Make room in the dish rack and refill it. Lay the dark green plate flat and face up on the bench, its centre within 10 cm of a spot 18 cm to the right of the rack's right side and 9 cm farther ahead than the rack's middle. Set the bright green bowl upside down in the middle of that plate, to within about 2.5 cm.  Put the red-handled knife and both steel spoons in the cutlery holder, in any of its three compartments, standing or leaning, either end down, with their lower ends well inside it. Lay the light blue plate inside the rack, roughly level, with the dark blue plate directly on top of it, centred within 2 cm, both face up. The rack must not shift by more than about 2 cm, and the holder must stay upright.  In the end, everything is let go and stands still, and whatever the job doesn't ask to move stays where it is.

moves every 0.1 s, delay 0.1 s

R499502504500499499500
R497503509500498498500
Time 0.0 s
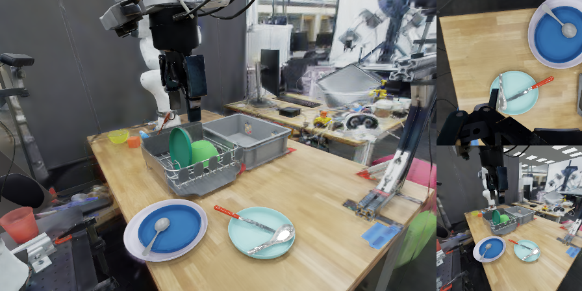C524 R482531354497600500451498587088e368444324

R494508522499495496495
R491512535498492493495
R485517551497489489490
R480520560496487487494
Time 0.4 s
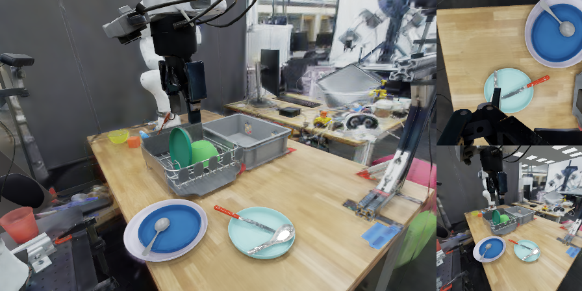C524 R481534363501600499444501583083e368444325

R475522566496485485489
R473521568496484484494
R472520567497484483489
R473519566497484483494
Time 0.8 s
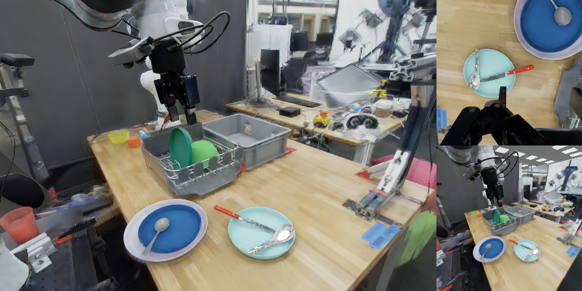C524 R476542383513599496433512574072e368444327

R474520565497484483488
R476521566497484484493
R479523569497484484488
R481526572497484485494
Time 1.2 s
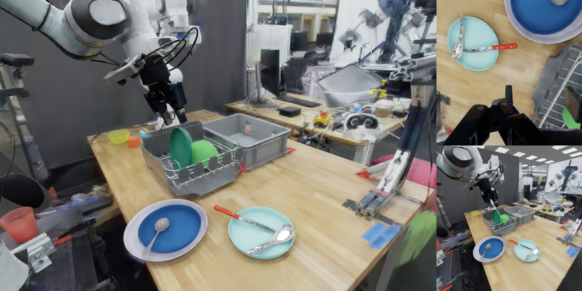C524 R466549406532595496424528558060e367444331

R482529575497484486489
R483530577497484487494
R485528575497485488490
R488525574498486489494
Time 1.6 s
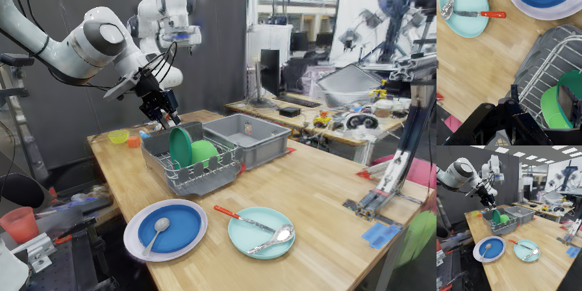C524 R459557427547588499420543542049e373444340

R491521565499488491492
R494517557500490492500
R497512542500493494500
R499507531500496496500
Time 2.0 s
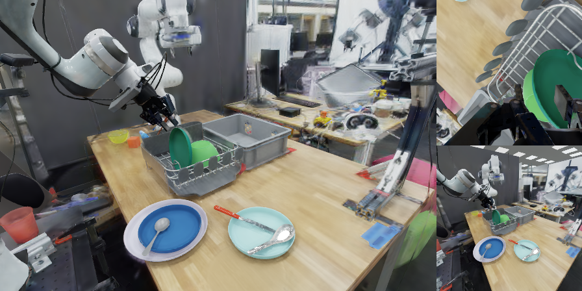C524 R456564443554584503420551531041e381446349

R501502519500498497500
R503498511
R503497506
R503496505
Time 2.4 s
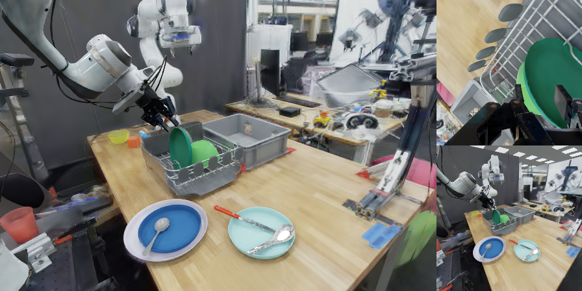C524 R455565447555584505419551529041e384447352

R502497504
R502498504
R501500503
R500501502
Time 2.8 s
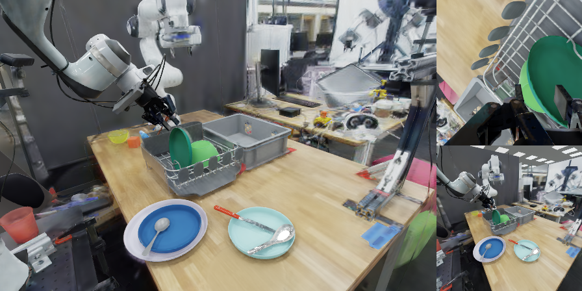C524 R456564447556582504420553530041e385447352

hold
hold
hold
hold
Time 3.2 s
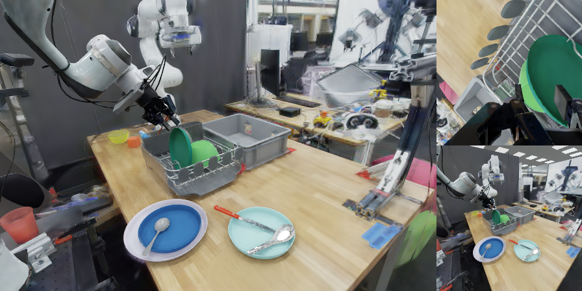C524 R456564448556582504421553530041e385448352

hold
R508510498501500498500
R515519496502499497500
R515522496
R516525497
R515523500
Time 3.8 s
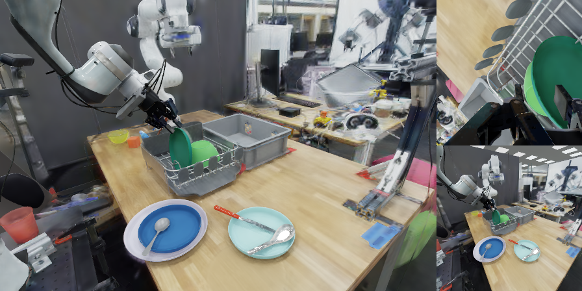C524 R459568447560580504423556530041e388449354

R514519503502499502500
R512516503502499502500
R509512503502499502500
R508510503502499502500
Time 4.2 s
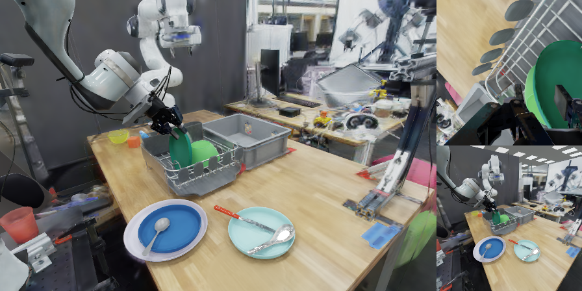C524 R463573447560580504423557530041e392450357

R507509502503498502500
R507509502503498502500
R506509501502499502500
R506509501502499502500
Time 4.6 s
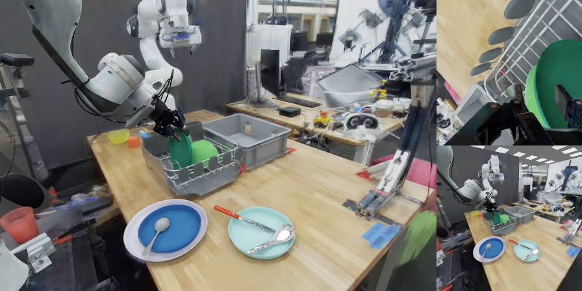C524 R464576447560580505423557530041e395452358

R506508501502499502500
R505507501502499502500
R503505500502499503500
R502503500502499503500
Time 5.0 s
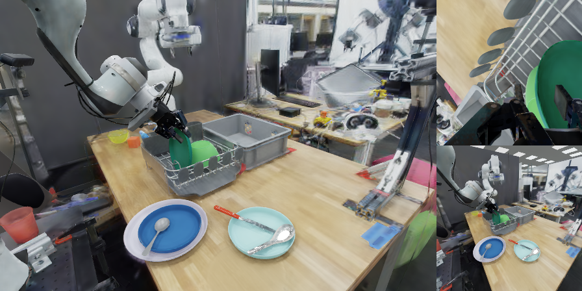C524 R466577447560580504423557530041e396452359

R501502500502499502500
R501502500502499502500
R501502500502499502500
R501502499501499502460
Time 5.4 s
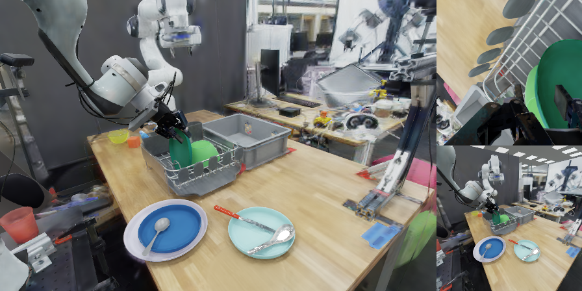C524 R466578448560580505423556530041e396453359

R501502498501499501460
R500501498500499501460
R499501498499499501475
R499500498499499500491
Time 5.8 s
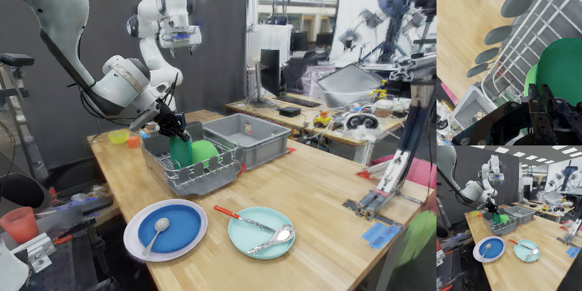C524 R466579447559581507422554531004e397453359

R499498499
R499498499
R499498499
R499498500
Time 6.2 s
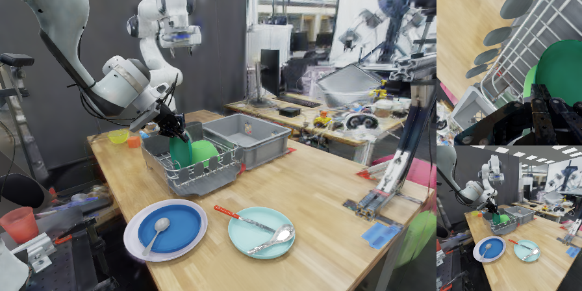C524 R466579447559581507422554530004e397453359

R499498500
R499498500
R499498500
R499498500
R499498500
R499498500
R499498500
R499498500
R499498500
R499498500
R499498500
R499498500
R499498500
R499498500
R499498500
R499498500
R500492500
R501486501
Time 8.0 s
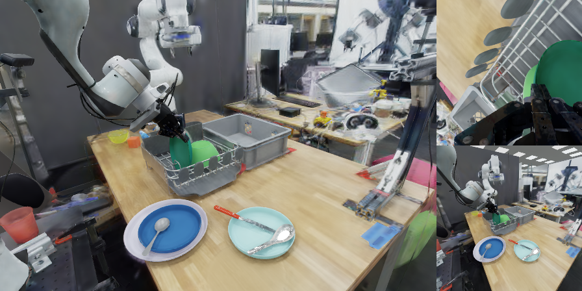C524 R466579447559581507422554530004e396452359

R503471502
R506457504
R510444503
R512439502
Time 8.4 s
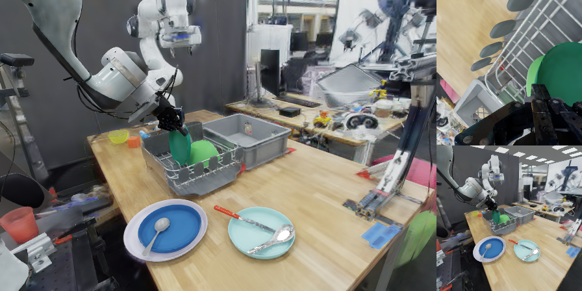C524 R466568450558581508421553531003e392450356

R517443496500502499497
R521449491501503500497
R533468476510511503497
R544483464517517506497
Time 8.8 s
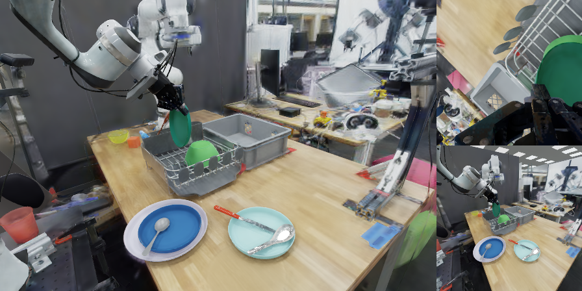C524 R470550449558581509422552536003e385447350

R552498454524522509497
R554508449528525510497
R552514450528526512497
R548518454528527514497
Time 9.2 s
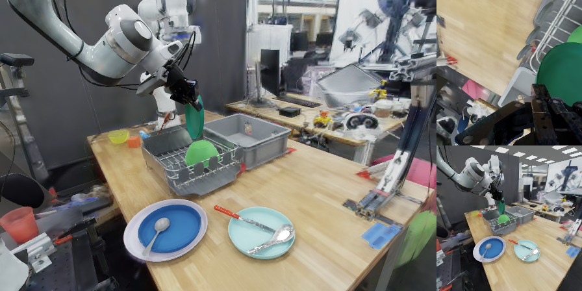C524 R486548436554582518430532564003e385446345

R545521460527527516497
R545524465526526517497
R543527472523522515497
R537527480518516511497
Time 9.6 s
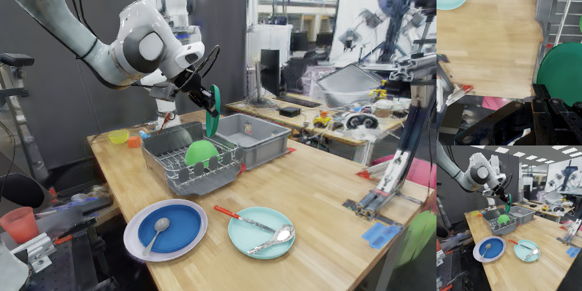C524 R496550425547584526446504584003e387446343

R537528483516515510497
R530526488512512508497
R535526486514514510497
R532521491512512508497
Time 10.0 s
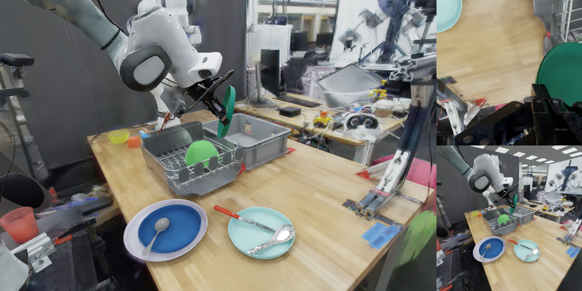C524 R503555418543584534462483591003e392447345

R542524486516515510497
R548526483519519514497
R555528480523521517497
R557528483524522521497
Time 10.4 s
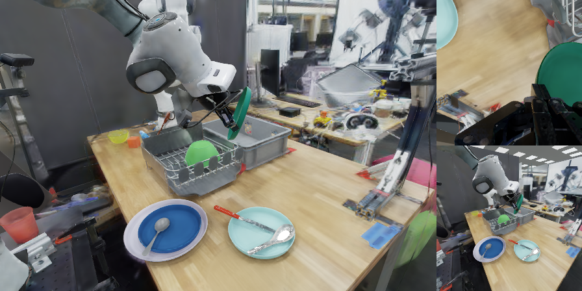C524 R512559411541581541484462591003e399450344

R557527487525522523497
R546535495524523524497
R536544502524524526497
R520559510523524528497
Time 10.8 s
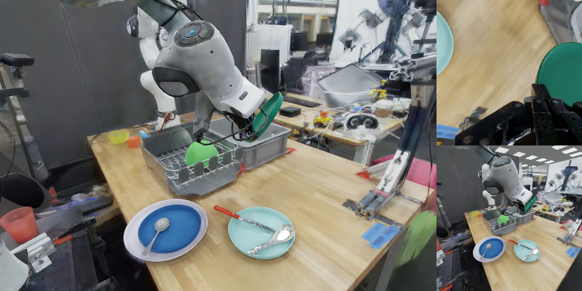C524 R522564406535579550510443582003e409454342

R510569515523524529497
R506574516522524530497
R506574517520524531497
R508570516519524532497
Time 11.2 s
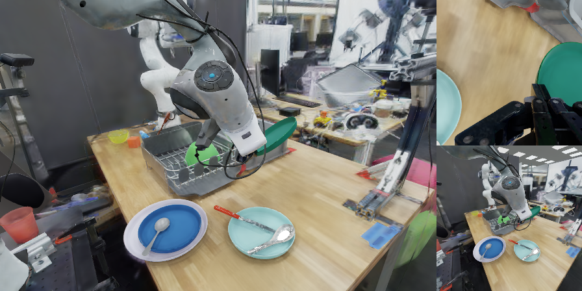C524 R522580409527576559544435562003e421461341

R509567516519524533497
R509563514518522532497
R510561512517521530497
R510555509515519526497
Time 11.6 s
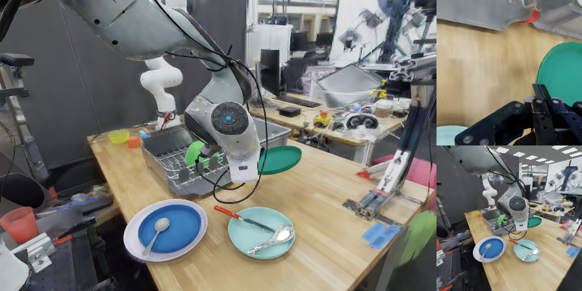C524 R520598415517571568577447536003e433472341

R510549507513517522497
R509539504510512517497
R509531502507509513497
R508523500505506508497
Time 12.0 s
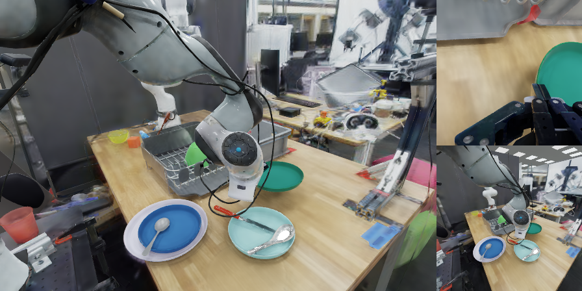C524 R521607417514568572588457522003e438479341

R507517499504505506497
R506515498503504504497
R505515497502503504497
R504515497502502504497
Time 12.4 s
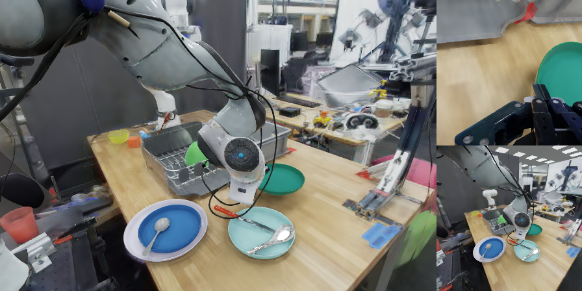C524 R522608418515566573589459519003e440481340

R504515497502502504497
R504515497502502503497
R504512497
R503508499
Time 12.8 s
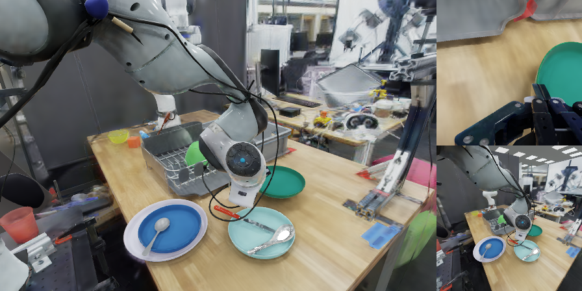C524 R522610417514566574591462517003e441483340

R501502500
R500498501
R499496501
R498496501
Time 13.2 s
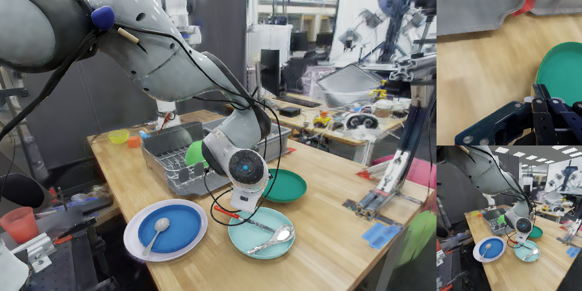C524 R523613417514565575591462515003e442485340

R497497501
R496497501
R497497500
R497498499
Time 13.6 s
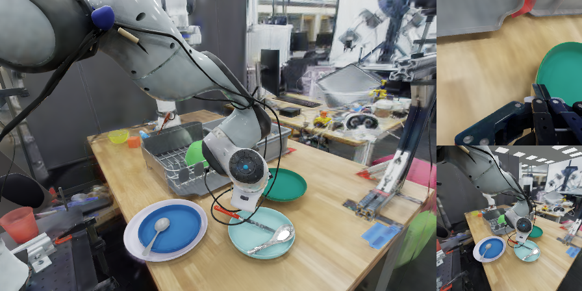C524 R523612417514565575591462515003e442485340

R497498498
R497498498
R497506498498498499497
R496512498497497498497
R496518498496496498497
R497521497496496498497
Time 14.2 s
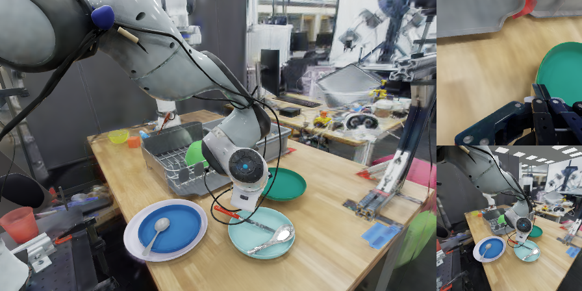C524 R523612417514565575591461517003e442485340

R499520497496497498497
R501521497497498499497
R502522497497499499497
R503523497497499499497
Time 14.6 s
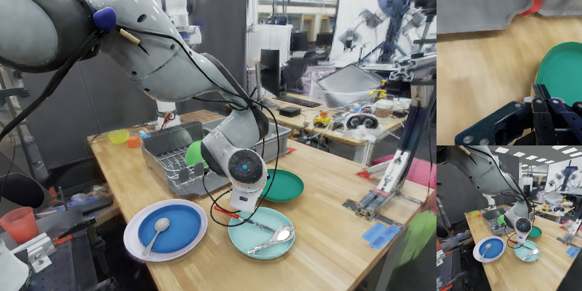C524 R521614417512566574590461519003e442486340

R504524498497499499497
R505523499
R506522499
R507519499
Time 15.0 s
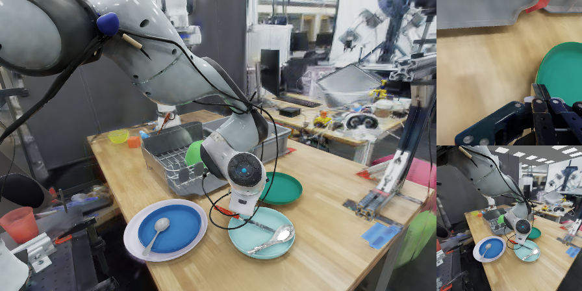C524 R520617417512567574590462520003e443487341

R508517499
R509516499
R509515499
R509515500499500498519
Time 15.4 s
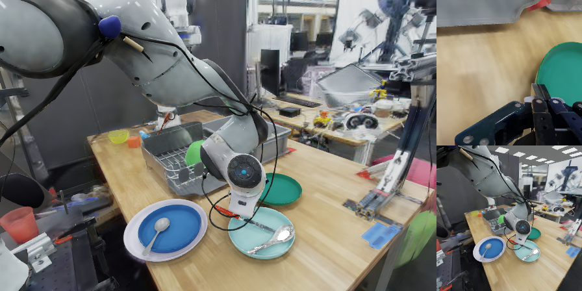C524 R520618417512567573590462521003e443488341

R507513500499500498519
R505510501499500499519
R503506500500500500508
hold
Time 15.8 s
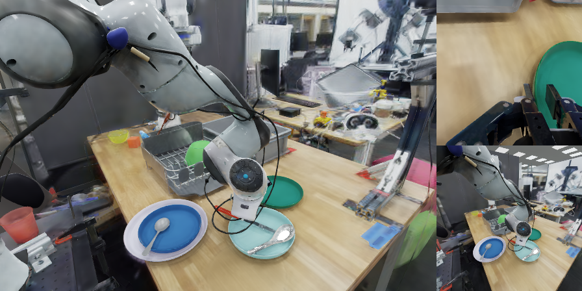C524 R522621417513568573590461521022e445490341

hold
R498499499
R497499499
R497499499
R497499499
R497499499
R497499499
R497499499
R497499499
R497499499
R497499499
R497499499
R497499499
R497499499
R498499499
R498499499
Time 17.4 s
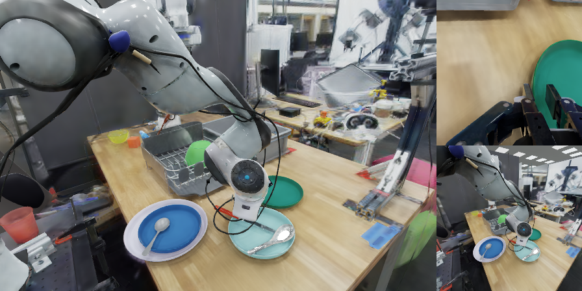C524 R523621417513567573589461521021e445491341

R498499499
R498499499
hold
hold
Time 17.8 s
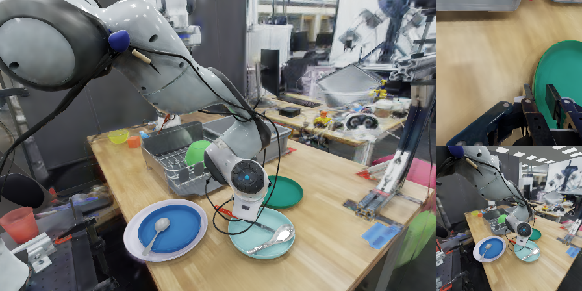C524 R522621417512567573590461521021e445491341

hold
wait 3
R501493495
R500488490
R498476481
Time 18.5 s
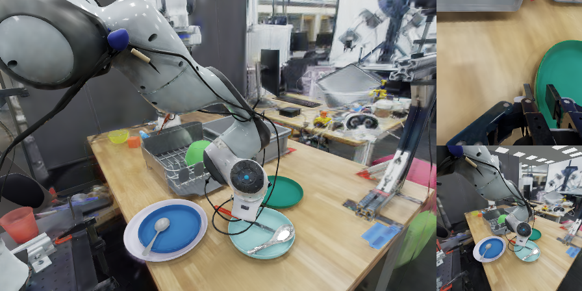C524 R522621416512568573590461521021e445490341

R497465476
R491458476497495496500
R484457477494490492500
R473462483489483487500
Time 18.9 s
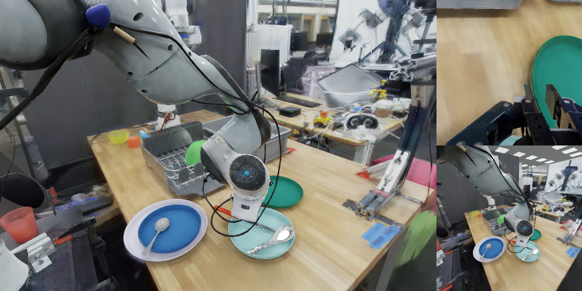C524 R521615409512569571589460524021e441483339

R465468487485477483500
R461473489483473479500
R462476489481471477500
R463477489480470477500
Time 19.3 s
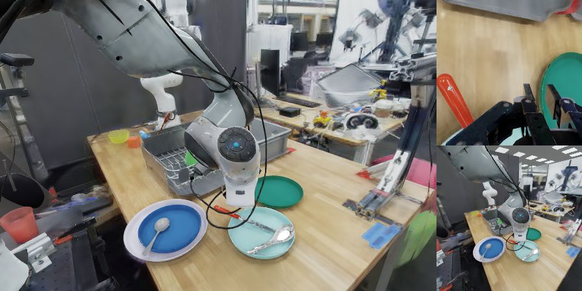C524 R511607404507577564575454548021e433472339

R465476489480470477500
R466475489480469480500
R467475489479467483500
R468474489479467485505
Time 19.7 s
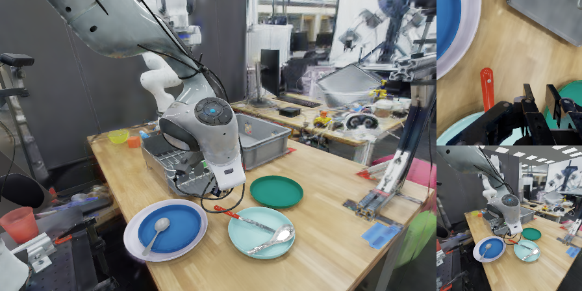C524 R499602400504588548546456577021e422462343

R470474490480468487505
R470473492481468488506
R469473494481468489500
R468472494482468491500
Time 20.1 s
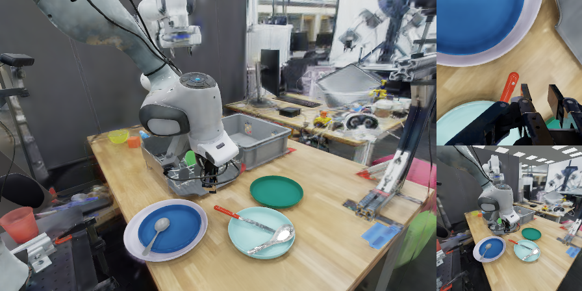C524 R487597395501597525507475597027e409455346

R468472495482467493500
R469472495483467496500
R470472495483466498500
R472477496483466500500
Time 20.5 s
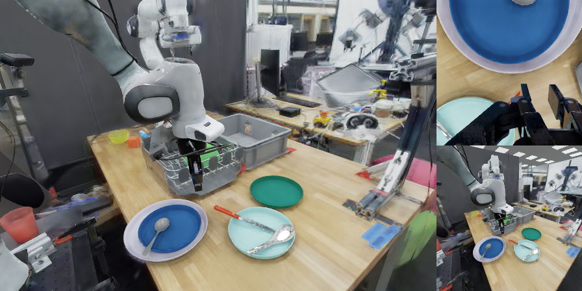C524 R476592391498600503472496596027e400450346

R473483497484466501500
R474494499486465505500
R475503501488463508500
R476512502488462511500
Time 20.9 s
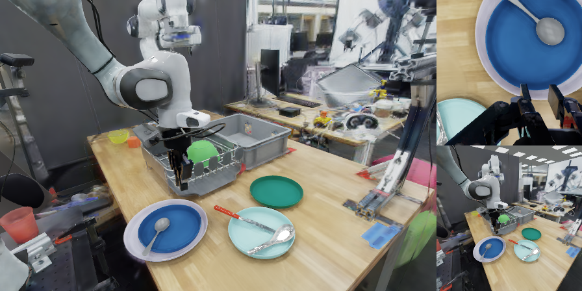C524 R465590386495598484442510581027e395448346

R477518503489462512500
R478525506489462514500
R478530508489462515500
R480531510489464515500
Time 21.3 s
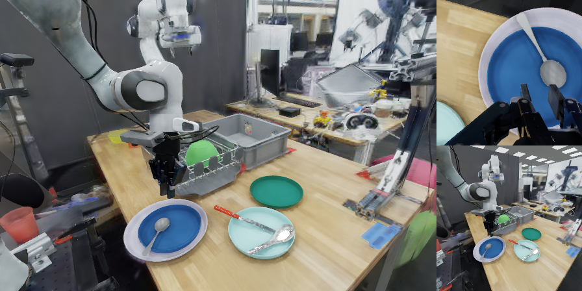C524 R455595381491594467416511554027e396449348

R483530511490465514500
R488526514492470513500
R492522515494474511500
R497516517496481509500
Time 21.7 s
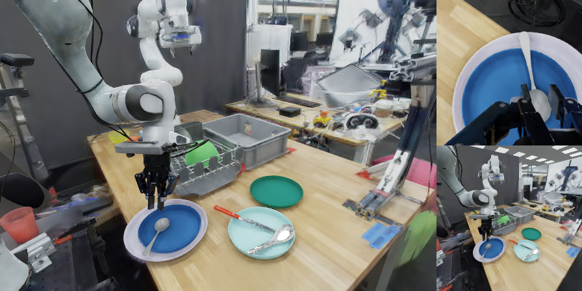C524 R448602379492588454404506529027e400452353

R501512518498485507500
R504508520500490505500
R506506521501493504500
R507504521502494503500
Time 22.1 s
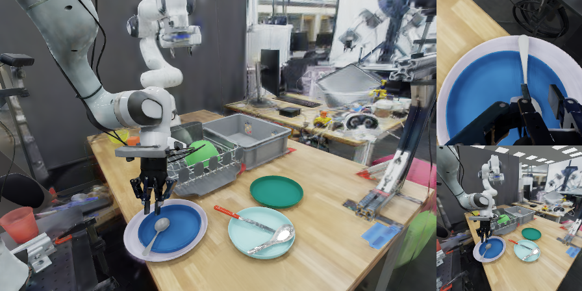C524 R446604378493586449402502518027e403454355

R508504521502495503500
R507504521502495502500
R507504521502496502500
R506504518501497502500
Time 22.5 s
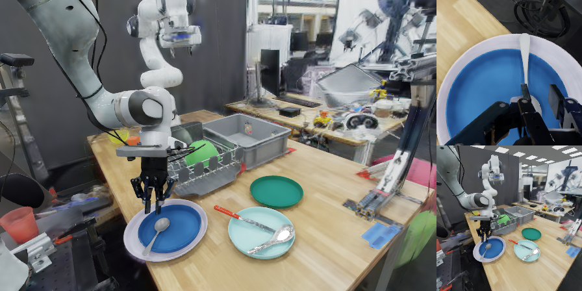C524 R447604380493586450401501516027e403454356

R504504513
R502503507
R501502503
hold
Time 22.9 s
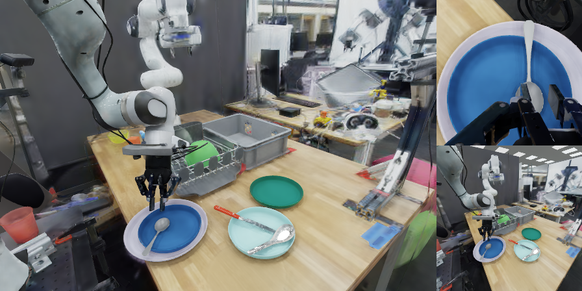C524 R448606383493586450401500513027e405456358

R499498499
R498497498
R498497498
R498497499
R498497499
R498497499
R498497499
R499497499
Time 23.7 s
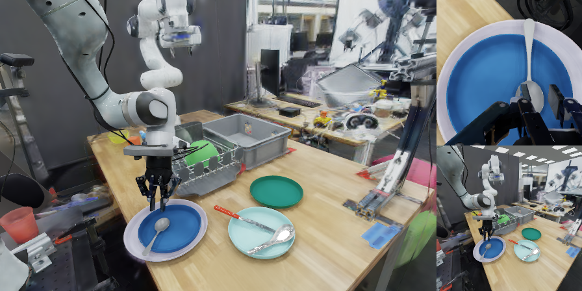C524 R448606384493586450401500514027e406456358

R499497498
R499497498
R499497498
R499498498
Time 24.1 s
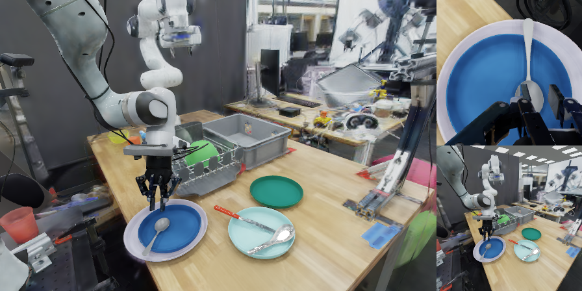C524 R448606384493586450401500514027e406456358

R499499498
hold
hold
hold
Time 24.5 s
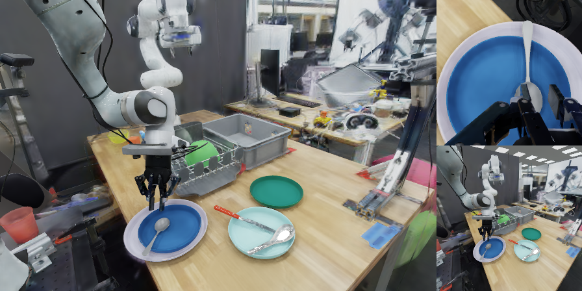C524 R448605383493586450401500514027e405455357

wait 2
R501513494
R500523489501499500500
R501529486
R502532486
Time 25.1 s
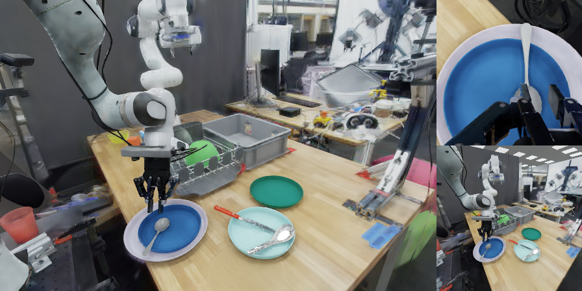C524 R447607381492586450401499515027e405455357

R504532488
R505531492
R505529494
R505525497
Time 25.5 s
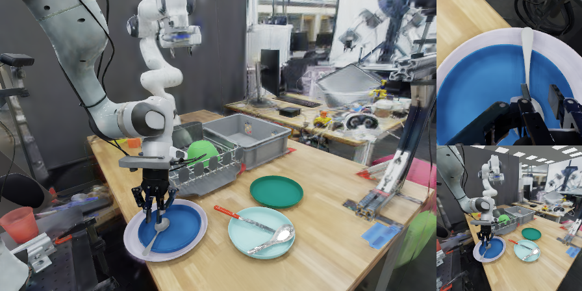C524 R446612377492587451401498514027e407457358

R505523498
R505522498
R505522497
R505521497
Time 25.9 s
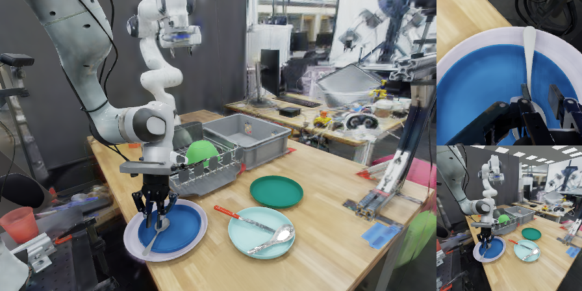C524 R446615376491587451401498513027e409458359

R504521497
R504520498
R504518499
R504517500
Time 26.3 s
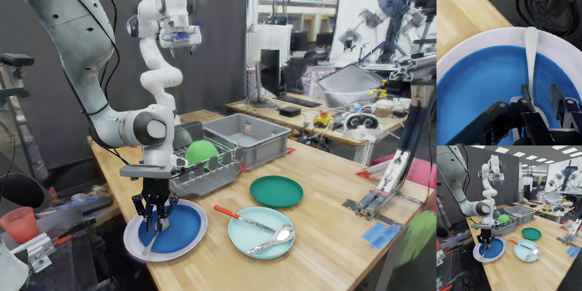C524 R446617375491587451401498513027e410459359

R504515501
R505515501
R505514501
R505514501
R503513501500500498473
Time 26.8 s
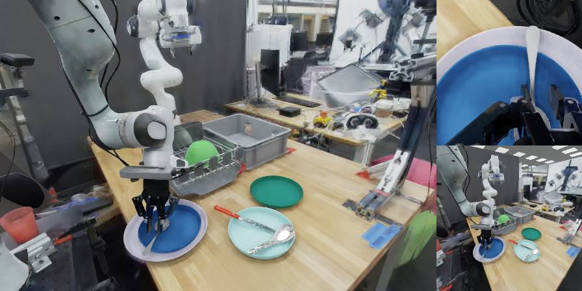C524 R446618374493587451401499513027e411460359

R503510501499500499473
R503506502499500500473
R504502502500500500488
R503499503500500500491
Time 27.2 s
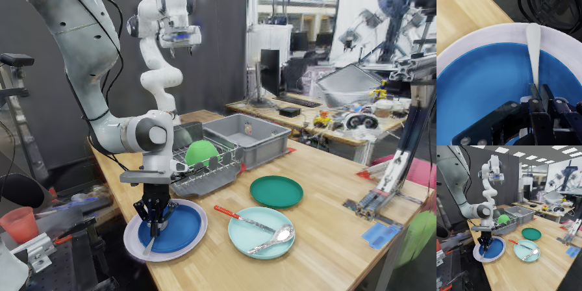C524 R446620374493587450401499513009e413461360

R503499502500500500491
R502499502500500500491
R501499501
hold
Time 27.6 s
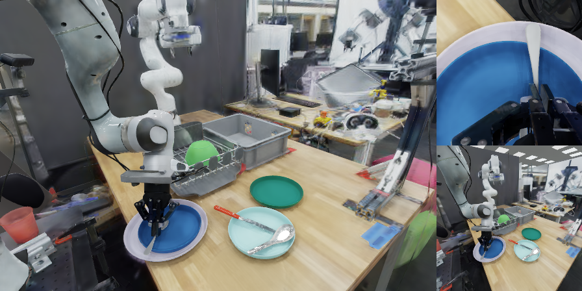C524 R447620375493587451401500513009e413461360

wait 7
R500490500
R500482500
R500462502
R498443504501499501491
R497423518507497503491
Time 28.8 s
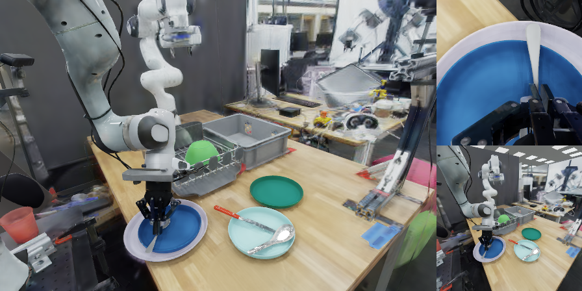C524 R448618375493587450401500514009e411460359

R497411528514495504491
R496405535518494504491
R494405535519494504491
R492408535519493505491
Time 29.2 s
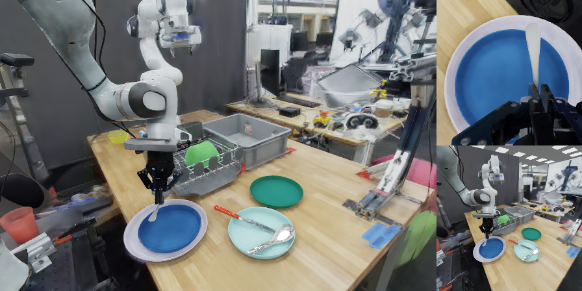C524 R451594388491593464401494510009e397451351

R491412536520493505491
R492418541520493506491
R493423546520493506491
R494436556520493506491
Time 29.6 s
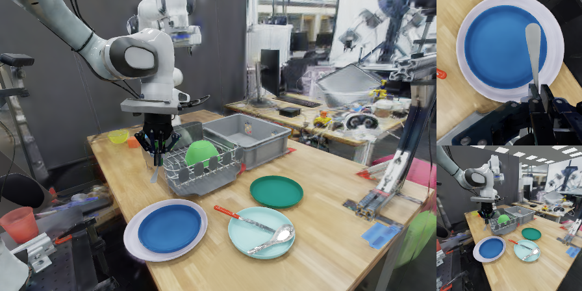C524 R452570400489598482401489503009e383445343

R494448565521492507491
R494465575521492507491
R495478582521492508491
R497489589521492508491
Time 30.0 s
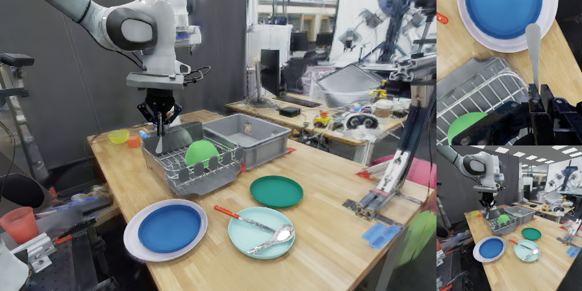C524 R452557419485599502401485495009e382445343

R501497595521492508491
R505501599522492508491
R506501601522492508491
R506500602522492507491
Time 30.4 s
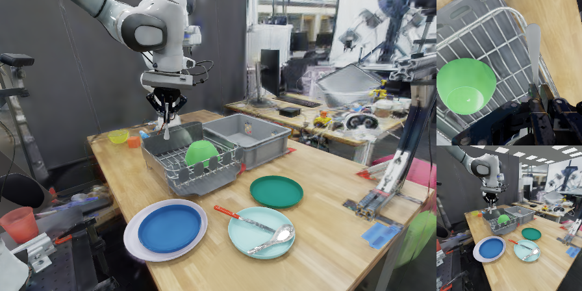C524 R453557445478596520403481486009e391449350

R506497602523492507491
R505496602523492507491
R505494602523493507491
R505495602523493506491
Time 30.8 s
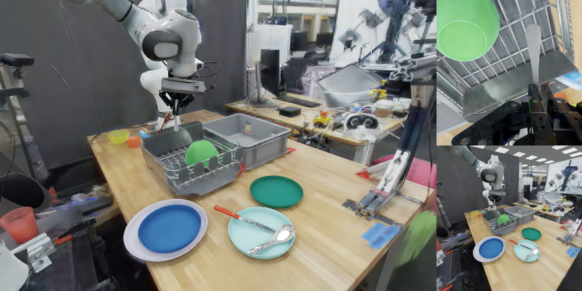C524 R455557468472589535405479477009e402455360

R505495603524493506491
R505497604524493506491
R505499604524493506491
R506500600523494506491
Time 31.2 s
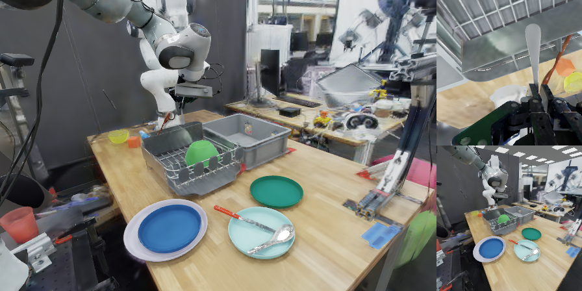C524 R457558498464577552408480467009e414470372

R505501597523494506491
R505500585521495505491
R503497574519495505491
R500494557515496504491
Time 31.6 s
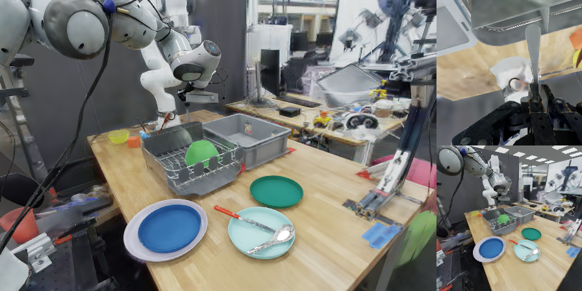C524 R460561518459568562410482461009e422485382

R497489543512496503491
R495486529509496502491
R492484519507496501491
R491483513506496501491
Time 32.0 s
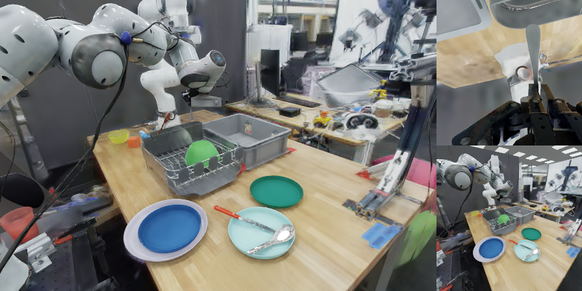C524 R462563528458562566410483459009e424498388

R489484510505497501491
R488486509505497501491
R487487509504497501491
R489489508504497501491
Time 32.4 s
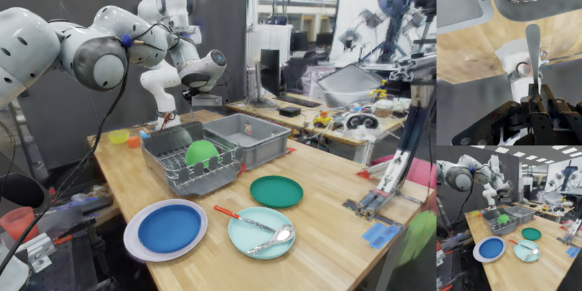C524 R462562529457560567411483458009e424499388

R493493505502498501491
R497497503
hold
R501502500
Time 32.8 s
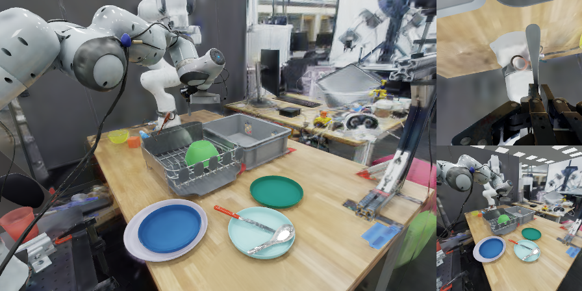C524 R459559531455558568412484455009e424499389

R501502500
hold
hold
hold
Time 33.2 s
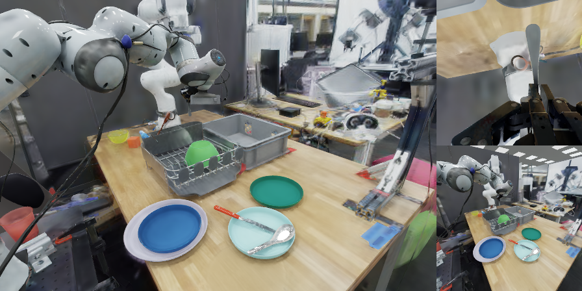C524 R460560531455558568412484455009e424500389

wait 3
R501512491
R501525483
R501538477
R502544475
R502534480
R500528484
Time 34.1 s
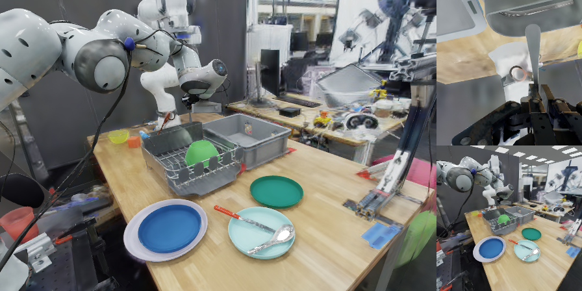C524 R460569527454558567413483454009e425500387

R498523488
R497522490
R498520491
R499517492
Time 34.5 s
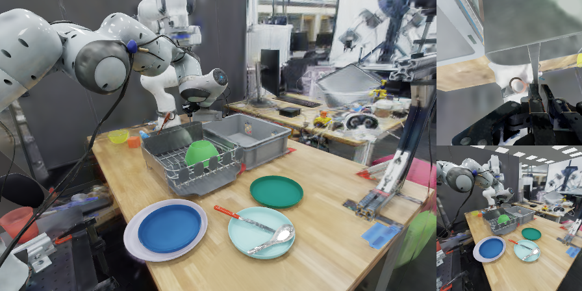C524 R460577523454559567413483454009e427500386

R500514492
R500512493
R499510494
R499509494
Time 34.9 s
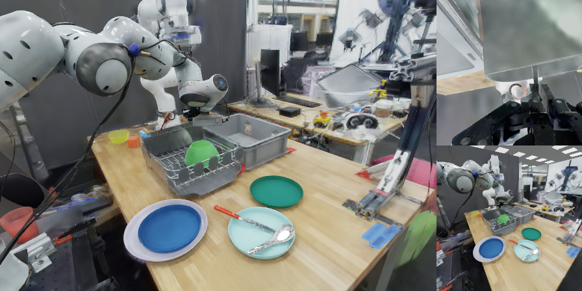C524 R460581522454559567413483454009e427501386

R499509495
R499509494
R500507495
R500504496
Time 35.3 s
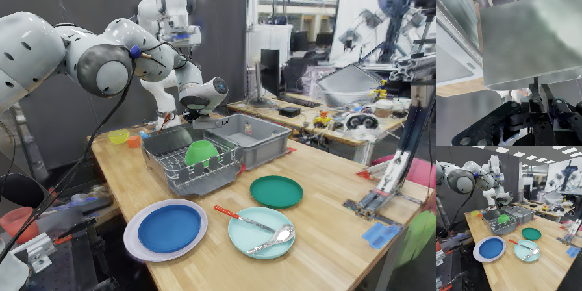C524 R460584521454559566413483454009e428502386

R500502497
R500500497
R500500497501502499540
R500500497501502499540
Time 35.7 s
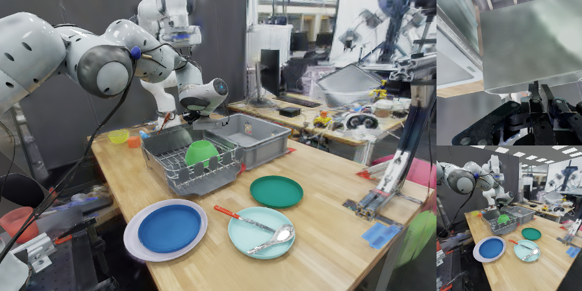C524 R460585521454559567413483455009e428502386

R499500496501501499540
R498500496500500500531
R499499496500500500518
R499498497499500499505
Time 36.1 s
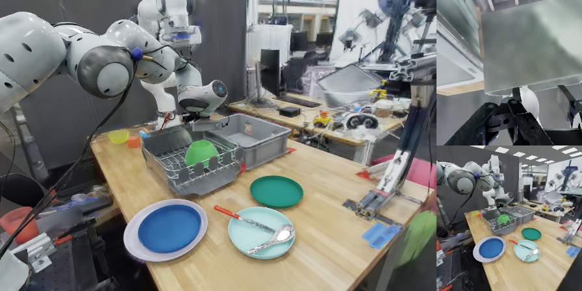C524 R460585521455558568412484455047e429501385

R499498498
R499497498
R499498499
hold
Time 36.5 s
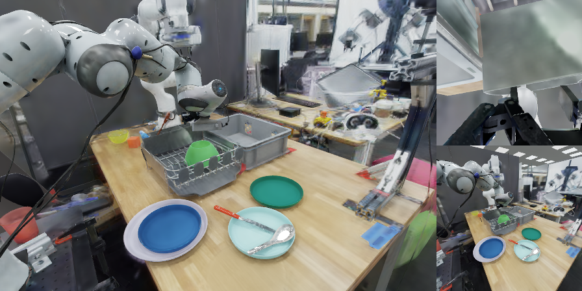C524 R459585521455558568412484455050e429501385

hold
R501502499
R501502499
R501502500
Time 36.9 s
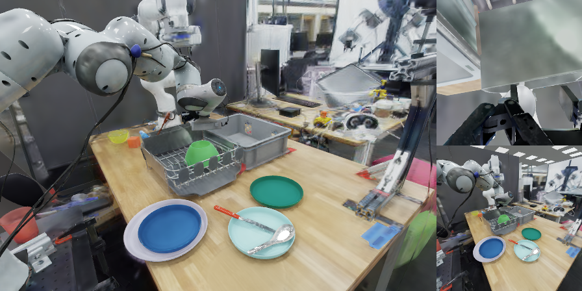C524 R459584520455558568412484455050e428500384

hold
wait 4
R504492494
R510483487
R515470478
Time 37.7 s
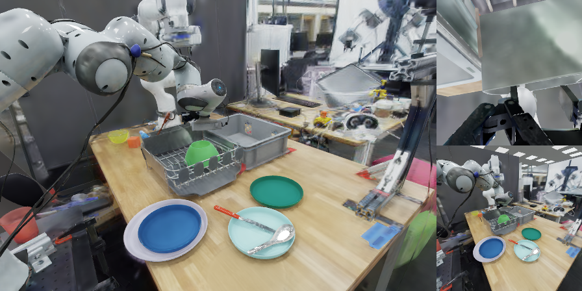C524 R460584520456559568412485456050e428499384

R518461470
R516465460495501500500
R514472453489503498500
R509489448479506494511
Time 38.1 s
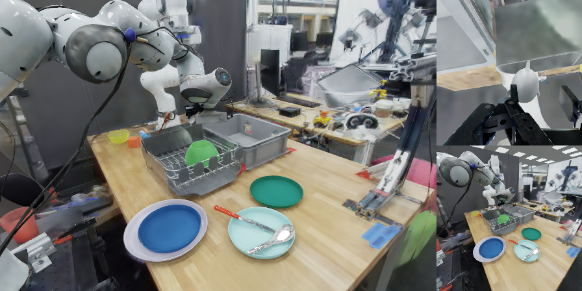C524 R468574512460561568410487458050e427490380

R504503444472507491511
R502512443467509488519
R502515444466510486509
R504516446466510484515
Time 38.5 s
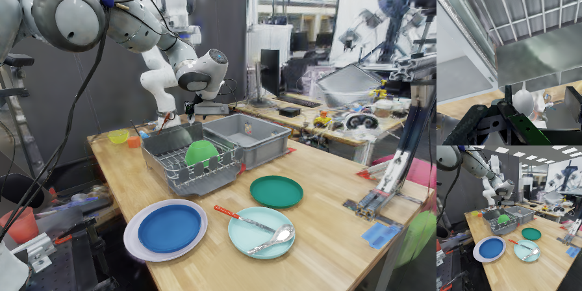C524 R471575496471582549406485470068e421479377

R506516447467510484508
R507516450469510485514
R507516451470510486507
R505514457474508489510
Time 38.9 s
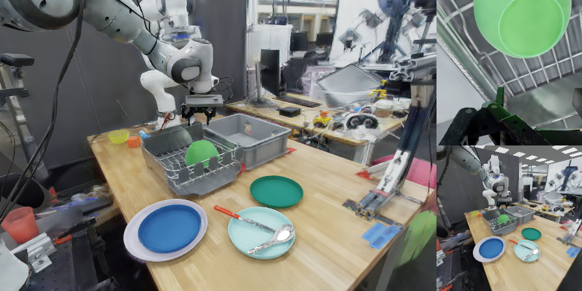C524 R474579481490597522401493485082e412473379

R504512463477506491500
R502509473483504494505
R501506480487503495500
R500504488492502497500
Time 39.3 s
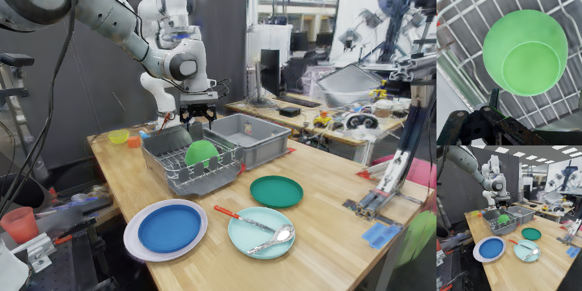C524 R476582473498600506400498491087e408472381

R499503492494501498500
R498503494495500499500
R498502495495499499500
R497502496496499499500
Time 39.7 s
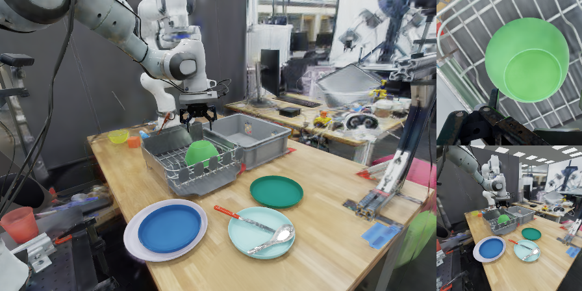C524 R476582472499600504400499493087e408472382

R497502496496499499500
R497502498497499499500
R498501499
hold
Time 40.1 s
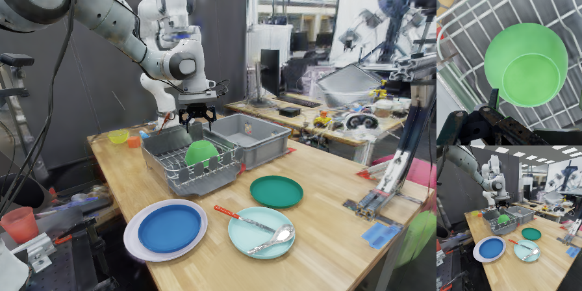C524 R475582471500600500400500492087e407472382

hold
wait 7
R502514496
R502526492
R502527492
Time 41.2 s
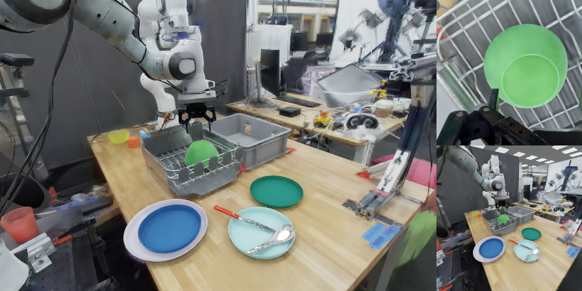C524 R475583470500600499400500492087e407472382

R503533494
R504533497
R503528500
R503525503
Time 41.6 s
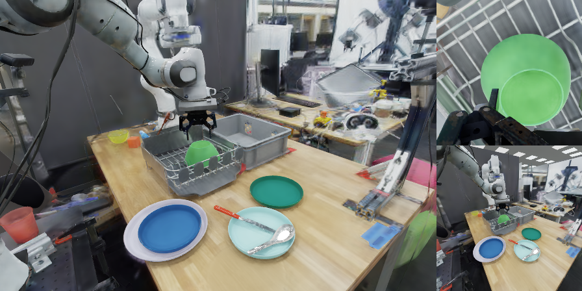C524 R475590467499600498400499493087e408474383

R502523505
R502519509
R502516511
R503512511
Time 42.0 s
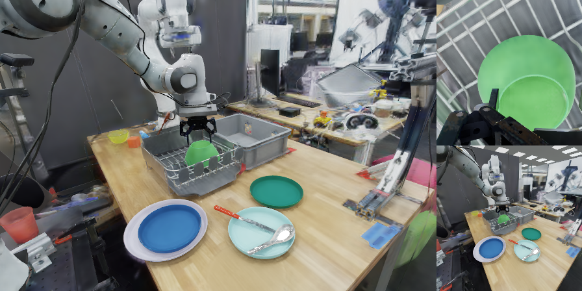C524 R475594467499600498400499493087e409475384

R504510513
R505508515
R505508516
R504508515
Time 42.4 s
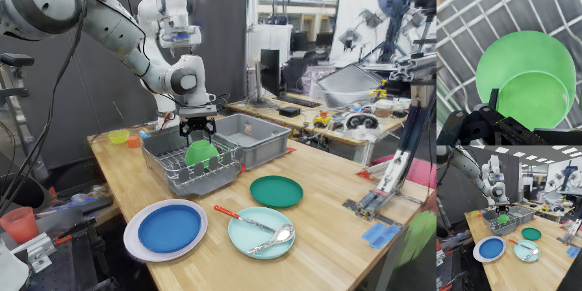C524 R475595469499600499400499492087e410476385

R504510513
R503511512
R503511510
R503510508
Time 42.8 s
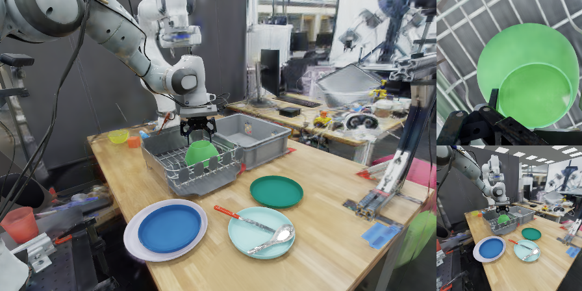C524 R475595471500600499400499491087e410478386

R502509507
R502508506
R502507506
R502507506
R502507505
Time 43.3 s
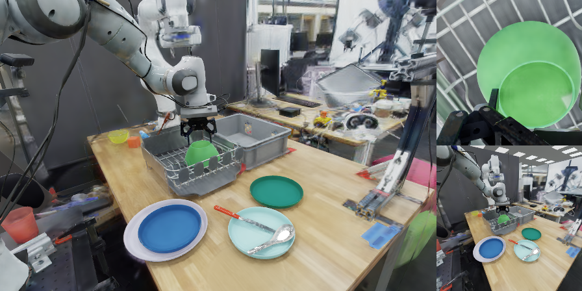C524 R475596472500600500400499492087e410478386

R502506504
R502504503
R501501503
hold
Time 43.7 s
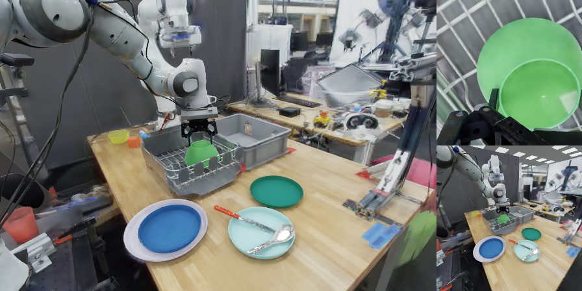C524 R476598473500600500400500492088e411480387

hold
hold
hold
hold
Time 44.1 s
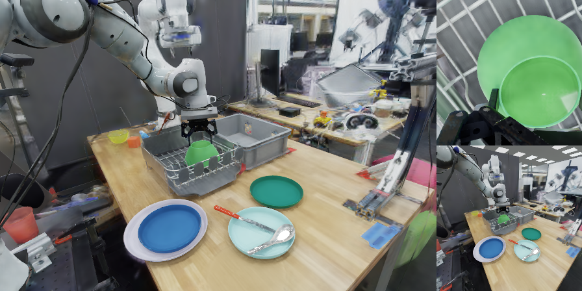C524 R475598474500600500400500491088e411480387

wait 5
R500500498500501500486
R500500498500501500486
R500500498500500500487
R500502498500500500490
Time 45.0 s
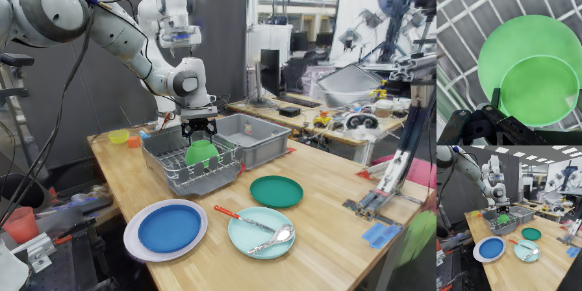C524 R476597474500600500400500492084e411480387

R499502498500500501490
R499502498500500501490
R499502498
R499502498
R499502498
R499502499
R499502499
R500502499
R500498499
R500494499
R499486499
R499477499
R500463498
R500448498
R501431497500503501490
R502421497500507500490
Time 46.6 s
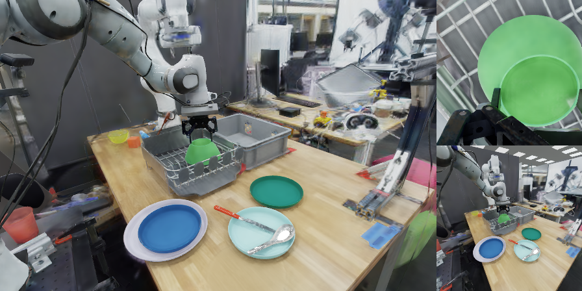C524 R477593473500600500400500493084e410478386

R507418493500512500490
R510420490500515501490
R520434482500517501490
R529448476500518501490
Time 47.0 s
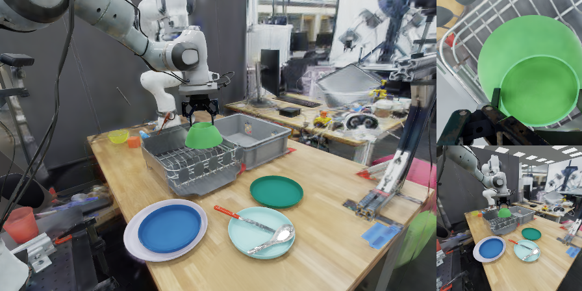C524 R481571470501600500400501506084e408471380

R540466469500518501490
R548478465500518501490
R551484463500518501490
R553486464500518501490
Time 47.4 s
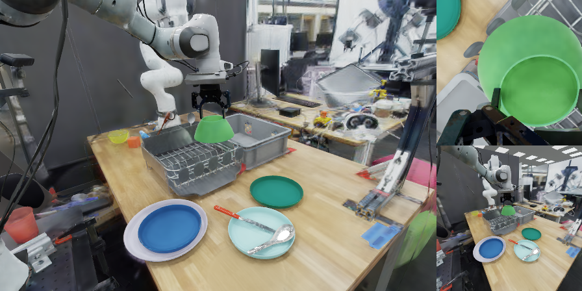C524 R493566459501600500402501522084e410469377

R554487467501518501490
R555489469501518501490
R556490470501518501490
R557491471500518501490
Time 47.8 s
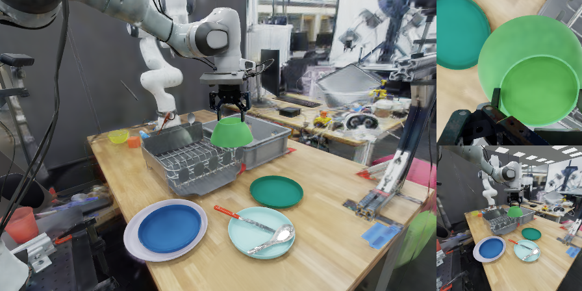C524 R512565443501600500409501541084e417472373

R558491471500518501490
R558491472500518501490
R556496475500518501490
R553500477501518501490
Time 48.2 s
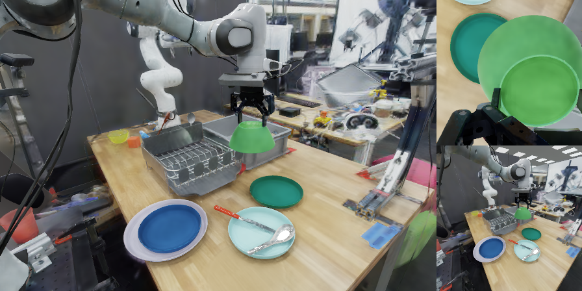C524 R526565431500600499417500556084e424477372

R545512483501518500490
R539522487500517500490
R528536494500517500490
R521545500500517500490
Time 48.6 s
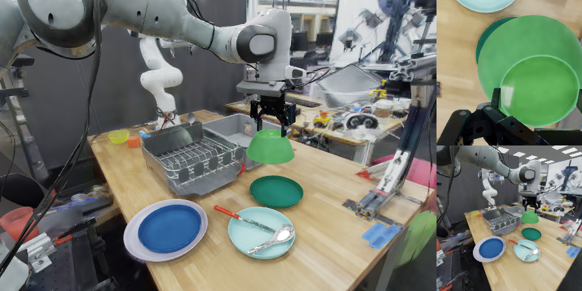C524 R539571422499600500428500570084e432486370

R516549504501517499490
R515549506501516498490
R513541507501514498490
R512532507501512498490
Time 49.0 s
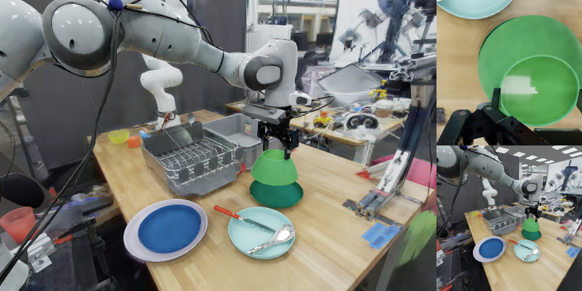C524 R542592419498600499443500582084e436496372

R511517507501509498490
R511507508502506498490
R509497509502504498490
R509491509502502498490
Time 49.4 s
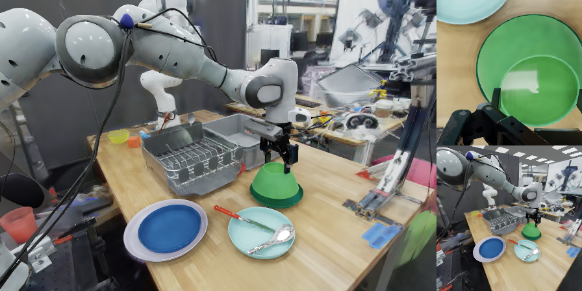C524 R543600419498600499448500586084e438501373

R508488509
R507488510
R506489509
R506490509
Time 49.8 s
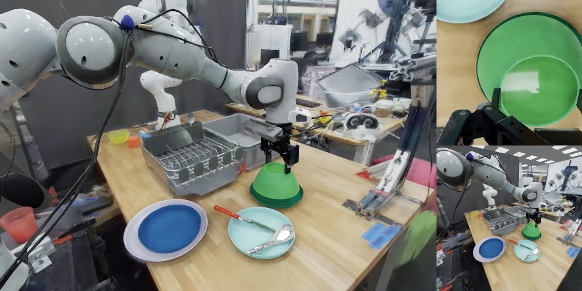C524 R544599419499600499449500586084e438502373

R505491508
R503495505
R500499503
R498501500
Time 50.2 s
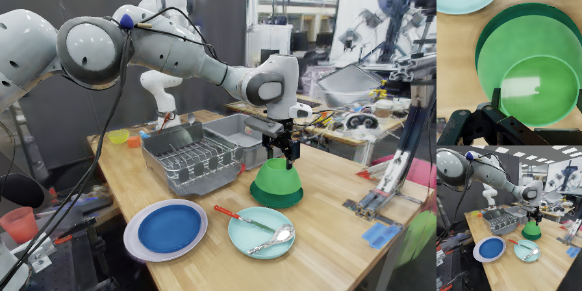C524 R546597421501600501449500586084e438502373

R498501499
R498500499
hold
hold
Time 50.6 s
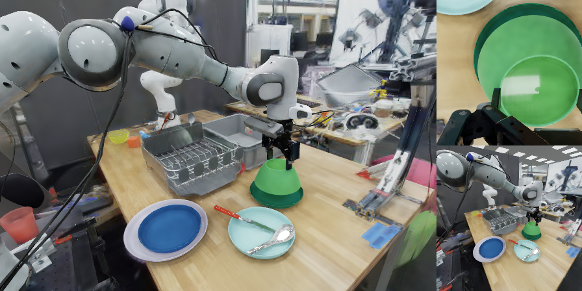C524 R545598421500600500449500586084e438503373

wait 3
R498509499
R497517499
R496522499
R496522500
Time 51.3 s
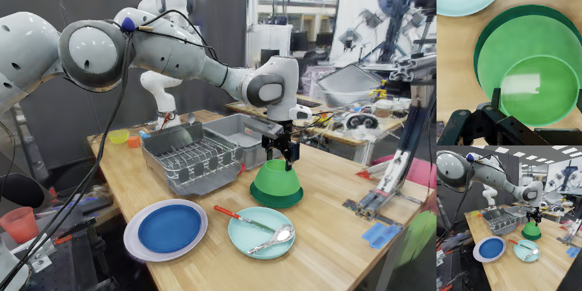C524 R544600421499600500449500586084e439504373

R498521501
R499517502
R500514502
R500513503
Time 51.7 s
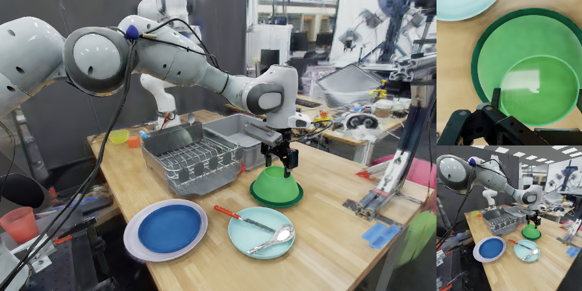C524 R544605420499600499450500586084e439506373

R500512503
R500512503
R500512504
R500509504
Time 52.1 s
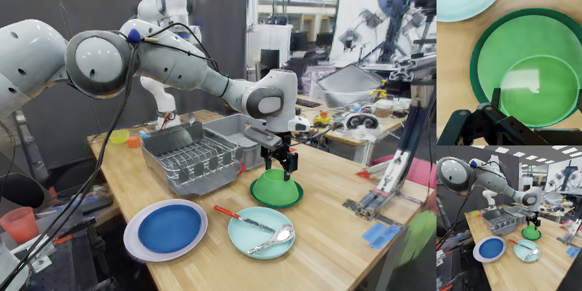C524 R544608420499600499450500586084e439507373

R501506504
R501504504
R501503505
R501503505502500499514
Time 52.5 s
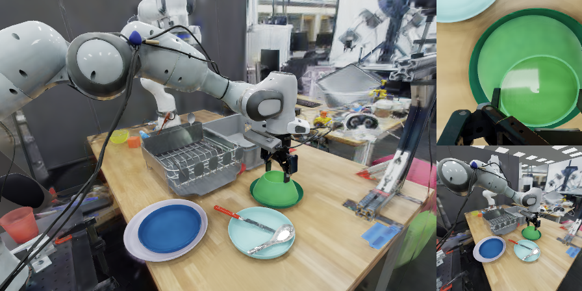C524 R544609420499600499450500586084e439508373

R501503505
R500503504
R500502502
R499502500
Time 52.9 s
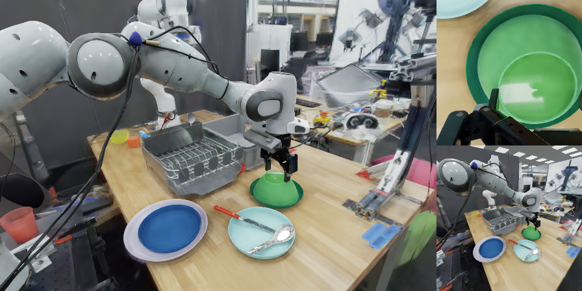C524 R544609421500600500450500586087e439508373

R499501499
R499501498
hold
hold
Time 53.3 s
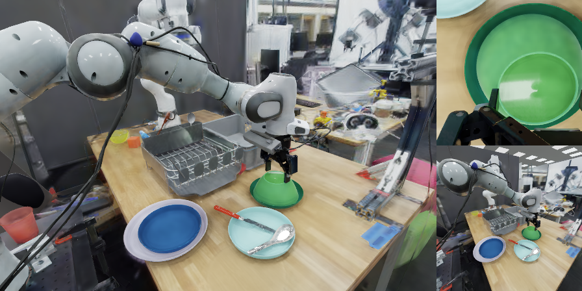C524 R544610421500600500450499587087e440508373

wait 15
R499492500
R499486500
R498472494499500501500
R495461488498500502500
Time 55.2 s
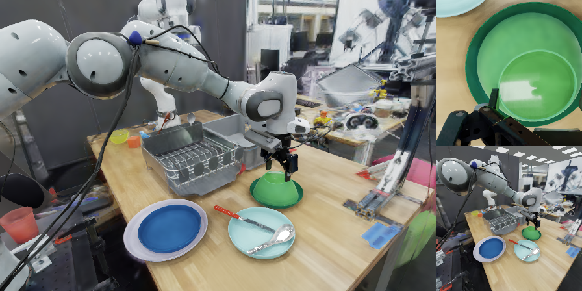C524 R545608421500600501450499587087e439506373

R488461463495499507480
R483464439492499512480
R480475420489499515464
R479484413489499516479
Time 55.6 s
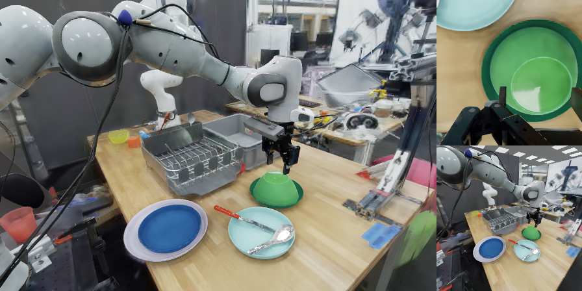C524 R542597413494600498450499587070e439499370

R480499414489499516478
R479511418489499516492
R481522425489499515489
R483529431489498514494
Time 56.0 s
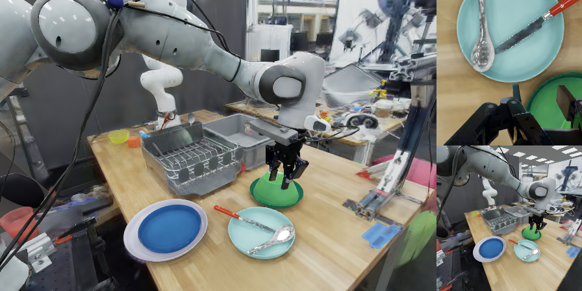C524 R536596388477597490451497587045e440495364

R488529442490498511492
R492529451491498509500
R496523464492498507500
R499516473493498505500
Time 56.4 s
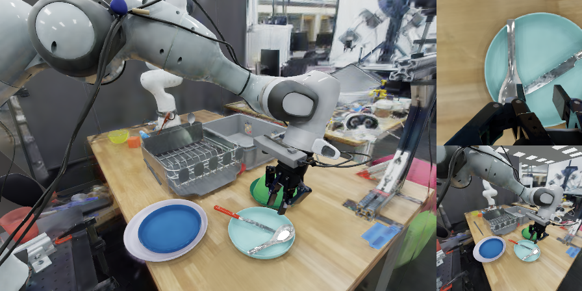C524 R530603372466593484451497587037e443497360

R503509483494498503500
R505504489495498501500
R507502492496498501500
R507501492496498501500
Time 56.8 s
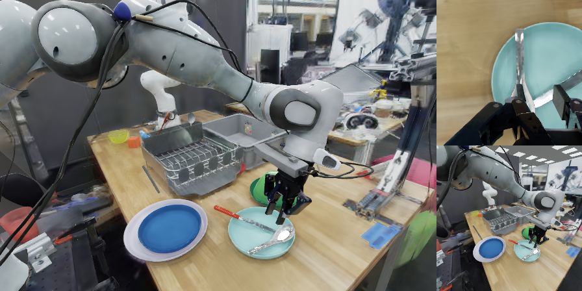C524 R529606368463591483451497587037e444499359

R507501492496498501500
R507502492496498501500
R509503494497498500500
R510502498
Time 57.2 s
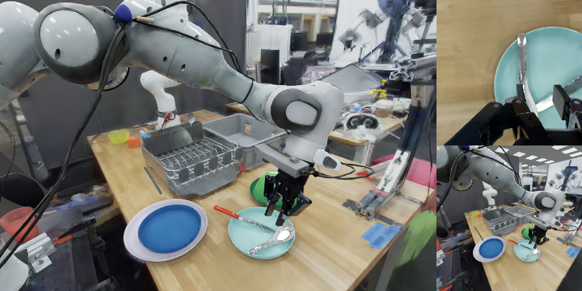C524 R528606366462590480451498587037e444501359

R509499501
R507496502
R504494502
R501495501
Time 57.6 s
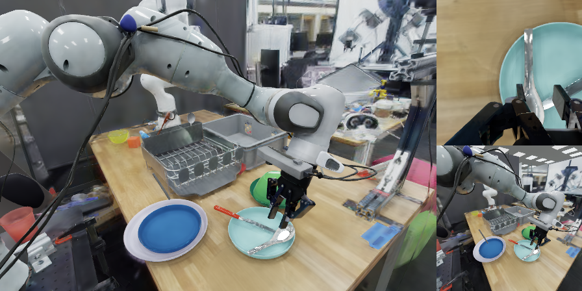C524 R530607366463590478450500586037e445504359

R499497500
R498499499
R497499500
R497499500
R497499500
R497499500
R497499500
R497499501
R498499501
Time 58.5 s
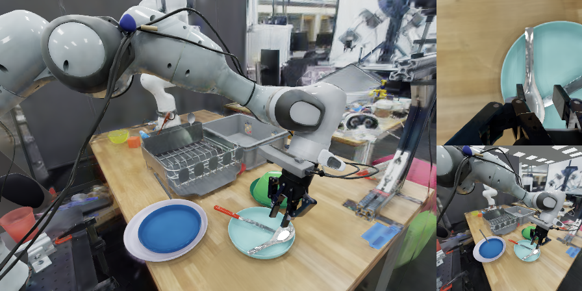C524 R531607366463590479450500586037e445504359

R498498501
R499498501
R499498501
R499499502
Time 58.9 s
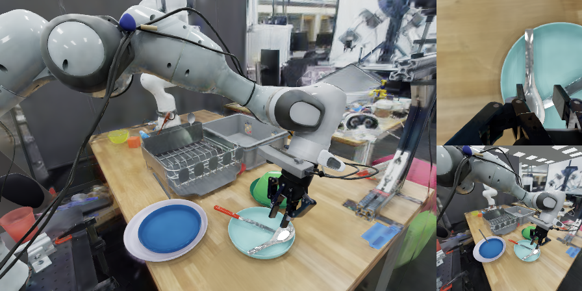C524 R531606366463590479450500586037e445503359

hold
R500501502
R501501502
R501501501
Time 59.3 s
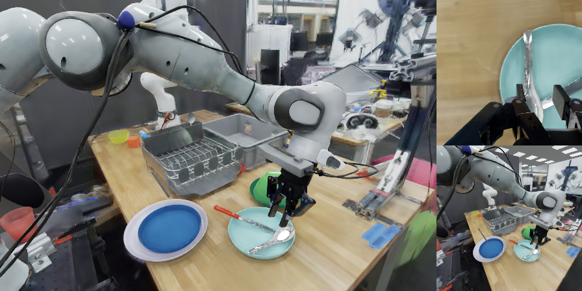C524 R530606366462590479450499587037e445503359

R502501501
R502501500
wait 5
R497513497500499500500
R494522495
R492528494500498500500
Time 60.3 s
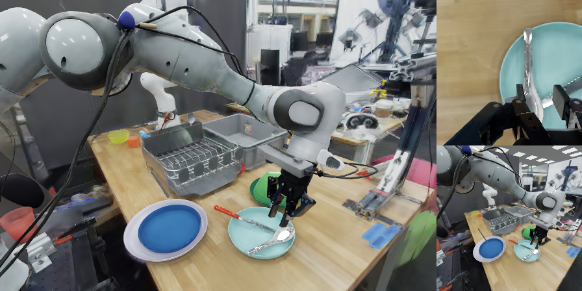C524 R530607366463591479450500586037e445503359

R491527494
R492523495499497500500
R494518496
R496515497
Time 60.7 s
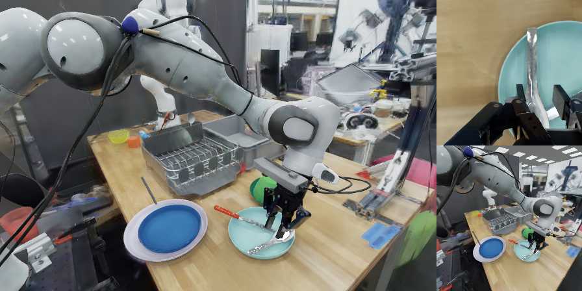C524 R528615365463591479449499586037e445503360

R498510498
R499508497
R499509497
R499510496
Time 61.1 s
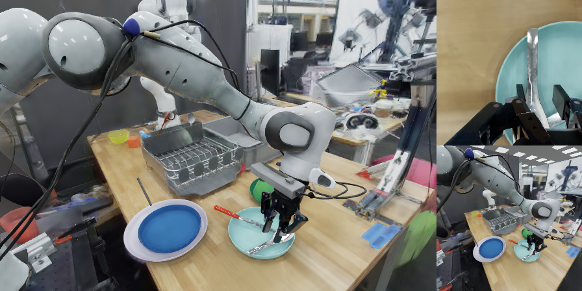C524 R526618364464591478448500585037e445503360

R499509497
R500508497
R500508498
R501506498
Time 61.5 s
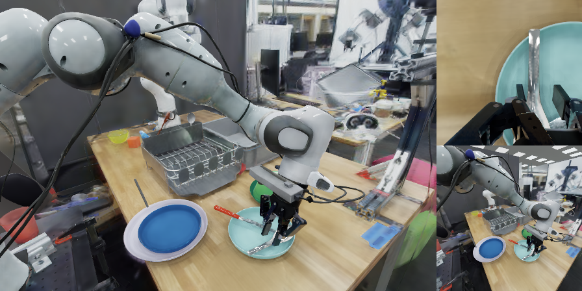C524 R525620364464591478448500585037e445503360

R501505498
R502504498
R502504499
R502503499
R502503499
R502503499500499500462
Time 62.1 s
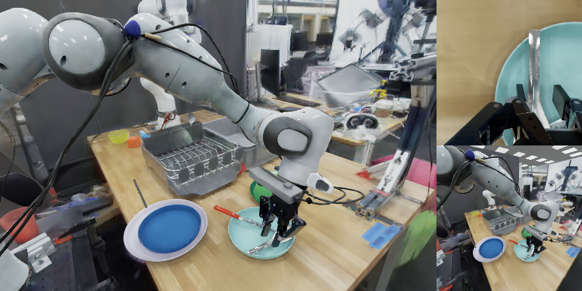C524 R525620363464591478448500585037e445503360

R502503499500499500462
R502503499500499500463
R502503499500500500479
R502502500500500500495
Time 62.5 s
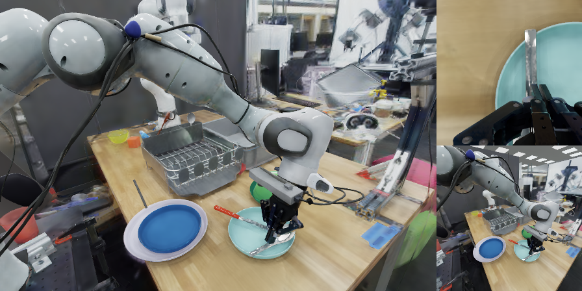C524 R525620363464591478447499585003e445503360

R502501500
R502501500
R502501500
R502501500
R502501500
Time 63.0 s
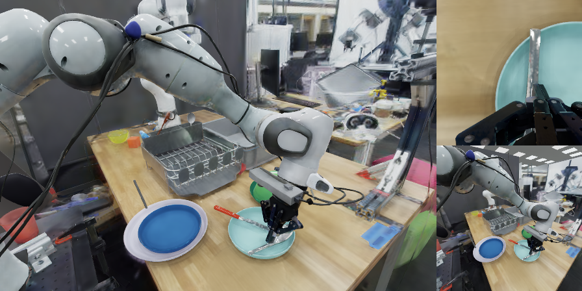C524 R525620363464591478447500585000e445503360

hold
hold
hold
R499501498
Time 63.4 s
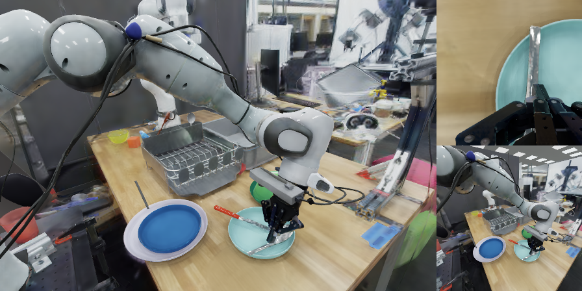C524 R526621364464591478447500585000e445504360

R499501498
R499501499
R498501499
R498501499
R498501500
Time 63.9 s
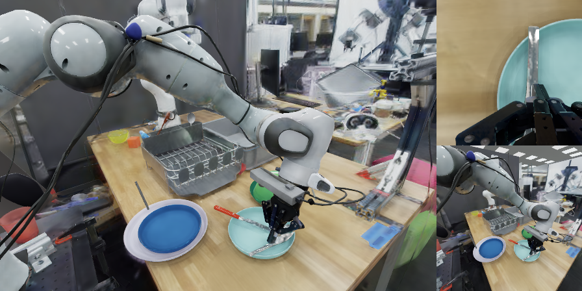C524 R526621363464591478447500585000e445504360

R498501500
R498501500
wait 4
R499498500
R500496500
R502494500500501500518
R504493500500501500518
R506492500500501500534
R509491500500501499521
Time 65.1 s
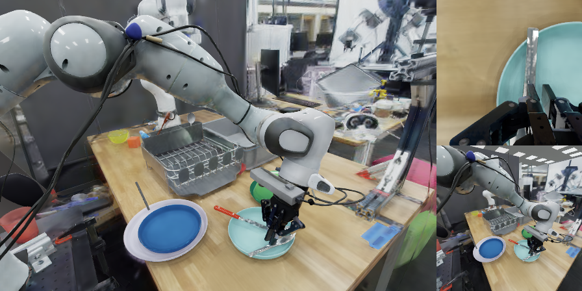C524 R526620363463590478447499585015e445504360

R509491501500501499516
R508491502
R506491503
R505490504
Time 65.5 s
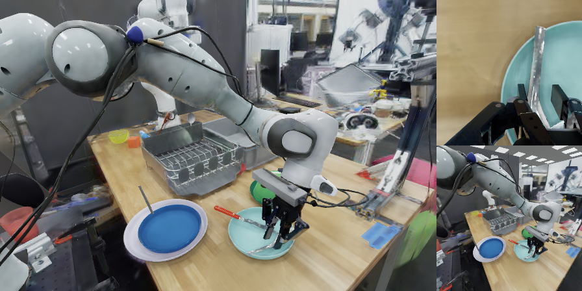C524 R526621362462590478448499585034e446505359

R505490504
R504490504
R502492503
R500495501
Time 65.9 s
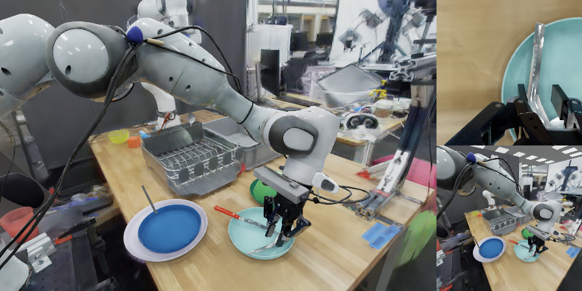C524 R528619363463590478447499585034e446506359

R498497500
R498498500
R498498500
R498498500
R498498500
R498498500
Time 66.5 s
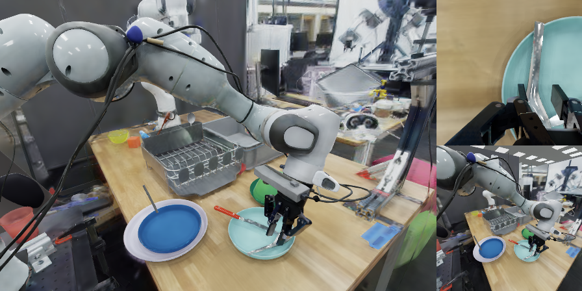C524 R528619363464590478448500585034e446506359

R498498500
R498498500
R498499500
R497500500
R498500500
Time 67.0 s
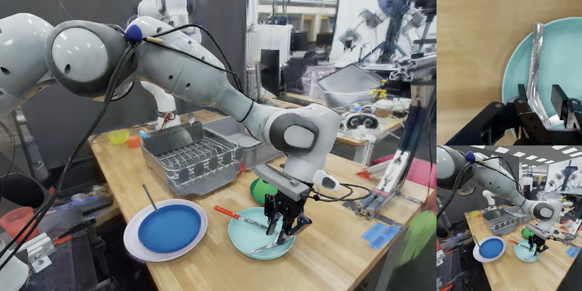C524 R528618363463590478448500585034e446505359

hold
hold
hold
hold
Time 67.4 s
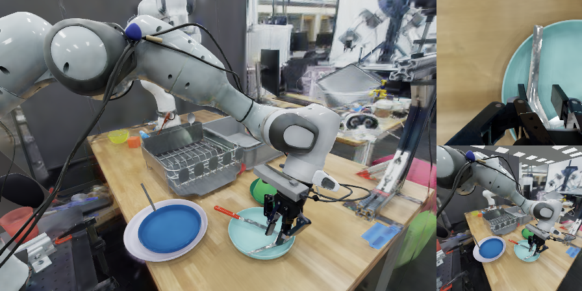C524 R528618363463590478448500585034e446505359

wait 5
R500504498500503499500
R499507497500505499500
R498508496500506499500
R498509496501506500500
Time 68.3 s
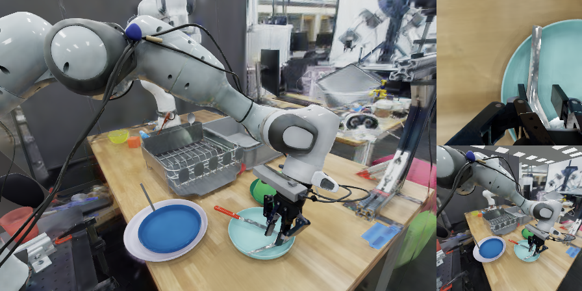C524 R527619362463590478450500587034e446505359

R498510497501506500500
R500509498502505499500
R501509498502504499500
R501509498
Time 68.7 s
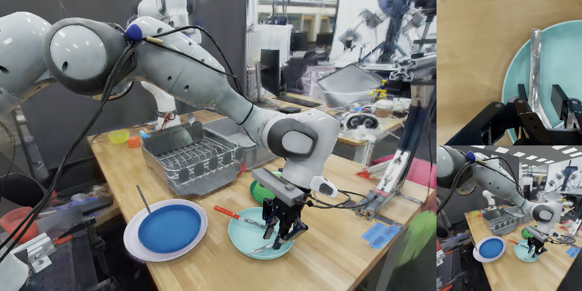C524 R526620361462590480454501589034e446505359

R501507499
R502505500
R502504501
R503504501
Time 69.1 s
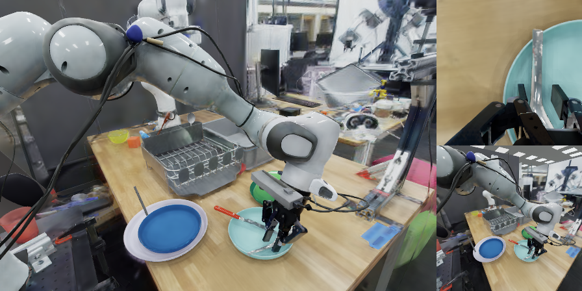C524 R526622361462590480455500589034e446505359

R503504501
R503504501
R502503500501501500466
R502503500501500500466
R502503501500500500466
R501503502500500500482
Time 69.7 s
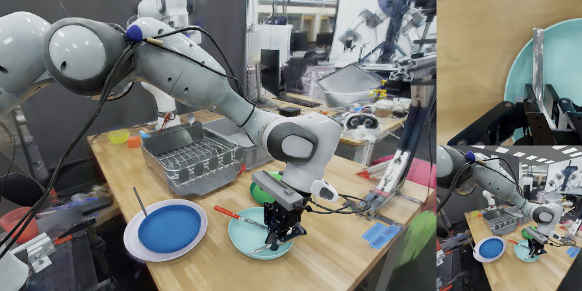C524 R526622361462591481456500590017e446505359

R501503502500500500485
R501503502500500500485
R501503502500500500485
R501503502
R501503502
R501503502
R501503501
R501503500
R501503500
R501503500
R501503500
R500503499
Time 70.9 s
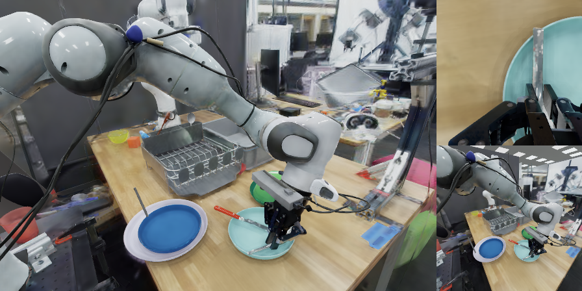C524 R526622361462591482456500590015e446505358

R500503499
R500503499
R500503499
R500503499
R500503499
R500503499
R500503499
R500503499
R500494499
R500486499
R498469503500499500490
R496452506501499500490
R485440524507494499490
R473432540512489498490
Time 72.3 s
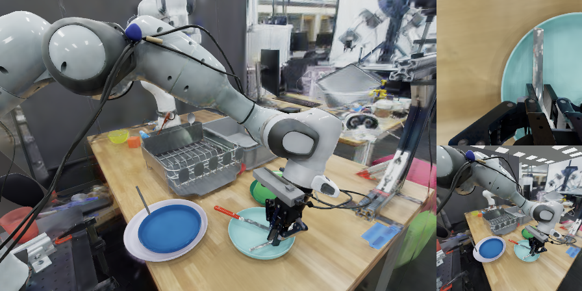C524 R528619363464592483456499590015e445503359

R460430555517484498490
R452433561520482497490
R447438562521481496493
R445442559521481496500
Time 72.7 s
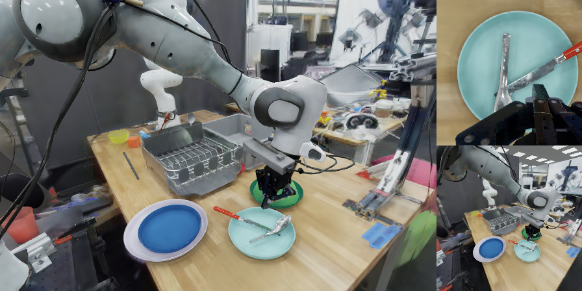C524 R523601385470595495443486581000e438487360

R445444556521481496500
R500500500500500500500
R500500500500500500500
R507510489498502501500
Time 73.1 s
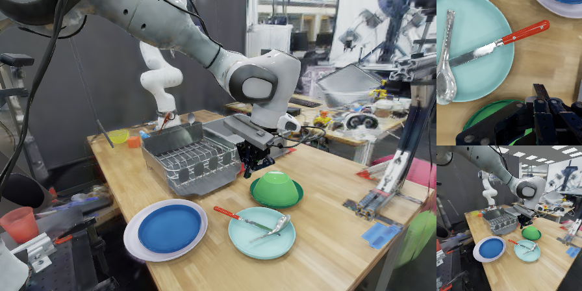C524 R516592398473596505435478573000e431477360

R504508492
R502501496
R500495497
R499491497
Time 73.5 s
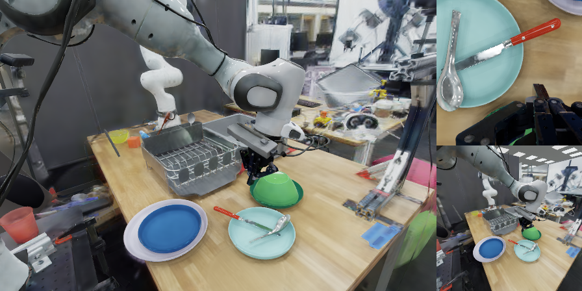C524 R517597397472596504437478574000e433480360

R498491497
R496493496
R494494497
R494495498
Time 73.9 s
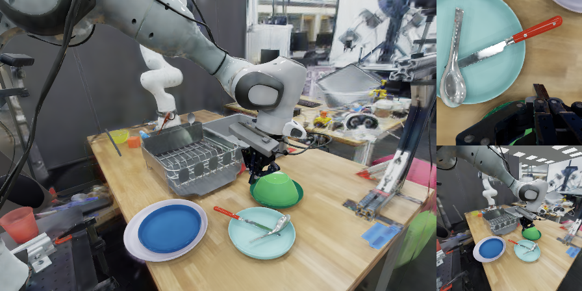C524 R519596396472596504437479574000e433480360

R494495499
R495497499
R496499499
R497501499
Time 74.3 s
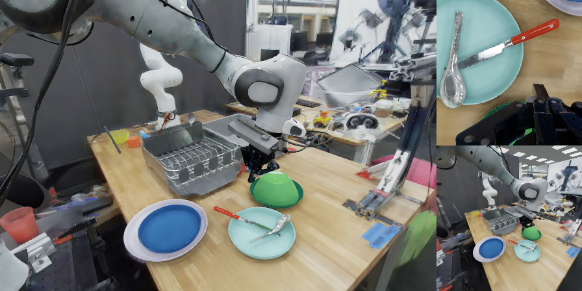C524 R518594396472596504437479574000e433479360

R498501498
R499501499
hold
hold
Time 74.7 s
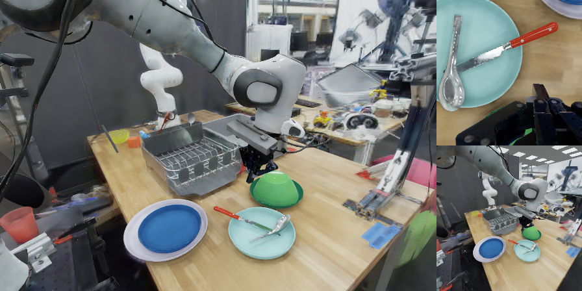C524 R517594396471596503437478574000e432479360

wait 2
R503502499498500498500
R504504497496501498500
R506508491491502495514
R509512486485503493500
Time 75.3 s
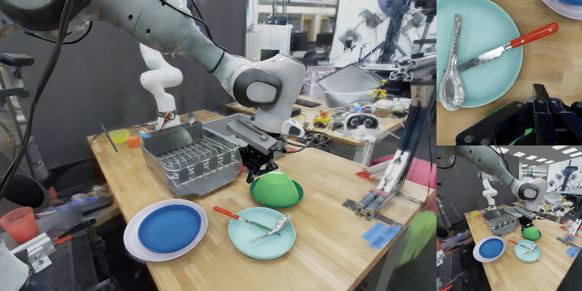C524 R517594396472596503436479574000e432479361

R513518479477505491509
R516523475472506489500
R520528473469507487500
R524532472467507485504
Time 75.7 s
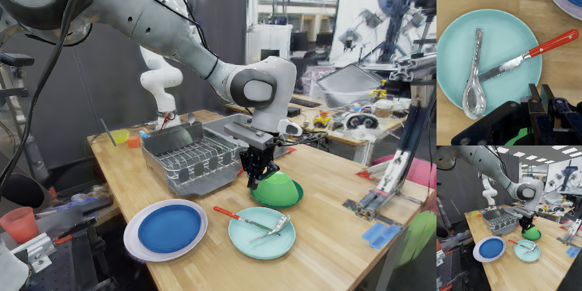C524 R518597390478596486438497579009e430480365

R526533472468507485509
R528531474469507486509
R529527479473505487508
R527523482476504489500
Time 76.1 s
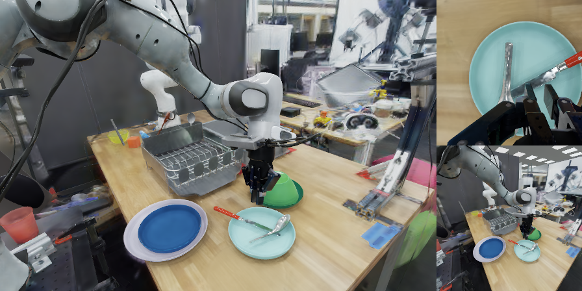C524 R521604381486591460445526579018e430486373

R523516486480503491500
R519511490484503493500
R516506494489502495500
R513504496491501496500
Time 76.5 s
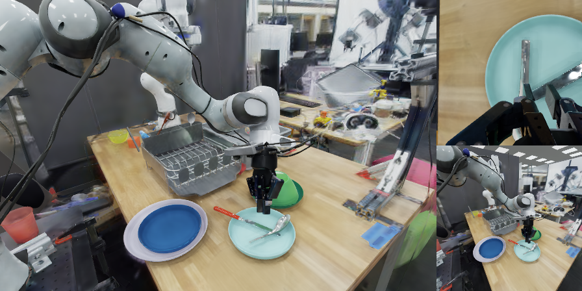C524 R524609377490585448449541576021e431494378

R512502497493501496500
R510502498493501496500
R510503498494501497500
R509504498494500497500
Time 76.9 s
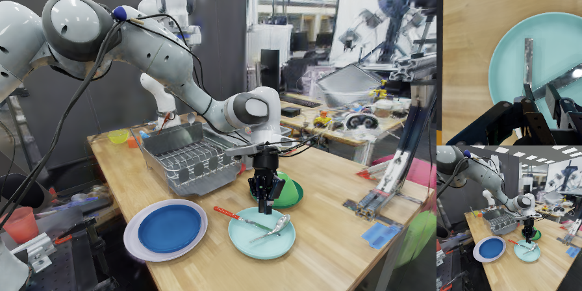C524 R525608377490584446450543576021e431495378

R509504500495500497500
R508504502497500498500
R505502503
R503499502
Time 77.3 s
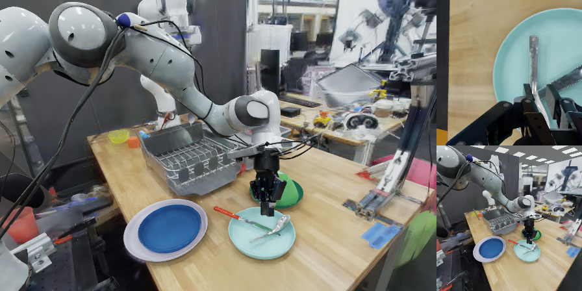C524 R527610376492581442451547573021e432498379

R501497501
R500497499
R499497499
R498498498
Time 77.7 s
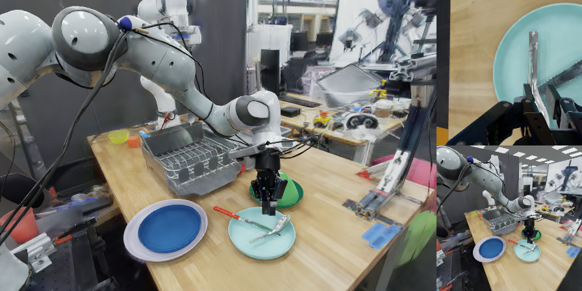C524 R528610377492581442452548573021e432499379

R498499499
R498499499
R498499499
R498499500
R498499500
R497499501
R497499501
R495509496
R494517492502499500500
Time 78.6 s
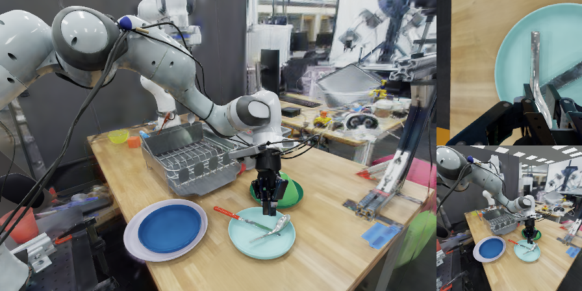C524 R528610376492581442452548573021e433499379

R494518492
R496520491503499500500
R498518492
R500516493
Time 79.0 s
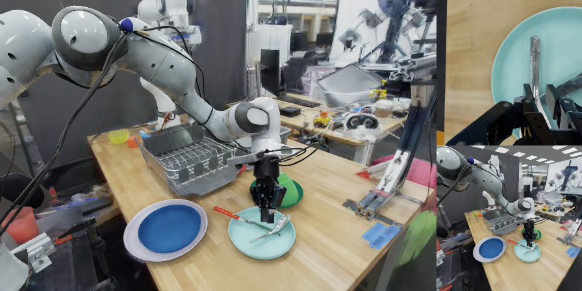C524 R526614373491581442451548573021e433499379

R501514495
R502513496
R502513497
R502513496
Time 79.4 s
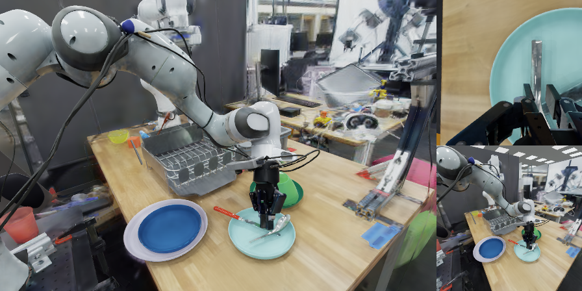C524 R525617371491581442452547574021e433499378

R503513497
R503513497
R504513497
R504511498
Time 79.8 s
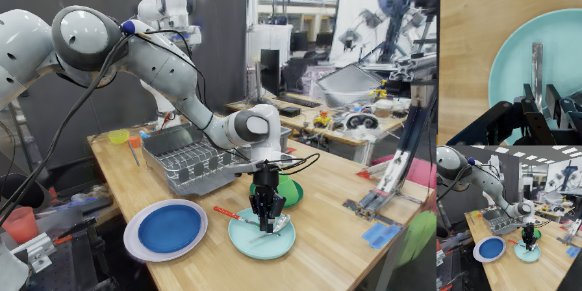C524 R525618370491581443452547574021e433499378

R505510499
R505509500
R505509501
R505509501
R505508501
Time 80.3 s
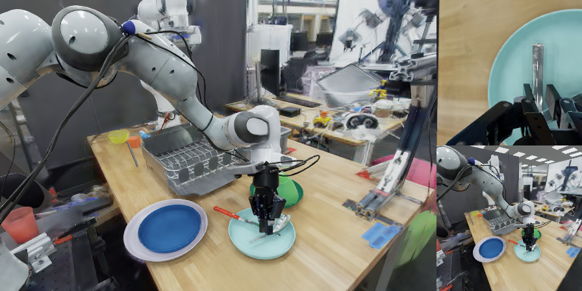C524 R524619369491582443452546574021e434499378

R505508500
R504506499
R503504499
R502503500
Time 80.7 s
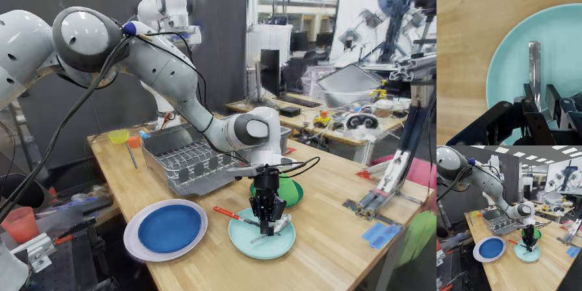C524 R525620369492582444452546574021e434500378

R502501501
R502500501
R502499501
R502499501
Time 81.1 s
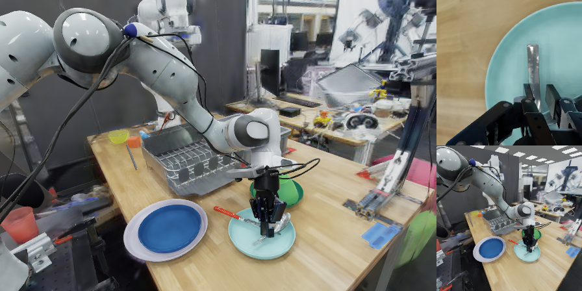C524 R525621369492582444451546574021e434500378

R502499501
hold
hold
hold
hold
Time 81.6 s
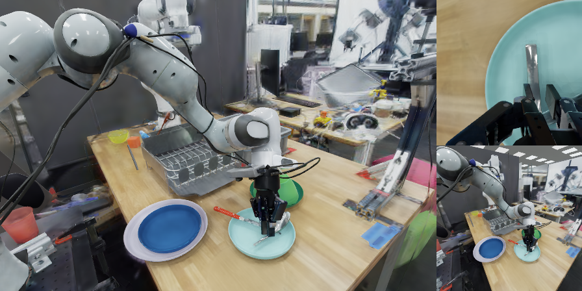C524 R526621370493582444451546574021e434501378

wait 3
R500499498
R501499498
R501499498
R501499498
R500499498
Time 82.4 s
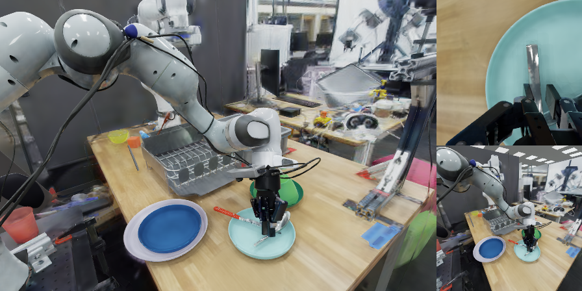C524 R526621369493582444451546574021e434501378

hold
R499499499499500500479
R500499499499500500479
R500499500500500500479
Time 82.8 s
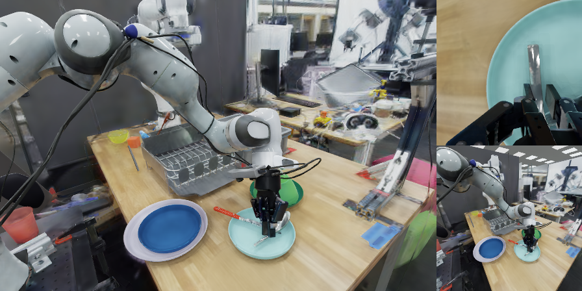C524 R526621369492582444451546574014e434501378

R500499500500500500486
R500499500500500500486
R500499500500500500486
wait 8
R499495500
R499491500
R499476501
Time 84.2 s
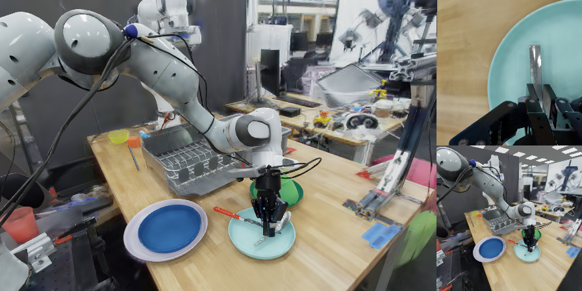C524 R527621369492582443451546574014e434500378

R498463502
R490451515505496500490
R481445529510492501490
R468444545515487502490
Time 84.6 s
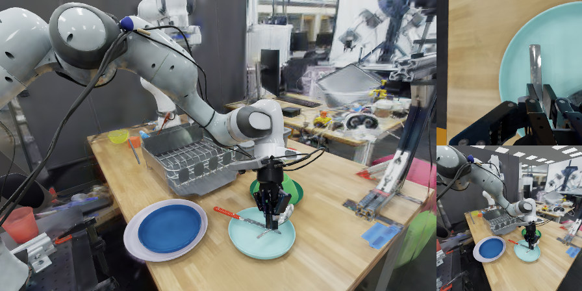C524 R529611372495583445449545573014e432494377

R457447556520483503490
R451452564523480503490
R448454566525479504490
R448456565526479504490
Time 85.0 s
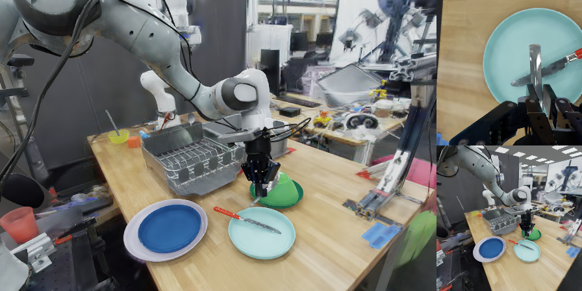C524 R521596390501591460434531568014e423479374

R449457565527480504490
R450457565527480504490
R452457565527481504490
R454456565526481504490
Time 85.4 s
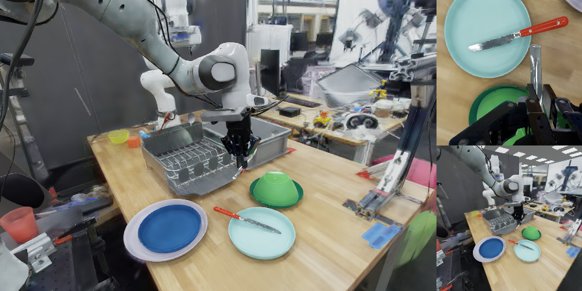C524 R510584411504598483419513557014e415466368

R456456564526481503490
R457457564526481503490
R457458564526481503490
R458464565525481503490
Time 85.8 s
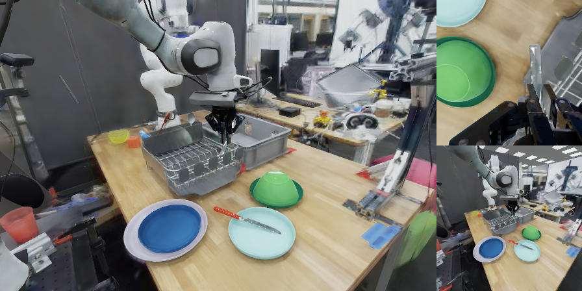C524 R501573429501600504409499542014e410460363

R458469566525481502490
R458478568524481502490
R459484568524482502490
R459492570523483502490
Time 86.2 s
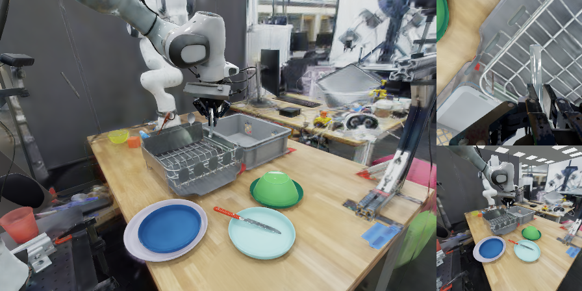C524 R487564453493595530402487516014e407458362

R461497572523483502490
R463504574523483502490
R466507577523483503490
R469507580523484503490
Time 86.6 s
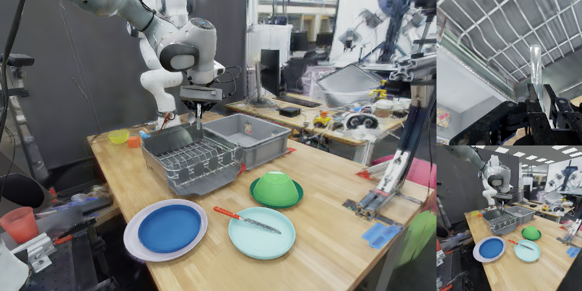C524 R474563474482586547402484492014e409461365

R471506582523484503490
R471505583523484504490
R470504584524484504490
R472503581523485505490
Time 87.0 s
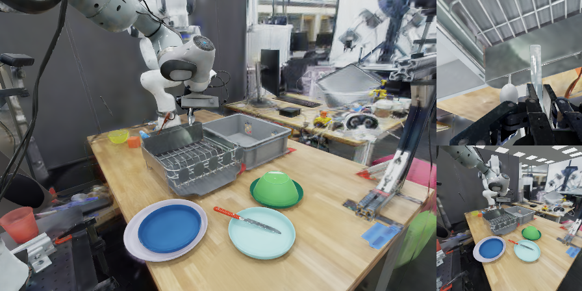C524 R462565496470575559406486469014e415470372

R473502577522486505490
R478500566519488506490
R481497558517490506490
R487495544513494505490
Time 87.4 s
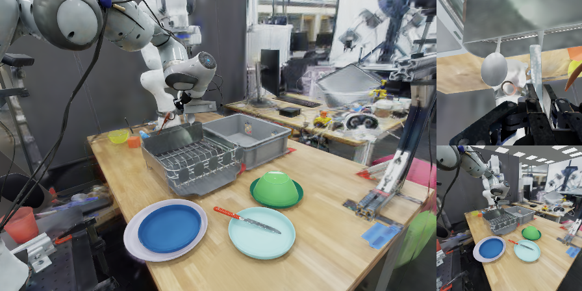C524 R454568515458564565413491452014e421482379

R491494534510496504490
R494493523507499504490
R495492516505500504490
R496492511504501503490
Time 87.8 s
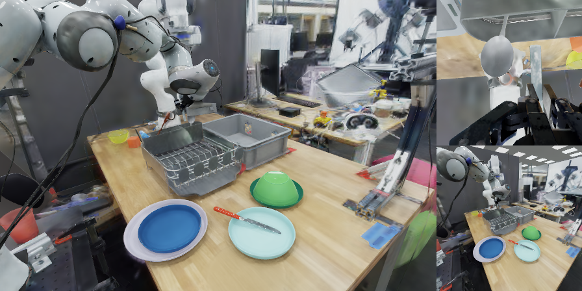C524 R453568521455559567415493448014e424488382

R496492509503501503490
R495493508503501503490
R494494507503501503490
R495495506502501503490
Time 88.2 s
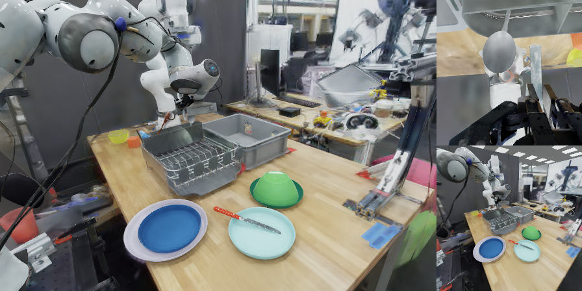C524 R453567522454558567415493448014e424489383

R498498504
R501499502
hold
hold
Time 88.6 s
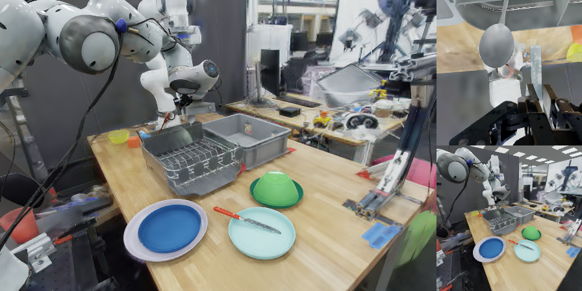C524 R452566523453556568415492448014e424489383

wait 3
R501511495
R503523491
R502534489
R502539489
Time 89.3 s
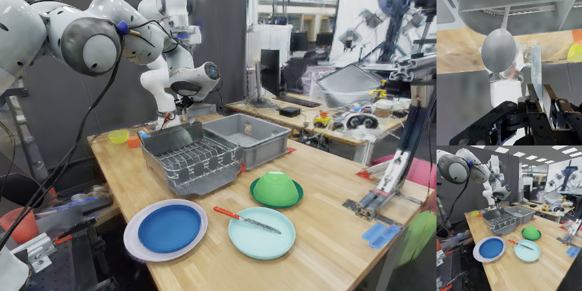C524 R453569522453556569415492448014e425491383

R500531492
R499526494
R498520495
R498517496
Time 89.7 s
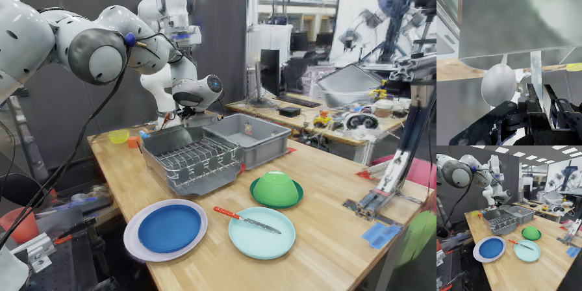C524 R453579520452555568415491448014e427495383

R499515495
R499512496
R499511496
R499510496
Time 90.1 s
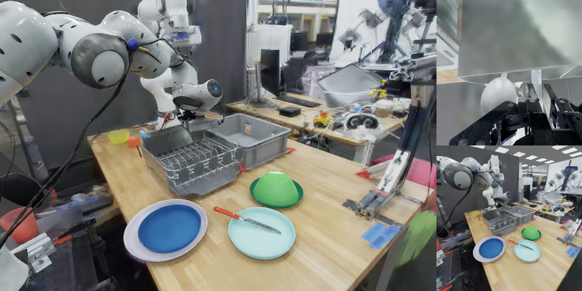C524 R453583520453555568415491448014e428496384

R499511496
R499510496
R499510496
R499509496
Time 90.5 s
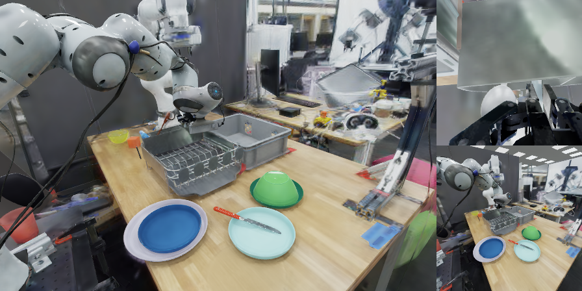C524 R453585519453555568415491448014e428497384

R499507497
R498505497
R498503497
R499503497
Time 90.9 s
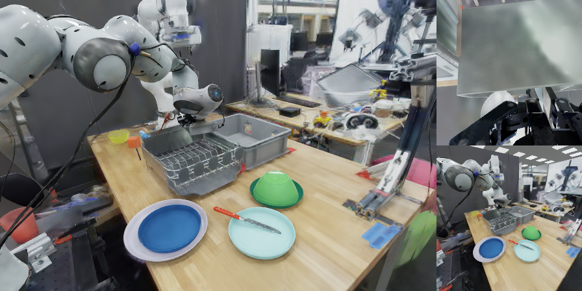C524 R453586519453555569415491448014e428498384

R499503497500500499536
R499503497500500499536
R498503497500500499536
R498502497500501499526
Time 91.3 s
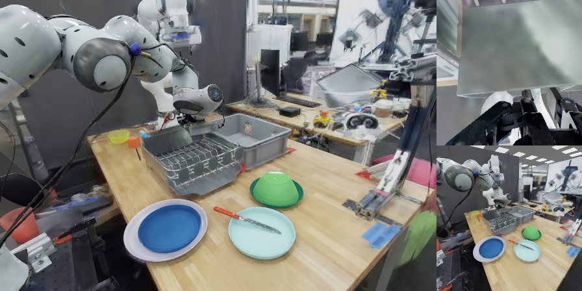C524 R453587519453555569415492448036e428498384

R498501498499500499514
R499500498
R499499498
R500499498
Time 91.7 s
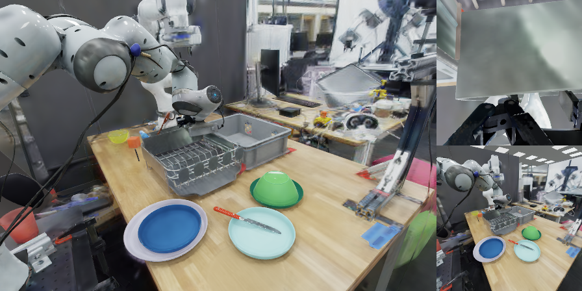C524 R453587519453555569414492449050e428498383

R500499498
R500499498
R500499498
R500499498
R499499498
R499500498
R499501498
R500502498
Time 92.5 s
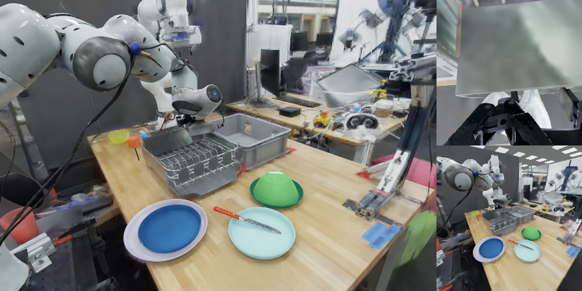C524 R453587519454555569415493449050e428497383

R499502499
hold
hold
hold
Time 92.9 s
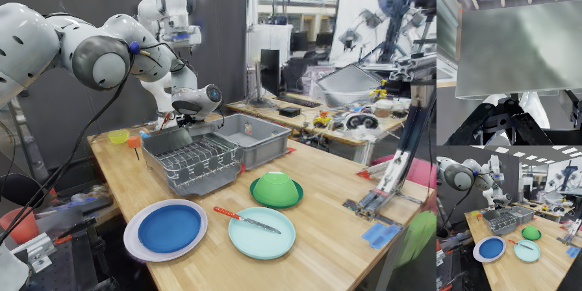C524 R453587518454556569415493448050e428497383

hold
hold
hold
R506490493
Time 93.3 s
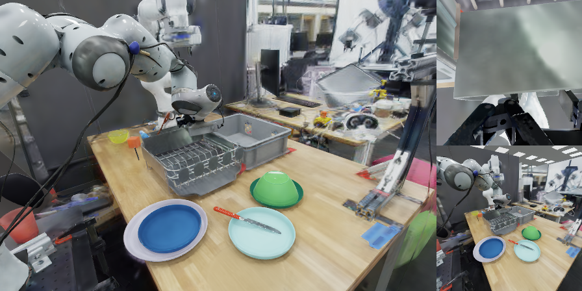C524 R453587518454556568415492448050e428497383

R511482486
R517469476
R520460468
R523464455495504506500
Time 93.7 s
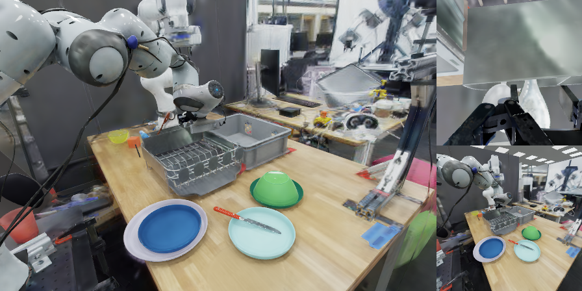C524 R456582516454557568415493448050e428494381

R525472446490508510500
R526485437484513516500
R526495432480517519500
R526500430478519522494
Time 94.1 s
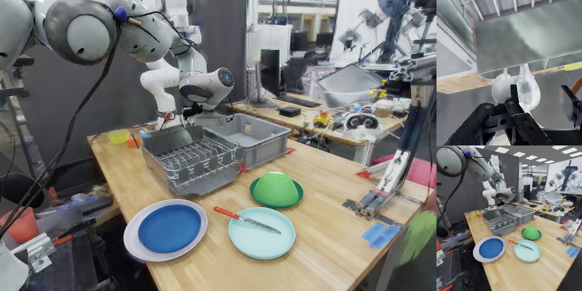C524 R465574500453559566412478458050e429484373

R525502431477519522494
R525501432477519522492
R526501434477520522500
R526500435477521521495
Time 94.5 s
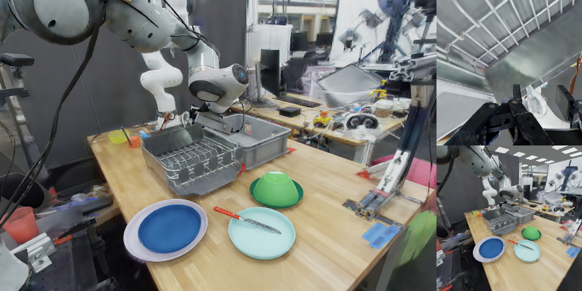C524 R475575478452564560415450486043e429478366

R526500436477521520500
R526500437477521519495
R526500438477521518500
R527500438477522518500
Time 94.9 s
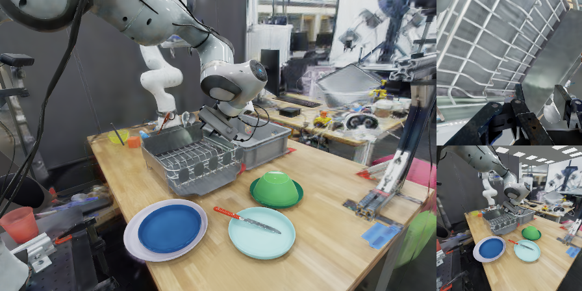C524 R484575457451568554429433520038e429475360

R527500439477522518500
R528501440477522517500
R530501441477522516500
R531504444477523515494
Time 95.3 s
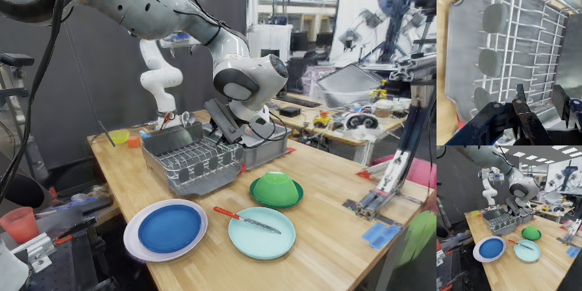C524 R492576435450572547452431554037e430473356

R532508446477523515494
R532518449477523513494
R532528452477524512500
R533540455477524512500
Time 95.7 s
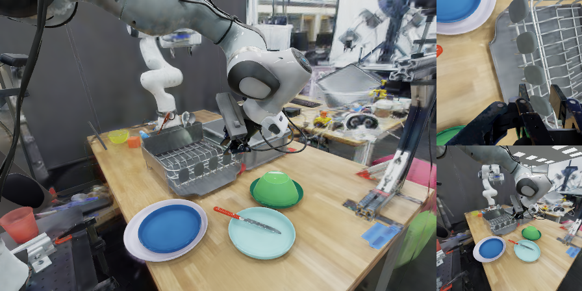C524 R502577412450577540483446583031e432474353

R532549457477524512500
R533555458477524512500
R534557458477524511500
R533554460478523510500
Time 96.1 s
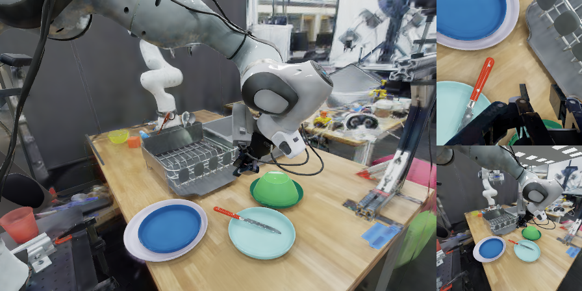C524 R508587397451580534511467594031e436479352

R532551463479521510500
R529543470483517508500
R526538476486514507500
R521530486491509505500
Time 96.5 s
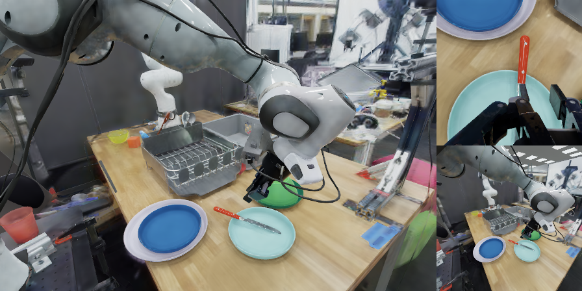C524 R515599383450582527536491593031e442489352

R516525493494506503500
R512518501497502502500
R508514505
R507511507
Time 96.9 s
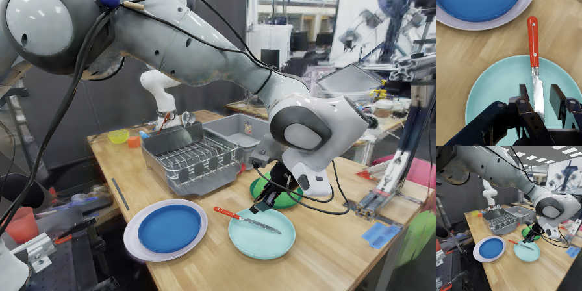C524 R518603378449582525545500590031e445495351

R506511507
R505512507
R505513506
R505512506
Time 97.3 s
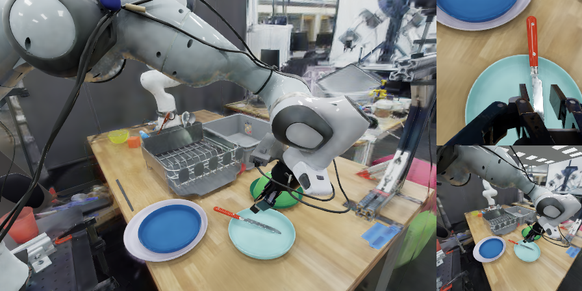C524 R518603378449582525545501589031e445496351

R505508506
R504503505
R502498503
R501496501
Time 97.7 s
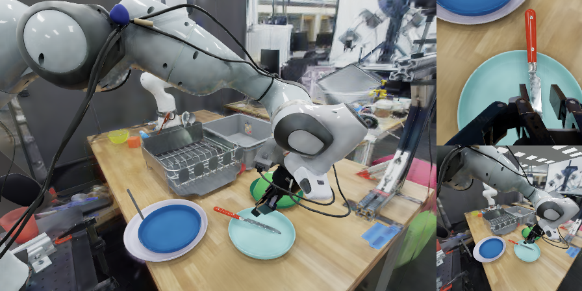C524 R519607380448582524543501590031e447500351

R500495499
R499497499
R498498499
R497498500
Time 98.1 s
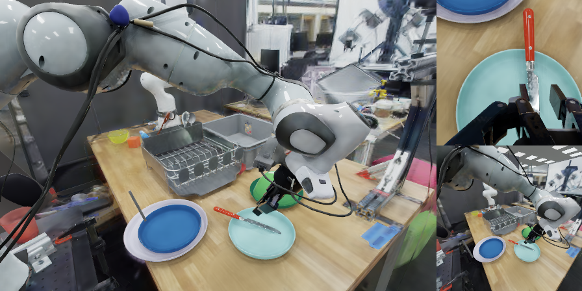C524 R520606380448582525543500590031e447500351

R497498501
R497498501
R497498500
R497498500
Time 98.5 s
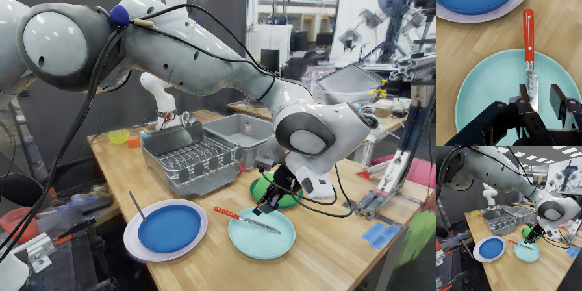C524 R520606380448582525543499590031e447500351

R497498499
R491509505500497500500
R486518510500495500500
R486520511500495499500
R488524510499496498500
R490524507498498498500
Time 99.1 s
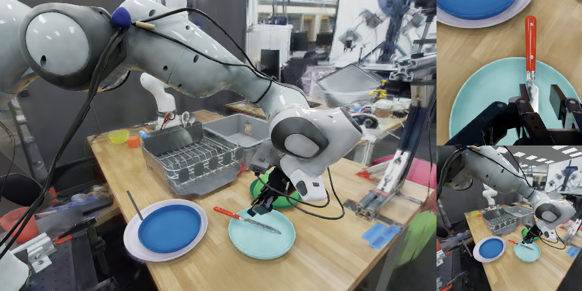C524 R515610383446581524539499592031e446500352

R492523504498499498500
R494520502
R497516501
R499514501
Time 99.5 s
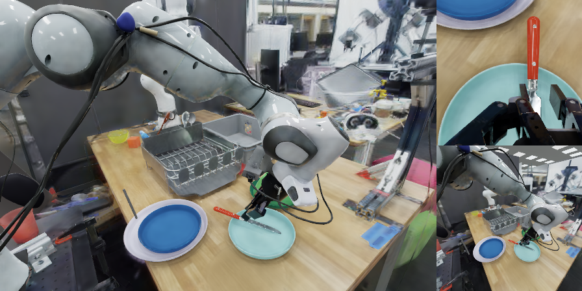C524 R512615384445580523538499593031e446500354

R500513501
R500513502
R500513502
R500512502
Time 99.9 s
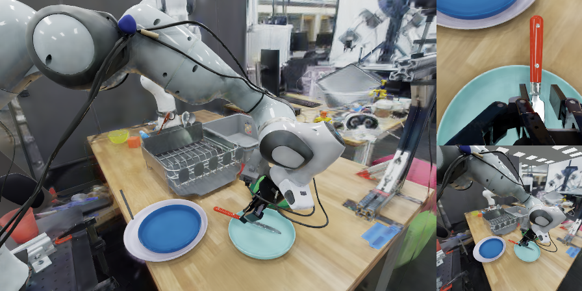C524 R510617384445580523538500593031e446500354

R500512502
R501510502
R503508502
R504506501
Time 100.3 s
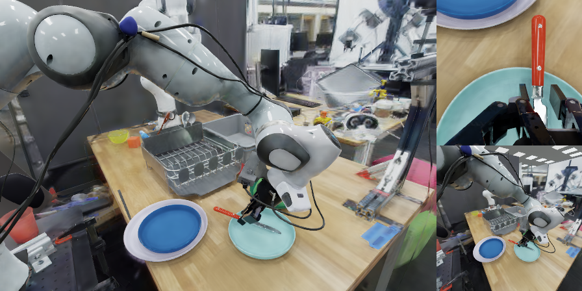C524 R509619385445581522538500593031e446500355

R505505501
R505505501
R505505501
R504504501500501498469
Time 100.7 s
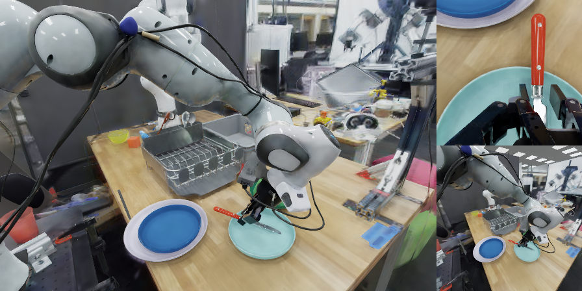C524 R510619385446581522538500593031e446500355

R502503501500500499469
R501502500500500499469
R501501500500500500485
R501501500500500500486
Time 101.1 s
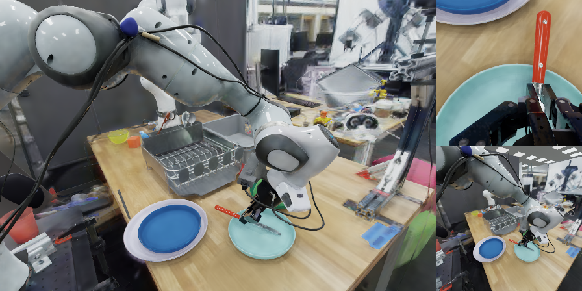C524 R510620385447582522538499593014e446500355

R501501500500500500486
R501501500500500500486
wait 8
R501493500
R500485501
R498467504
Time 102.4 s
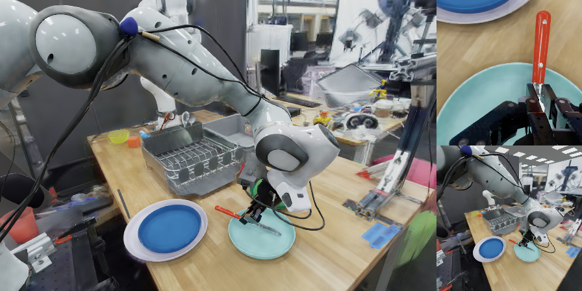C524 R510620385447582522538500593014e445500355

R496449508502500500490
R486435522510492497490
R475427534517484495490
R464426545523478493490
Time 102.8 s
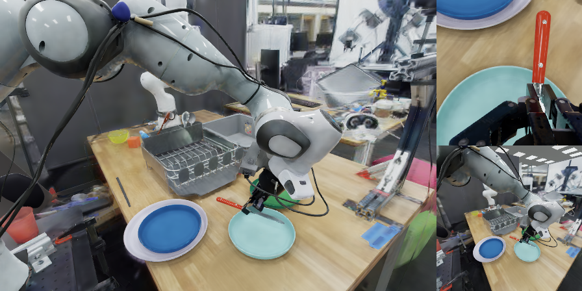C524 R512610388449583523533494594014e443494356

R456428551526475492490
R454431553527475492490
R455434552527475491490
R457436551527475490490
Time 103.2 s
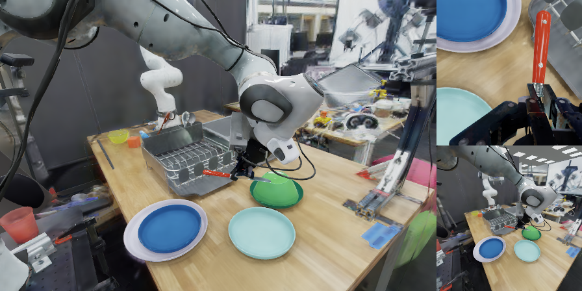C524 R504590404449580532507467594014e435480355

R459438551528475489490
R459445553528475488490
R458451555527476488490
R456463560527476486490
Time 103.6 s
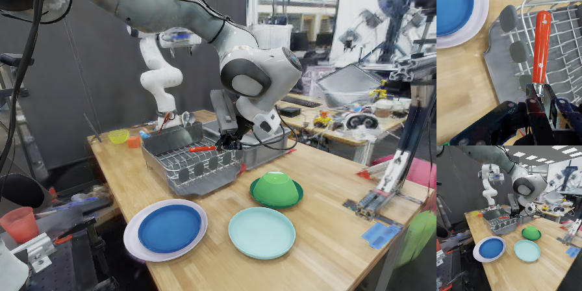C524 R493574422448575540477442579014e428471355

R455472563527477485490
R453479566527477483490
R453482567526478482490
R453482567526479481490
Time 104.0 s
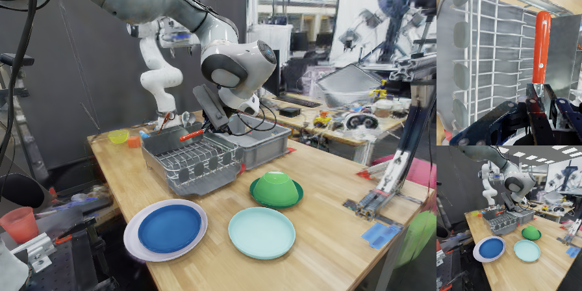C524 R482567443449571549451429550014e423467356

R454481567525479481490
R454480567525479480490
R455479567526479480490
R456479567526480479490
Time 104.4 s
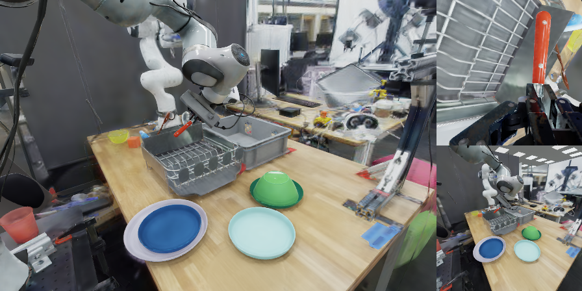C524 R470564465451566557429432517014e419465360

R457479567525480479490
R458481569525481478490
R459482571525481477490
R462484570524482478490
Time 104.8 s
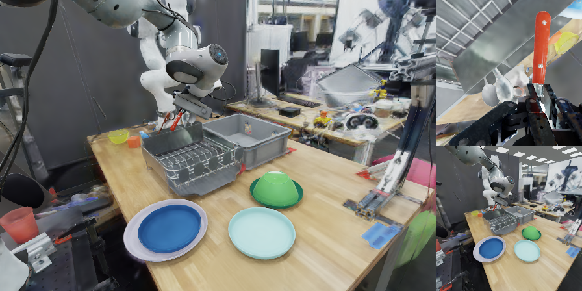C524 R457559486453562563414451485014e416465365

R466485569524483479490
R474485562521486483490
R480486555518488486490
R488487542514492491490
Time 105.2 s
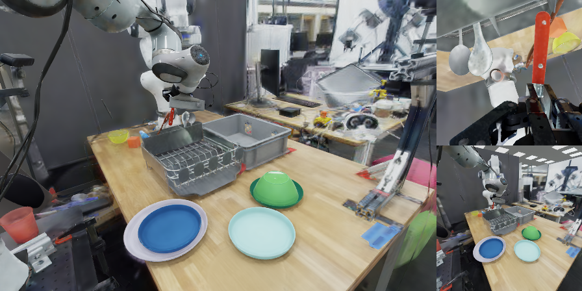C524 R446556504456559568411476462014e414468370

R493488532511494494490
R498489522508497498490
R500489515506498500490
R501489512504499500490
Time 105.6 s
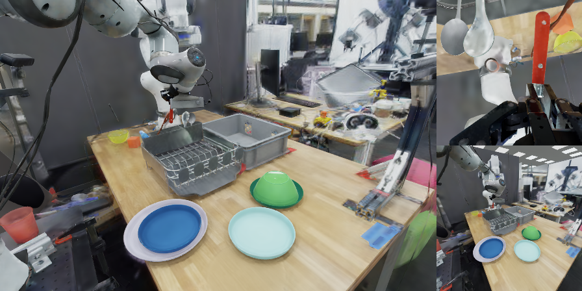C524 R443556511455557569412487454014e415470373

R500488511504500501490
R499488510503500501490
R499489510503500501490
R499491508
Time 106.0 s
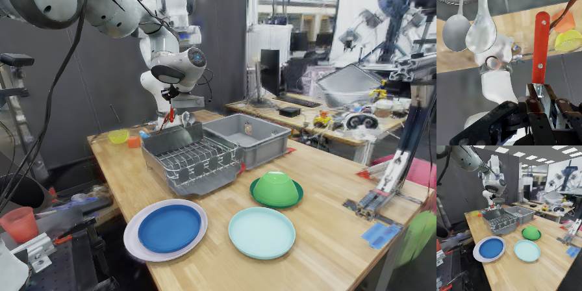C524 R443555512455556570412487454014e416471374

R500494505
R501498502
hold
hold
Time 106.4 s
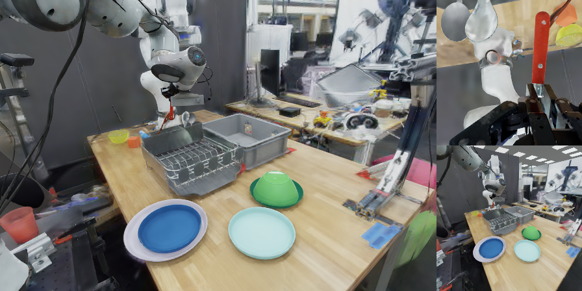C524 R443553513455554571412488454014e416471374

hold
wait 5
R502513498
R504526498
R505538497
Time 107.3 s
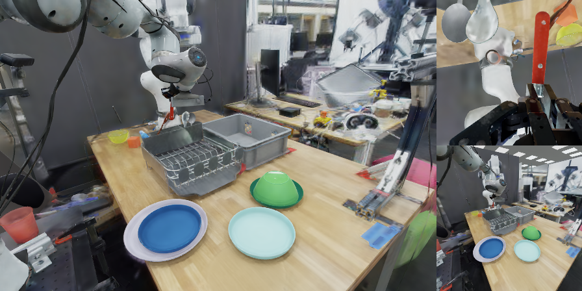C524 R443554513455554571412487454014e417472374

R504545495
R503547494
R501543493
R500531495
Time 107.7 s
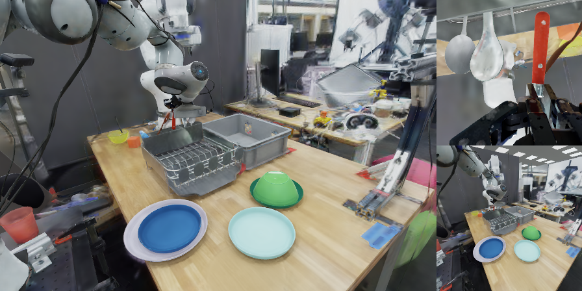C524 R444567512455554571412487454014e420477376

R499525495
R499520495
R499517495
R498516495
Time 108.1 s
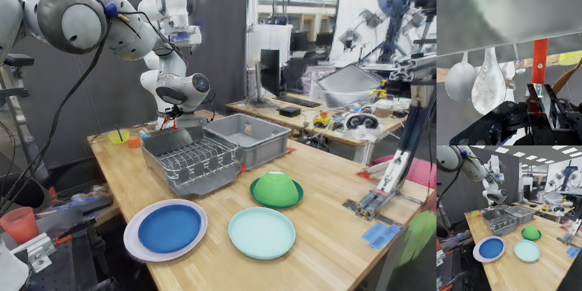C524 R444576511455554571412487454014e422481377

R498512495
R498511495
R498510495
R498510495
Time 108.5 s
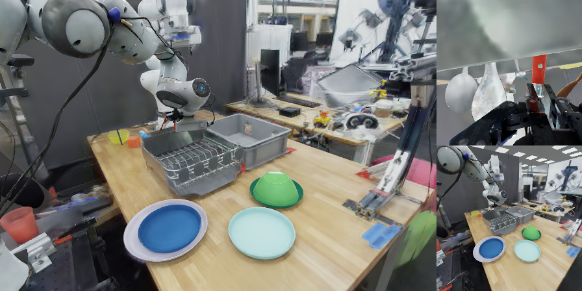C524 R444579511455554571412487454014e423482378

R498511495
R498511495
R497510495
R498507496
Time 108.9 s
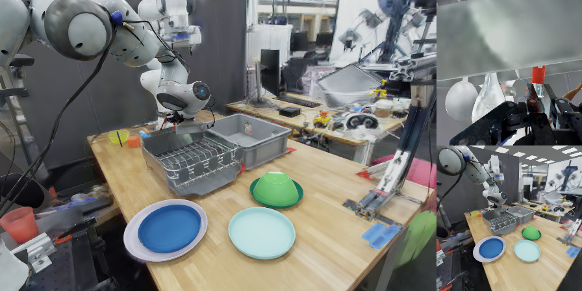C524 R444581511455554571412487454014e424483378

R498505496
R498503496
R498502497
R498501497500500500522
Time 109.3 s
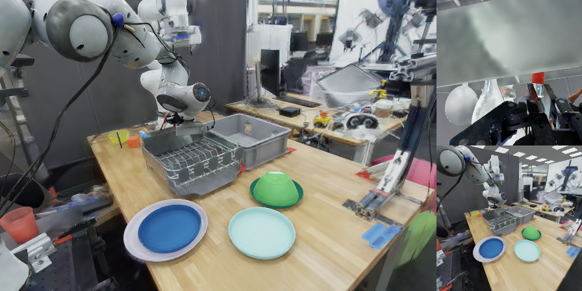C524 R444582510455554571412487454014e424484378

R498501497500500500522
R498501497500500500522
R498501497500500500514
R499501497
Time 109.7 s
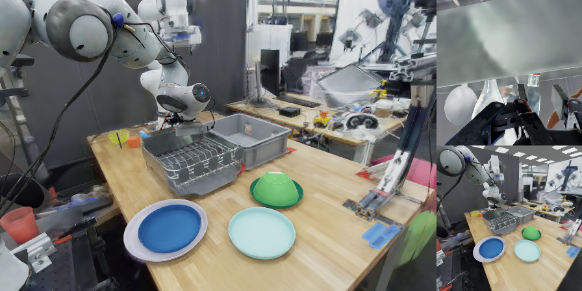C524 R444582510455554571412487454035e424484378

R499500498
hold
hold
hold
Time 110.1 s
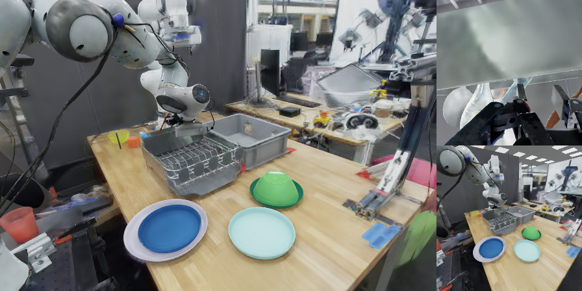C524 R444583510455554571412487454035e424483378

hold
hold
hold
hold
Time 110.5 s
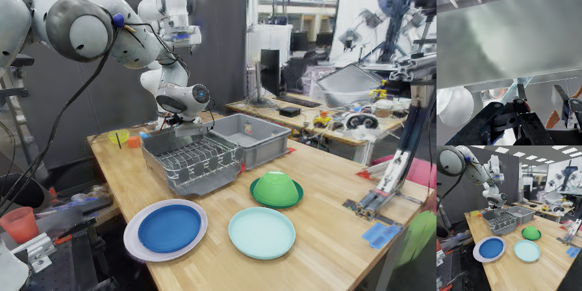C524 R444583510455554571412487454035e424483378

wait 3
R505491491
R510482483
R516470473
R518460465
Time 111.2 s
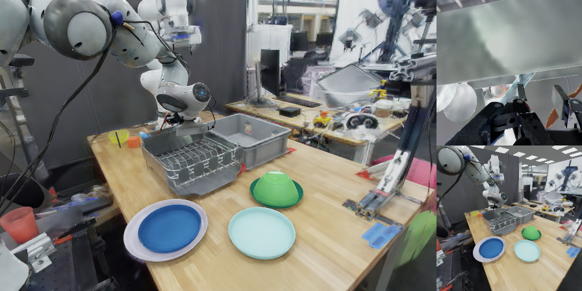C524 R447580508457554572411488455035e424480375

R520463451496503504500
R522472440491507507500
R524486427486513511500
R525496420482517514500
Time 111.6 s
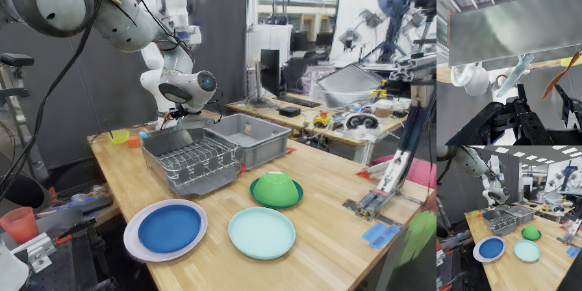C524 R454571496459556572410486460035e422473368

R526500417481519516500
R525501416480520516500
R525499418481521516495
R525499419481521516495
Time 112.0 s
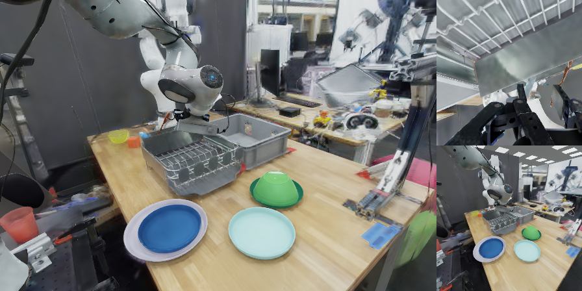C524 R465573472466563570407468482035e418464359

R525499419482522515493
R526499418482522515500
R526500418482522514500
R525501419482522514500
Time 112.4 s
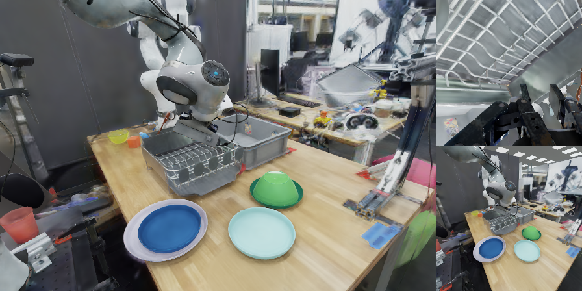C524 R475574448474570567411455512029e413458352

R525504421483523514500
R525507423483524514500
R525511424485525513500
R527515425486525512500
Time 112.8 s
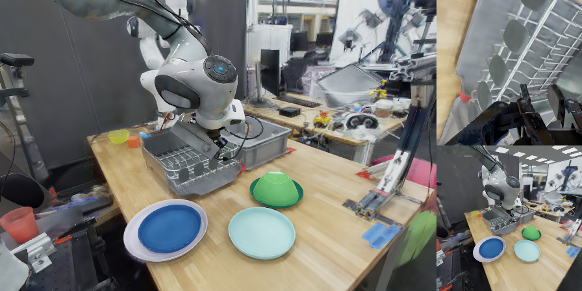C524 R484577424481577562424449540029e410455347

R528520425486526511495
R530523426486527511495
R530525427486527511494
R532527428486527511500
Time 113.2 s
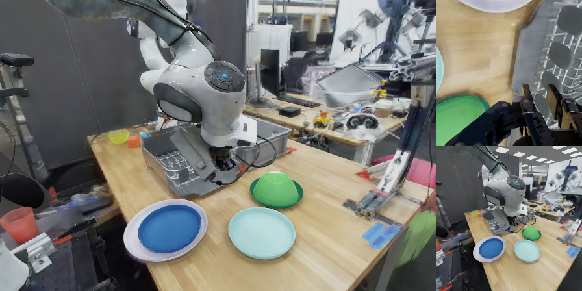C524 R493583401489582557445448565024e410454343

R534530428487527510500
R536533429488528510500
R537536429489528509500
R538538429490528509500
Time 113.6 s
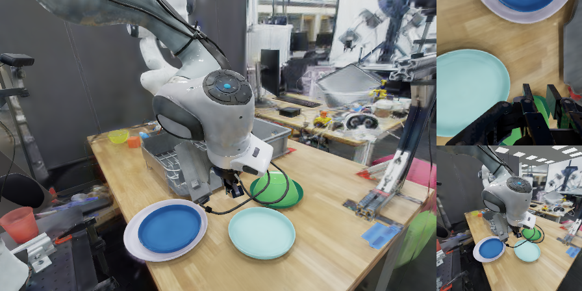C524 R502591375499587549475452584023e414456339

R538536433491527508500
R539534437492526508500
R537530447493522507500
R534526456494519506500
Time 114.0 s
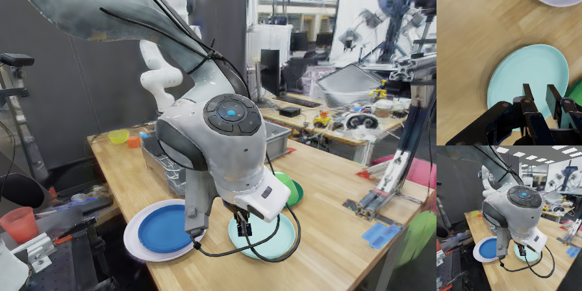C524 R508598357505590543500457590023e419459337

R528520470495513505500
R523516479496510504500
R518511489497505503500
R515508494497503502500
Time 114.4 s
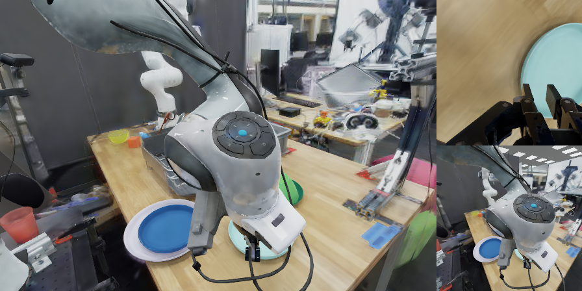C524 R513603347508592539514460591023e423462336

R513507497498502502500
R512506497498501502500
R511506497
R511506497
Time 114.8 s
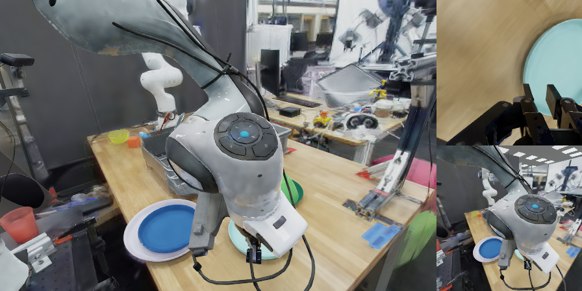C524 R514603347508592539515460590023e424463336

R509507497
R506506498
R503504500
hold
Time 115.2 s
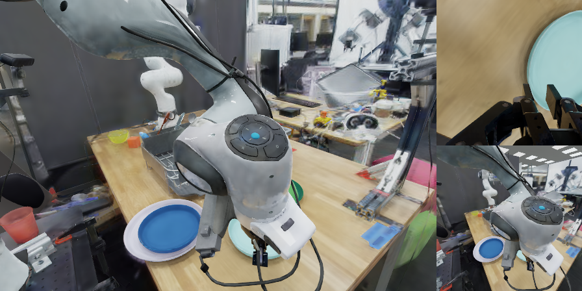C524 R516605346508592537517462591023e426465337

R498498502
R497496502
R497496502
R497497501
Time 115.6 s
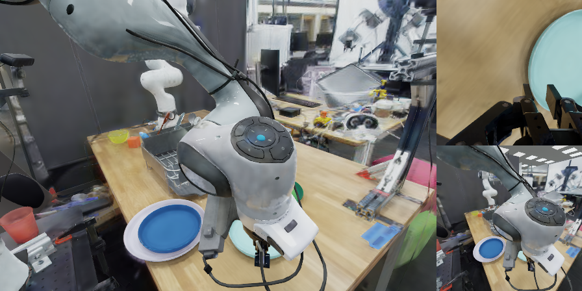C524 R517605346507593537516462591023e427466337

R498497501
R498497500
R498497500
R498497500
R498497500
R499511505
R499522509
R500528512
R502534513
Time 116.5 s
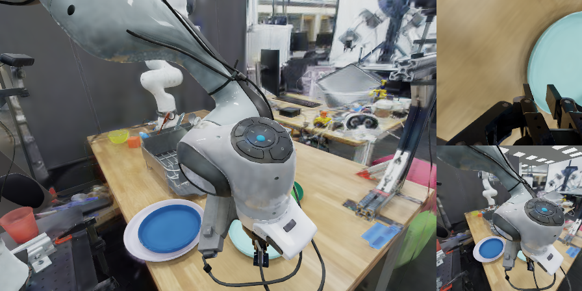C524 R516607348505592538516462591023e428466337

R506536511
R509534509
R511530508500501497500
R512524506500500496500
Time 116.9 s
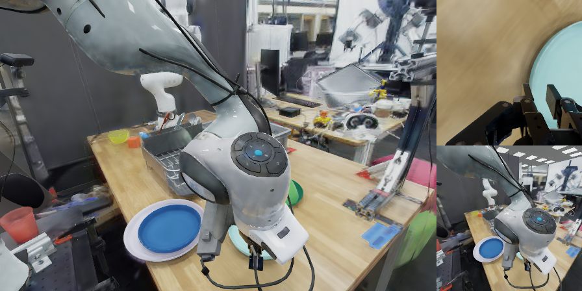C524 R514613350504593537518463591023e430469338

R512521505500500496500
R512520505500500496500
R511520505500500496500
R511520505500500496500
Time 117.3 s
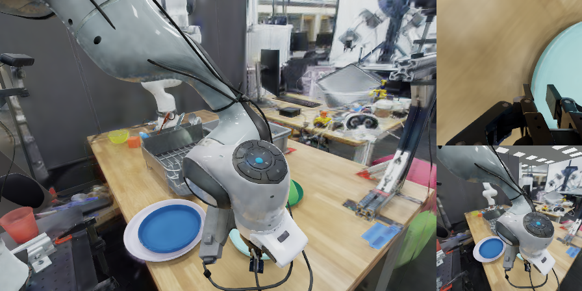C524 R515616351504593537518463591023e432471339

R510521505500500496500
R510520505500500496500
R510518504500500496500
R510516503501500496500
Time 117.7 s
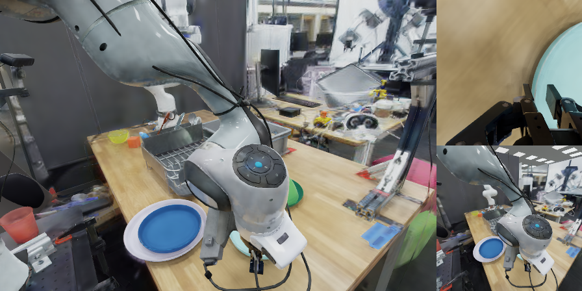C524 R515618352504593537518463591023e433472339

R510514502501500496500
R509513502500500496500
R509512501500500497500
R509512501500500497500
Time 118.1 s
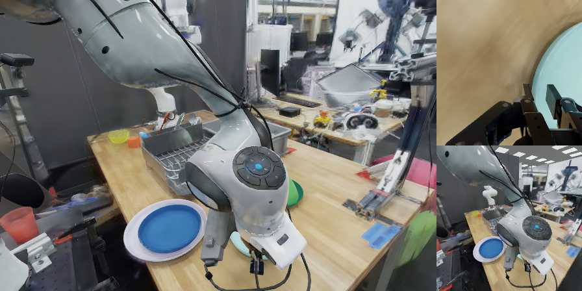C524 R516619352505593537518463591023e434473339

R507511501500500497477
R505509501500500498477
R503505500500500499478
R502500500501500500493
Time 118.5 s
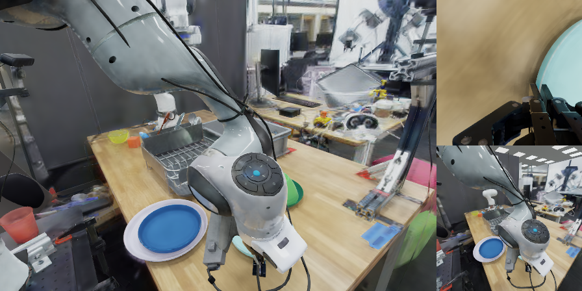C524 R517622353507593537517463591003e435475340

hold
hold
hold
hold
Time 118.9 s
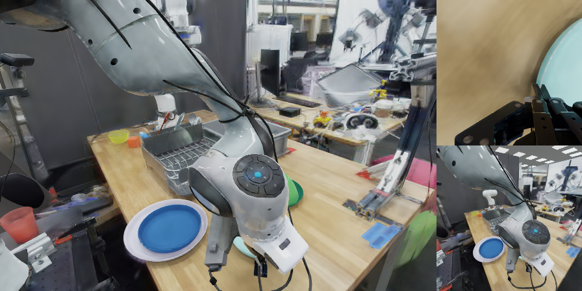C524 R518622353507593537517462591003e436475340

hold
R499499501
R498499501
R499499501
R499499501
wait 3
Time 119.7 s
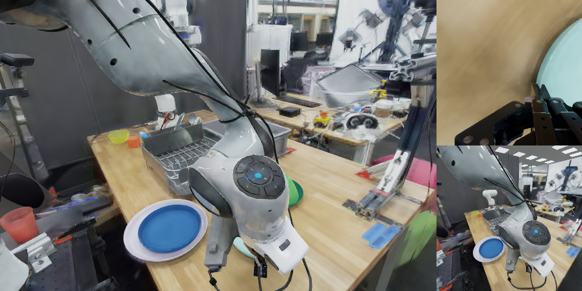C524 R518622353507592537517462591003e436475339

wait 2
R500493499
R500488499
R499471500
R497454501
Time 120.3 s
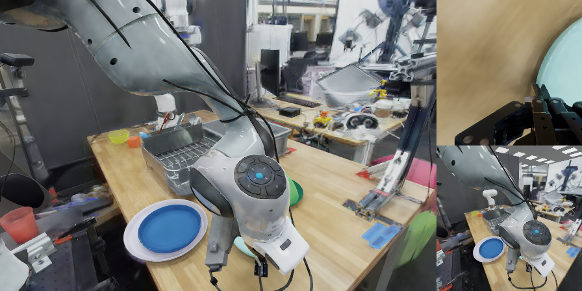C524 R518621353507592538517461591003e435475339

R490437508
R481425516498502501497
R469420526498503501497
R461419533497504502497
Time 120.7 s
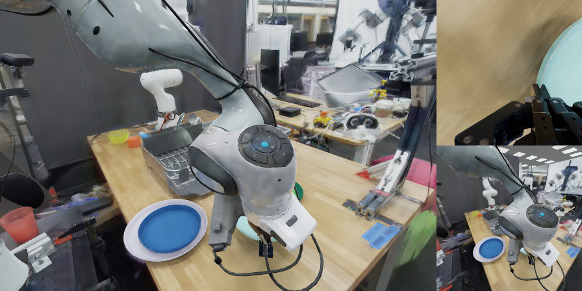C524 R520607356508591540515459590003e429468339

R456421535497504502497
R455424535497504502497
R454432536498504502497
R454439537498505502497
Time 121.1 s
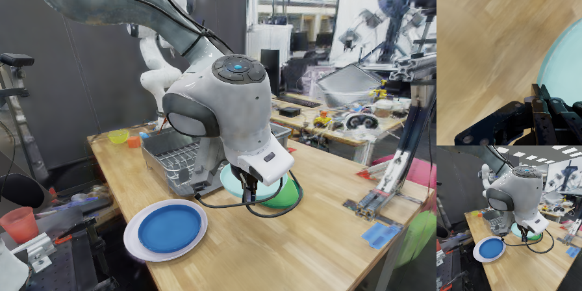C524 R512582370509592539517460590003e411455341

R453450540498505502497
R453458544498505501497
R451469550498505501497
R450476554498505500497
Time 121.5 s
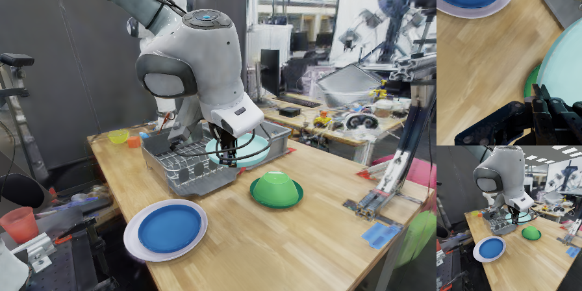C524 R503569383508592539520460590003e398449340

R450484558498505499497
R451490560498505498497
R451494561498505498497
R452496561498506498497
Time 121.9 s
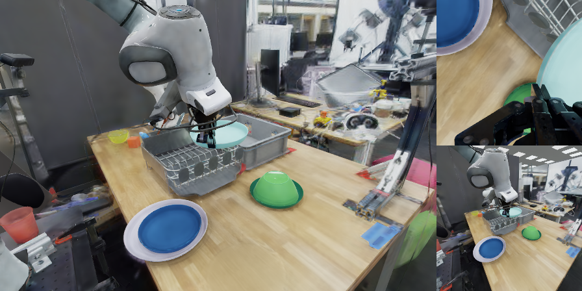C524 R489565403508592539522460589003e390446341

R453496561498506498497
R454495562498506497497
R455497561499506497497
R457500560499506497497
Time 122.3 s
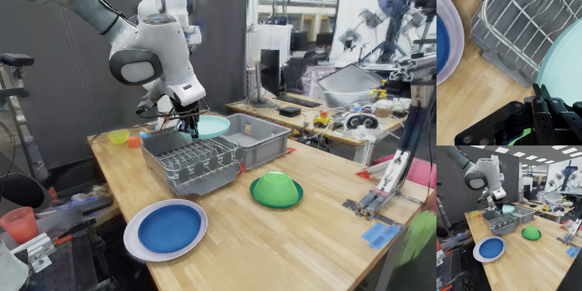C524 R475565424508592538525462589003e387446344

R464514552499505497497
R471528545500505498497
R481547534500505498497
R489561525500505498497
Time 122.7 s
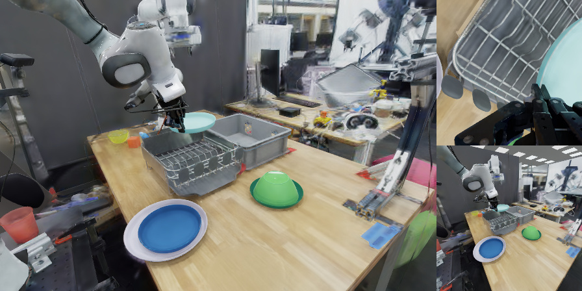C524 R462569442510592537527461588003e388448350

R494561518499505498497
R496556515500505499497
R498539514501504499497
R499524514502504499497
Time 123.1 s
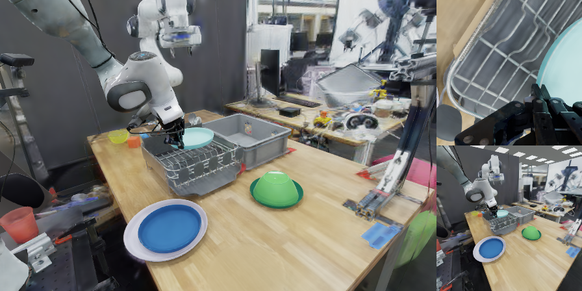C524 R460586444511593535529463588003e396452357

R501509513502503499497
R502501510502503498497
R502497509502503498497
R501497507502503498497
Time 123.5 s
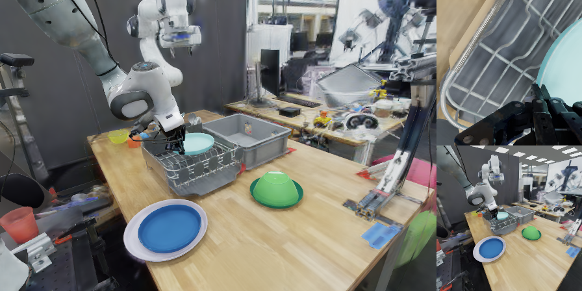C524 R460590445511593535530463588003e400454361

R500498506502503498497
R500498506502503498497
R499499505501502499497
R498501503
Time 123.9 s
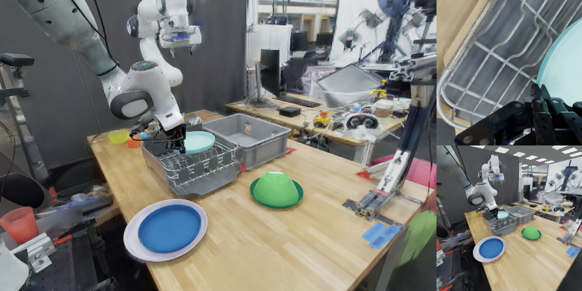C524 R461589447513592536530462587003e399454361

R499502501
R501502499
R502501498
R501501498
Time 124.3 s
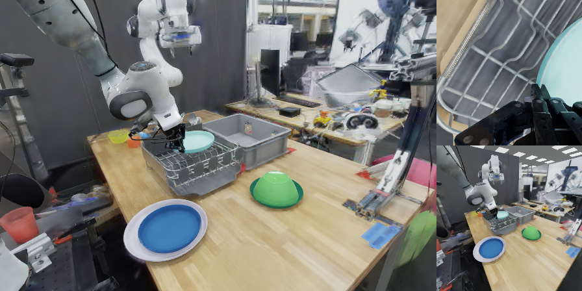C524 R460590447513592536531462587003e399455362

hold
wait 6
R501508500499500500497
R501514500497500500497
R502519501496499500497
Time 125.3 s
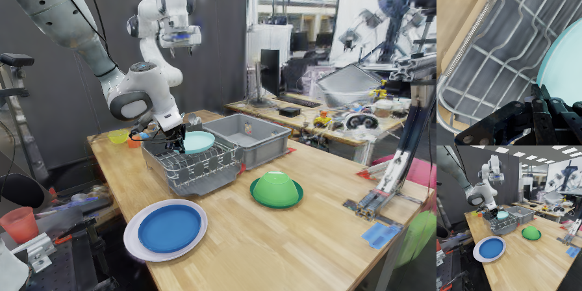C524 R460590447513593536531462587003e399455362

R502520503496499499497
R503518505
R504515505
R504512505
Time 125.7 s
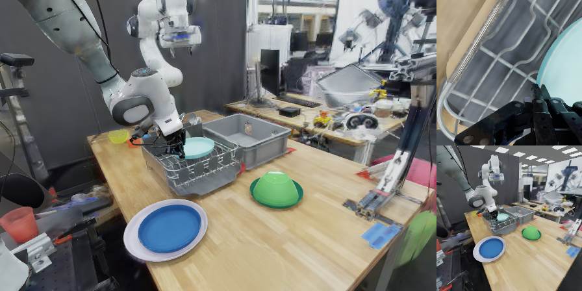C524 R460596446513594532531465589003e401457365

R505511504
R504508504
R504507504
R503506504
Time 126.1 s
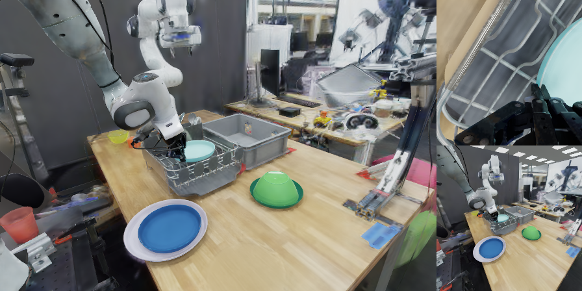C524 R460599447514594532531466589003e402459367

R503504504
R503503504
R502501504
R502501504
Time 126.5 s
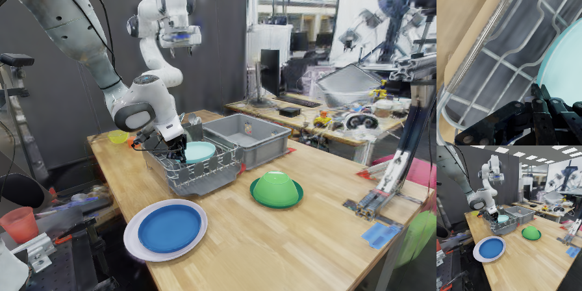C524 R460600446514594532531466589003e403459368

R502500504500499500517
R502500504500499500517
R502501504500499500517
R501502502500499500506
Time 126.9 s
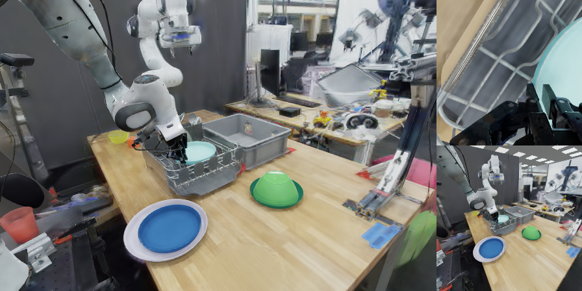C524 R461600447514594532530465589020e403459368

R500502500
hold
hold
hold
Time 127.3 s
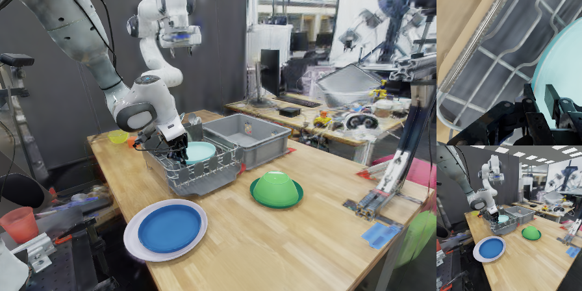C524 R461600448514594532529465589019e403460368

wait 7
R499492497
R498484495
R497469491
R495455487
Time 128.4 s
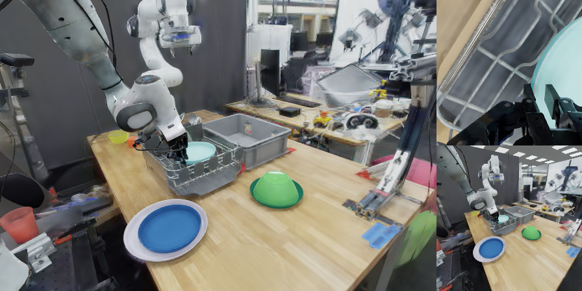C524 R461599448514594532530465589019e402458367

R486448473495494500500
R477446459490489500500
R466451443484481498500
R458457434480475497500
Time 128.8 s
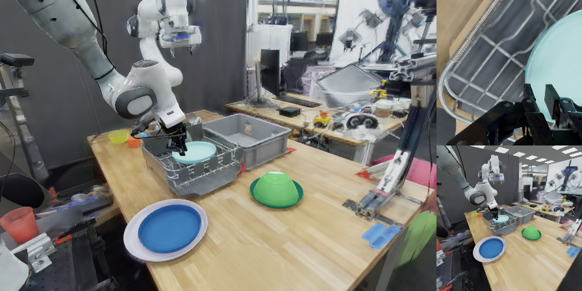C524 R461589444513595528522469593019e397453360

R453462428478471497500
R453465427477469497500
R456479432477468496500
R461493438478466496500
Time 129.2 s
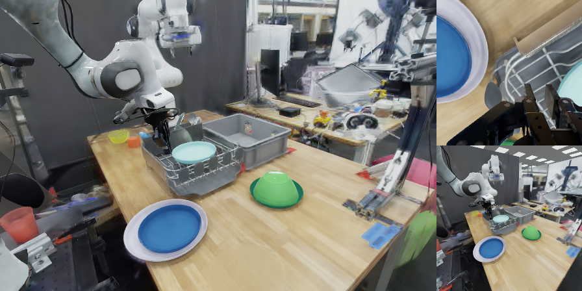C524 R450579426512599509494492599019e385446347

R466519448478466497500
R470540457477465497500
R474551465477467498500
R478557470478468499500
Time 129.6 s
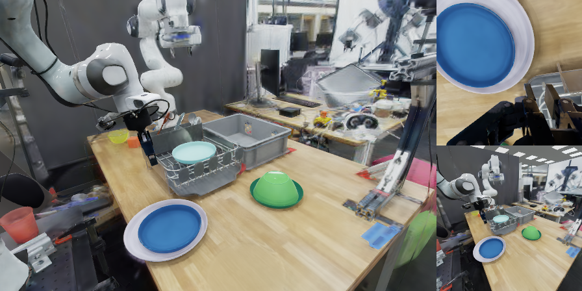C524 R442584411518598490461516591019e381445343

R484552478481474500500
R488547483484479500500
R491534490489486500500
R494523496493490500500
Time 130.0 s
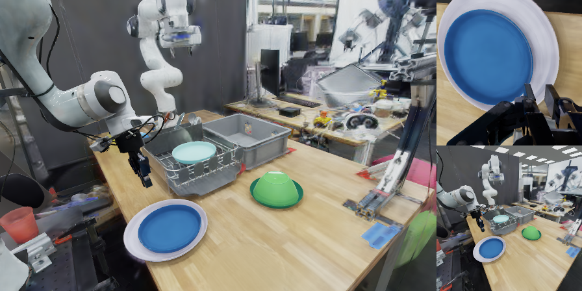C524 R437599403525594477439534572019e386447351

R497512501496494500500
R498505503498497500500
R498501503
R498500503
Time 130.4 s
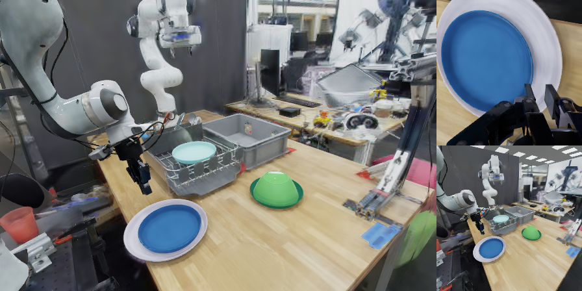C524 R436603402526593474435537567019e390449355

R498501502
R498501502
R498501501
hold
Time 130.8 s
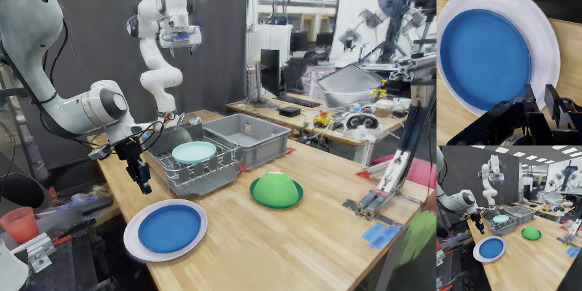C524 R436603403526593475434537566019e389449355

hold
R502501498
R502500498
R501500498
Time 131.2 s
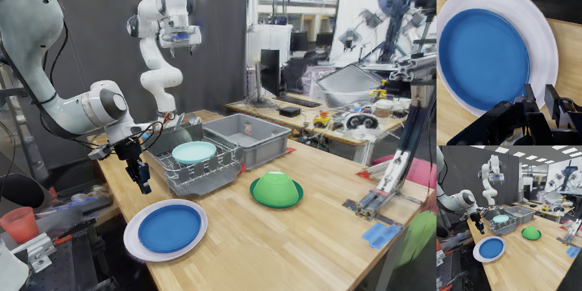C524 R436603403526593474434537566019e389449355

hold
hold
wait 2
R504513496
R507525493
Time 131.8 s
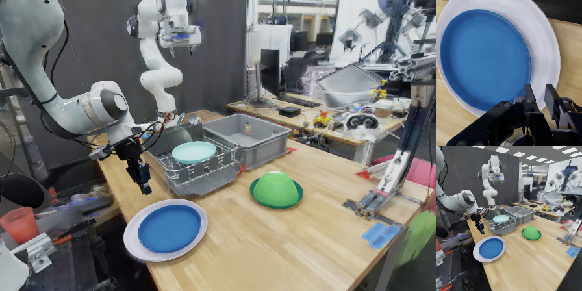C524 R436603402526593474435537566019e390450356

R508531492
R507534495
R506532497
R506528499
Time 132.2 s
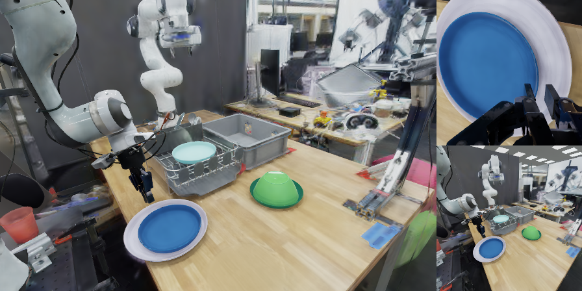C524 R438611398527592472435539566019e395453361

R505523500
R503516502503499501500
R502512502503499501500
R501510502503499501500
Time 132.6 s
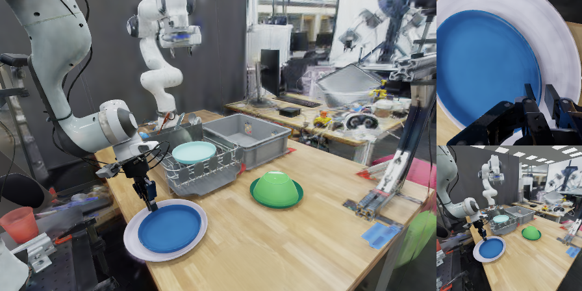C524 R440617397526592471436539566019e399456365

R501510502503499501500
R501510502503499501500
R500511502503499501500
R500510502502499501500
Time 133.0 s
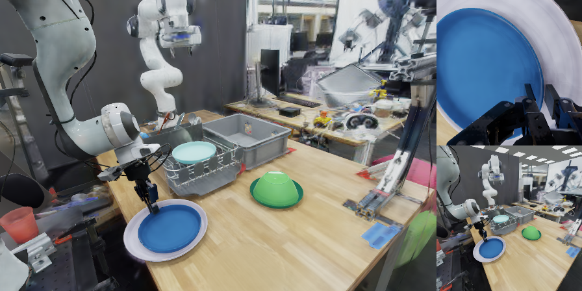C524 R441619397527592472436539566019e401457366

R499508502502499501500
R498506503502498501500
R498504504503498501500
R498502504503499501500
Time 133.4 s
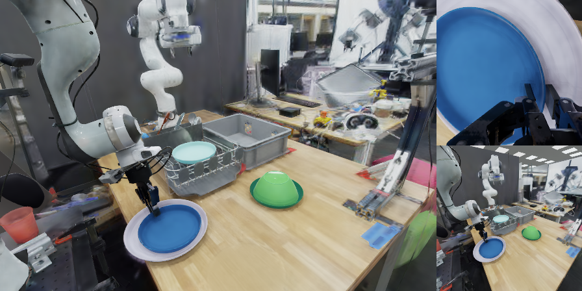C524 R442621396527592471435539565019e402458367

R498502504503499501500
R497502503503499501500
R498501502502499501480
R498501500501500501480
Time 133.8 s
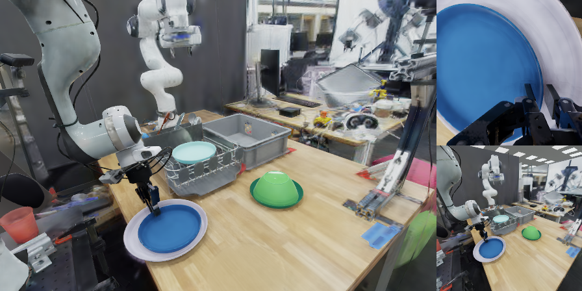C524 R441621397527593473435538566019e402459367

R498501499501500501481
R498500499
R499500498
R499500498
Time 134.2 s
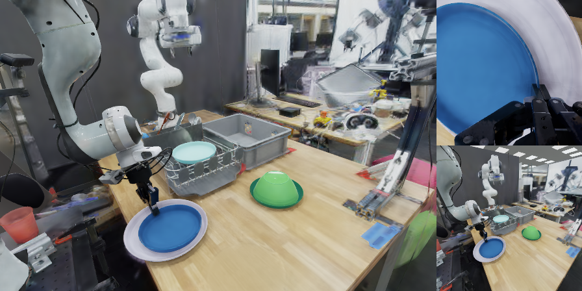C524 R441621398526593474435537566003e402459367

R499499498
R499499498
R499499498
R499499498
R499499498
R499499498
R499499498
R499499498
R499499498
R499499498
R499499498
R499499498
R499499498
R499499498
R499499498
R499499498
R499499498
R499499498
R499493498
R499488498
R492471493
R485453488
R483430487500494500497
R484412486499489499497
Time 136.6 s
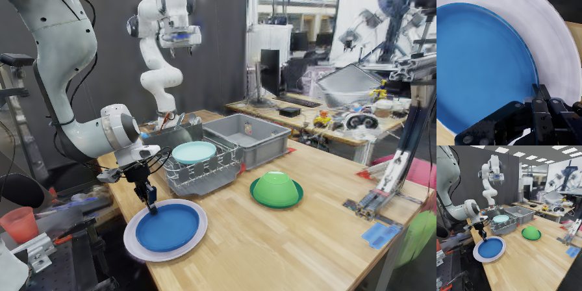C524 R439617397524594475434535566003e397455361

R487398484499484498497
R487392482499481498497
R487392481499479498497
R484395482499479498497
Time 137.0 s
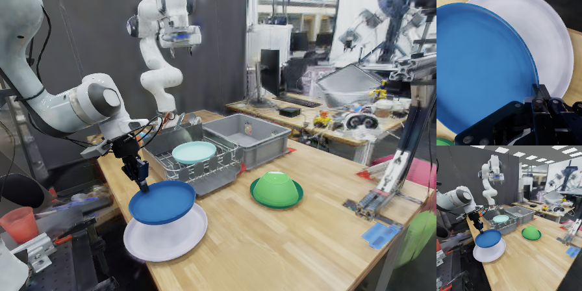C524 R438594396528594479425535556003e382446343

R484410497500478499497
R485425512500477500497
R490451538500476501497
R495472558499475502497
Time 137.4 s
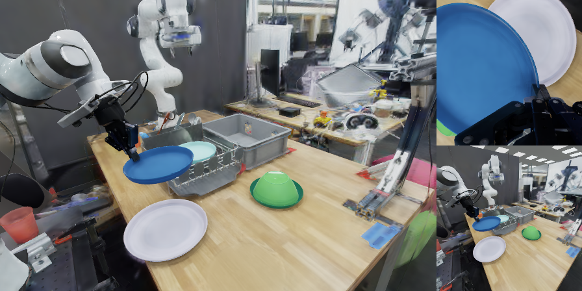C524 R436567399537592488415539536003e365445320

R501487575498475503497
R506496588497474504497
R511505595496474504497
R514510597496474503497
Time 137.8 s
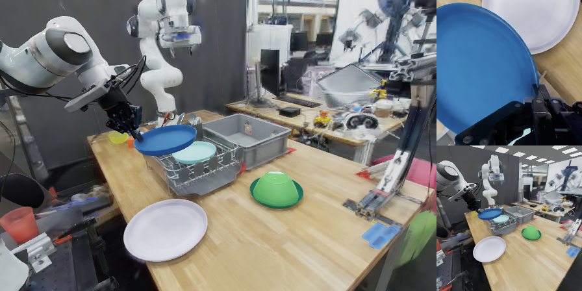C524 R437562419539592498409539514003e369445326

R515522594496474503497
R515530589496474502497
R514541577497475501497
R514548568497476500497
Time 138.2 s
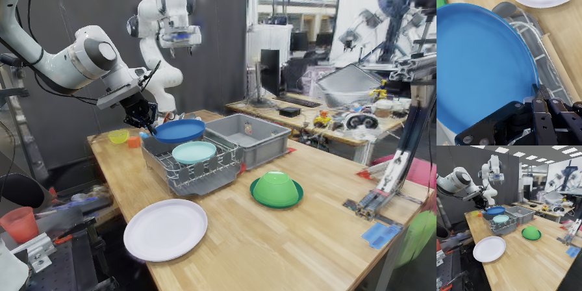C524 R441568440537593506407537493003e379445344

R512546555497480500497
R513541546498483500497
R512528535498487500497
R511517528499490499497
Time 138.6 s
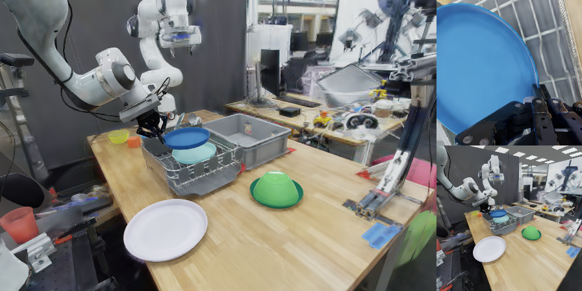C524 R443582454534593511410536476003e388451361

R508505519499493499497
R506498514500495498497
R504494510500496499497
R504494509500497499497
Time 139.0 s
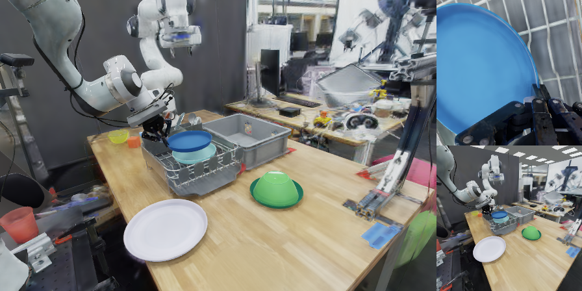C524 R445587457534593512411536471003e391454366

R503494508
R503495508
R502496506
R501498504
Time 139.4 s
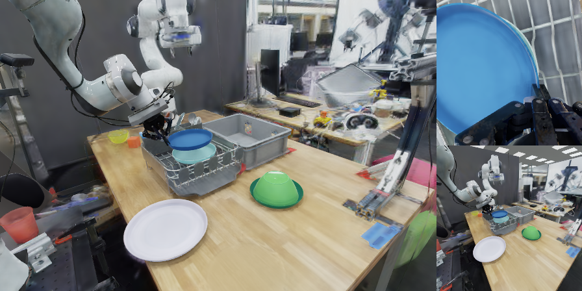C524 R445585459534593513412537470003e391454366

hold
hold
R499502500
R499502499
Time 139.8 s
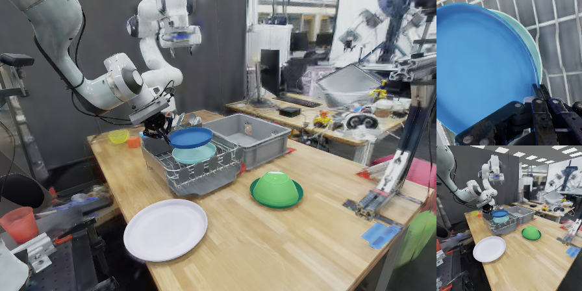C524 R446585460534593514412537469003e391454366

hold
hold
hold
hold
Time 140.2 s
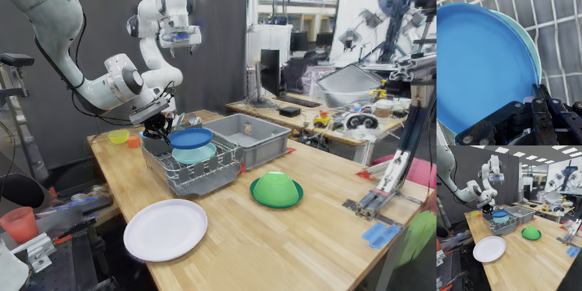C524 R446585459534593513412537469003e391454366

hold
hold
R502508502500499501497
R505515503500499502497
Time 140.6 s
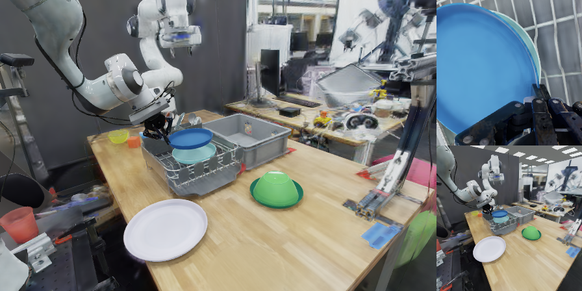C524 R446586459534593513412536469003e392454367

R506520505500498503497
R506520507500498503497
R504519508
R502516507
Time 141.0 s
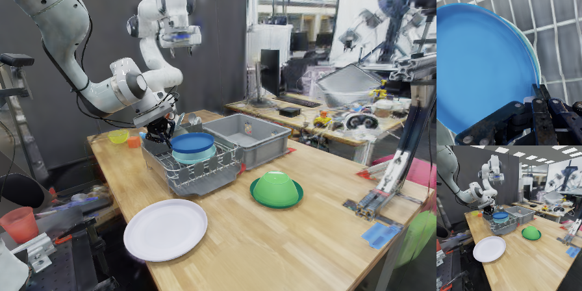C524 R447590459532594511412534467003e393456369

R500513506
R499511505
R500510505
R501509504503500499497
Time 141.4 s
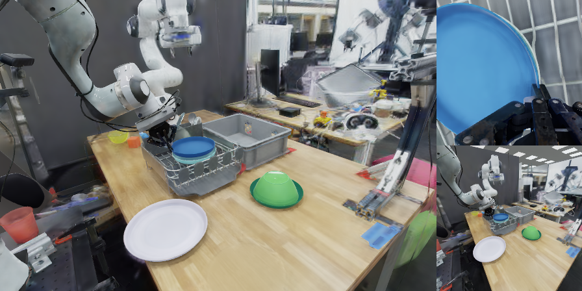C524 R447594460530595511411532467003e395458371

R502509504503500499497
R502506503503500498497
R502504503503500498497
R502501503503500498497
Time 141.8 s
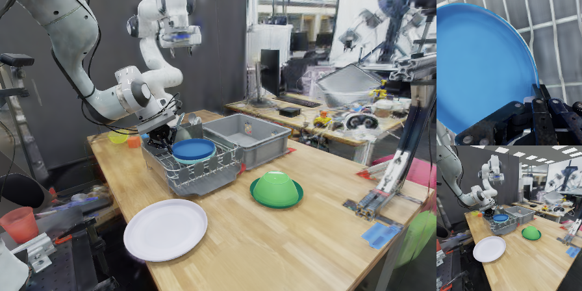C524 R447597460529595511411531466003e396459373

R502500504503500498497
R502500504503500498514
R502500503503500498513
R501500502502501498513
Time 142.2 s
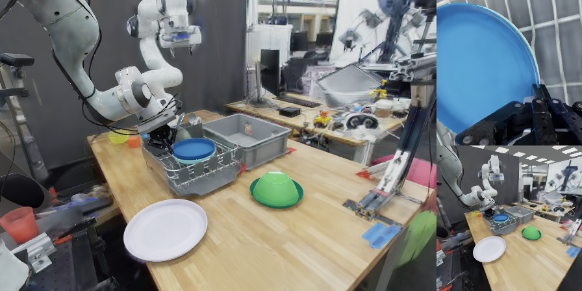C524 R447596460530595512412532466008e396459373

hold
R498502500
R498501500
hold
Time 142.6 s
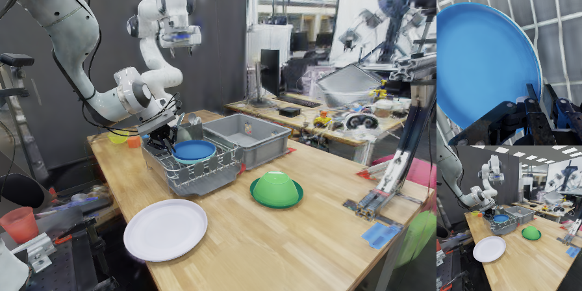C524 R447597461532594513412534468016e396460373

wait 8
R498494498
R496488497
R493477496
R490465495
R486453492
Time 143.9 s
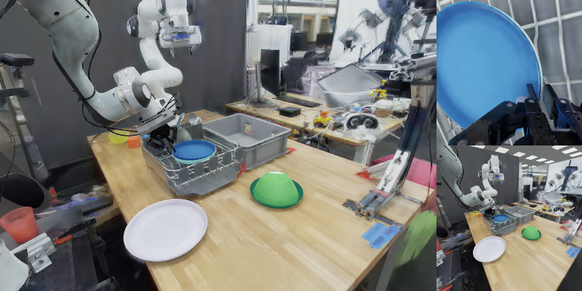C524 R447595462532594514412535468016e395459373

R483445486
R479437479498500501538
R477432474497499502538
R477434472497499502540
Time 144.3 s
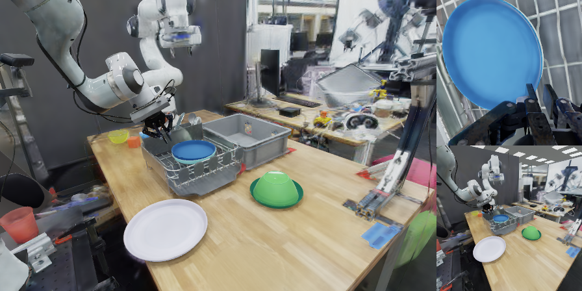C524 R444580462533593515412536470029e389453364

R478438471497499501540
R481453474497498501540
R484467477497498502533
R488482482497498502520
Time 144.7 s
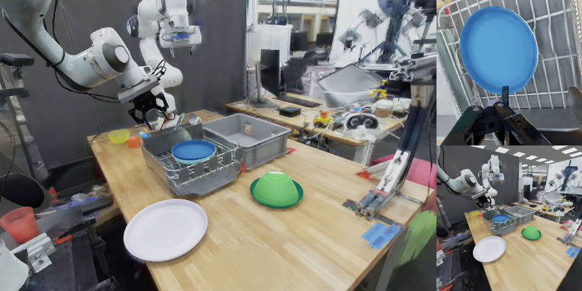C524 R440564458534593515412537469080e383448354

R490491486497499503508
R492496488498499503500
R492497489498498503500
R493496490498498502500
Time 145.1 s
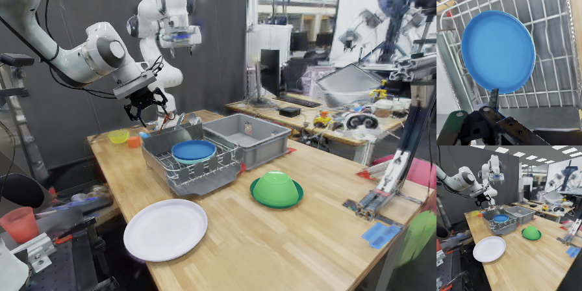C524 R439563457533593514412536470087e381447351

R493495491498498502500
R494494491
R496494493
R498496495
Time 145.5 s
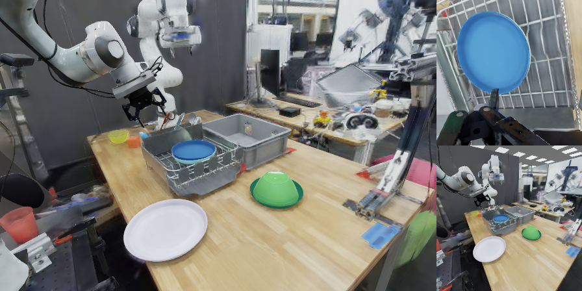C524 R438563456531594514412534468087e381446350

R499498497
hold
R501502501
R501502502
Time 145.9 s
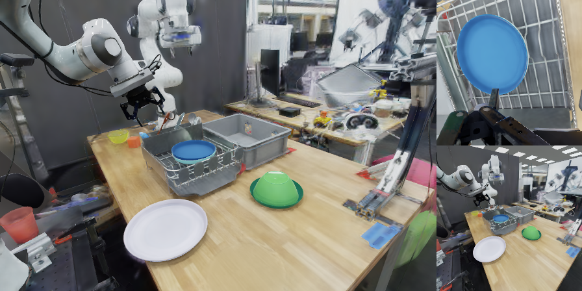C524 R437562454531594513412534467087e380446348

R501501502
R501501502
R501501502
R501501502
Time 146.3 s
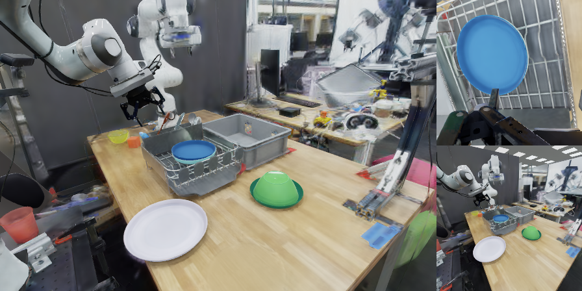C524 R437562454531594513412534468087e380446348

R501501502
R501501502
R501501502
R501501502
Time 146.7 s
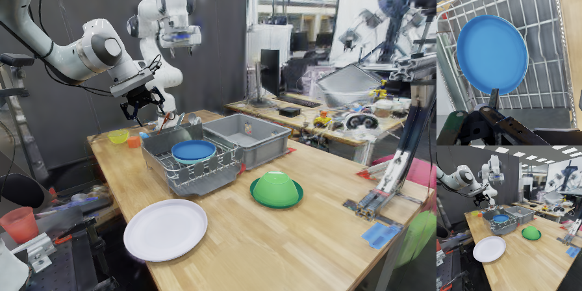C524 R437562454531594513412534468087e380446348

R501501502
R501501502
R501501502
R501501502
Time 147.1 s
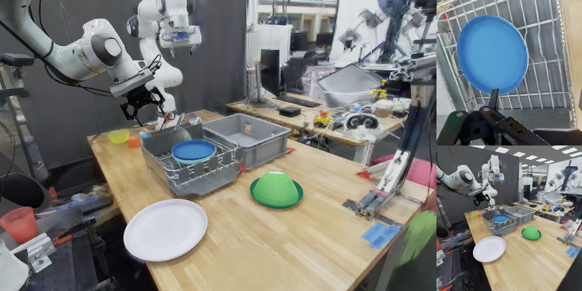C524 R437562454531594513412534468087e380446348

R501501502
R501501502
R501501502
R501502502
done
